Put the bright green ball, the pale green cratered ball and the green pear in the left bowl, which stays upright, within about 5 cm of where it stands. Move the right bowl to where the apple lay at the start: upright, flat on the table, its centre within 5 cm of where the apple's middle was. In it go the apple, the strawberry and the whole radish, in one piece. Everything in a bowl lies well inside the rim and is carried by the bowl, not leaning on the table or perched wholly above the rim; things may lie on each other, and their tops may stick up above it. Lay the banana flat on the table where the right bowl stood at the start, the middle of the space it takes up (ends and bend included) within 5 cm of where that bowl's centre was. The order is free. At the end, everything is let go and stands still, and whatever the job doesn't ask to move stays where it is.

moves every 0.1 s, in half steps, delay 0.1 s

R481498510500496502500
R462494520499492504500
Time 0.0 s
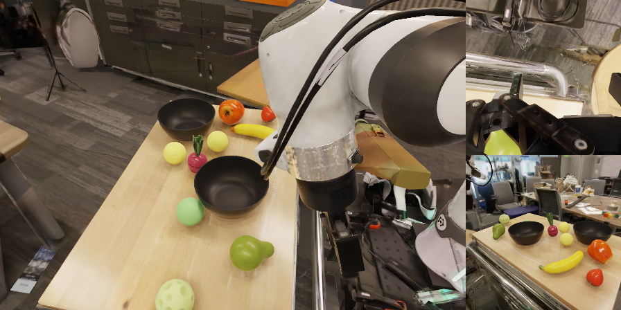C541 R542604312530594482498482402087e630496346

R439500530499480512500
R420508542499466520500
R415516545500458525500
R418520541500452527500
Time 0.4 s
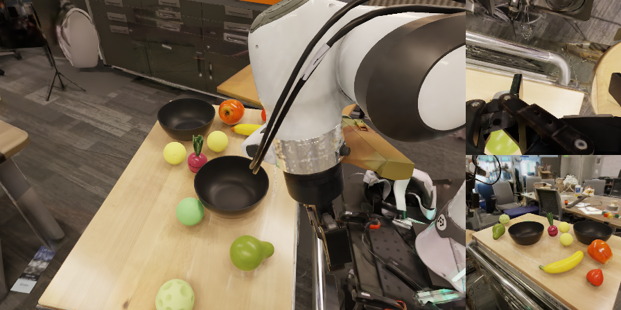C541 R534604317525596485511481402087e627496346

R423522539502450527500
R425520537503448528500
R427520538506448526500
R427518538506448526500
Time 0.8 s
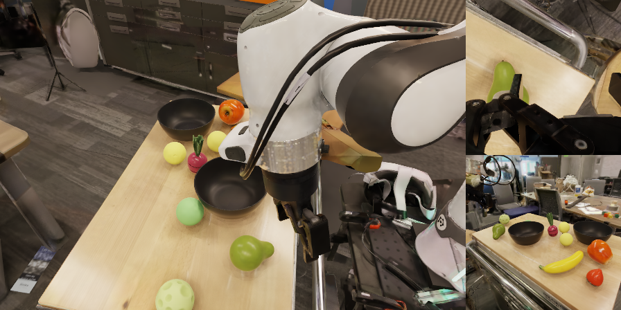C541 R524608322515598490536485408087e623496346

R427520538506450524500
R429520536507454522500
R438518532506460518500
R446516526505470514500
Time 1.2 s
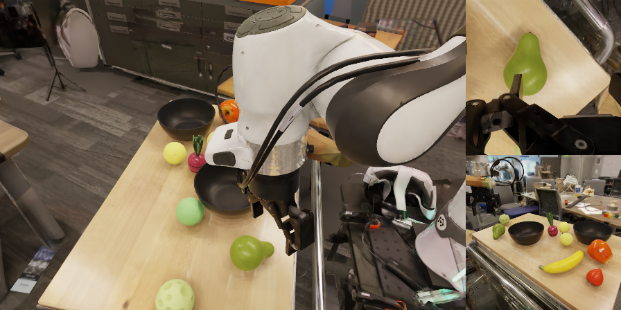C541 R515611327506600496558493419087e619496346

R453514523503478511500
R458512521504482509500
R462510520504486507500
R465508518504488507500
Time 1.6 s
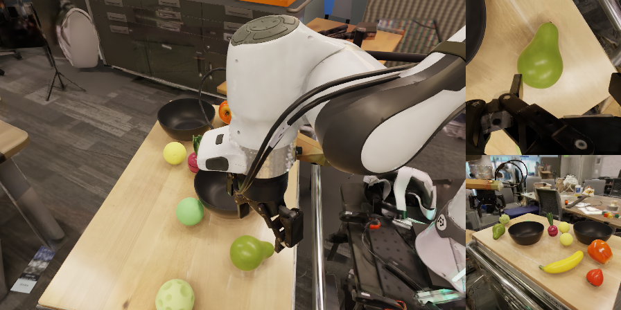C541 R512613328503600497564496423087e617497346

R467506517502490507500
R467506517502490507500
R467506517503490505500
R471504516503492505500
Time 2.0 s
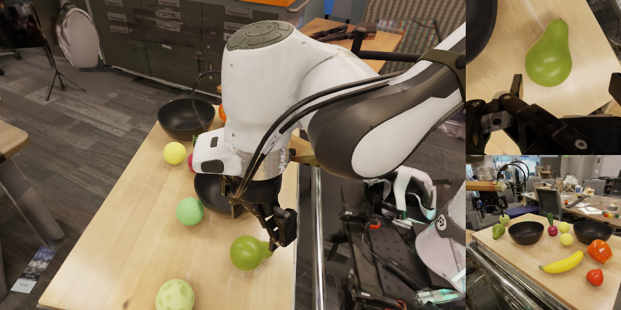C541 R509615329502600498566497425087e615497346

R476502513503494505500
R481500512501494504500
R483498510501494504500
R483496510501496504500
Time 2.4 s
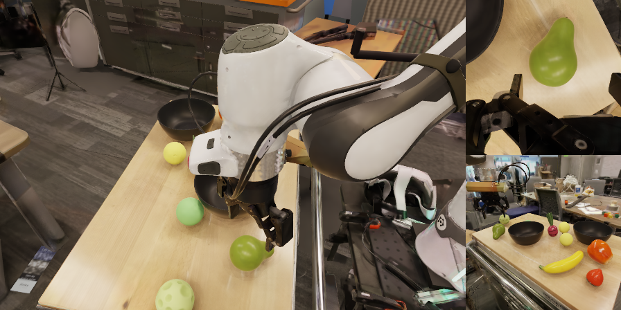C541 R508615330502600498567497426087e613497346

R484496508501496504500
R486498507
R490500506
R495500503
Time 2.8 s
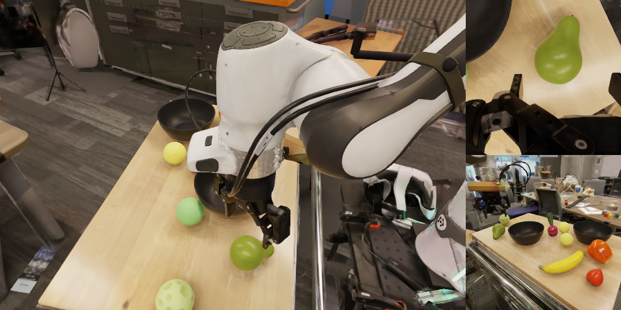C541 R507615331500600498568499427087e613497346

hold
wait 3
R505518497
R508536494
R510556494500502500500
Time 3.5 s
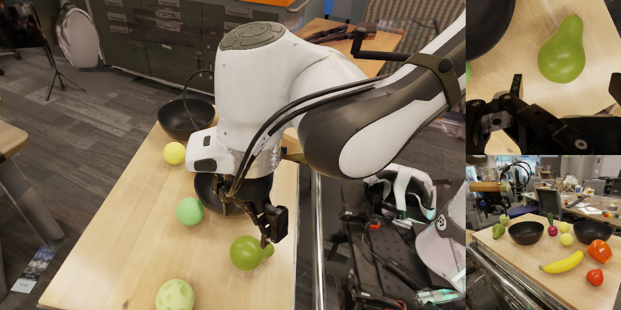C541 R506616331500600499569499427087e612498346

R512568493
R512560493
R510552492
R510542494
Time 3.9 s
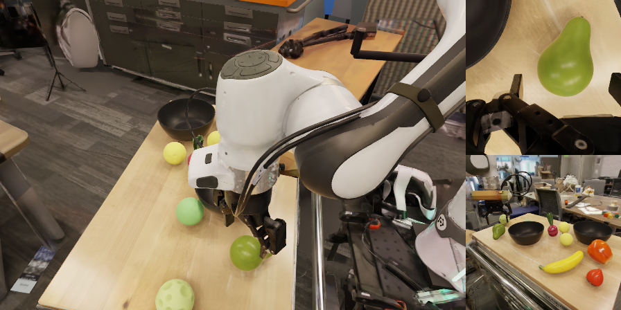C541 R506625331500600498569499427087e608499346

R510536494
R510530494
R510526494
R510522494
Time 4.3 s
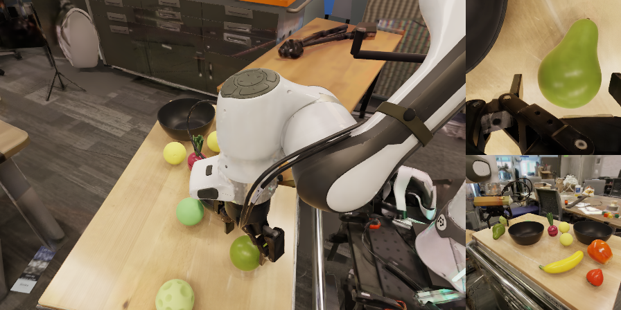C541 R506630331500600498569499428087e605499346

R510522494
R510522494
R510520494
R510516494502504500460
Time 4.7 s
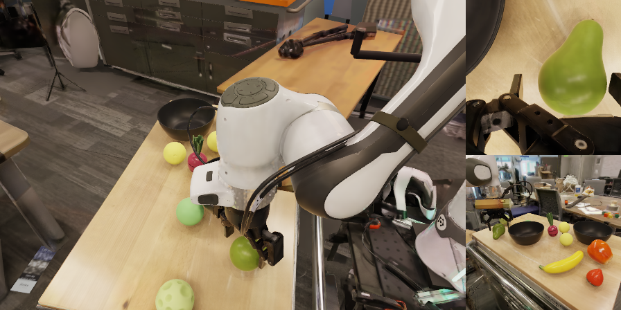C541 R506632331500600498569499428087e603500346

R510510494502504500460
R510506494502506500460
R510502494502506500460
R510502494500506500460
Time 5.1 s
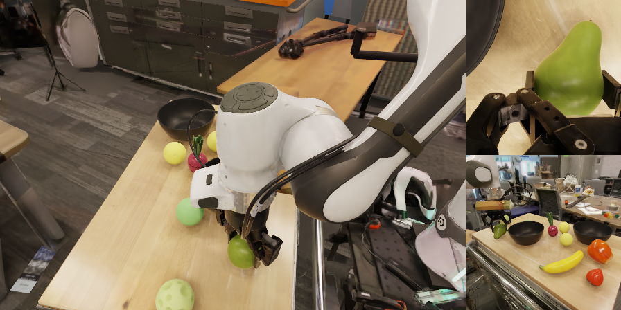C541 R506633331500600499569499428062e602500346

R512504495500504500460
R512504495500504500460
R512502495500502500460
R512502495
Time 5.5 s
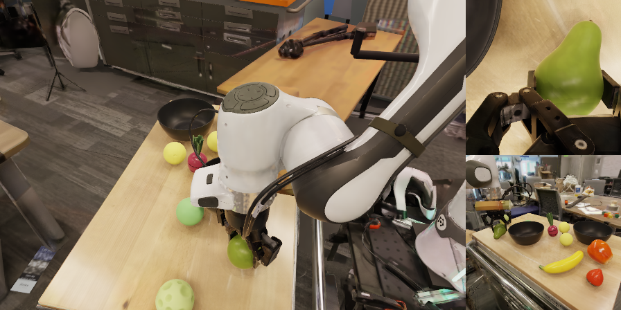C541 R506633331499600499568500426062e603500346

R512504495
R509504496
R506504499
R504504501
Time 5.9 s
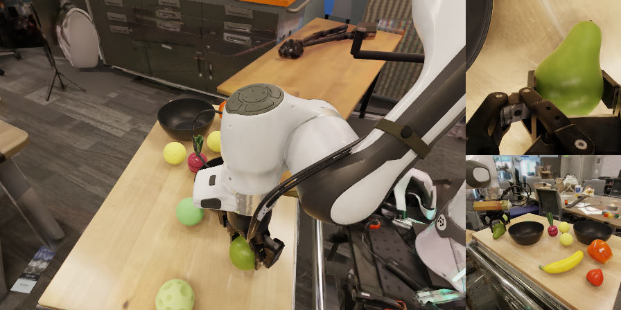C541 R507633330499600499568500426062e603500346

R504504501
R504502501
R504502501
R504502501
R504502501
R501502502
R501502502
R501502502
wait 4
R501480502
R501460502
R500432510500502498490
R494404517500506500490
R479388534500510502490
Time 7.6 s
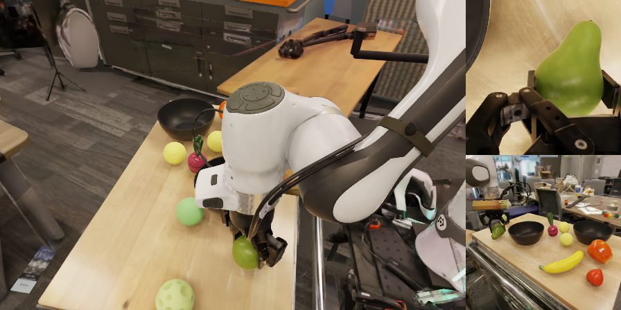C541 R509631330501600500567499426062e606499346

R467380550500514502490
R457396568498516501490
R451412581498518501490
R445434587498518501490
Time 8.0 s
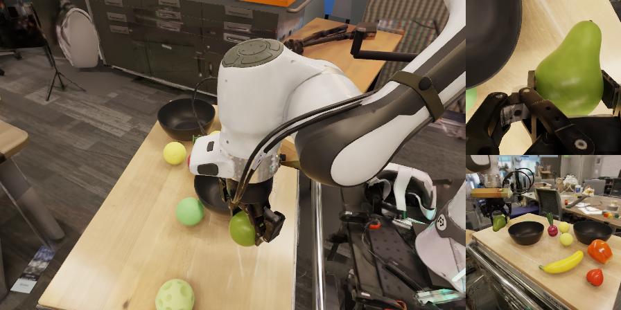C541 R506619338500600500562500422062e611498347

R445450591498518501490
R443464591498518500490
R438474592498516500490
R436490591498516500490
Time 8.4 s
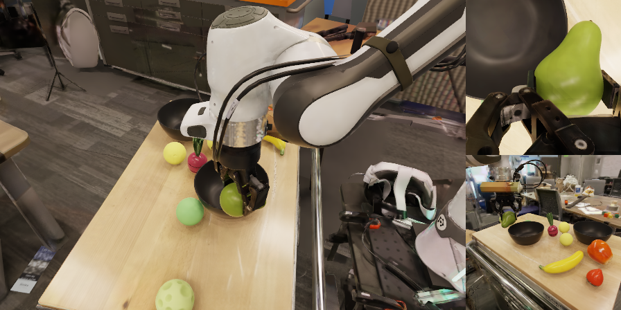C541 R501615351499600500553500415062e609498349

R434502591498514500490
R439524580498510500490
R443536564498508500490
R448530545
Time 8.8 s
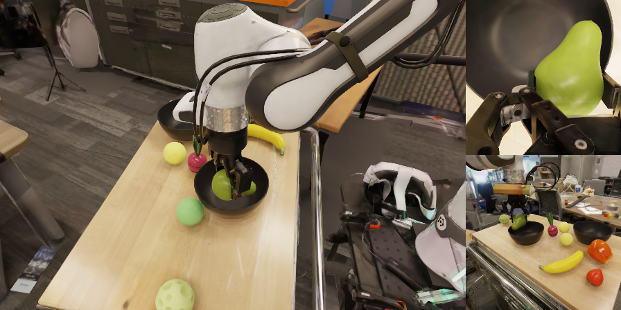C541 R498620362502600500546499411062e603500351

R452530529
R456524520499498506490
R461520515499496506490
R463514516499496506490
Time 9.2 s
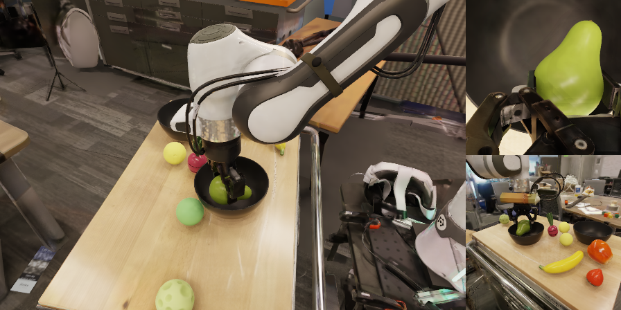C541 R496627364503600500545499411062e597502352

R465508516498496508490
R466504514498496508490
R468502515498496508490
R469502515499496506490
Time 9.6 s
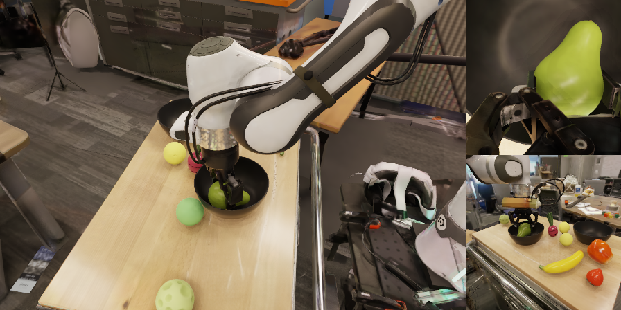C541 R495631364503600500545499411062e595503352

R472502514499498506490
R472500514499498506490
R471496516498498508490
R471496516498498508490
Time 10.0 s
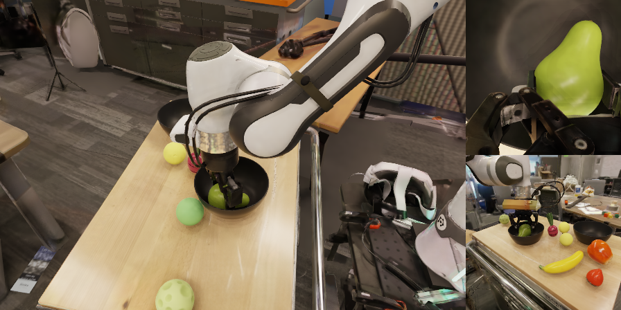C541 R495632364503600500545499411062e594504352

R472496514498498508490
R474496514499498506490
R474496514497498505516
R476496513497496505516
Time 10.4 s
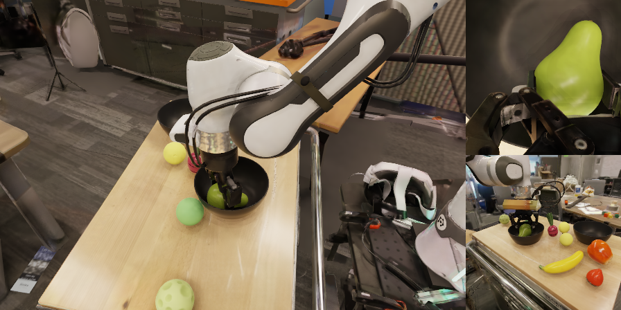C541 R494632365501600500545500411062e593504353

R481496510497496503516
R484496506498498501510
R490492500
R495490497
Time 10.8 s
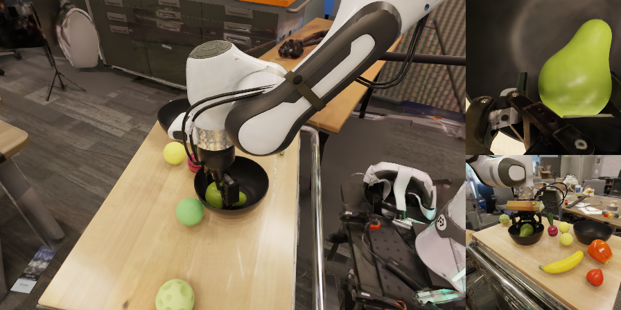C541 R492633367500600499546499411078e592505353

R501492496
R505494495
R507496496
R507496496
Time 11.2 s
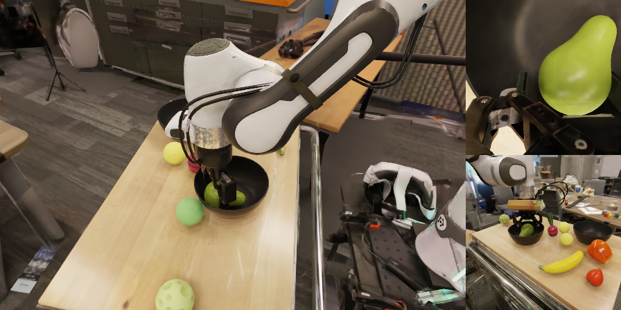C541 R491632367499600499546499411078e592505353

R507496496
R507496496
R505496495
R503496497
R503496497
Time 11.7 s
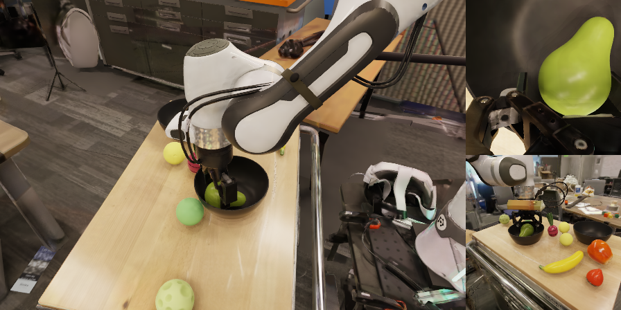C541 R492633366500600499546499411078e592505353

R502496499
R502496499
hold
hold
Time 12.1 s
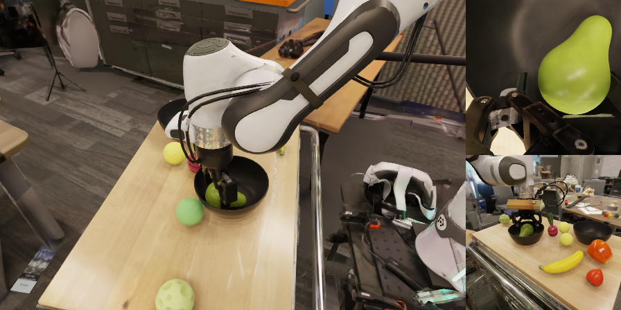C541 R492632366500600499546499411078e592504353

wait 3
R502484500
R502464500
R491444494
R481428487
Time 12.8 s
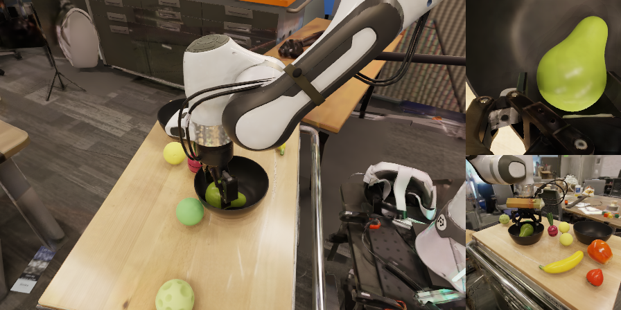C541 R492629366500600498547498411078e594504353

R463432476502498500508
R450442469502498500508
R456466477502500500505
R452486478
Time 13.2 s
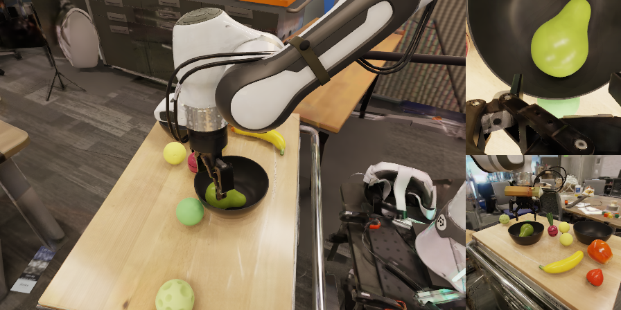C541 R487618361499600498549499413087e596503352

R451498482502502499500
R449506481
R454510487
R459520492
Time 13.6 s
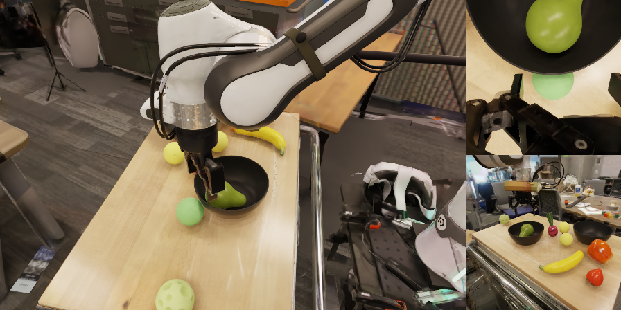C541 R483616358499600498550499413087e594504351

R464526497
R467530498
R469530499
R469528499
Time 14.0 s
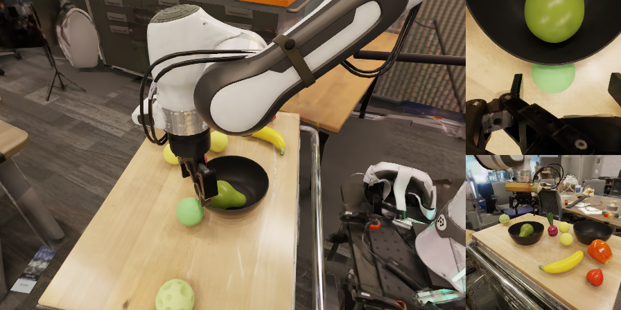C541 R481618356500600498550498413087e591505351

R469528499502502499500
R469526499
R471522501
R474518504
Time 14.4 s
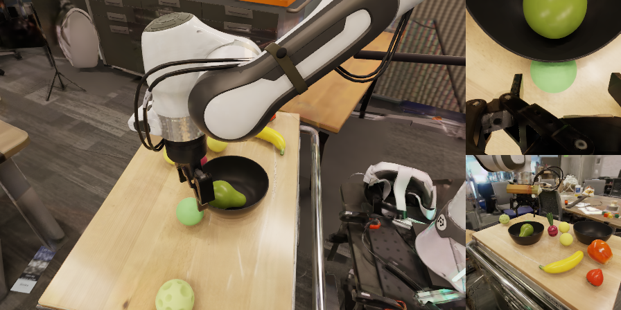C541 R480620355501600498550498414087e589506351

R478514505
R480512505
R482512506
R484512506
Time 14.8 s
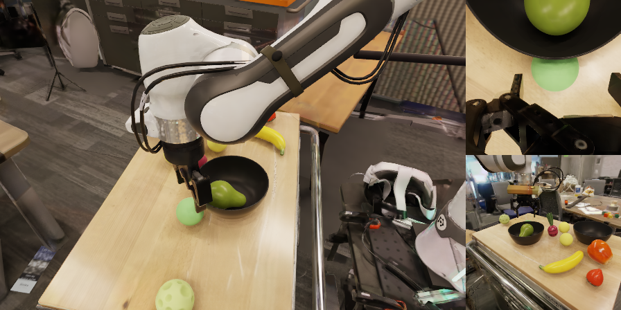C541 R478621355501600498550498413087e587507351

R488510505
R493506504
R495502505
R499498504
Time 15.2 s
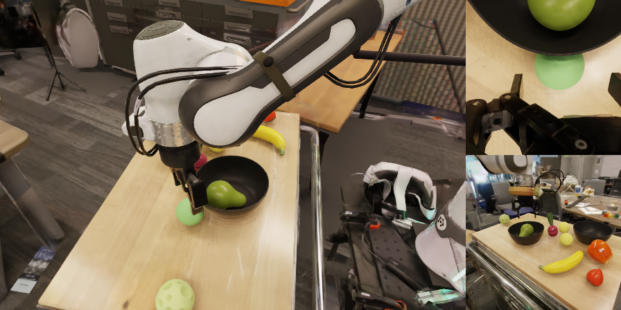C541 R477622355501600498549498413087e585508351

R501496504
R501498502
hold
hold
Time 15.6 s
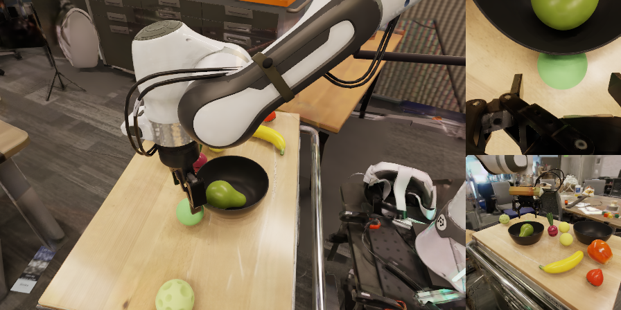C541 R477622356501600499549499413087e585508351

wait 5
R504516499
R505532497
R505532497
R505540497
R500540498
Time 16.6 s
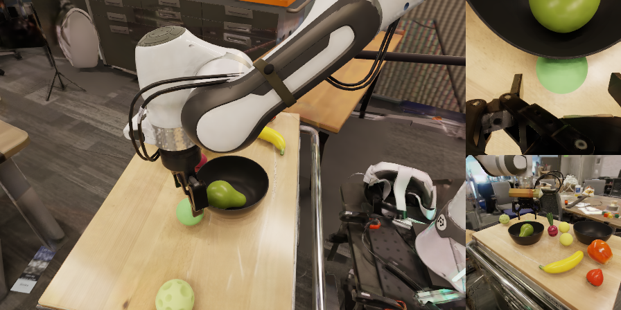C541 R477625356501600499549499413087e585509351

R500540500
R498538500
R498534500
R498530501
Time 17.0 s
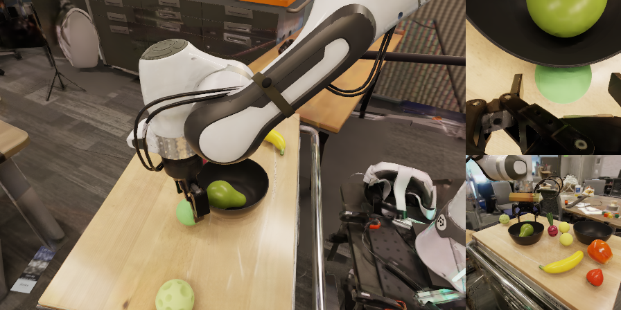C541 R478630355501600499549499413087e583510351

R498528501
R498528501
R498526501
R498522501501500502460
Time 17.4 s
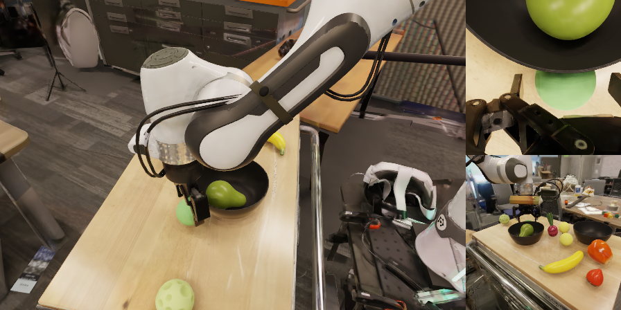C541 R477632355501600499549499413087e582510351

R498516501501500502460
R500512500500500500460
R500510500500500500460
R500508500500500500460
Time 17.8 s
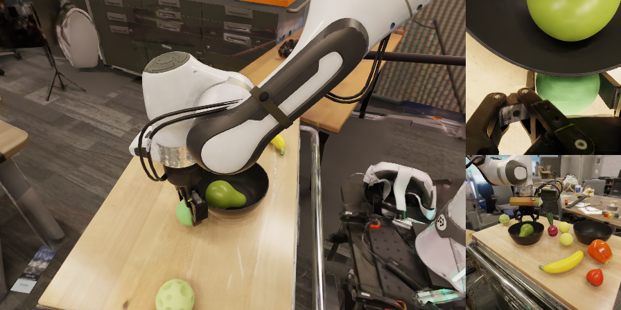C541 R477633355500600499549499413055e582511351

R500508500500500500460
R500508500500500500460
R500506500500500500460
R500504500500500500460
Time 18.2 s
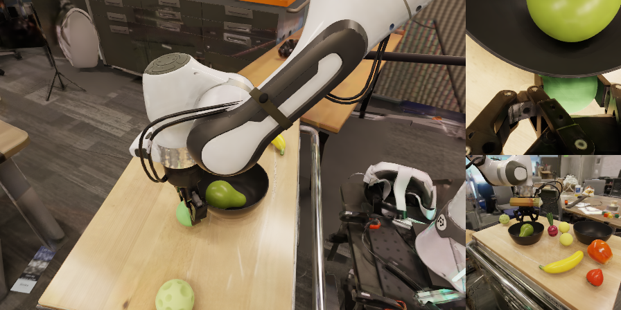C541 R477634355500600499549499413051e582511351

R500504500
R500504500
R500504500
R500504500
R500504500
R500504500
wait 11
R495484497
R489464493
R486436490500498500490
R482408489500494498490
R493386496500486498490
R505372503499480496490
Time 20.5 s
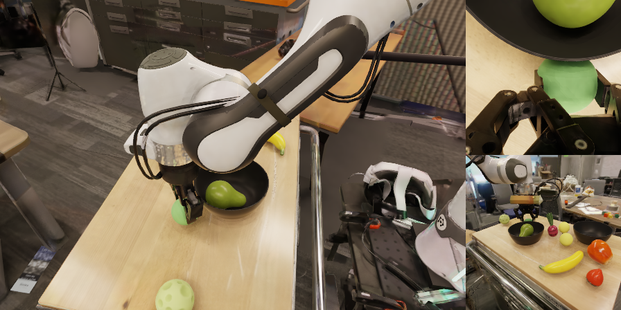C541 R474629354498600499551500414051e583510351

R532376522499472496490
R553386536499468496490
R574412551499464496490
R588432559499464496490
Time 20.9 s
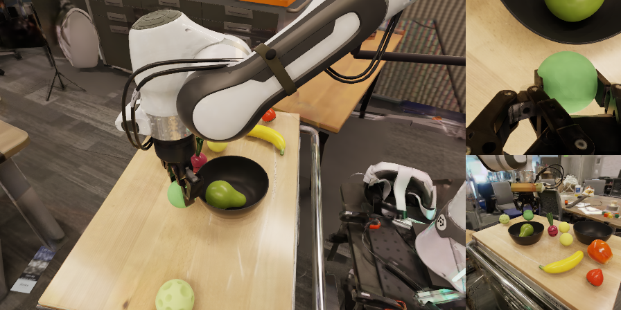C541 R476616358498600500561501420051e588507351

R600454562499462496490
R606466561499462496490
R606474561499462498490
R603478560500462500490
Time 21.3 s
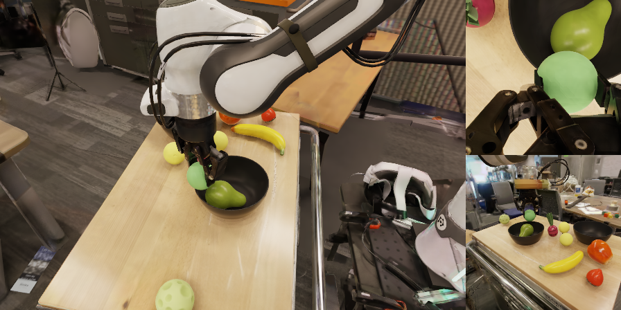C541 R487615367501600499573499431051e596503353

R595490556500464502490
R591500555500466502490
R578518544499470504490
R563528536499476504490
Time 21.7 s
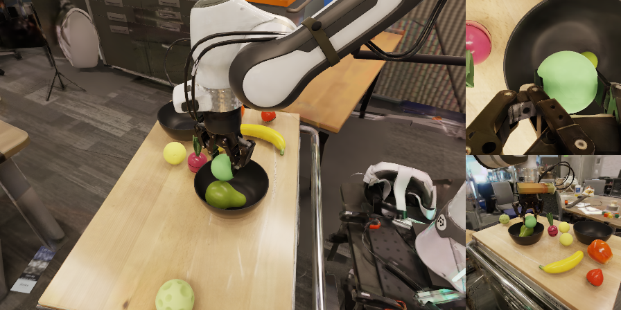C541 R499619376502600499582498442051e602500354

R546520524499482504490
R530518513500486502490
R517512508499490504490
R509512506499492504490
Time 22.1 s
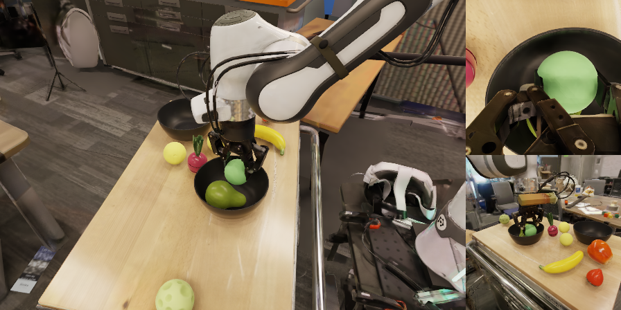C541 R504626378501600499585499447051e603500354

R504512507500494502490
R502510507500494502490
R500506508500494502490
R498504508500494502490
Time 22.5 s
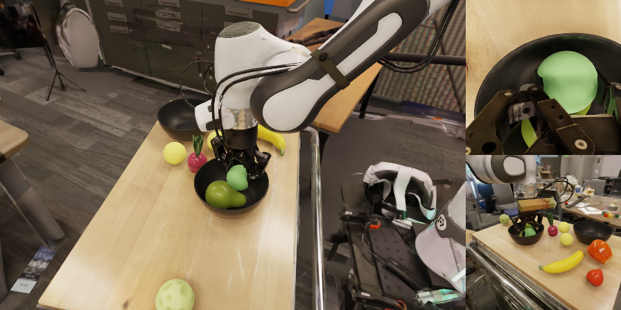C541 R505630378501600500585499447051e602501354

R498502508
R498500508
R498498508
R498492508
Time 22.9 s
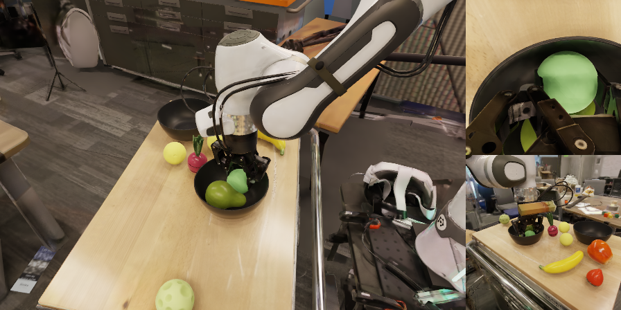C541 R505633378501600500585499447051e600501355

R498488508
R498486508
R498486508
R500488508500496502523
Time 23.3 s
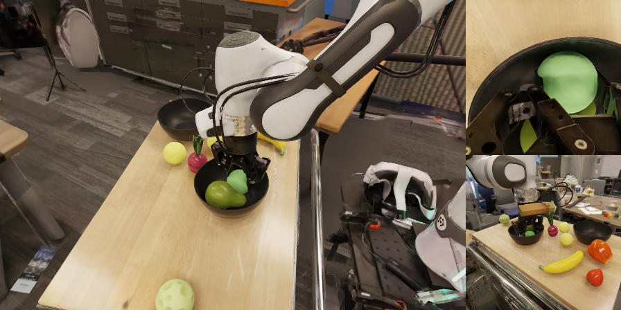C541 R504633378501600500586499448051e600501355

R500488508500498502523
R501488506498500501523
R501488502498500500515
R500490498498500500506
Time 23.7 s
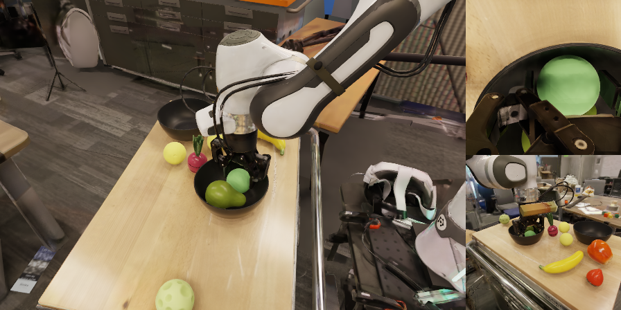C541 R504632379500600500586500449074e600501355

R499492494
R502496492
R504498493
R504500493
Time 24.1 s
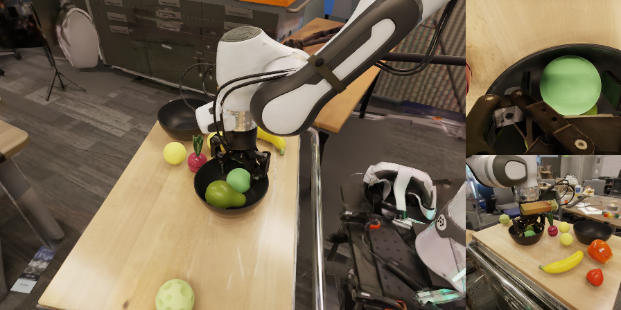C541 R504631380499600500586500449073e601501355

R504500493
R501498494
R499498494
R499498496
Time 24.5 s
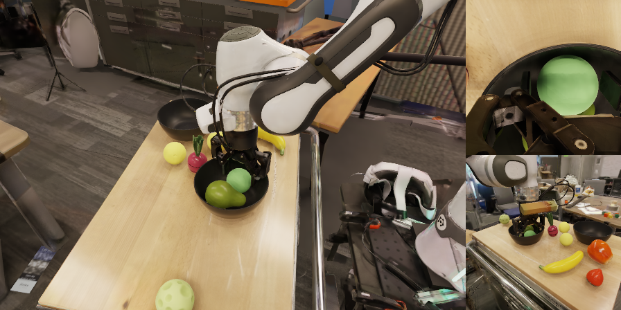C541 R504631379501600499586499449073e601501355

hold
hold
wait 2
R500478498
R499456498
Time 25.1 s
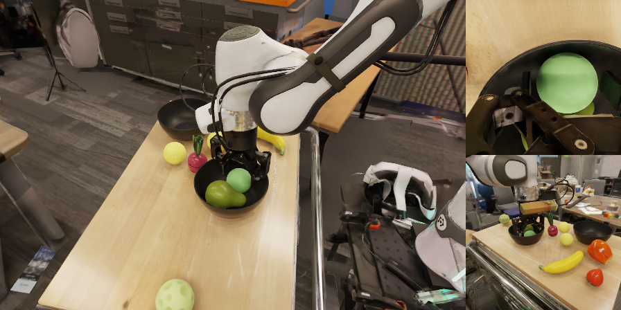C541 R504630379501600499586499449073e602501355

R491438479
R484428463
R477438441
R473454427
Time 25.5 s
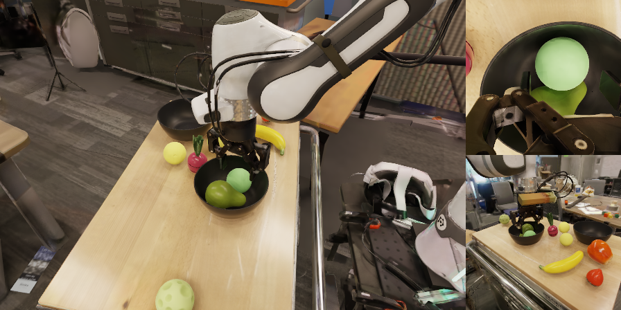C541 R502620373500600498587499451073e605500353

R468472420502506500507
R466486420502506500507
R464494421502508499509
R462500421502508499500
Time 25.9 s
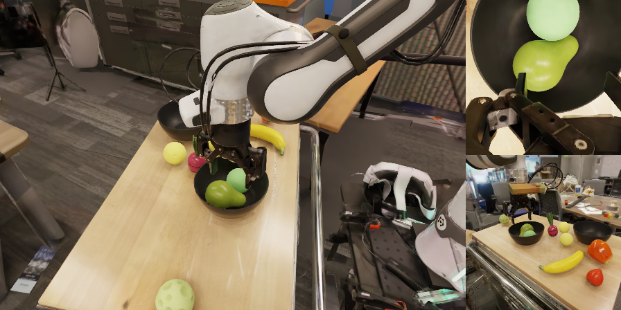C541 R498616361500600498588499452080e606499351

R458506422502508499507
R453512423502506499500
R451516422502506499500
R451518424502506499500
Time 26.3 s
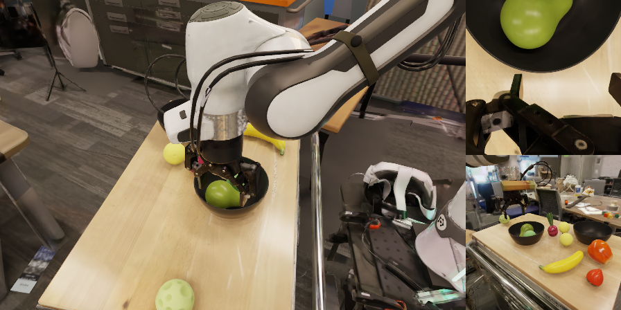C541 R494615347499600498588500452087e603500349

R451520424503508497500
R451520424503508497500
R449520424502508499500
R447522423504506499500
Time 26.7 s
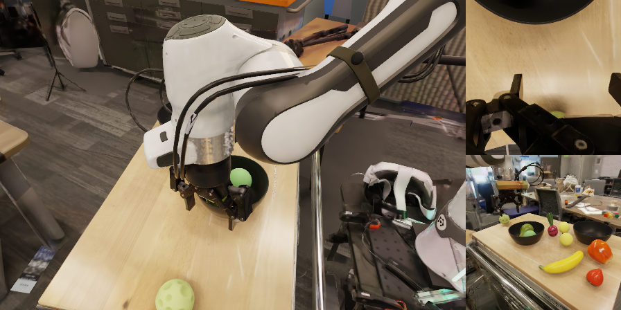C541 R489615334500600497587499452087e598502347

R447522423504506499500
R447524423505506497500
R458522453507506498500
R459522459506506499500
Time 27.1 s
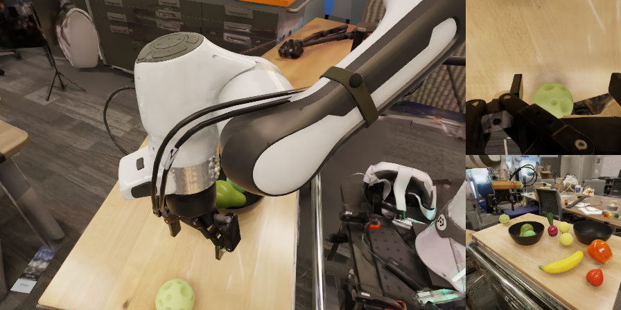C541 R483616320500600496587498452087e592505344

R459522467508506500500
R461522466508506500500
R468520478508506500500
R470522480508506500500
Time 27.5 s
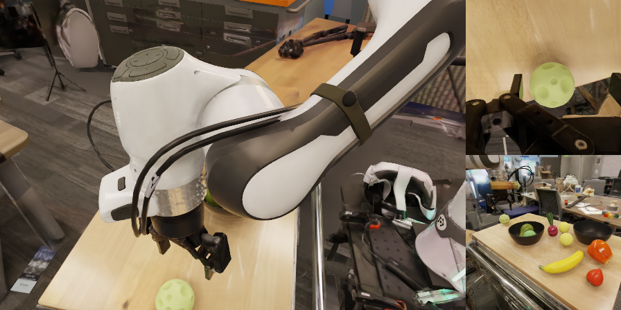C541 R481617314500600496587498451087e589506343

R472522487508506500500
R474522487508506500500
R474522489508506500500
R475522492508506500500
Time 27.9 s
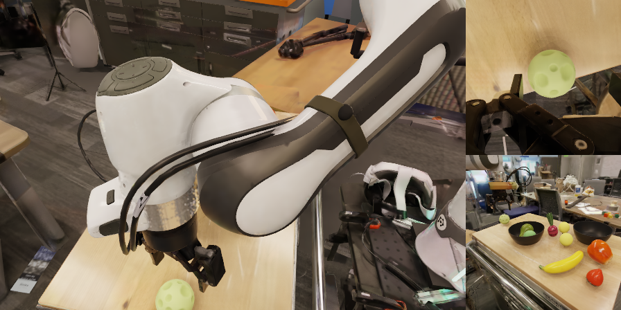C541 R479618310501600496587497451087e586508342

R477522492508504500500
R477522492508504502500
R477522494508506502500
R480520499508506502500
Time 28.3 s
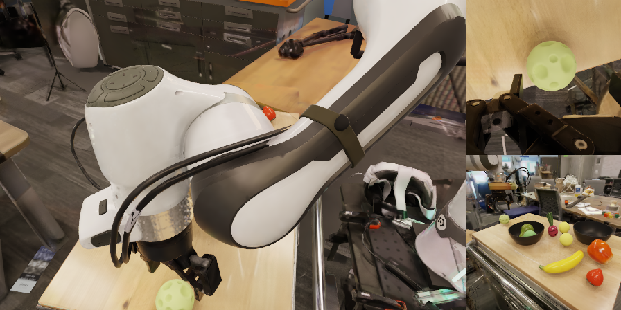C541 R478619308501600496587497451087e585509341

R481520503508506502500
R484518508508506502500
R484518508508504502500
R485516511508504502500
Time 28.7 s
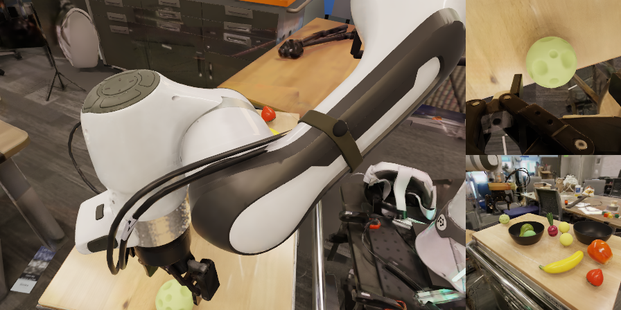C541 R477619307501600496587497451087e584510341

R485516511508504502500
R486516507506504501500
R489512501
R494506501
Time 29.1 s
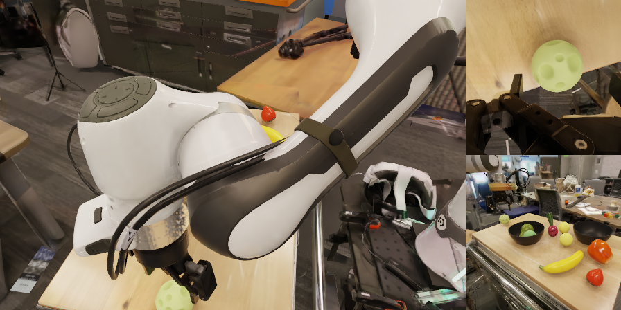C541 R476621308501600499586499450087e583510340

R496502499
hold
hold
hold
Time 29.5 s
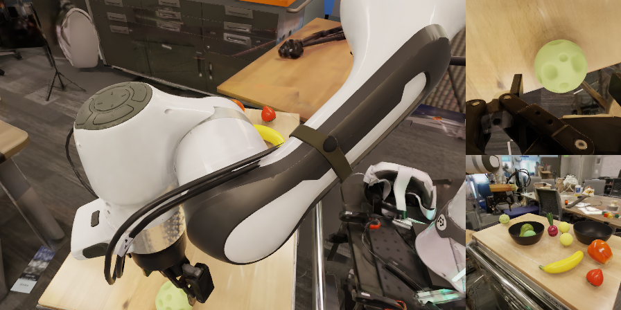C541 R475621308500600500586500449087e581511340

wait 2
R502516500
R502532499
R502534499
R502542500
R502542500
R503540503
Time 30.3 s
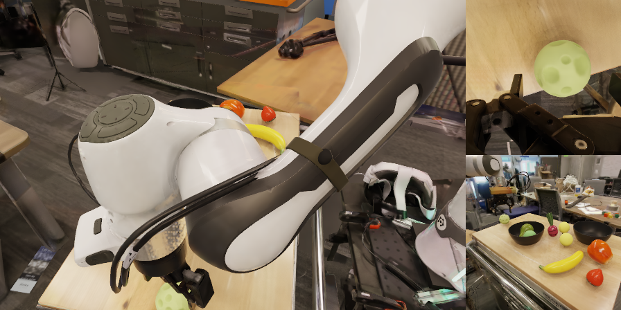C541 R475626308500600499586499449087e580512340

R503536503
R503530503
R503526503
R503524503
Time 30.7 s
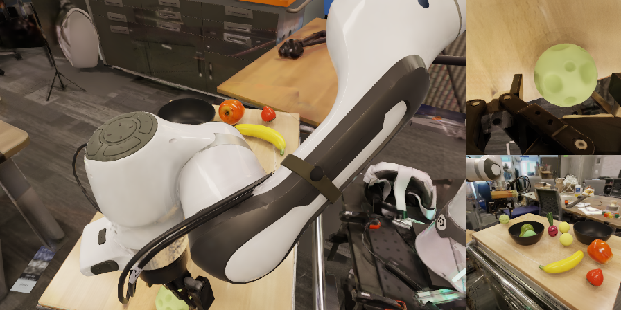C541 R475630308500600499586499450087e578513340

R503524505
R503524505
R503520505500502500460
R503514505500502500460
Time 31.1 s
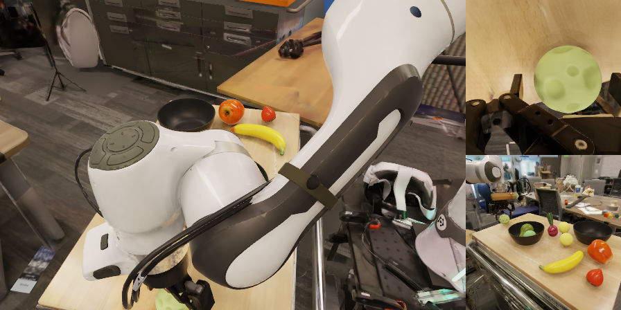C541 R475632307500600499586499449084e578514340

R503510505500500500460
R503506505500500500460
R503506505500500500460
R503506505500500500460
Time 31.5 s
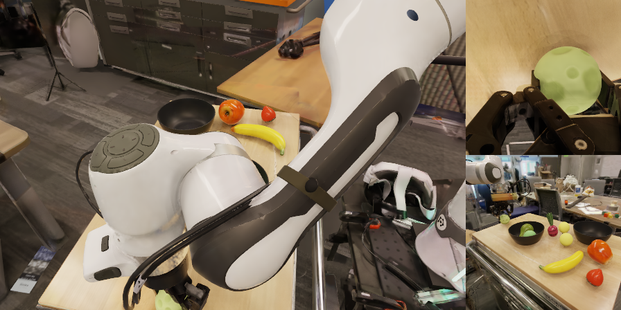C541 R475633307500600499586499449056e577514340

R503506505500500500460
R503506505500500500460
R503506505
R503506505
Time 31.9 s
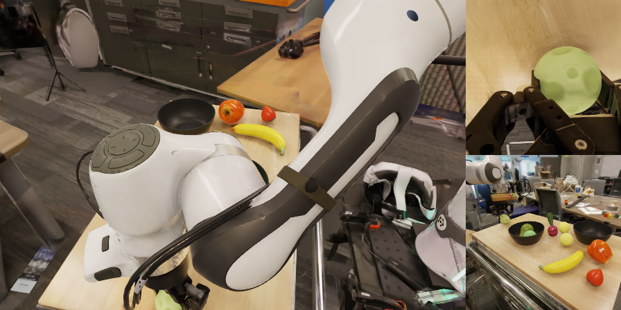C541 R475633307500600499586499449056e577514340

R503504505
R503504505
R503504505
R503504505
R503504505
R503504505
R503504505
R503504505
R503504505
R503504505
R503504505
R503504505
R503504505
R503504505
R503504505
R504482507
R506462510
R518444529500508500490
R530428545500514498490
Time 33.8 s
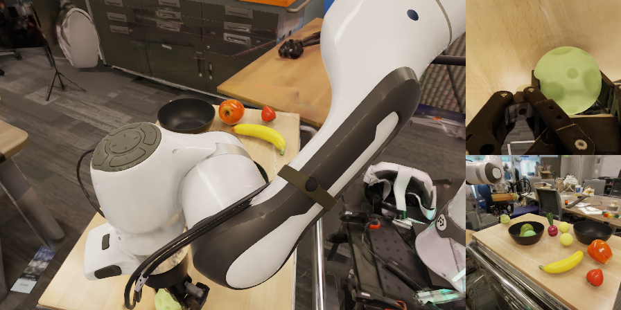C541 R475632309499600499586500449056e579513340

R545422559499528498490
R556420563499542498490
R563426563497550495490
R566434558497554495490
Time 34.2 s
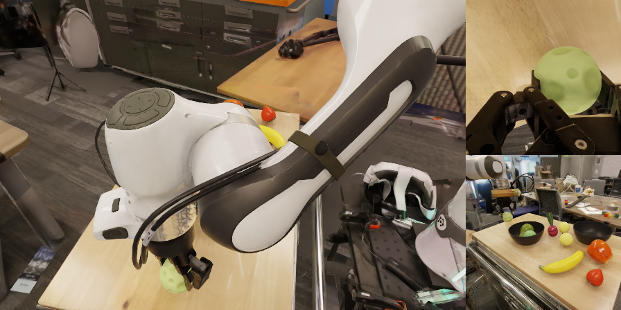C541 R478625319498600501576502435056e585509342

R563442553495556495490
R562448548495556497490
R559452545495558497490
R557454543495558497490
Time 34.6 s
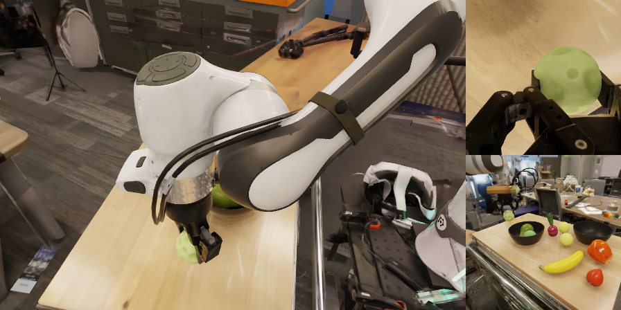C541 R484620329498600501555502416056e592504345

R554454540495558497490
R552454540495556497490
R550456539495556497490
R550456539495556497490
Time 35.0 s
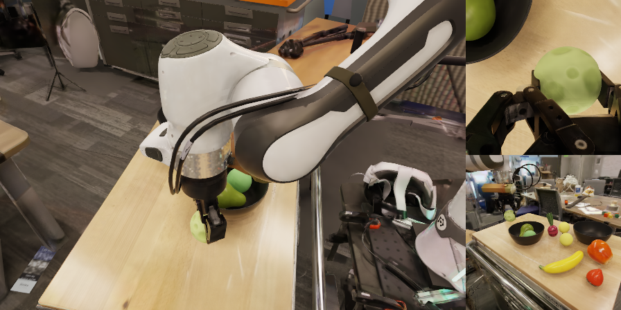C541 R489617337498600501529502404056e598502347

R550458539495558497490
R550458539495558497490
R552458542495558497490
R553460542495556497490
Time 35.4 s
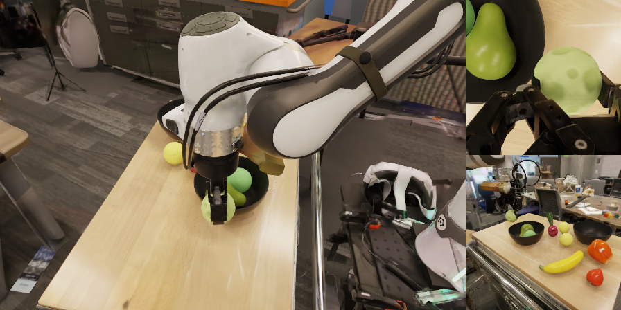C541 R494615346498600502500502400056e604500348

R555462544494556499490
R556464547494556499490
R557468551494558499490
R558474558494558499490
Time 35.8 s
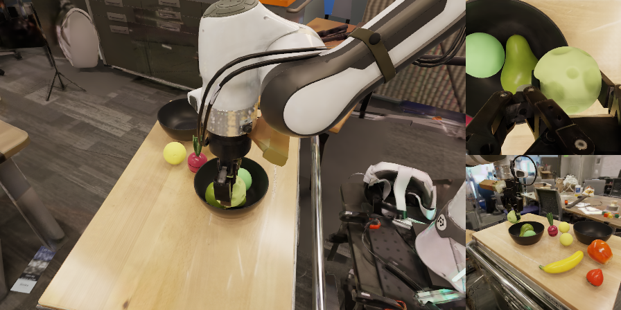C541 R500613355498600502472501404056e610498350

R555494555494548499490
R548510547494538499490
R535510527496526501490
R519518507496514501490
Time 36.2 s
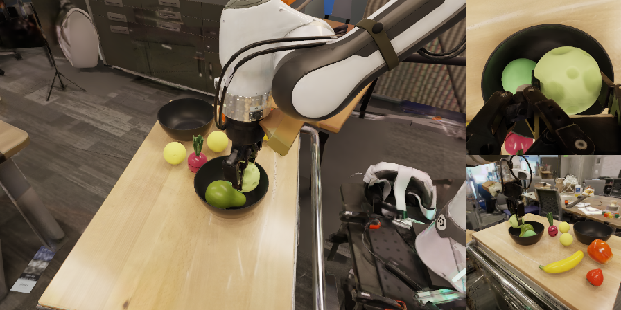C541 R508616365500600501452501412056e614497351

R508520494496508501490
R501520488
R497518489
R492516490
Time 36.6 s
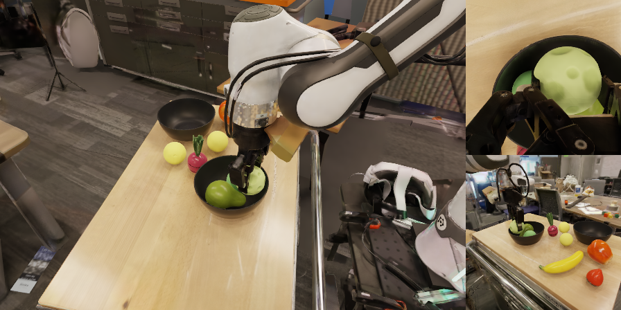C541 R510620365500600501450501413056e613497351

R490514491
R488512491
R488510491
R488510491
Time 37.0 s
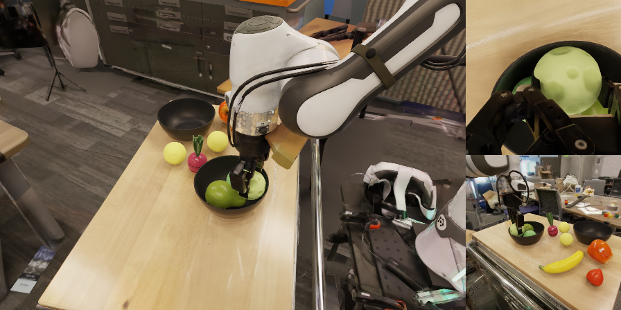C541 R510624365500600501450501413056e612498351

R488508491
R488502491
R488496491
R488492491
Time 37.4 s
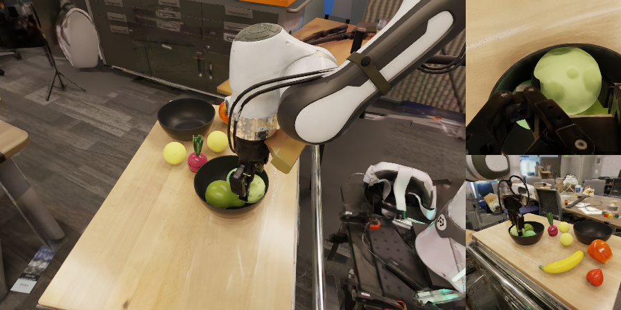C541 R510626365500600501450501413056e610498351

R490490491
R489490493498502501521
R491490496498500501521
R493492496500498502521
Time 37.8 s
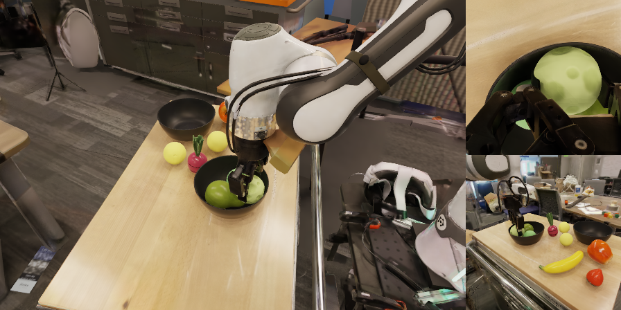C541 R509625365499600500449499414063e610498351

R497496497500498500513
R500498498500498500505
hold
hold
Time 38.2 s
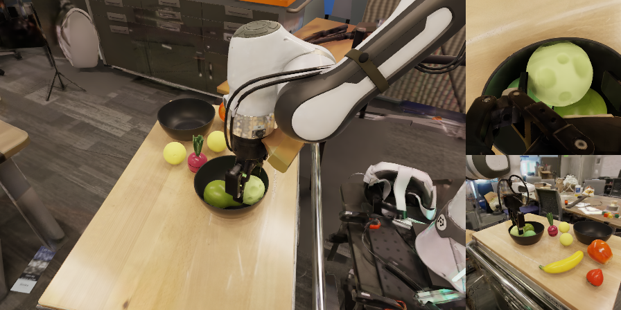C541 R508625364498600500449499414077e610498351

hold
hold
hold
hold
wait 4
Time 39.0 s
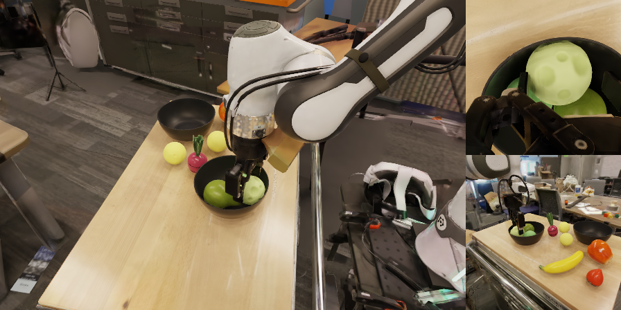C541 R508625364498600500449499414077e611498351

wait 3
R504478501
R503454503
R506430518
R506414532
R511420556
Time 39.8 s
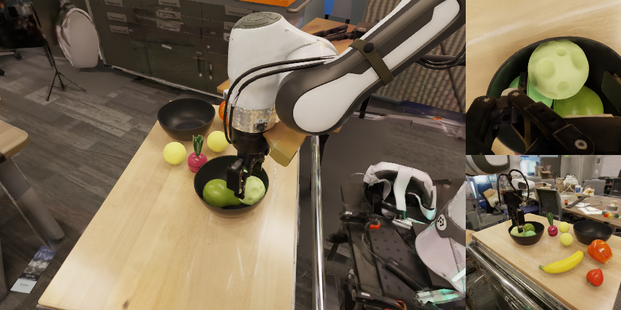C541 R509619366499600500449499414077e614497351

R515434574
R520454587
R520470595
R519484597
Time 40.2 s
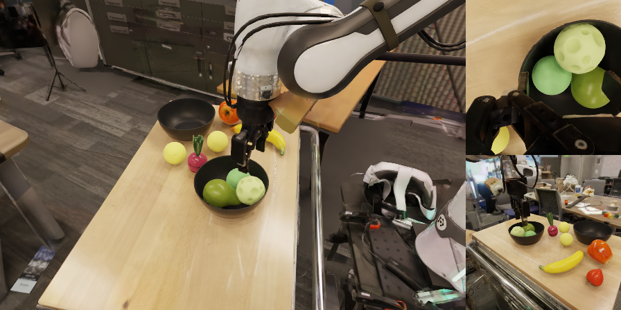C541 R512611377498600499449498414077e619497352

R519492597
R519496597503500497495
R517500599503500497495
R514504600
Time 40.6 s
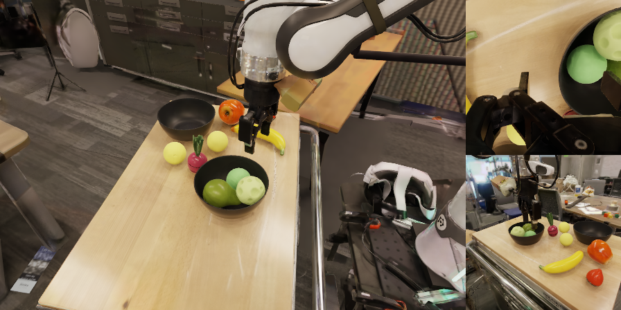C541 R516610390498600498449497414071e620497354

R513510604
R511516604
R511518606
R509520605
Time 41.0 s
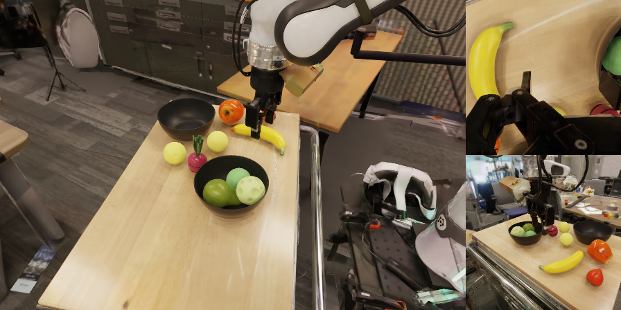C541 R520611404498600498449497414071e618497356

R507522607
R504522608
R502522608
R500524607
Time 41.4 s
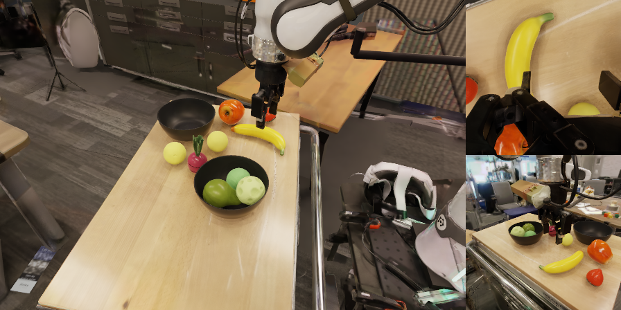C541 R524614418499600498449498414071e614498359

R500524607
R500526609
R499526611
R492520584
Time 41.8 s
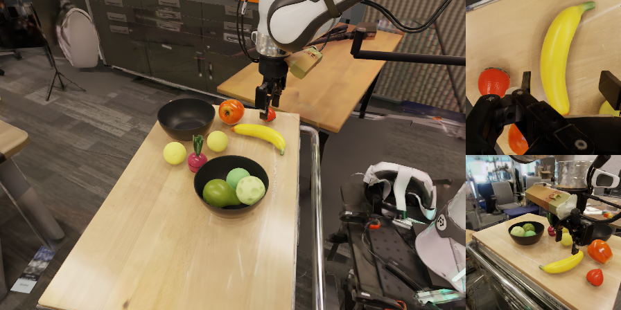C541 R527617432500600498449498414071e609500363

R491520578
R491520572
R491518572
R491514562
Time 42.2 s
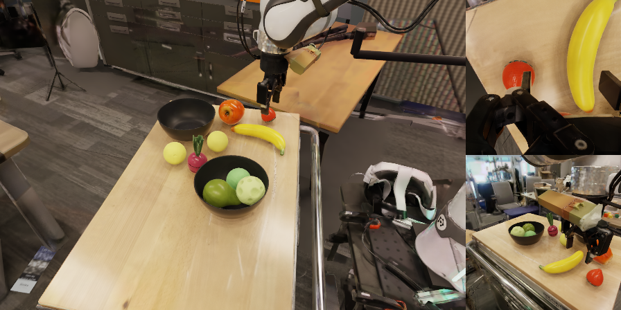C541 R528619439500600497449498414071e605501366

R490516557
R489514551
R490514549
R490514547
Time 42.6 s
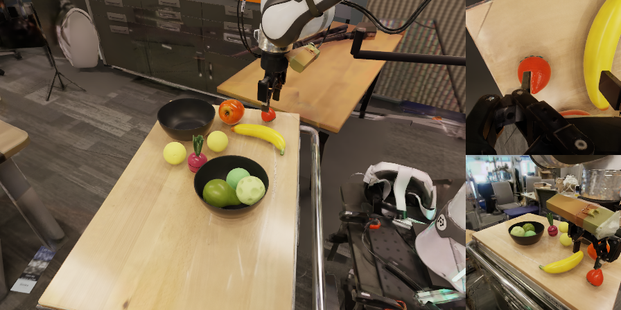C541 R529620444500600497449498414071e603502368

R491514545
R489512543
R489512543506500501500
R490512541506500501500
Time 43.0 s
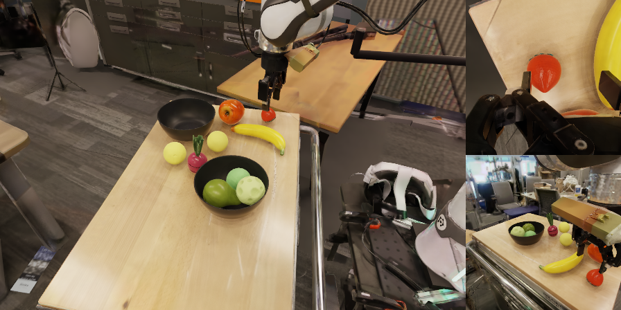C541 R530622447500600497449497414071e601503369

R489510536506500501500
R488508532506500501500
R487506528506500501500
R487504526506500501500
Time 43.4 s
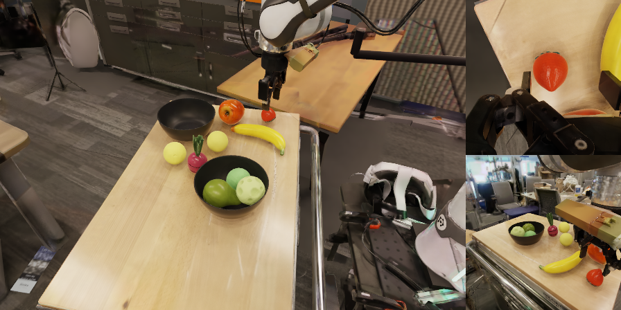C541 R530622449500600497449497414071e600504370

R488504524506500501500
R488504524506502501500
R491504520
R493504513
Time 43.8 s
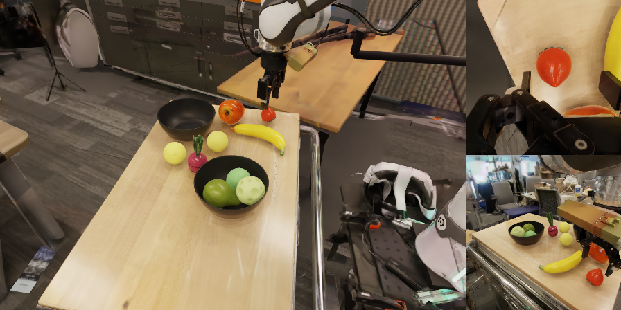C541 R529622451499600499449498414071e599504370

R495504505
R496500499
R497498497
R499498496
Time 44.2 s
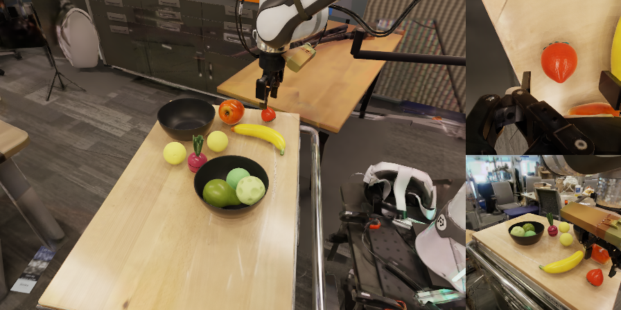C541 R528623452499600500449499414071e598505371

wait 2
R502498499
R502498499
hold
R503498497
R503498497
R505516497
R507534496
R507534496
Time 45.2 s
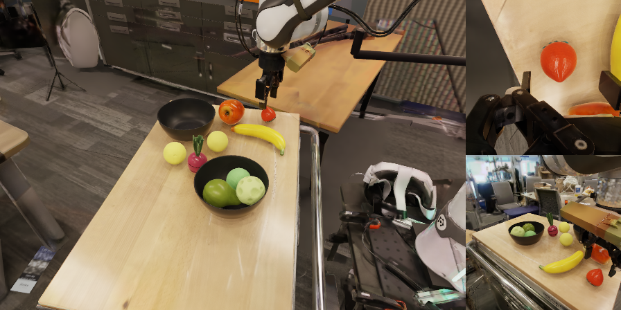C541 R528624452499600499449499414071e598505371

R506542499
R504542501
R504542501
R502538500
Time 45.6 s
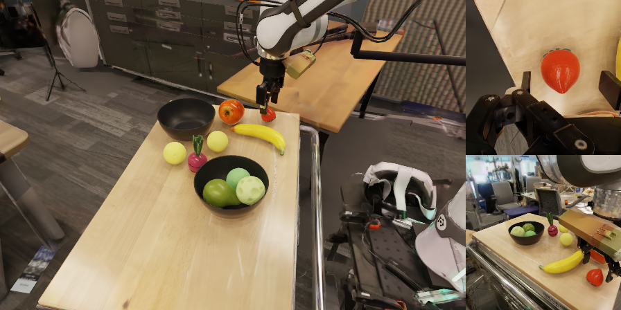C541 R529629451499600499448499415071e597506371

R502532500
R500528500
R500528500
R500528500
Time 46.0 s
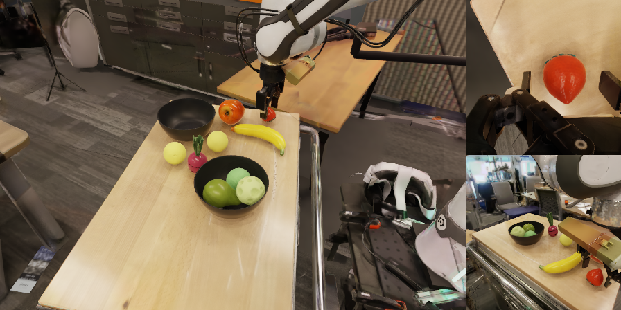C541 R529632451500600500447500415071e595507372

R500528500
R498522500500494502460
R498516500500494502460
R498512500500494502460
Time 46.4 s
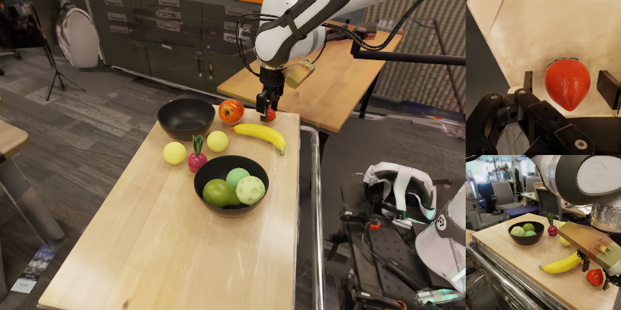C541 R530635452500600500447500415058e594508372

R498508500500494500460
R498508500500494500460
R500508498500496500460
R500508498500498500460
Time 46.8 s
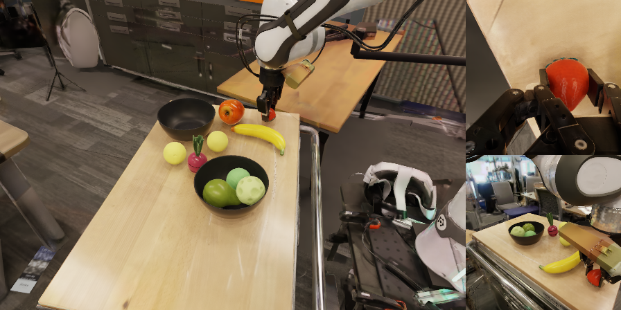C541 R529635452499600500449500414041e594508373

R500508498500498500460
R500508498
R500508498
R500508498
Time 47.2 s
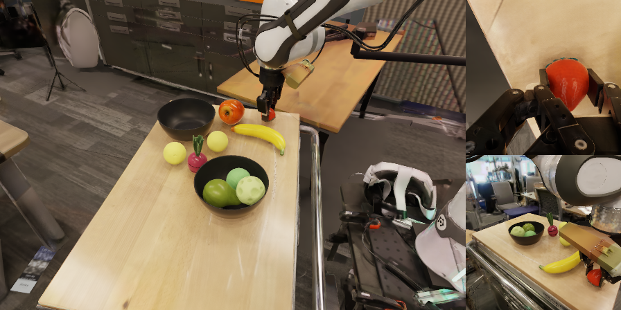C541 R529635452499600500449499414041e594508373

R500508498
R500508498
R502508499
R503508497
R503508497
R503508497
R503508497
R503508497
R503508497
R503508497
R503508497
R503508497
R503508497
R503508497
R501488496
R501468496
R495442497
R491414496
R479396495
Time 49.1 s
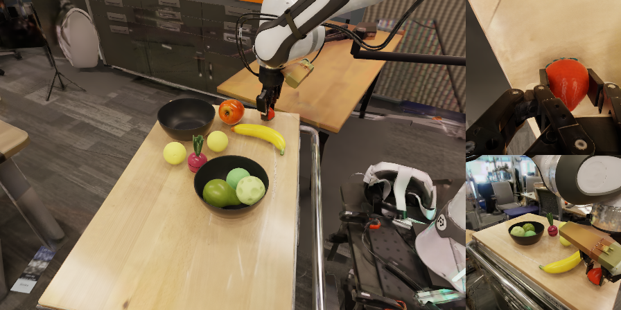C541 R528632452498600500450499414041e595507372

R471388491500502498490
R458398488500502498490
R448410485502504499490
R440428485
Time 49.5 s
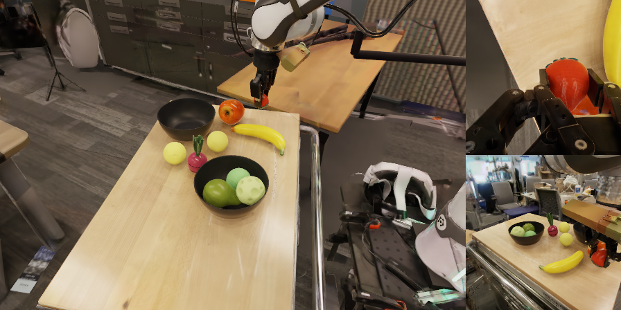C541 R520619451494600501451498413041e597506370

R433442488503506497490
R426454490503506495490
R421466493503506495490
R418478496503506495490
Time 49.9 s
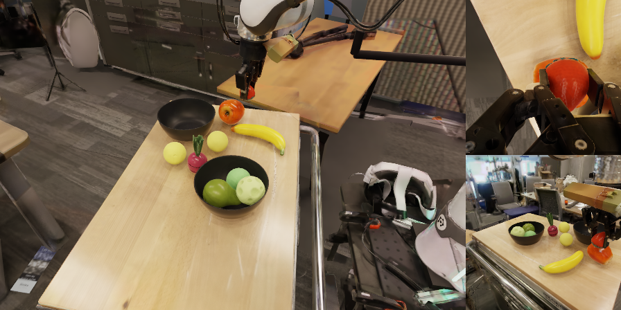C541 R508612448491600502451497413041e595506370

R414486497501506494490
R412490499501506496490
R410492498501506496490
R408494496500506498490
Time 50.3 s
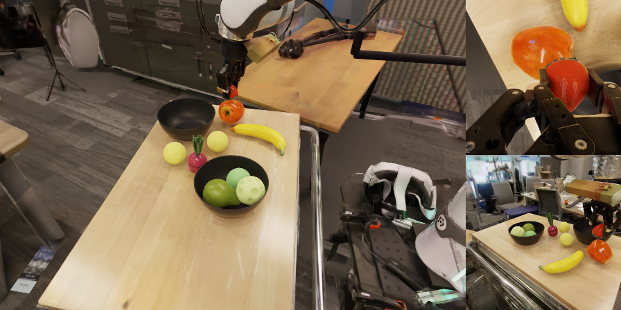C541 R495612447490599504452499412041e588510371

R407496494500506498490
R407498494500508498490
R405498493500508498490
R407502494500508498490
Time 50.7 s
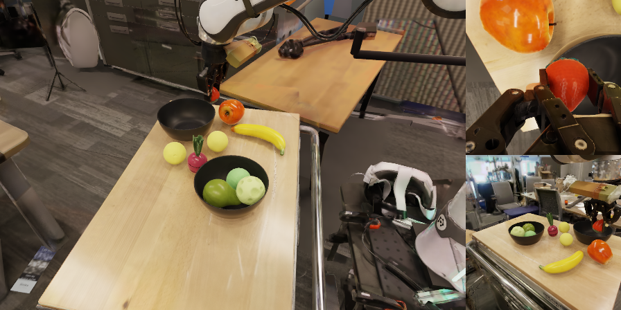C541 R482614446488599505452499412041e581516372

R406506495500506498490
R408514496500506498490
R411520494500506498490
R421534495500506498490
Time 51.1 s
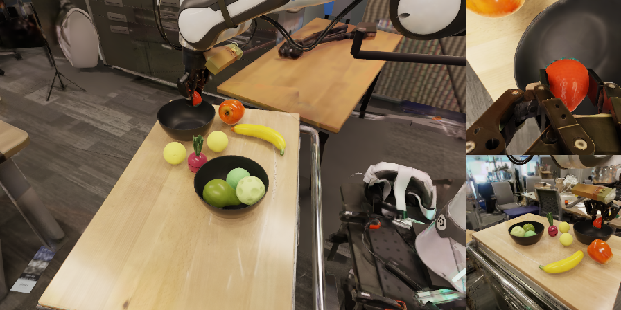C541 R469617445486599506452499412041e573523374

R435542496501506496490
R453534499501506496490
R471530501501506496490
R481524502500508498490
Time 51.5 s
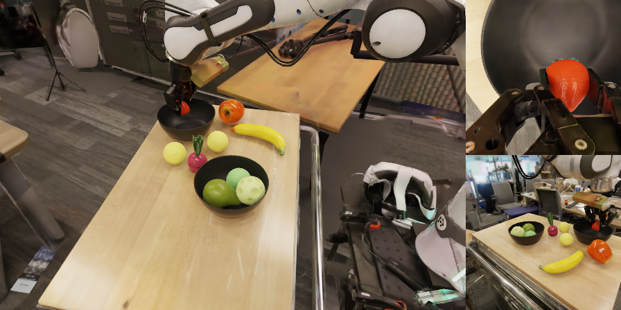C541 R462626444486599506452499412041e568530375

R487518503500508498490
R489514503500506500490
R489508503502506500490
R489500503
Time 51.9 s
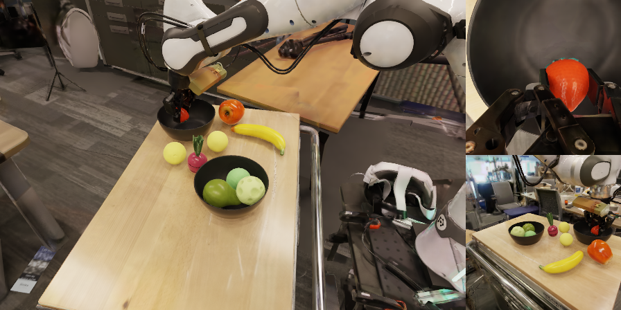C541 R461631444487599506451499413041e566533376

R489498501
R491498502
R492502500
R492504500
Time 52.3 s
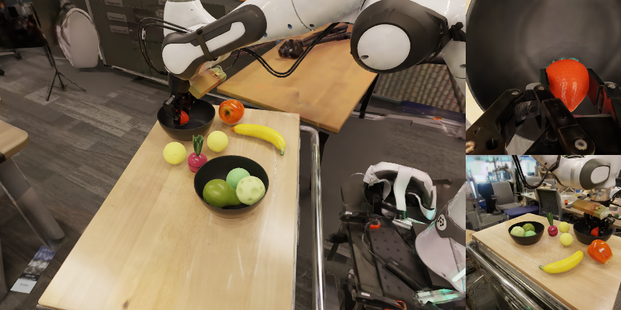C541 R461633444487599506451499413041e565534376

R492502500
R492496500
R494494501
R494494501
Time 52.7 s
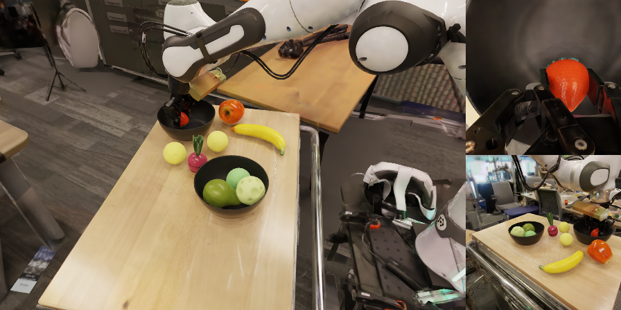C541 R461634444487599506451499413041e565535376

R494494501
R494494501500506500517
R494494501500504500517
R494494501500504500517
R496494499500502498511
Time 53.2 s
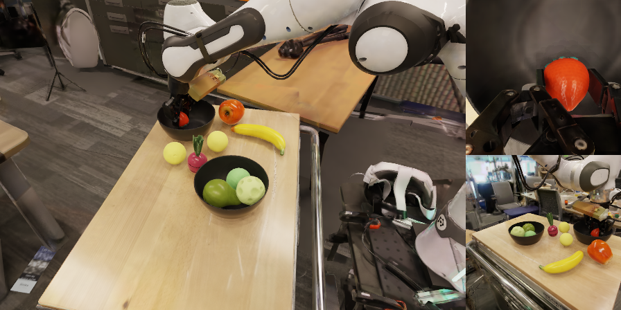C541 R461634444487599507450499414056e565535376

R498494500
R500496498
R505498497
R507498498
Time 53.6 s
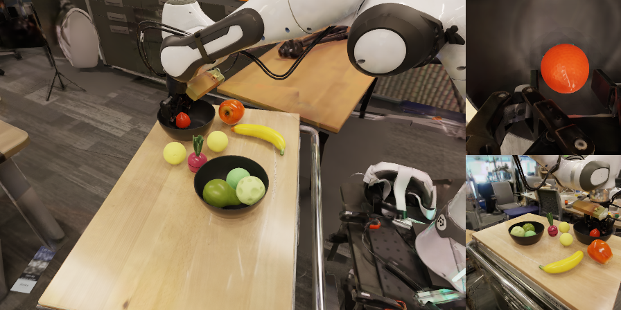C541 R459633444486599507449499414058e564536376

R506498499
R506498501
R505498503
R505500503
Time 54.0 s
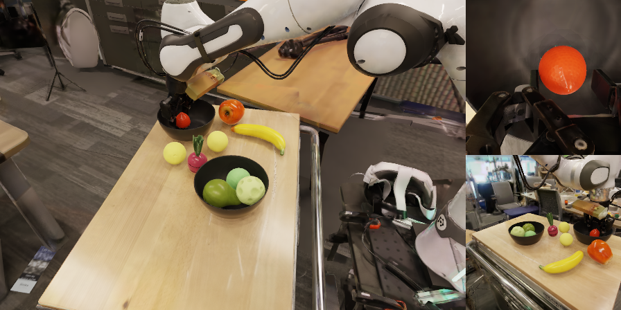C541 R460633444487599506449499414058e564536376

R503500503
hold
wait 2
R504478499
R509456498
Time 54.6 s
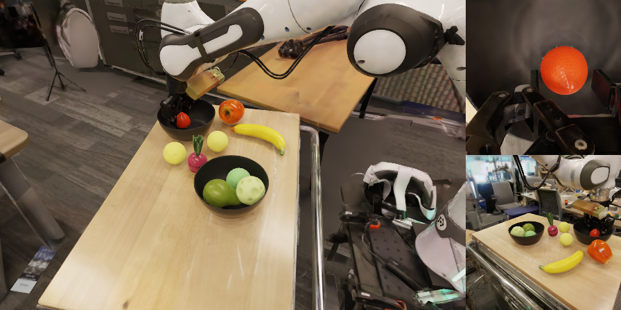C541 R460633444488599507449499414058e565535376

R519438498500488498500
R532424497501476496500
R544428496501460496511
R552436496501450494511
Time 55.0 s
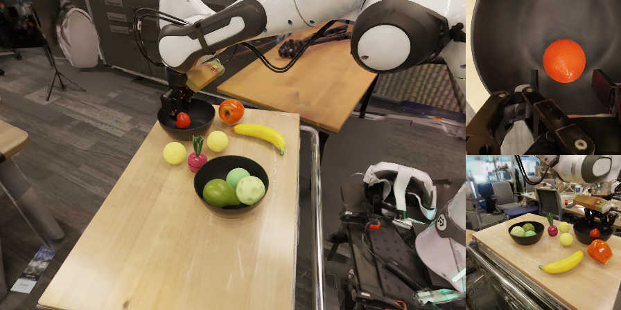C541 R461625445489599508456502410061e566533376

R558454498499444494515
R563466495499442494507
R562476493498440493513
R560480490498440493507
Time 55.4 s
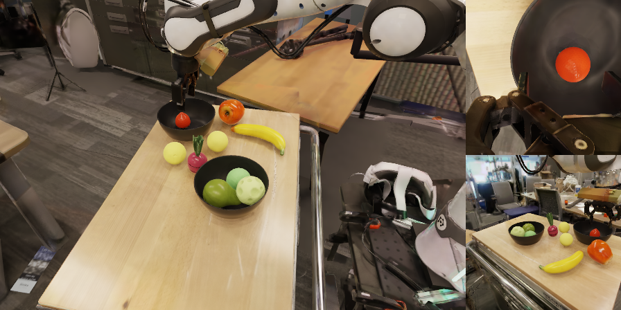C541 R468619447492599507480505402078e570528376

R557482487497440495509
R557484487497438495500
R557484487495438495500
R557486487495438495500
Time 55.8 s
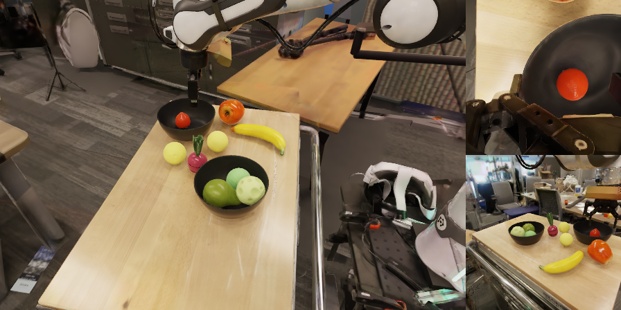C541 R475618449494600505507506400087e573525377

R555486487495438497500
R555486487497438497500
R555488487497438497500
R557488487497438497500
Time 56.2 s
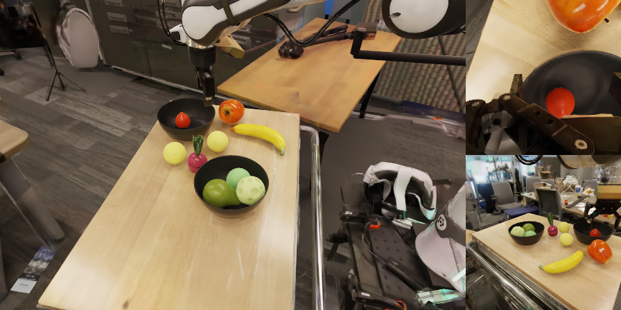C541 R481618450497600503534504406087e576523378

R559488488495438497500
R561488488494440499500
R563488489494440499500
R561488488494444499500
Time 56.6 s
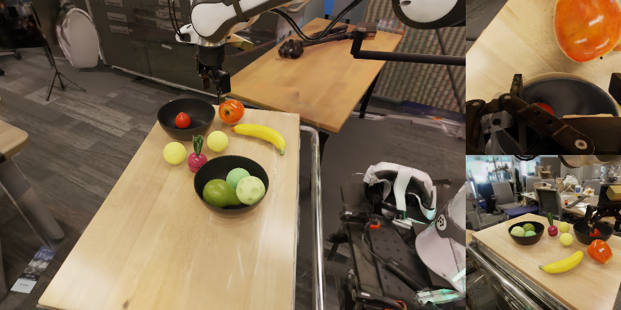C541 R488618452499600501559501419087e580520379

R549490485496454499500
R543492484496464501500
R537494482498472501500
R533494483497478503500
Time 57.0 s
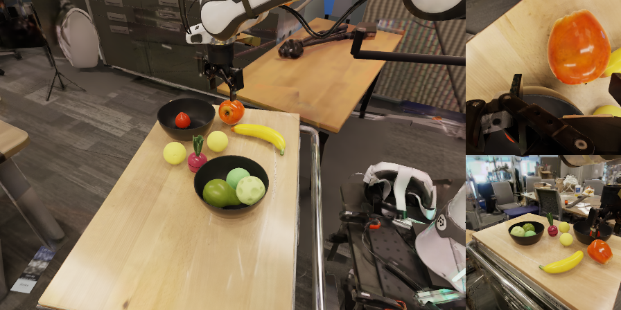C541 R494618453502600500571499430087e582518379

R529494484497480503500
R526494486497482505500
R526494488499482506500
R526496488499482506500
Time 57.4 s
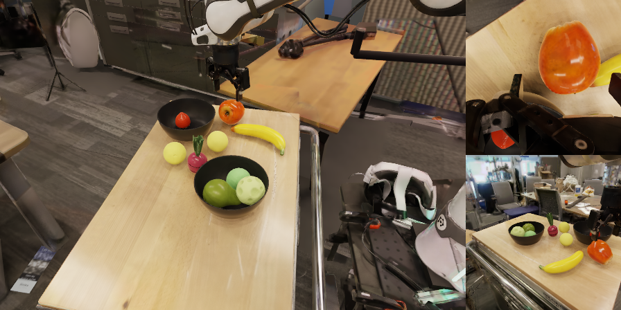C541 R498618453503600499575497434087e584517379

R518494486501486506500
R510492486501488506500
R503492486501490506500
R501492488501490506500
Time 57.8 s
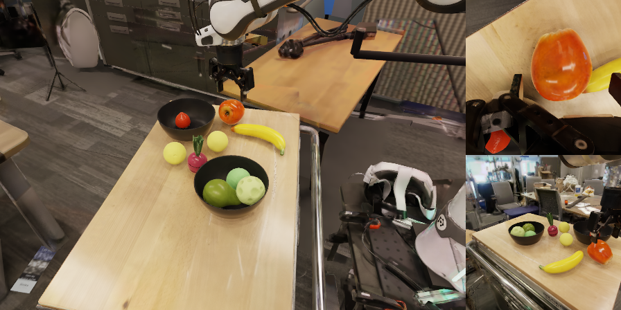C541 R500619453503600498576496436087e585516379

R501492488501490506500
R503492488501490506500
R502492490501492506500
R504496493501496504500
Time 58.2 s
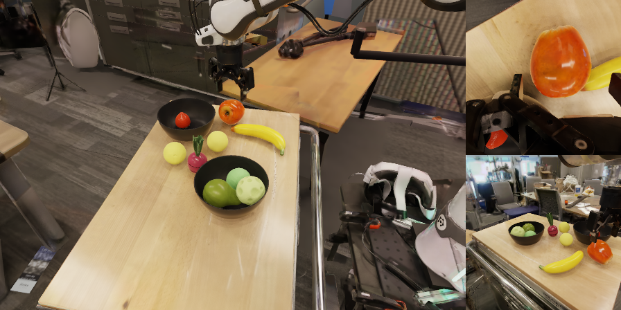C541 R500618452502600498579498438087e586515379

R503498497
hold
hold
R497504503
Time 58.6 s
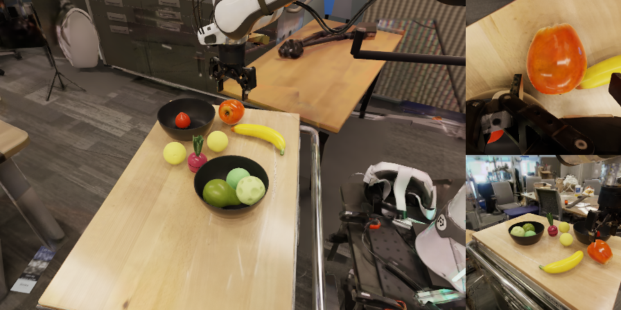C541 R500617451500600499579499439087e588514378

R497502503
R497502503
R497502503
R497502503
R497502503
R497502503
R495524503500502500500
R495544503500504500500
R495544503
R496550501
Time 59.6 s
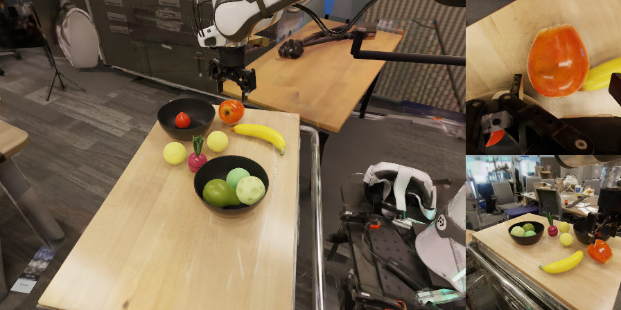C541 R500621451500600499579499439087e587514379

R496548499500506500500
R496544499500508500500
R499540498500508502500
R497532497500508502500
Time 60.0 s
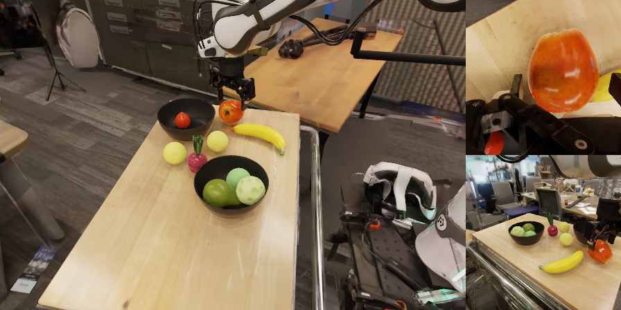C541 R500627451501600499579499439087e585516380

R497526497500508502500
R497524495498506501500
R497522495498506500500
R497524495498506501500
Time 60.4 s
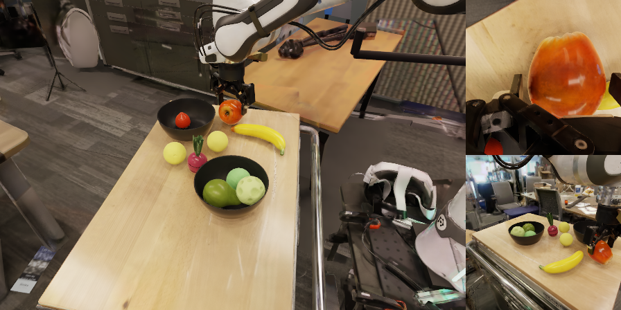C541 R500631451501600499579499439087e584517381

R497522497500506502500
R495518497500506502460
R497512495498506501460
R497508495498506501460
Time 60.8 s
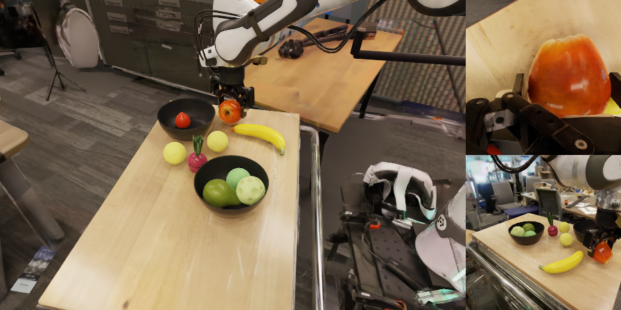C541 R500632452501600500579499439075e584518381

R497506495498506501460
R497508495498506501460
R497508495498506501460
R497508495498506501460
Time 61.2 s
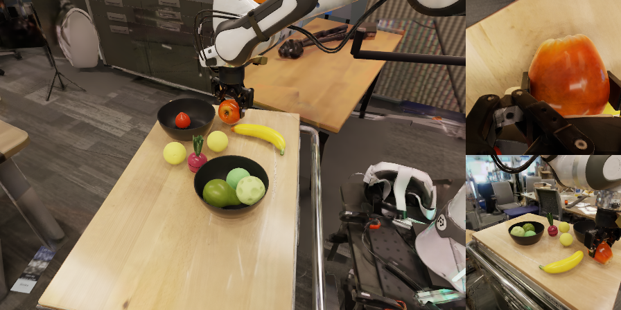C541 R500632452500600500578500438072e584518381

R497508495
R497508495
R497508495
R497508495
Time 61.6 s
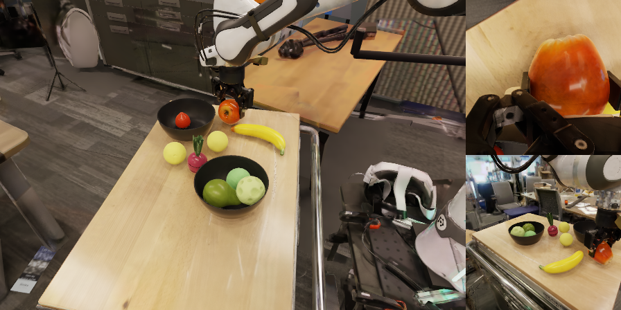C541 R500632452500600499577500436072e584518381

R497508495
R497508495
R497508495
R497508495
R497508495
R497508495
R497506495
R497506495
R497506495
R497506495
R497506495
R499506496
R499506496
R497486495
R497466495
R495436495
R493408494502500500490
R491384496503500503490
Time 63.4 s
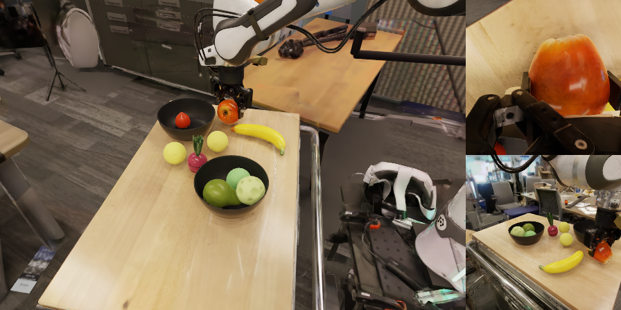C541 R498631451498600499577501436072e584517380

R489368493503500505490
R479372486505498505490
R465380481505498505490
R449410475505500505490
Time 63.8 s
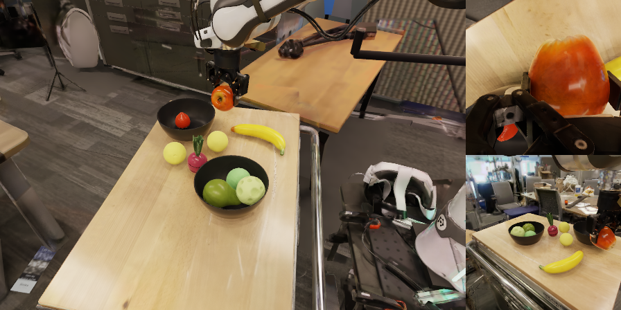C541 R493617451493600502577506436072e586514378

R434436474505500503490
R428466476505500503490
R422486481505500503490
R426510490505500503490
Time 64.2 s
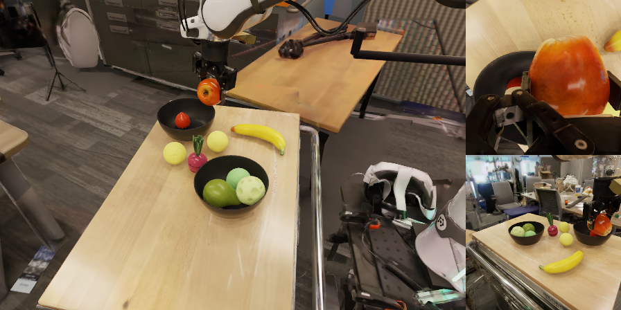C541 R483612445489599503576510436072e585515376

R432524500505500503490
R448520510506498501490
R468518515506498501490
R479512518
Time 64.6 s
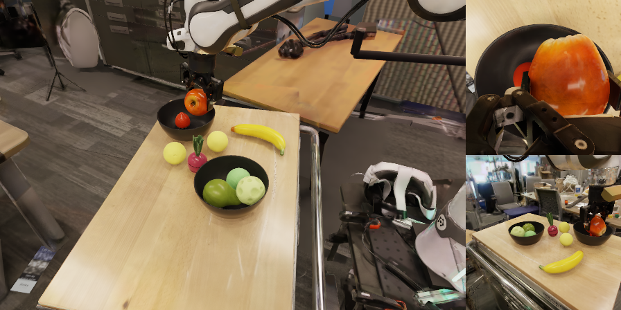C541 R475620442488599504576512436072e580519377

R487508518
R492504515
R493498513
R495496513
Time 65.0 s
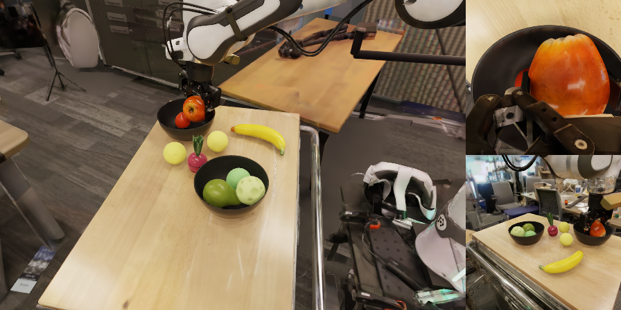C541 R474625443488599504576512436072e578521378

R495494511
R497492512
R498494510
R500490510
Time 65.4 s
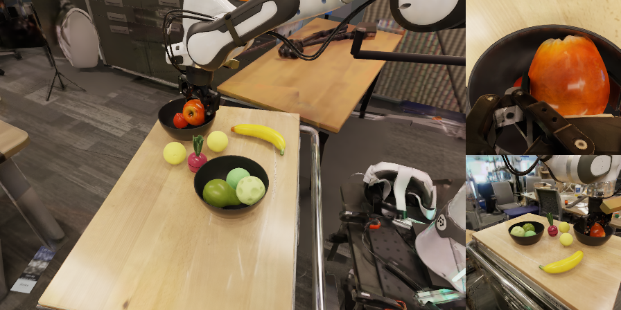C541 R474628443488599504576512436072e577523379

R500486510
R500480510
R500476508
R500476508
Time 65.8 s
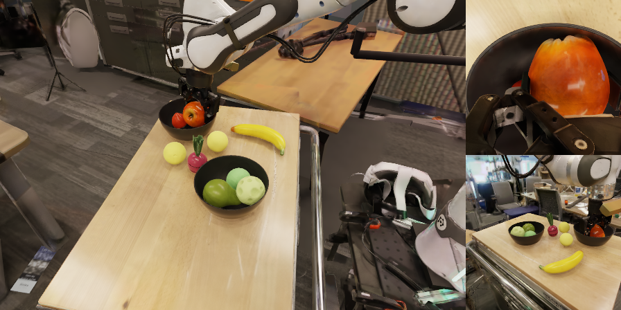C541 R474629443488599504576512436072e576523379

R500476508504500499516
R500476508504500499516
R502478509504500499516
R505482505503500497509
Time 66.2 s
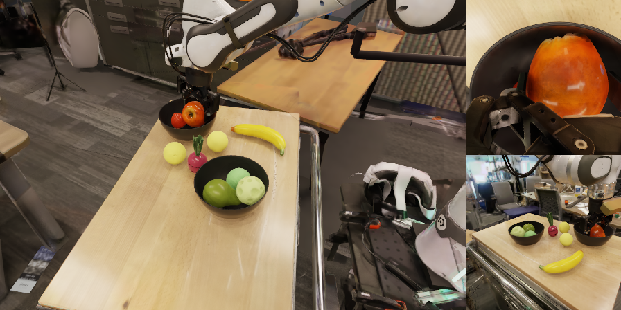C541 R473627444486599505576514436087e576523379

R509488504
R510496502
R511500499
R507502498
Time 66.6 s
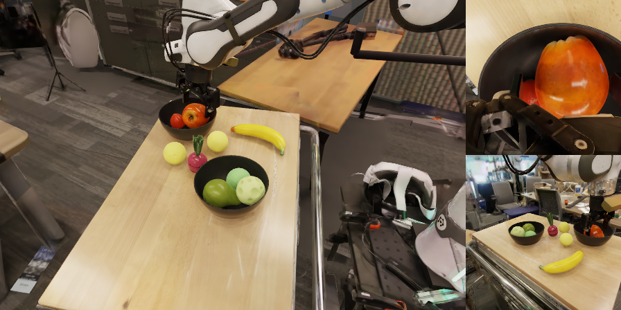C541 R473626445487599506576514437087e577522379

R505502497
hold
hold
hold
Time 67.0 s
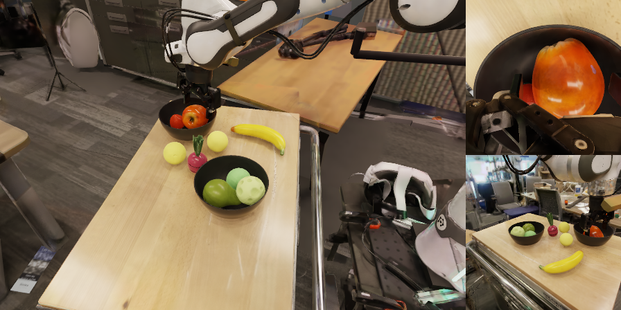C541 R474626444489599506576513437087e577522378

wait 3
R500478498
R505454497
R506434485500514500482
R506422475502530500482
R502434459502542499460
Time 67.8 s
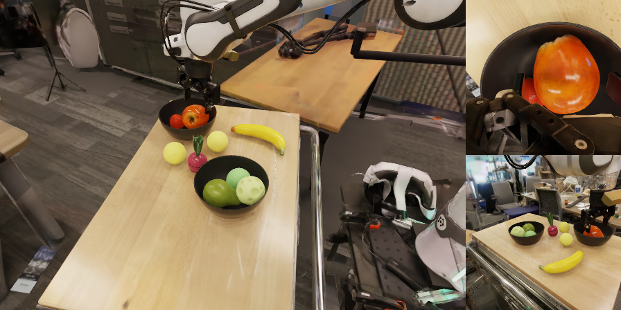C541 R474618444489599507572513432074e578520377

R498450448502548499470
R497474444502552499469
R497492444504554499478
R497506444504554499487
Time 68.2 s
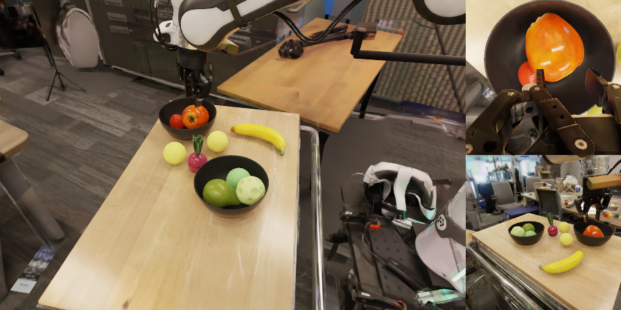C541 R472611436492599511552514416037e579517372

R497514444504554499500
R498516442504552501500
R499516446504548501500
R502514457504538501500
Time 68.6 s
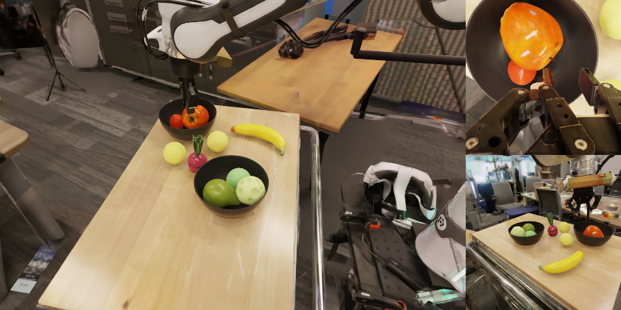C541 R470612427496599515528516405034e578517367

R504514466504528501500
R505514472502520500500
R506516477502516500500
R505514479502512500500
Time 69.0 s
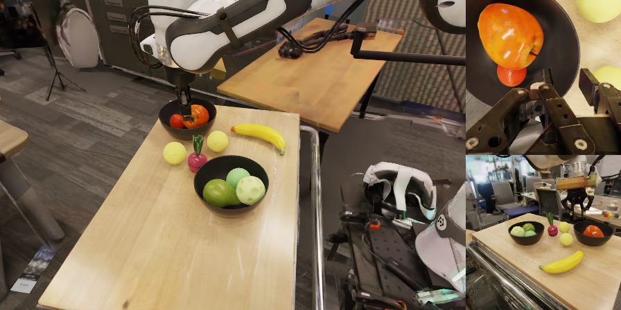C541 R469614422497598517515517403034e577517365

R503514480502510500500
R503514480501508502500
R501516480501508502500
R502516482501506502500
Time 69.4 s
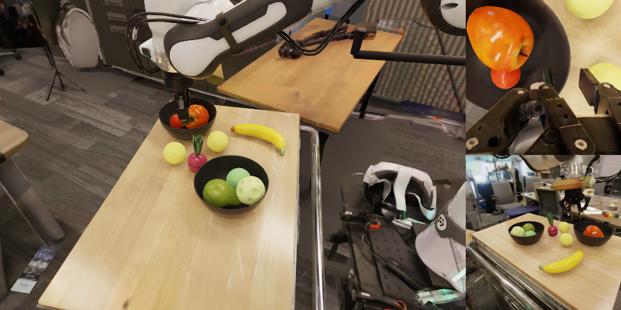C541 R469615420498598518509518402034e576517364

R501512488
R501510494
R502508499
R502508499
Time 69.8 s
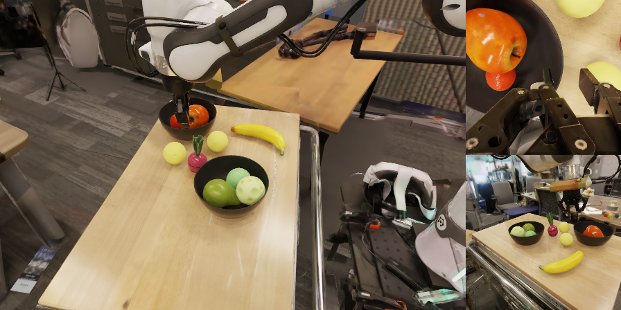C541 R469615418499598518508518402034e576517363

R502508499
R500506498
hold
hold
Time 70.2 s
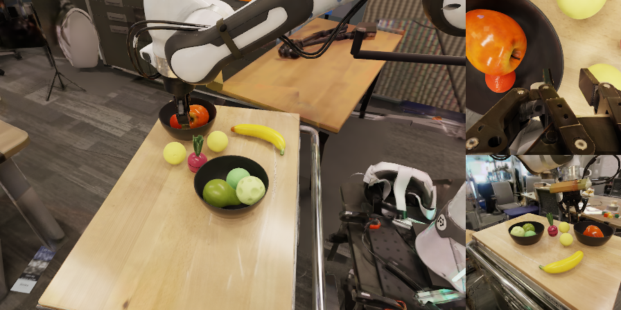C541 R470617418498598518508519402034e576516363

hold
hold
hold
hold
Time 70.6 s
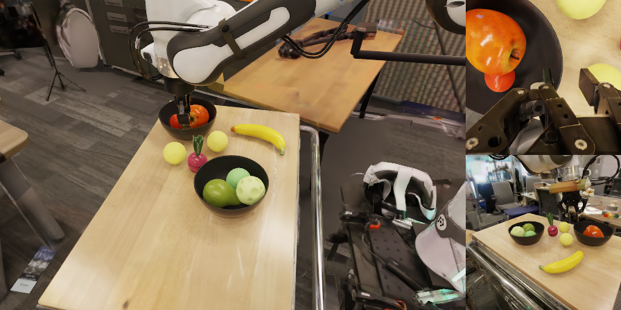C541 R470616418498598519508519402034e577516363

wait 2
R497518503
R497532505
R496532507
R496538509
R493538511
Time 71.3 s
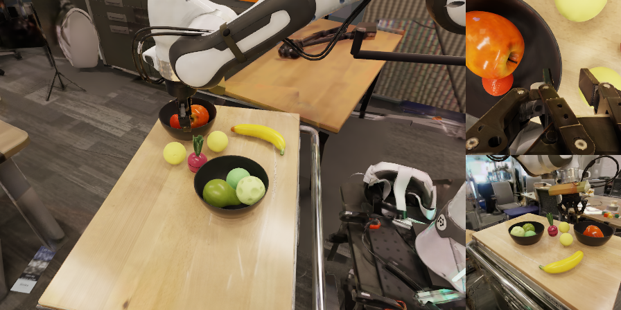C541 R470619418497598519508519402034e577516363

R491538512
R491536512
R491532512
R491530512
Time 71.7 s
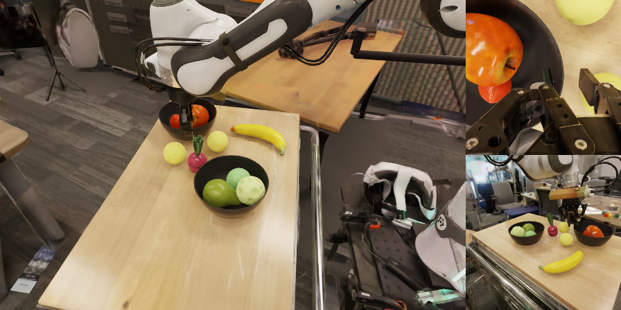C541 R471623419498598519508519402034e576517363

R491528512
R491528512
R489526510
R489522510498502500466
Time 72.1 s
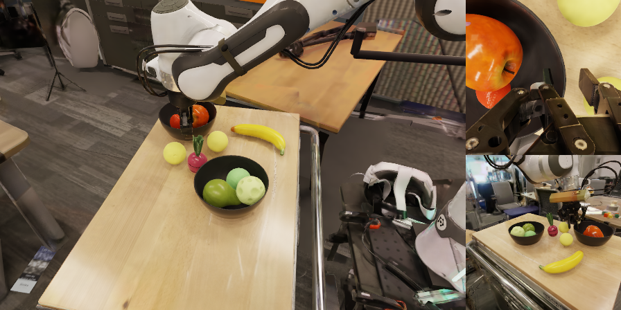C541 R471625419498598519508519402034e575518363

R490516508498502500466
R490512508498502500470
R490510508498500500480
R490510508498500500489
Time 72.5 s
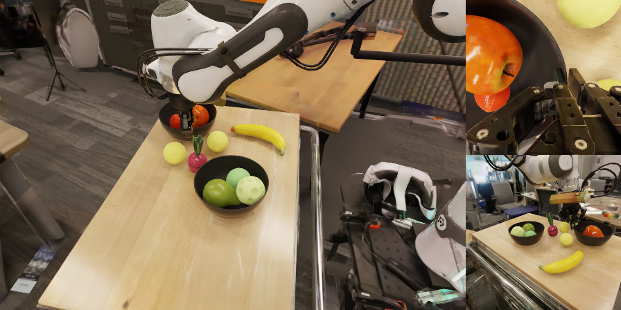C541 R471626420498598519508519402004e574518364

R490510506
R491510504
R491510502
R496510501
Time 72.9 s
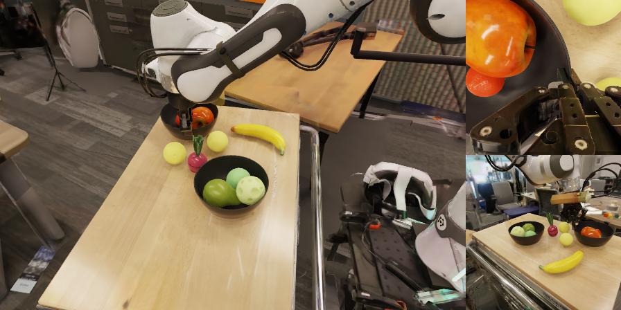C541 R469626421497598519508520402004e574519364

R499510498
R501508496
R503508495
R503510495
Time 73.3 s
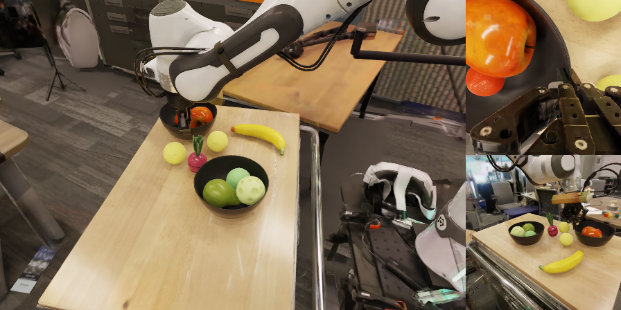C541 R469626421498598519507519402004e573520365

R503508495
R503508495
R503508495
R503508495
R503508495
R503508495
R503508495
R503508495
R503508495
R503508495
R503508495
R503508495
R505496497
R509484498
R530476512
R551470525
R576466535
R595464540
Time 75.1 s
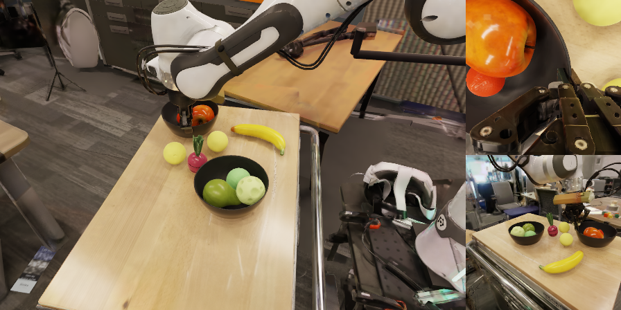C541 R472626425498598519506519402004e575519366

R606464538500496500496
R607464535
R582464518501496504496
R575468512503494505496
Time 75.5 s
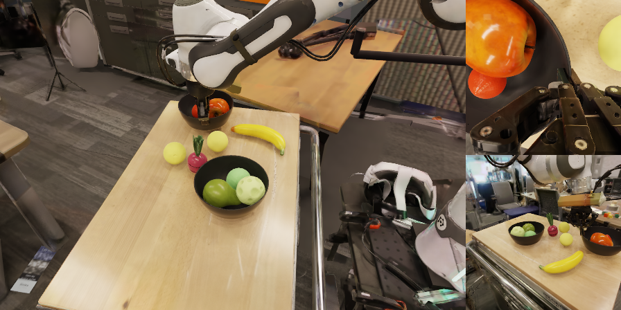C541 R484625433500598518505518402004e579515367

R567470510503494505496
R565472512503494505496
R555472510503494505496
R550478506503494505496
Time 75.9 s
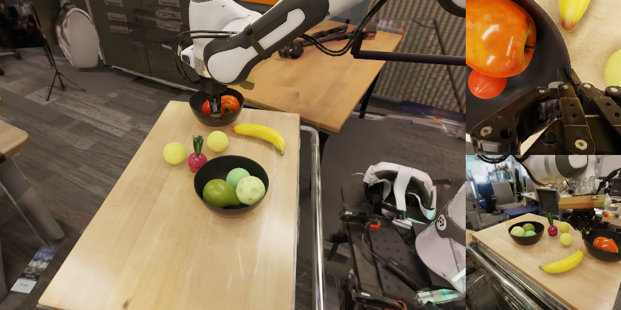C541 R491625437500598518505518402004e583513368

R543482502503494505496
R537486501503494505496
R533486500503494505496
R531484499503494503496
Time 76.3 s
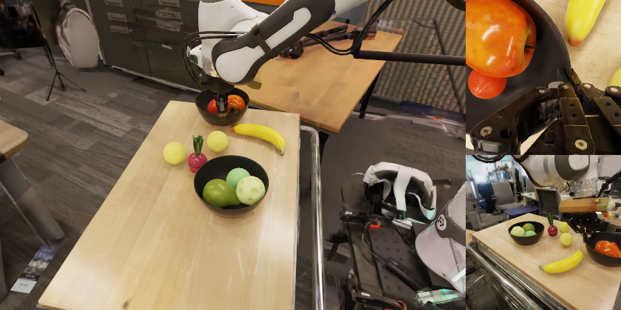C541 R493626438499598518505518402004e585512368

R528490497503494503496
R526496494503494503496
R526500494503494503496
R526500494502494500496
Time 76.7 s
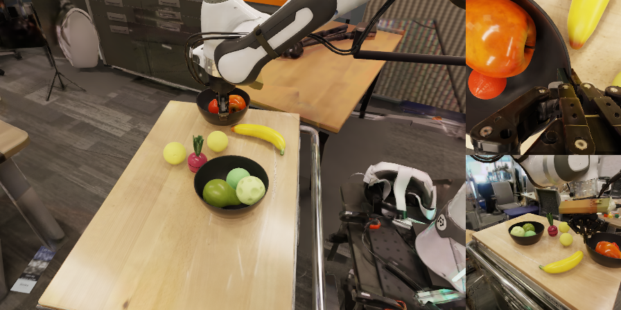C541 R494626438498598518505518402004e585511368

R524500494502494500496
R524500494502494500496
R524500494502494500496
R524500494502494500496
R524500494502494500496
R524500496
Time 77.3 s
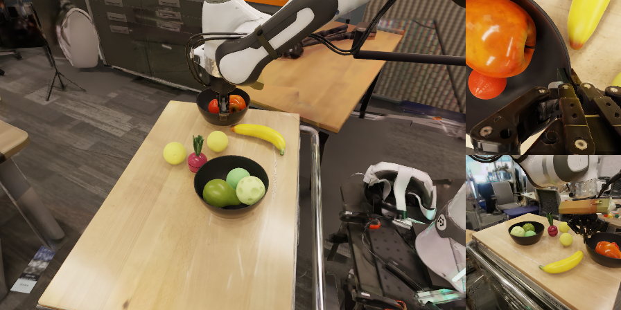C541 R494626438497598519506519402004e586511368

R522500495
R518500494500498498522
R512500495500500498522
R503498495500500498520
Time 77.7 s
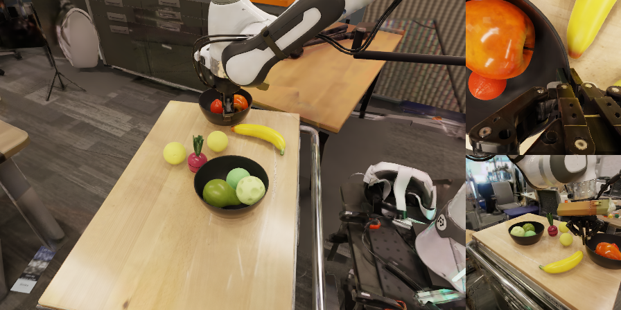C541 R498628438498598519508519402020e588510367

R492492498502500500511
R485486501
R487486503
R491490504
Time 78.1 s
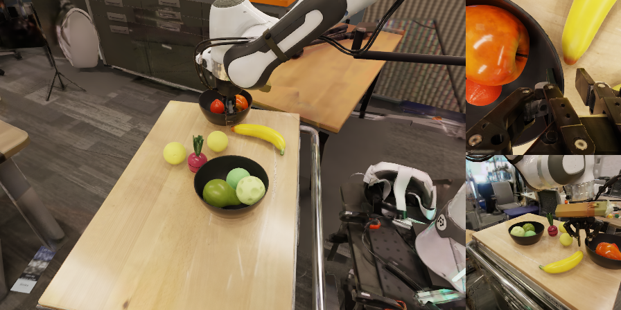C541 R498627437498598519509519402026e588509367

R492494506
R495498505
R497502503
R498504501
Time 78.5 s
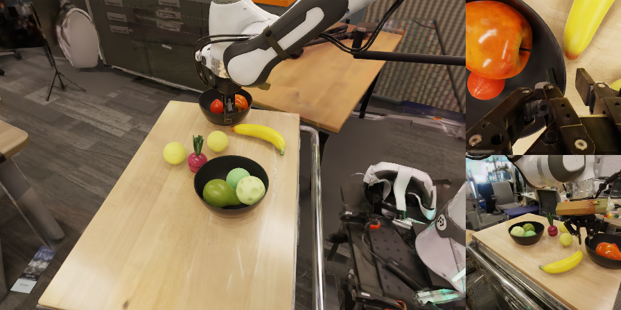C541 R497626438497598520508520402026e588509367

R500504502
R498504501
R498504501
R498504501
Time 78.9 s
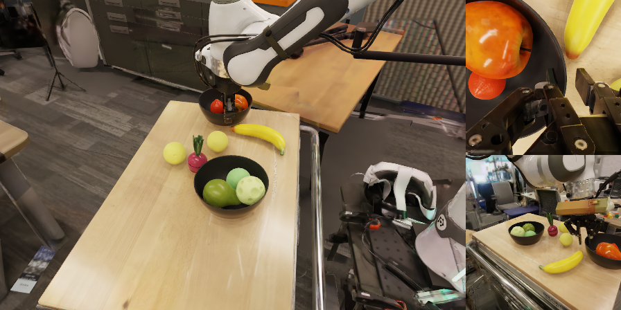C541 R497626438497598520508520402026e588509367

R500504502
R500504500
hold
hold
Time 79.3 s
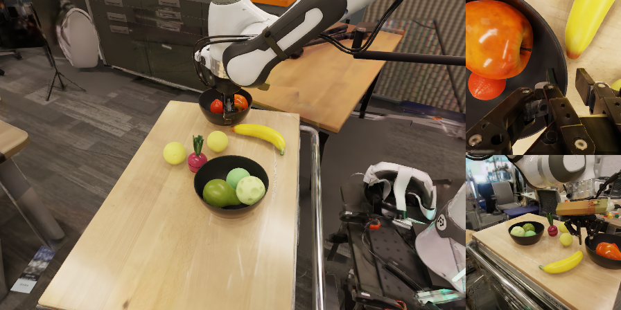C541 R497626438498598520507520402026e588509367

hold
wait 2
R503480495
R504460491
R521446482495510503508
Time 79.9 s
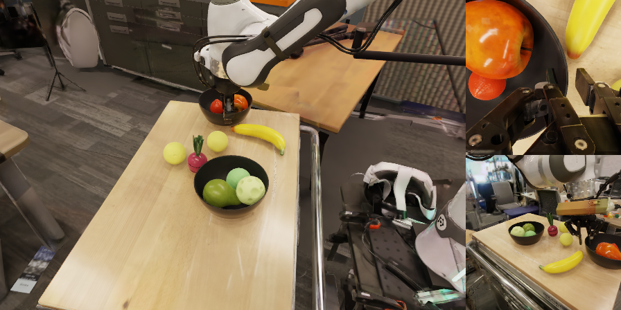C541 R497625438498598520508520402026e588509367

R539436475493520504508
R559446469488530507522
R574462467484538508516
R581482462482544508520
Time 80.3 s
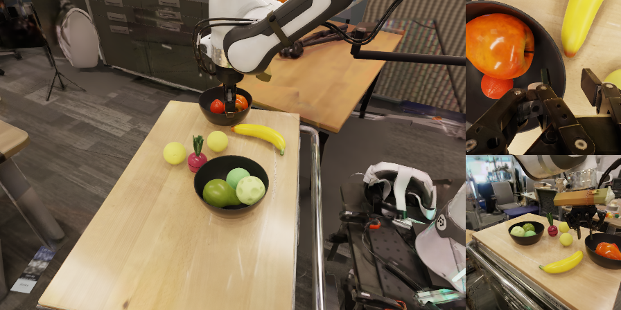C541 R501618437499598518495518402046e593506366

R581494462479546509511
R577502461479548509505
R576506461479548509500
R573510462480546507500
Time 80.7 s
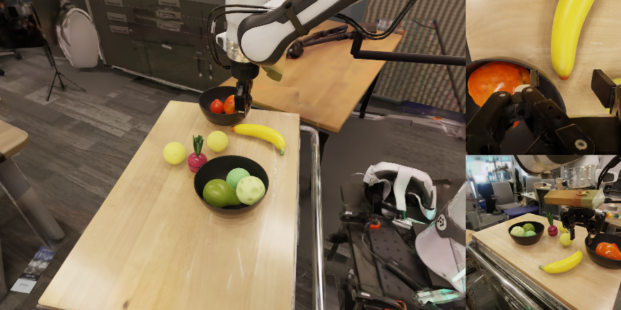C541 R511618435501599511471511405058e598503365

R569510463482542508500
R558510467484534506500
R545512468488526507500
R534514471490520508500
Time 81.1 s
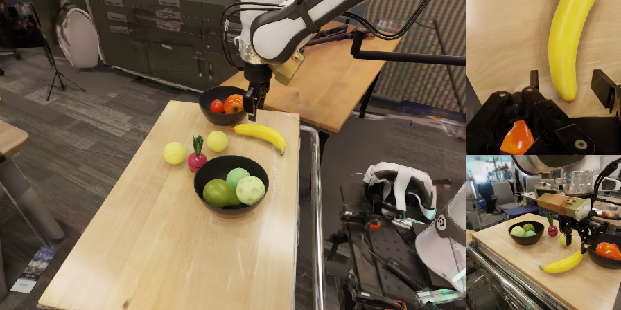C541 R519621433502600505454505411058e602502364

R525514473490514508500
R520514478492512508500
R517512482494510509500
R514512483494510509500
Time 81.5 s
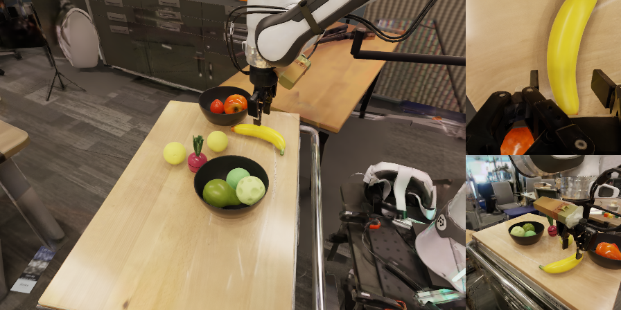C541 R523623431503600502449503414058e603502364

R514512485496510509500
R509510488496508509500
R507506489498506510500
R502502490498504510500
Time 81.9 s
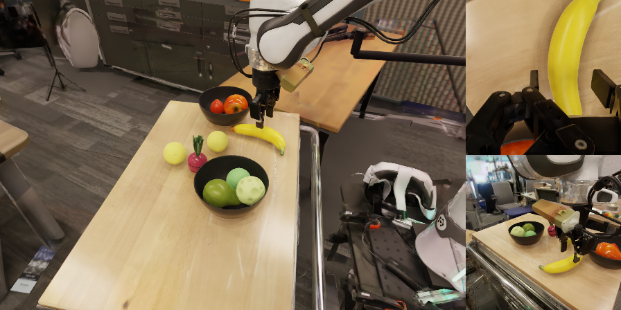C541 R524625430504600501447502415058e603502364

R500500490498504510500
R500500490498504510500
R500500490498504510500
R502498492498502508500
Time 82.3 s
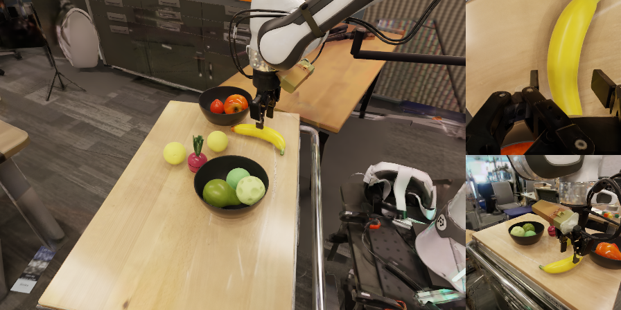C541 R524626430502600500446501416058e603502364

R504496493499500506500
R501496496
R500496498
hold
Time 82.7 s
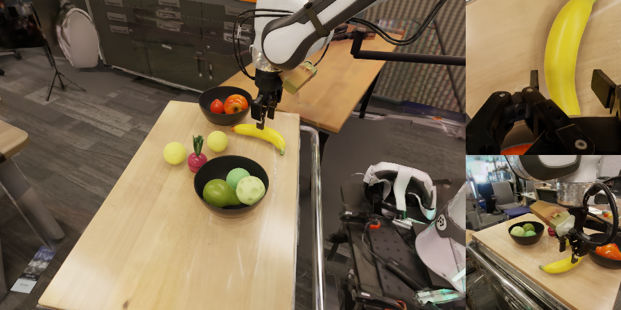C541 R524625429499600500444499417058e605501364

hold
hold
R500504502
R498504501
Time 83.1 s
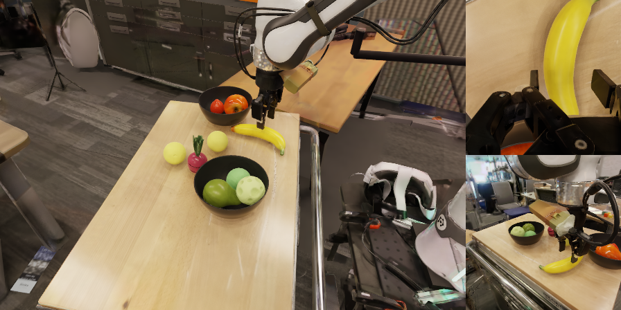C541 R524625429499600499445499416058e605501364

R498504501
R498504501
hold
R498504501
R498518501
R500530502
R500530502
R500534502
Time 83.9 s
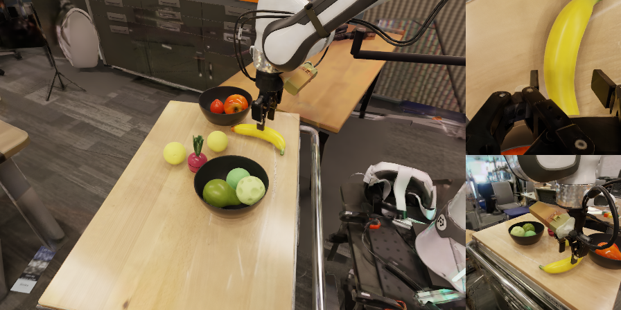C541 R525627429499600499446499416058e604501364

R500530502
R498528501
R498526501
R498520501
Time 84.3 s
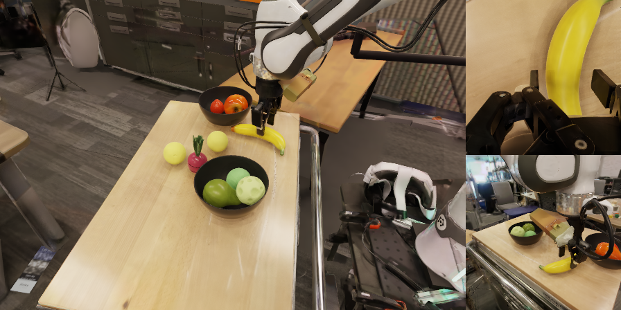C541 R525631429499600499445499416058e602502365

R498520501
R498520501
R498520501
R498516500502498500460
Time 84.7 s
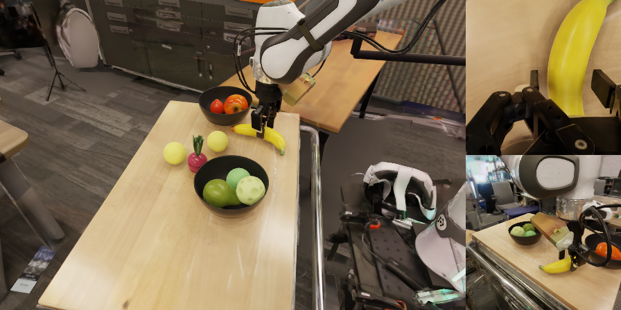C541 R525634429499600499445499416058e600503365

R496510499502498500460
R496506499500500500460
R496502499500500500460
R496502499500500500464
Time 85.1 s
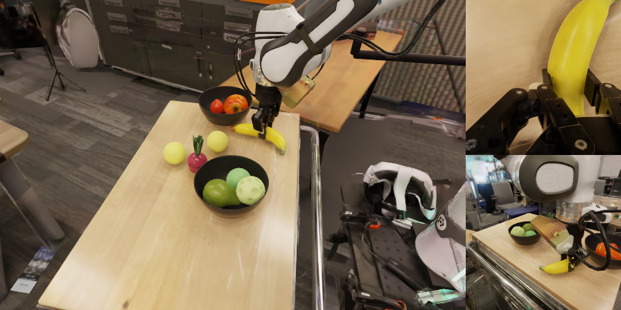C541 R525635429499600500446499416033e600503366

R497502497500500500467
R497502497500500500467
R499502498500500500467
hold
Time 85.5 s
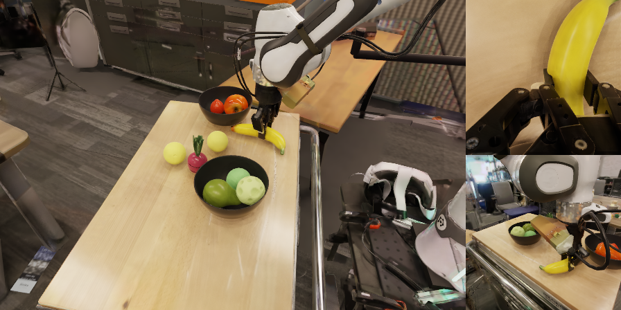C541 R524635429499600500446499416033e600503366

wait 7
R501482494
R503464486
R505436479
R507410471
R499396471500500498490
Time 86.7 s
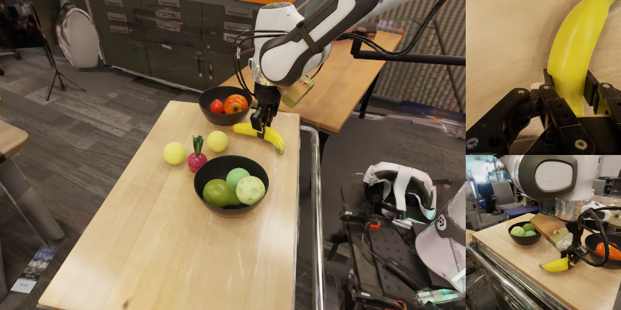C541 R523632428498600500446499416033e602502365

R486390474500498498490
R464404487501492496490
R447420499501488494490
R433442512502484492490
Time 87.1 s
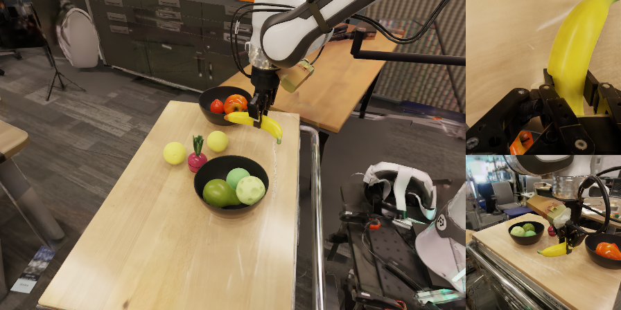C541 R518619425496600499449497414033e605501363

R425458521502482492490
R419474529502478492490
R413482534500474492490
R409486533500472492490
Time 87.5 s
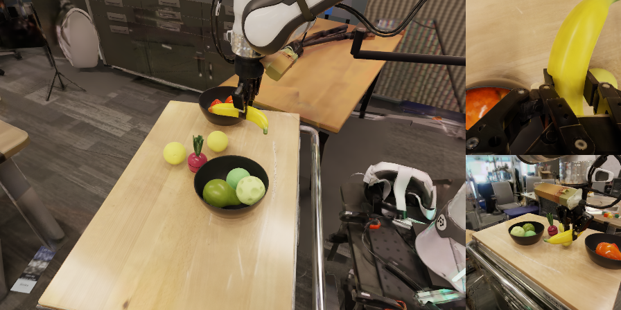C541 R507615427496600501457499410033e599503364

R406484532498472493490
R404482532498472493490
R406480532498472493490
R405478534497472495490
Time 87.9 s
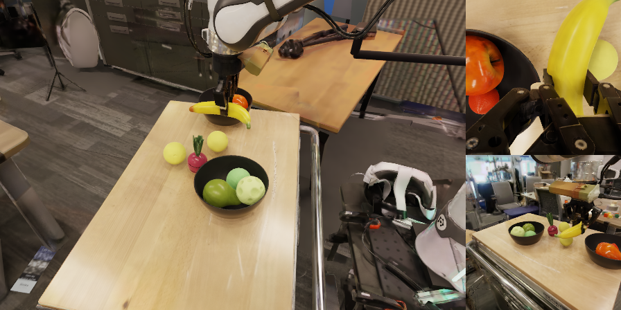C541 R493614430497600501470500405033e589509367

R405478534497472495490
R405480534497474495490
R405482534499474496490
R405490534499476496490
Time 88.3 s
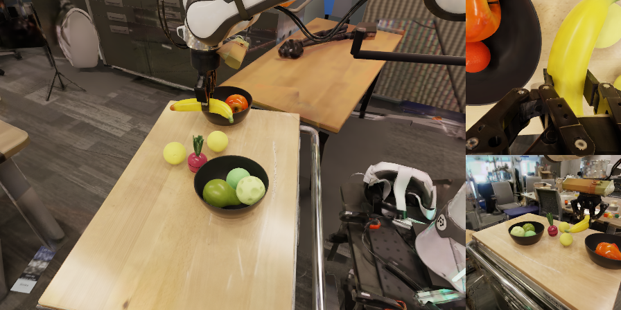C541 R480614434497600500483500402033e579517371

R405496534499478496490
R414516532499480496490
R422532530499484496490
R445552522499488496490
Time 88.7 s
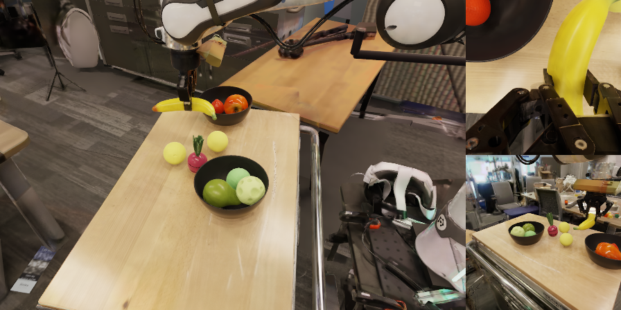C541 R468617438498600500492500400033e570528376

R465556516499492496490
R481542510499494498490
R488528507
R490516506
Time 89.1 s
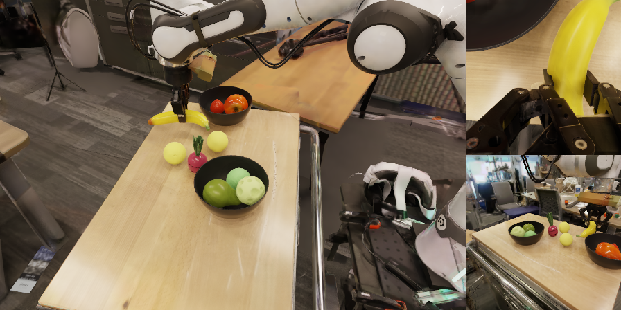C541 R464629439500600499494499400033e565537379

R490510506
R493508504
R493506504
R495498503
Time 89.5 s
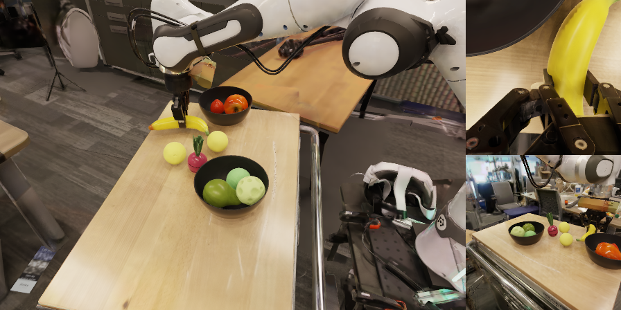C541 R464633439500600499494498400033e564539379

R495496503
R495496503
R495498503
R498502501
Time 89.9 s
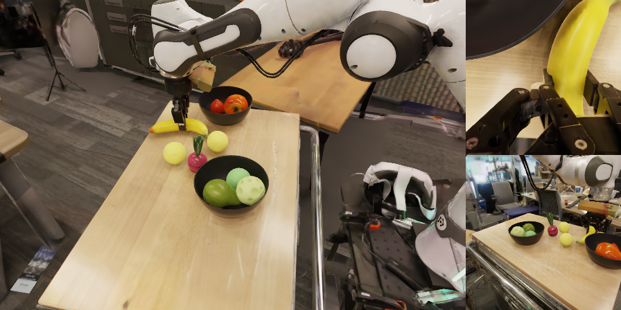C541 R464635439500600499494499400033e563540380

R498498501
hold
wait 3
R498498501502498500519
R500498502502500500519
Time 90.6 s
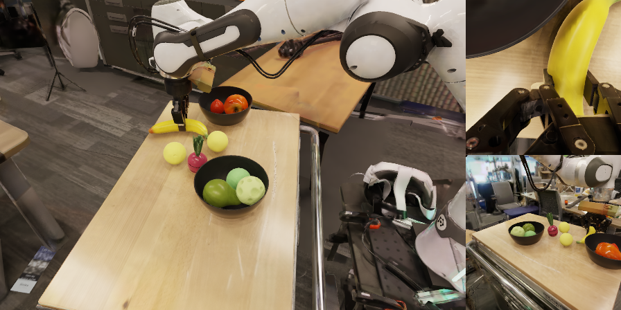C541 R463635440499600499495499400033e563540380

R500498500502500500519
R500496500500500498512
R500492498
R500490498
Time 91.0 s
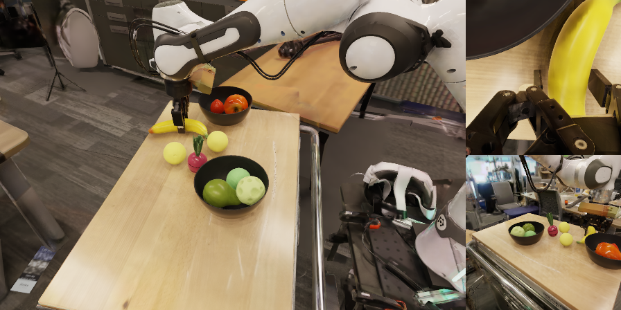C541 R463636440499600499495499400052e563540380

R500490498
R500490500
R502492500
R506494501
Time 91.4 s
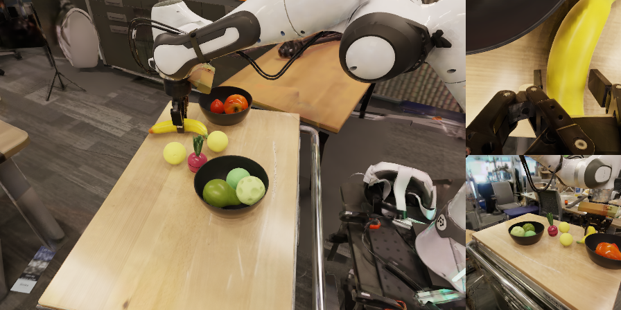C541 R462635439498600499495499400052e563540380

R506498501
R506500501
hold
hold
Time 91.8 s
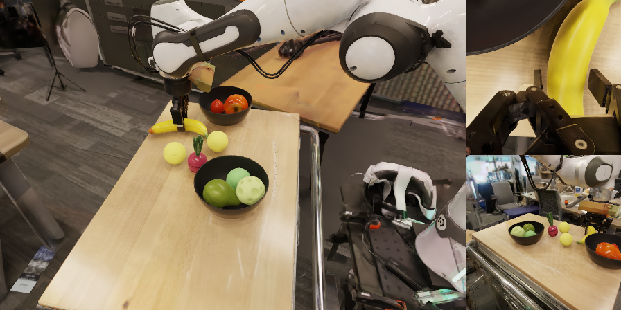C541 R463635440499600499495499400052e563540380

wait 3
R500478500
R500456500
R502430492
R506412485
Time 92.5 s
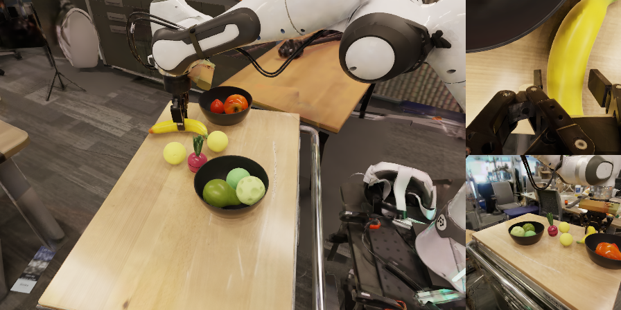C541 R463631440500600499495499400052e563539379

R514406468
R521406458
R530416444500500500500
R539426433
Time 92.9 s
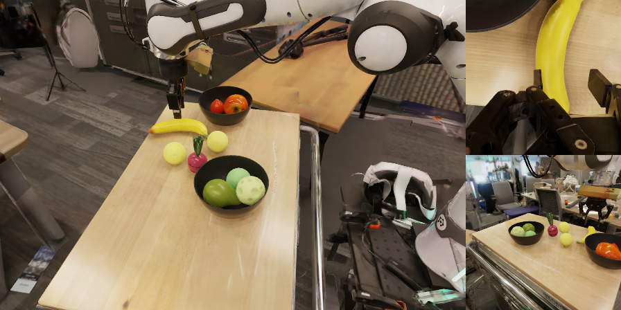C541 R462618436498600499497499400052e566534377

R550438424
R555446419
R560452416503500497500
R562458414
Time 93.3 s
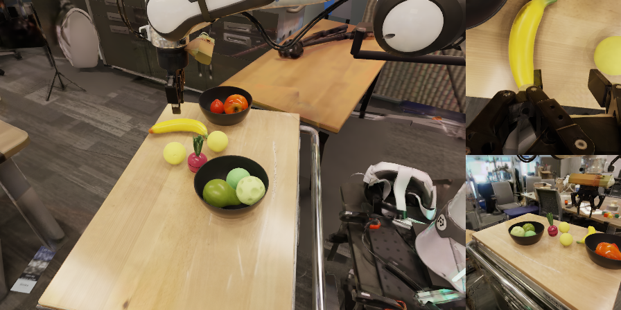C541 R465609425498600497498497400052e571525371

R562462414
R560466414
R556470413506500501500
R554474414506500501500
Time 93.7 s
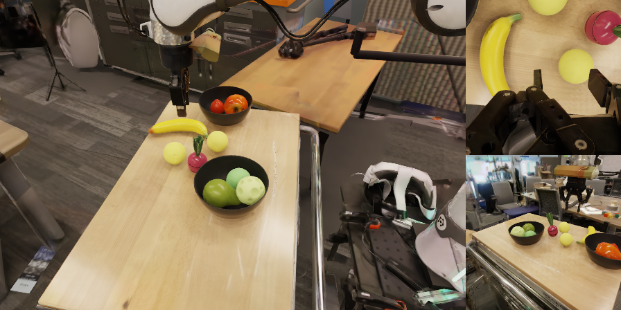C541 R471603412501600496498496400052e577516366

R542484438508500502500
R539488444507500504500
R535492449507500504500
R533494450507500504500
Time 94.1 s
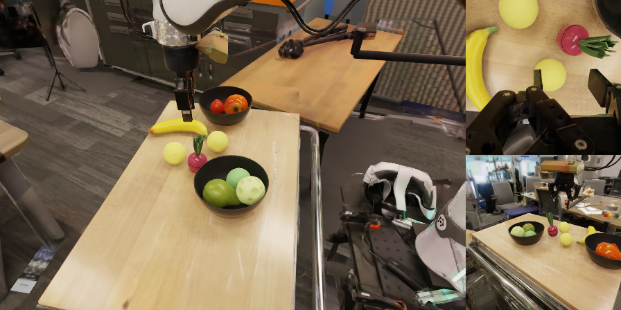C541 R476601402501600496499496400052e584511361

R527494459507500504500
R523500465507500506500
R519504472507502506500
R518508476507502504500
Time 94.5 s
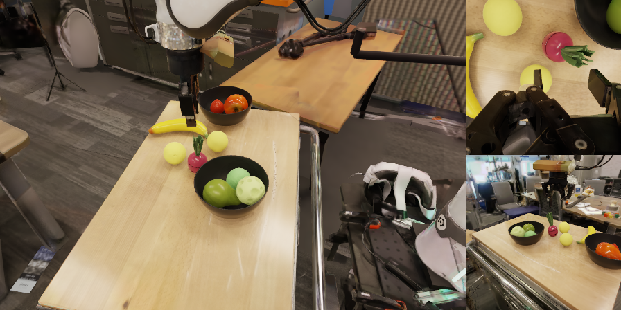C541 R478600397501600496499496400052e587508360

R518510478507502504500
R516508477507500504500
R514508479507500504500
R514506479507500506500
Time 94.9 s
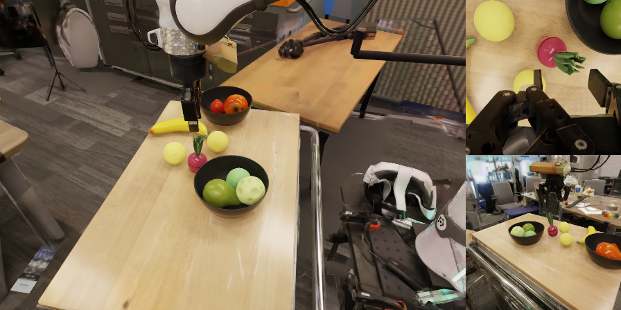C541 R479602395502600496499496400052e588507359

R511504482507500506500
R509502488507500506500
R508500492507502504500
R508498494507502504500
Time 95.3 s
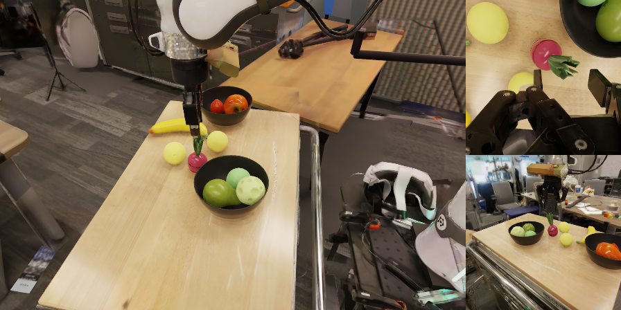C541 R480603393502600496499496400052e589507358

R505498495507500504500
R505498495507500504500
R505498495507500504500
R507498498
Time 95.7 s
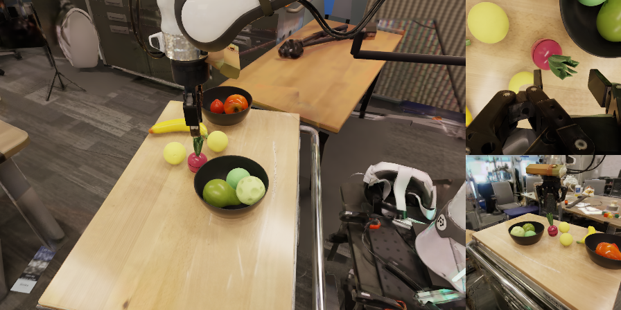C541 R480603392500600498499498400052e590506358

R506500499
R503500503
R501502504
R497502503
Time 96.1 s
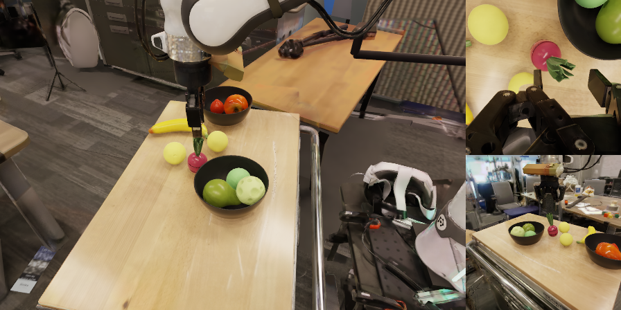C541 R481602392499600500499500400052e592505357

R497502503
R496502501
R496502501
R496502501
R496502501
R496502501
R496518501
R494536501
R496536501
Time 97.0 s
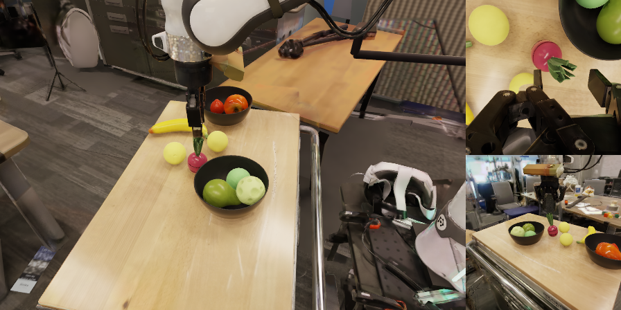C541 R481603392499600500499500400052e591505358

R496542499
R498540500
R498536500
R498532500
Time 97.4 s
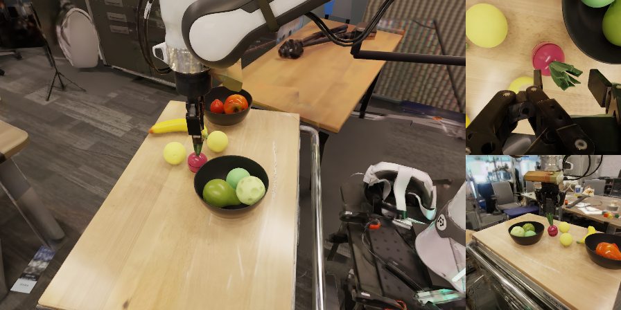C541 R481609392500600500499500400052e590506358

R498526500
R500524500
R500522498
R500522498
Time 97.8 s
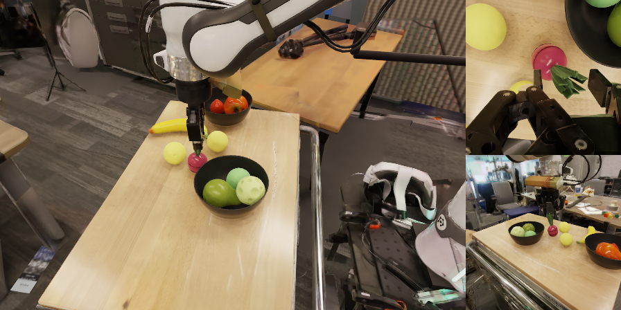C541 R481613392500600500499500400052e589507358

R499522498
R498516500498500501460
R498512500498500501460
R500508500498500501460
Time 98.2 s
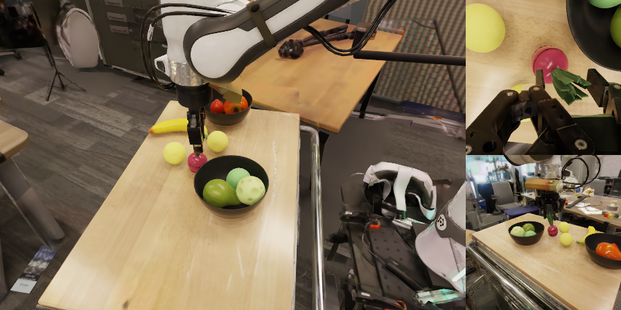C541 R481615392500600500499500400039e588507358

R500504498498500501462
R499504498498500501471
R499504496498500500472
R499504496498500500472
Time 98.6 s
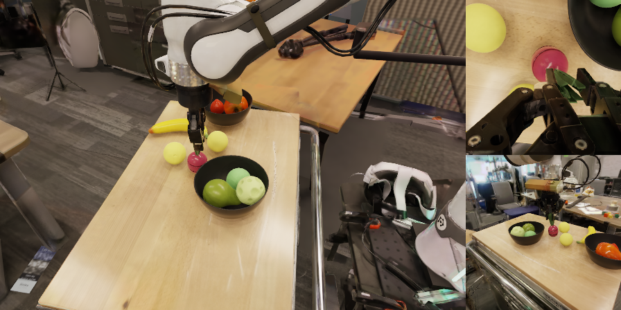C541 R481615392499600500499500400028e588507358

R501504496498500500472
R501504496
R501504496
R501504496
R501504496
R501504496
R500504498
R500504498
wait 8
R500490500
R500476500
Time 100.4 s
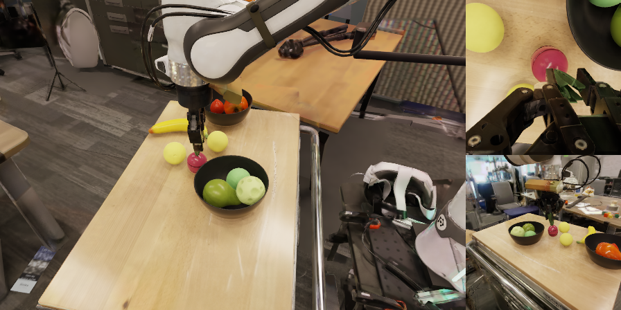C541 R480615392499600500499500400028e588507358

R501450504
R503424511
R505402528
R507386547
R514386569
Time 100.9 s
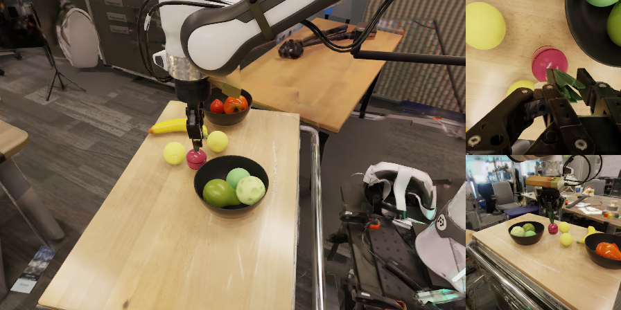C541 R480609394500600499499499400028e589507359

R519396583
R521412590
R522424594
R522436596
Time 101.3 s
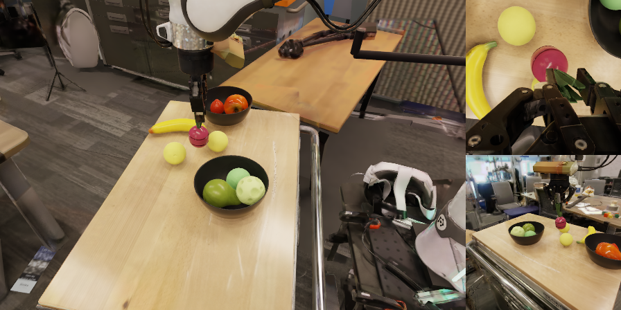C541 R483600406499600499499499400028e590507361

R519444597
R514452600
R512458602
R511464604
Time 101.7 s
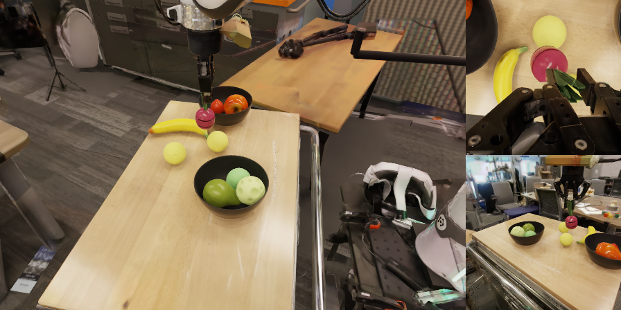C541 R486596420499600499499499400028e590508365

R511468604
R511474604
R510476603
R511488599
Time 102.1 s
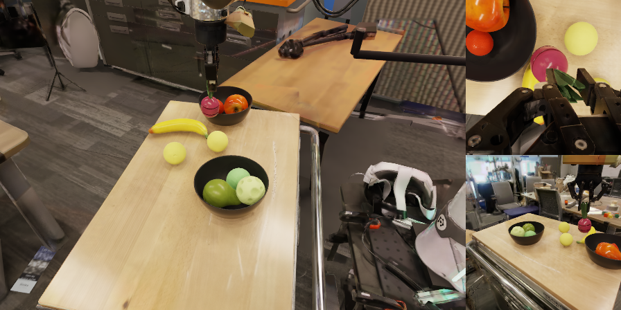C541 R488597434499600499499499400028e587510369

R509498597
R506494569
R502506550
R498512533
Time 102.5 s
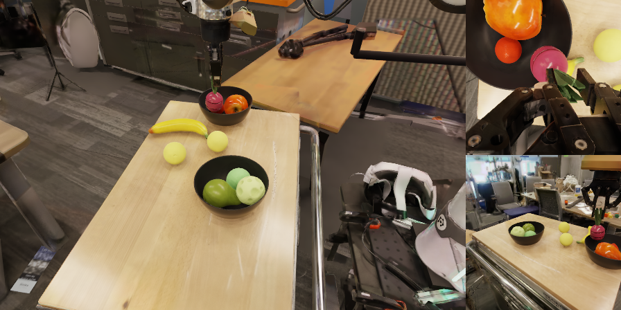C541 R490602445500600498499498400028e584514373

R496514526
R494500525
R494498523
R495494521505502505490
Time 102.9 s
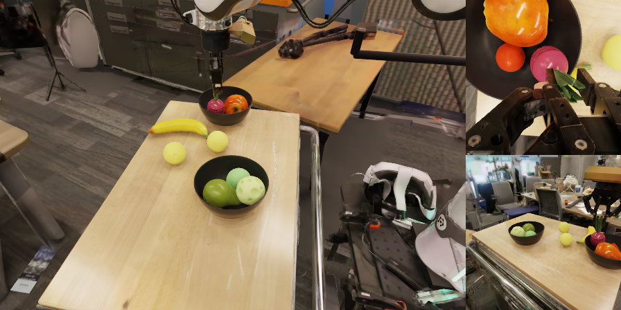C541 R491608446501600497500497400028e582516375

R495492519505502505490
R496492517505500505490
R498490516
R497490514
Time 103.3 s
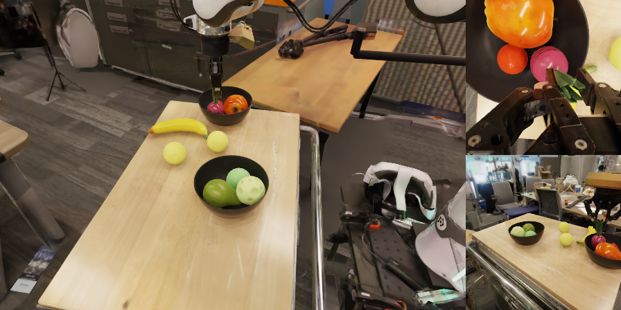C541 R490611447501600497500497400028e581517376

R497492512
R497492512
R498486510
R498484510
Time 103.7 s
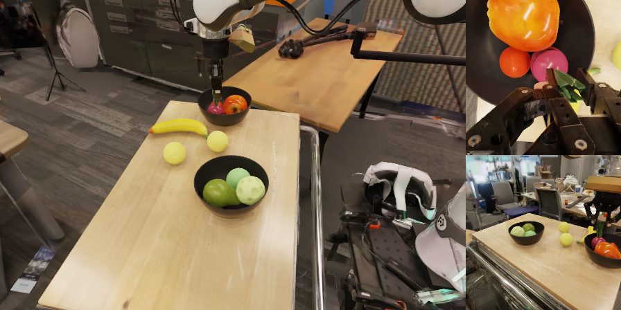C541 R490613447501600498500498400028e581518376

R496484507
R496484507
R496484507503502503524
R496484507503502503524
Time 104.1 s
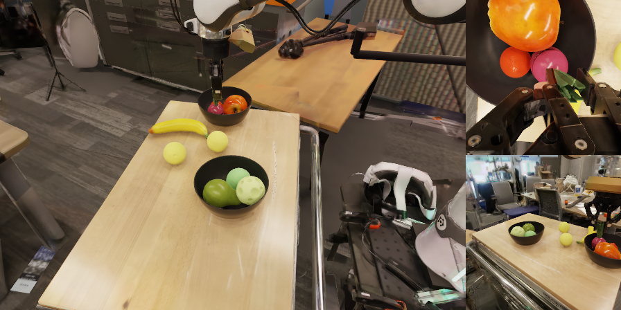C541 R490613447500600498500498400028e581518376

R498484508503502503524
R499484506502502500516
R501484504502502500507
R503486503
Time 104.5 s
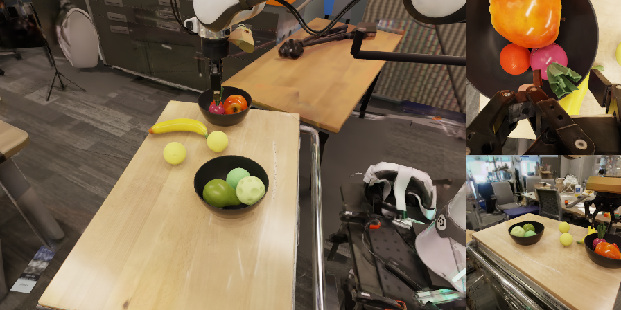C541 R490613448499600499500499400052e581517376

R504486501
R502490500
R502494499
R503498497
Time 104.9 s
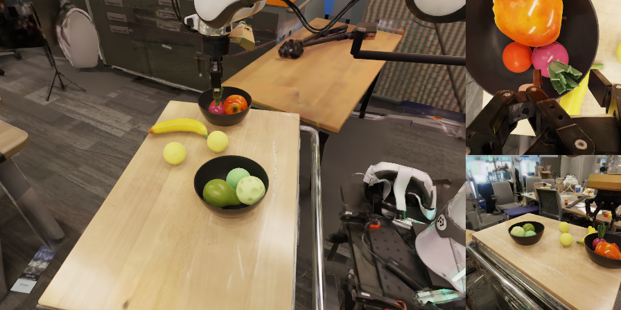C541 R489611448498600499499499400052e581517376

R503500497
R503502497
R503502497
R504502499
R504502499
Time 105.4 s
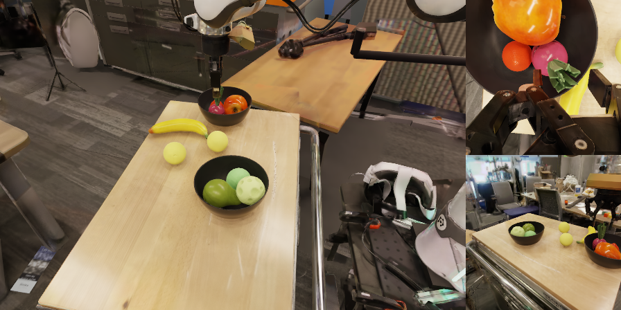C541 R489611448498600499499499400052e581517376

R504502499
R504502499
R504502499
hold
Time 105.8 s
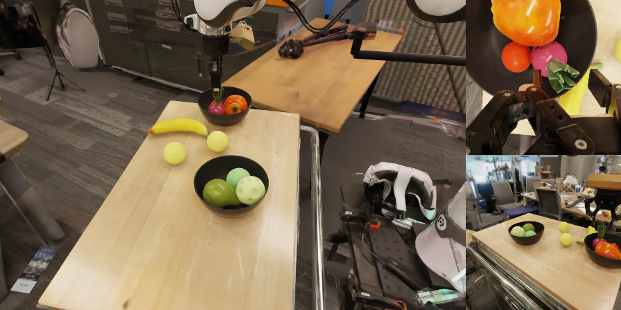C541 R490611448499600499499499400052e581517376

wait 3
R501484502
R500470502
R500448502500500500515
R498432501500500500515
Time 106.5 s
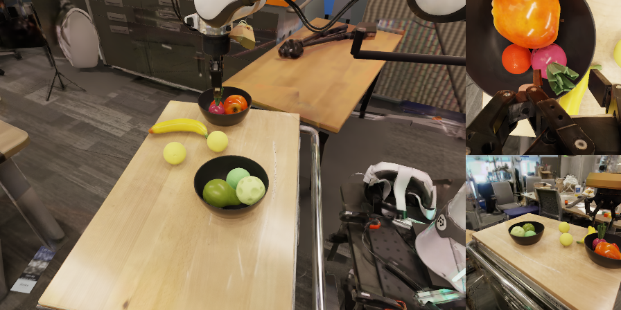C541 R490609448500600499499499400055e582516375

R498428501500500500532
R496434501502500500523
R495456503502500500520
R495476503500500500514
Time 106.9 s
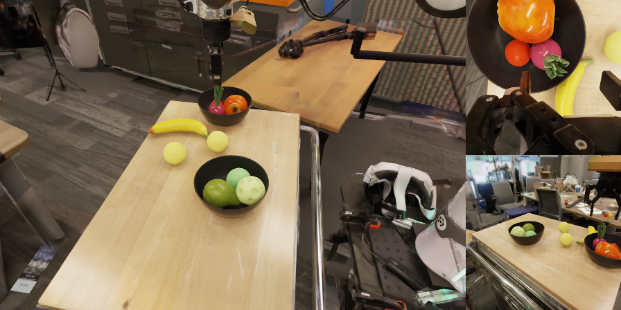C541 R490599448500600499499499400082e583515375

R495490503500500500505
R495496503
R495498505
R495498505
R495498505
R495498503
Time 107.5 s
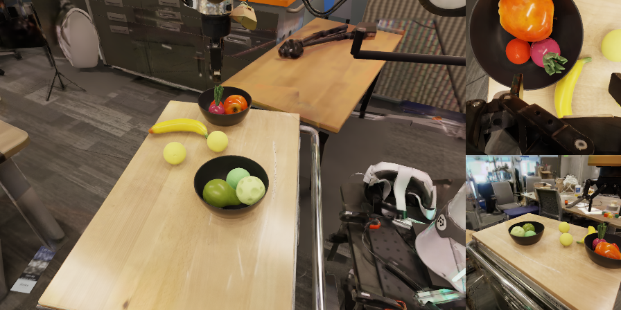C541 R490598448500600499499499400087e583515374

R495500503
R495502503
R497504503
R497504503
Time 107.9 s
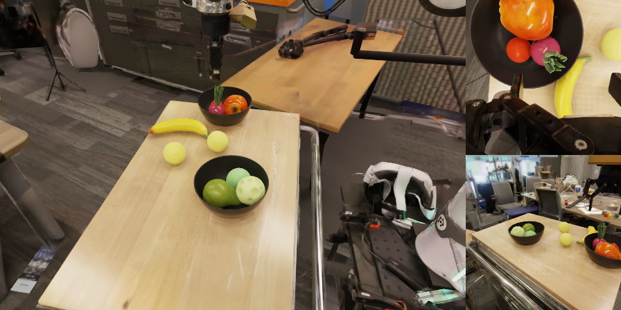C541 R490598448500600499499499400087e583515375

R498504501
hold
hold
hold
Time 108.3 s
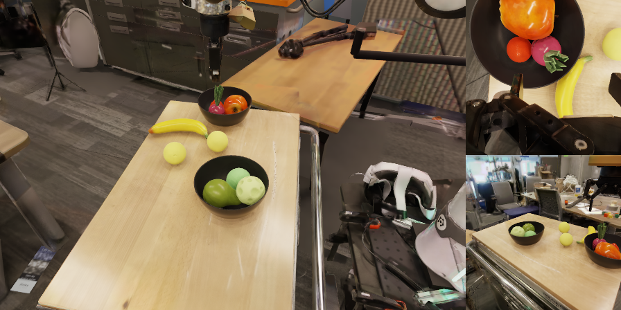C541 R490599448500600499499499400087e583515375

hold
hold
hold
hold
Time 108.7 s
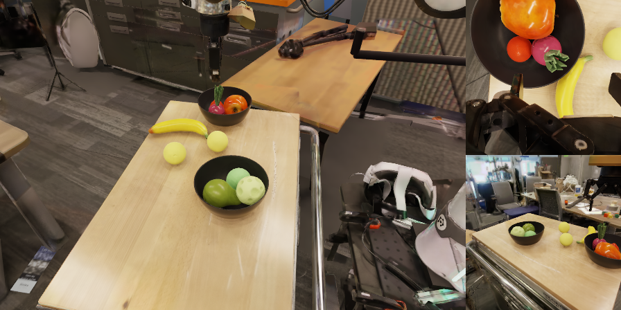C541 R490598448500600499499499400087e583515375

hold
hold
hold
hold
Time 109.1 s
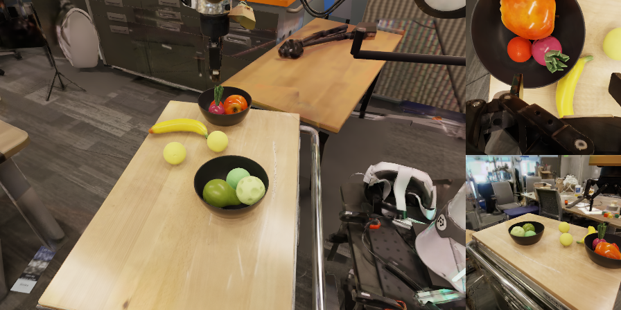C541 R490598448500600499499499400087e583515375

hold
hold
hold
hold
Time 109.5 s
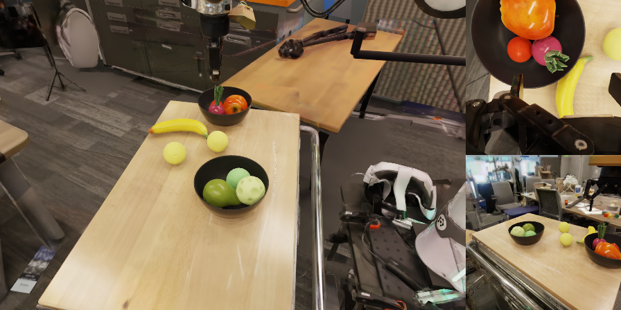C541 R490598448500600499499499400087e583515375

done
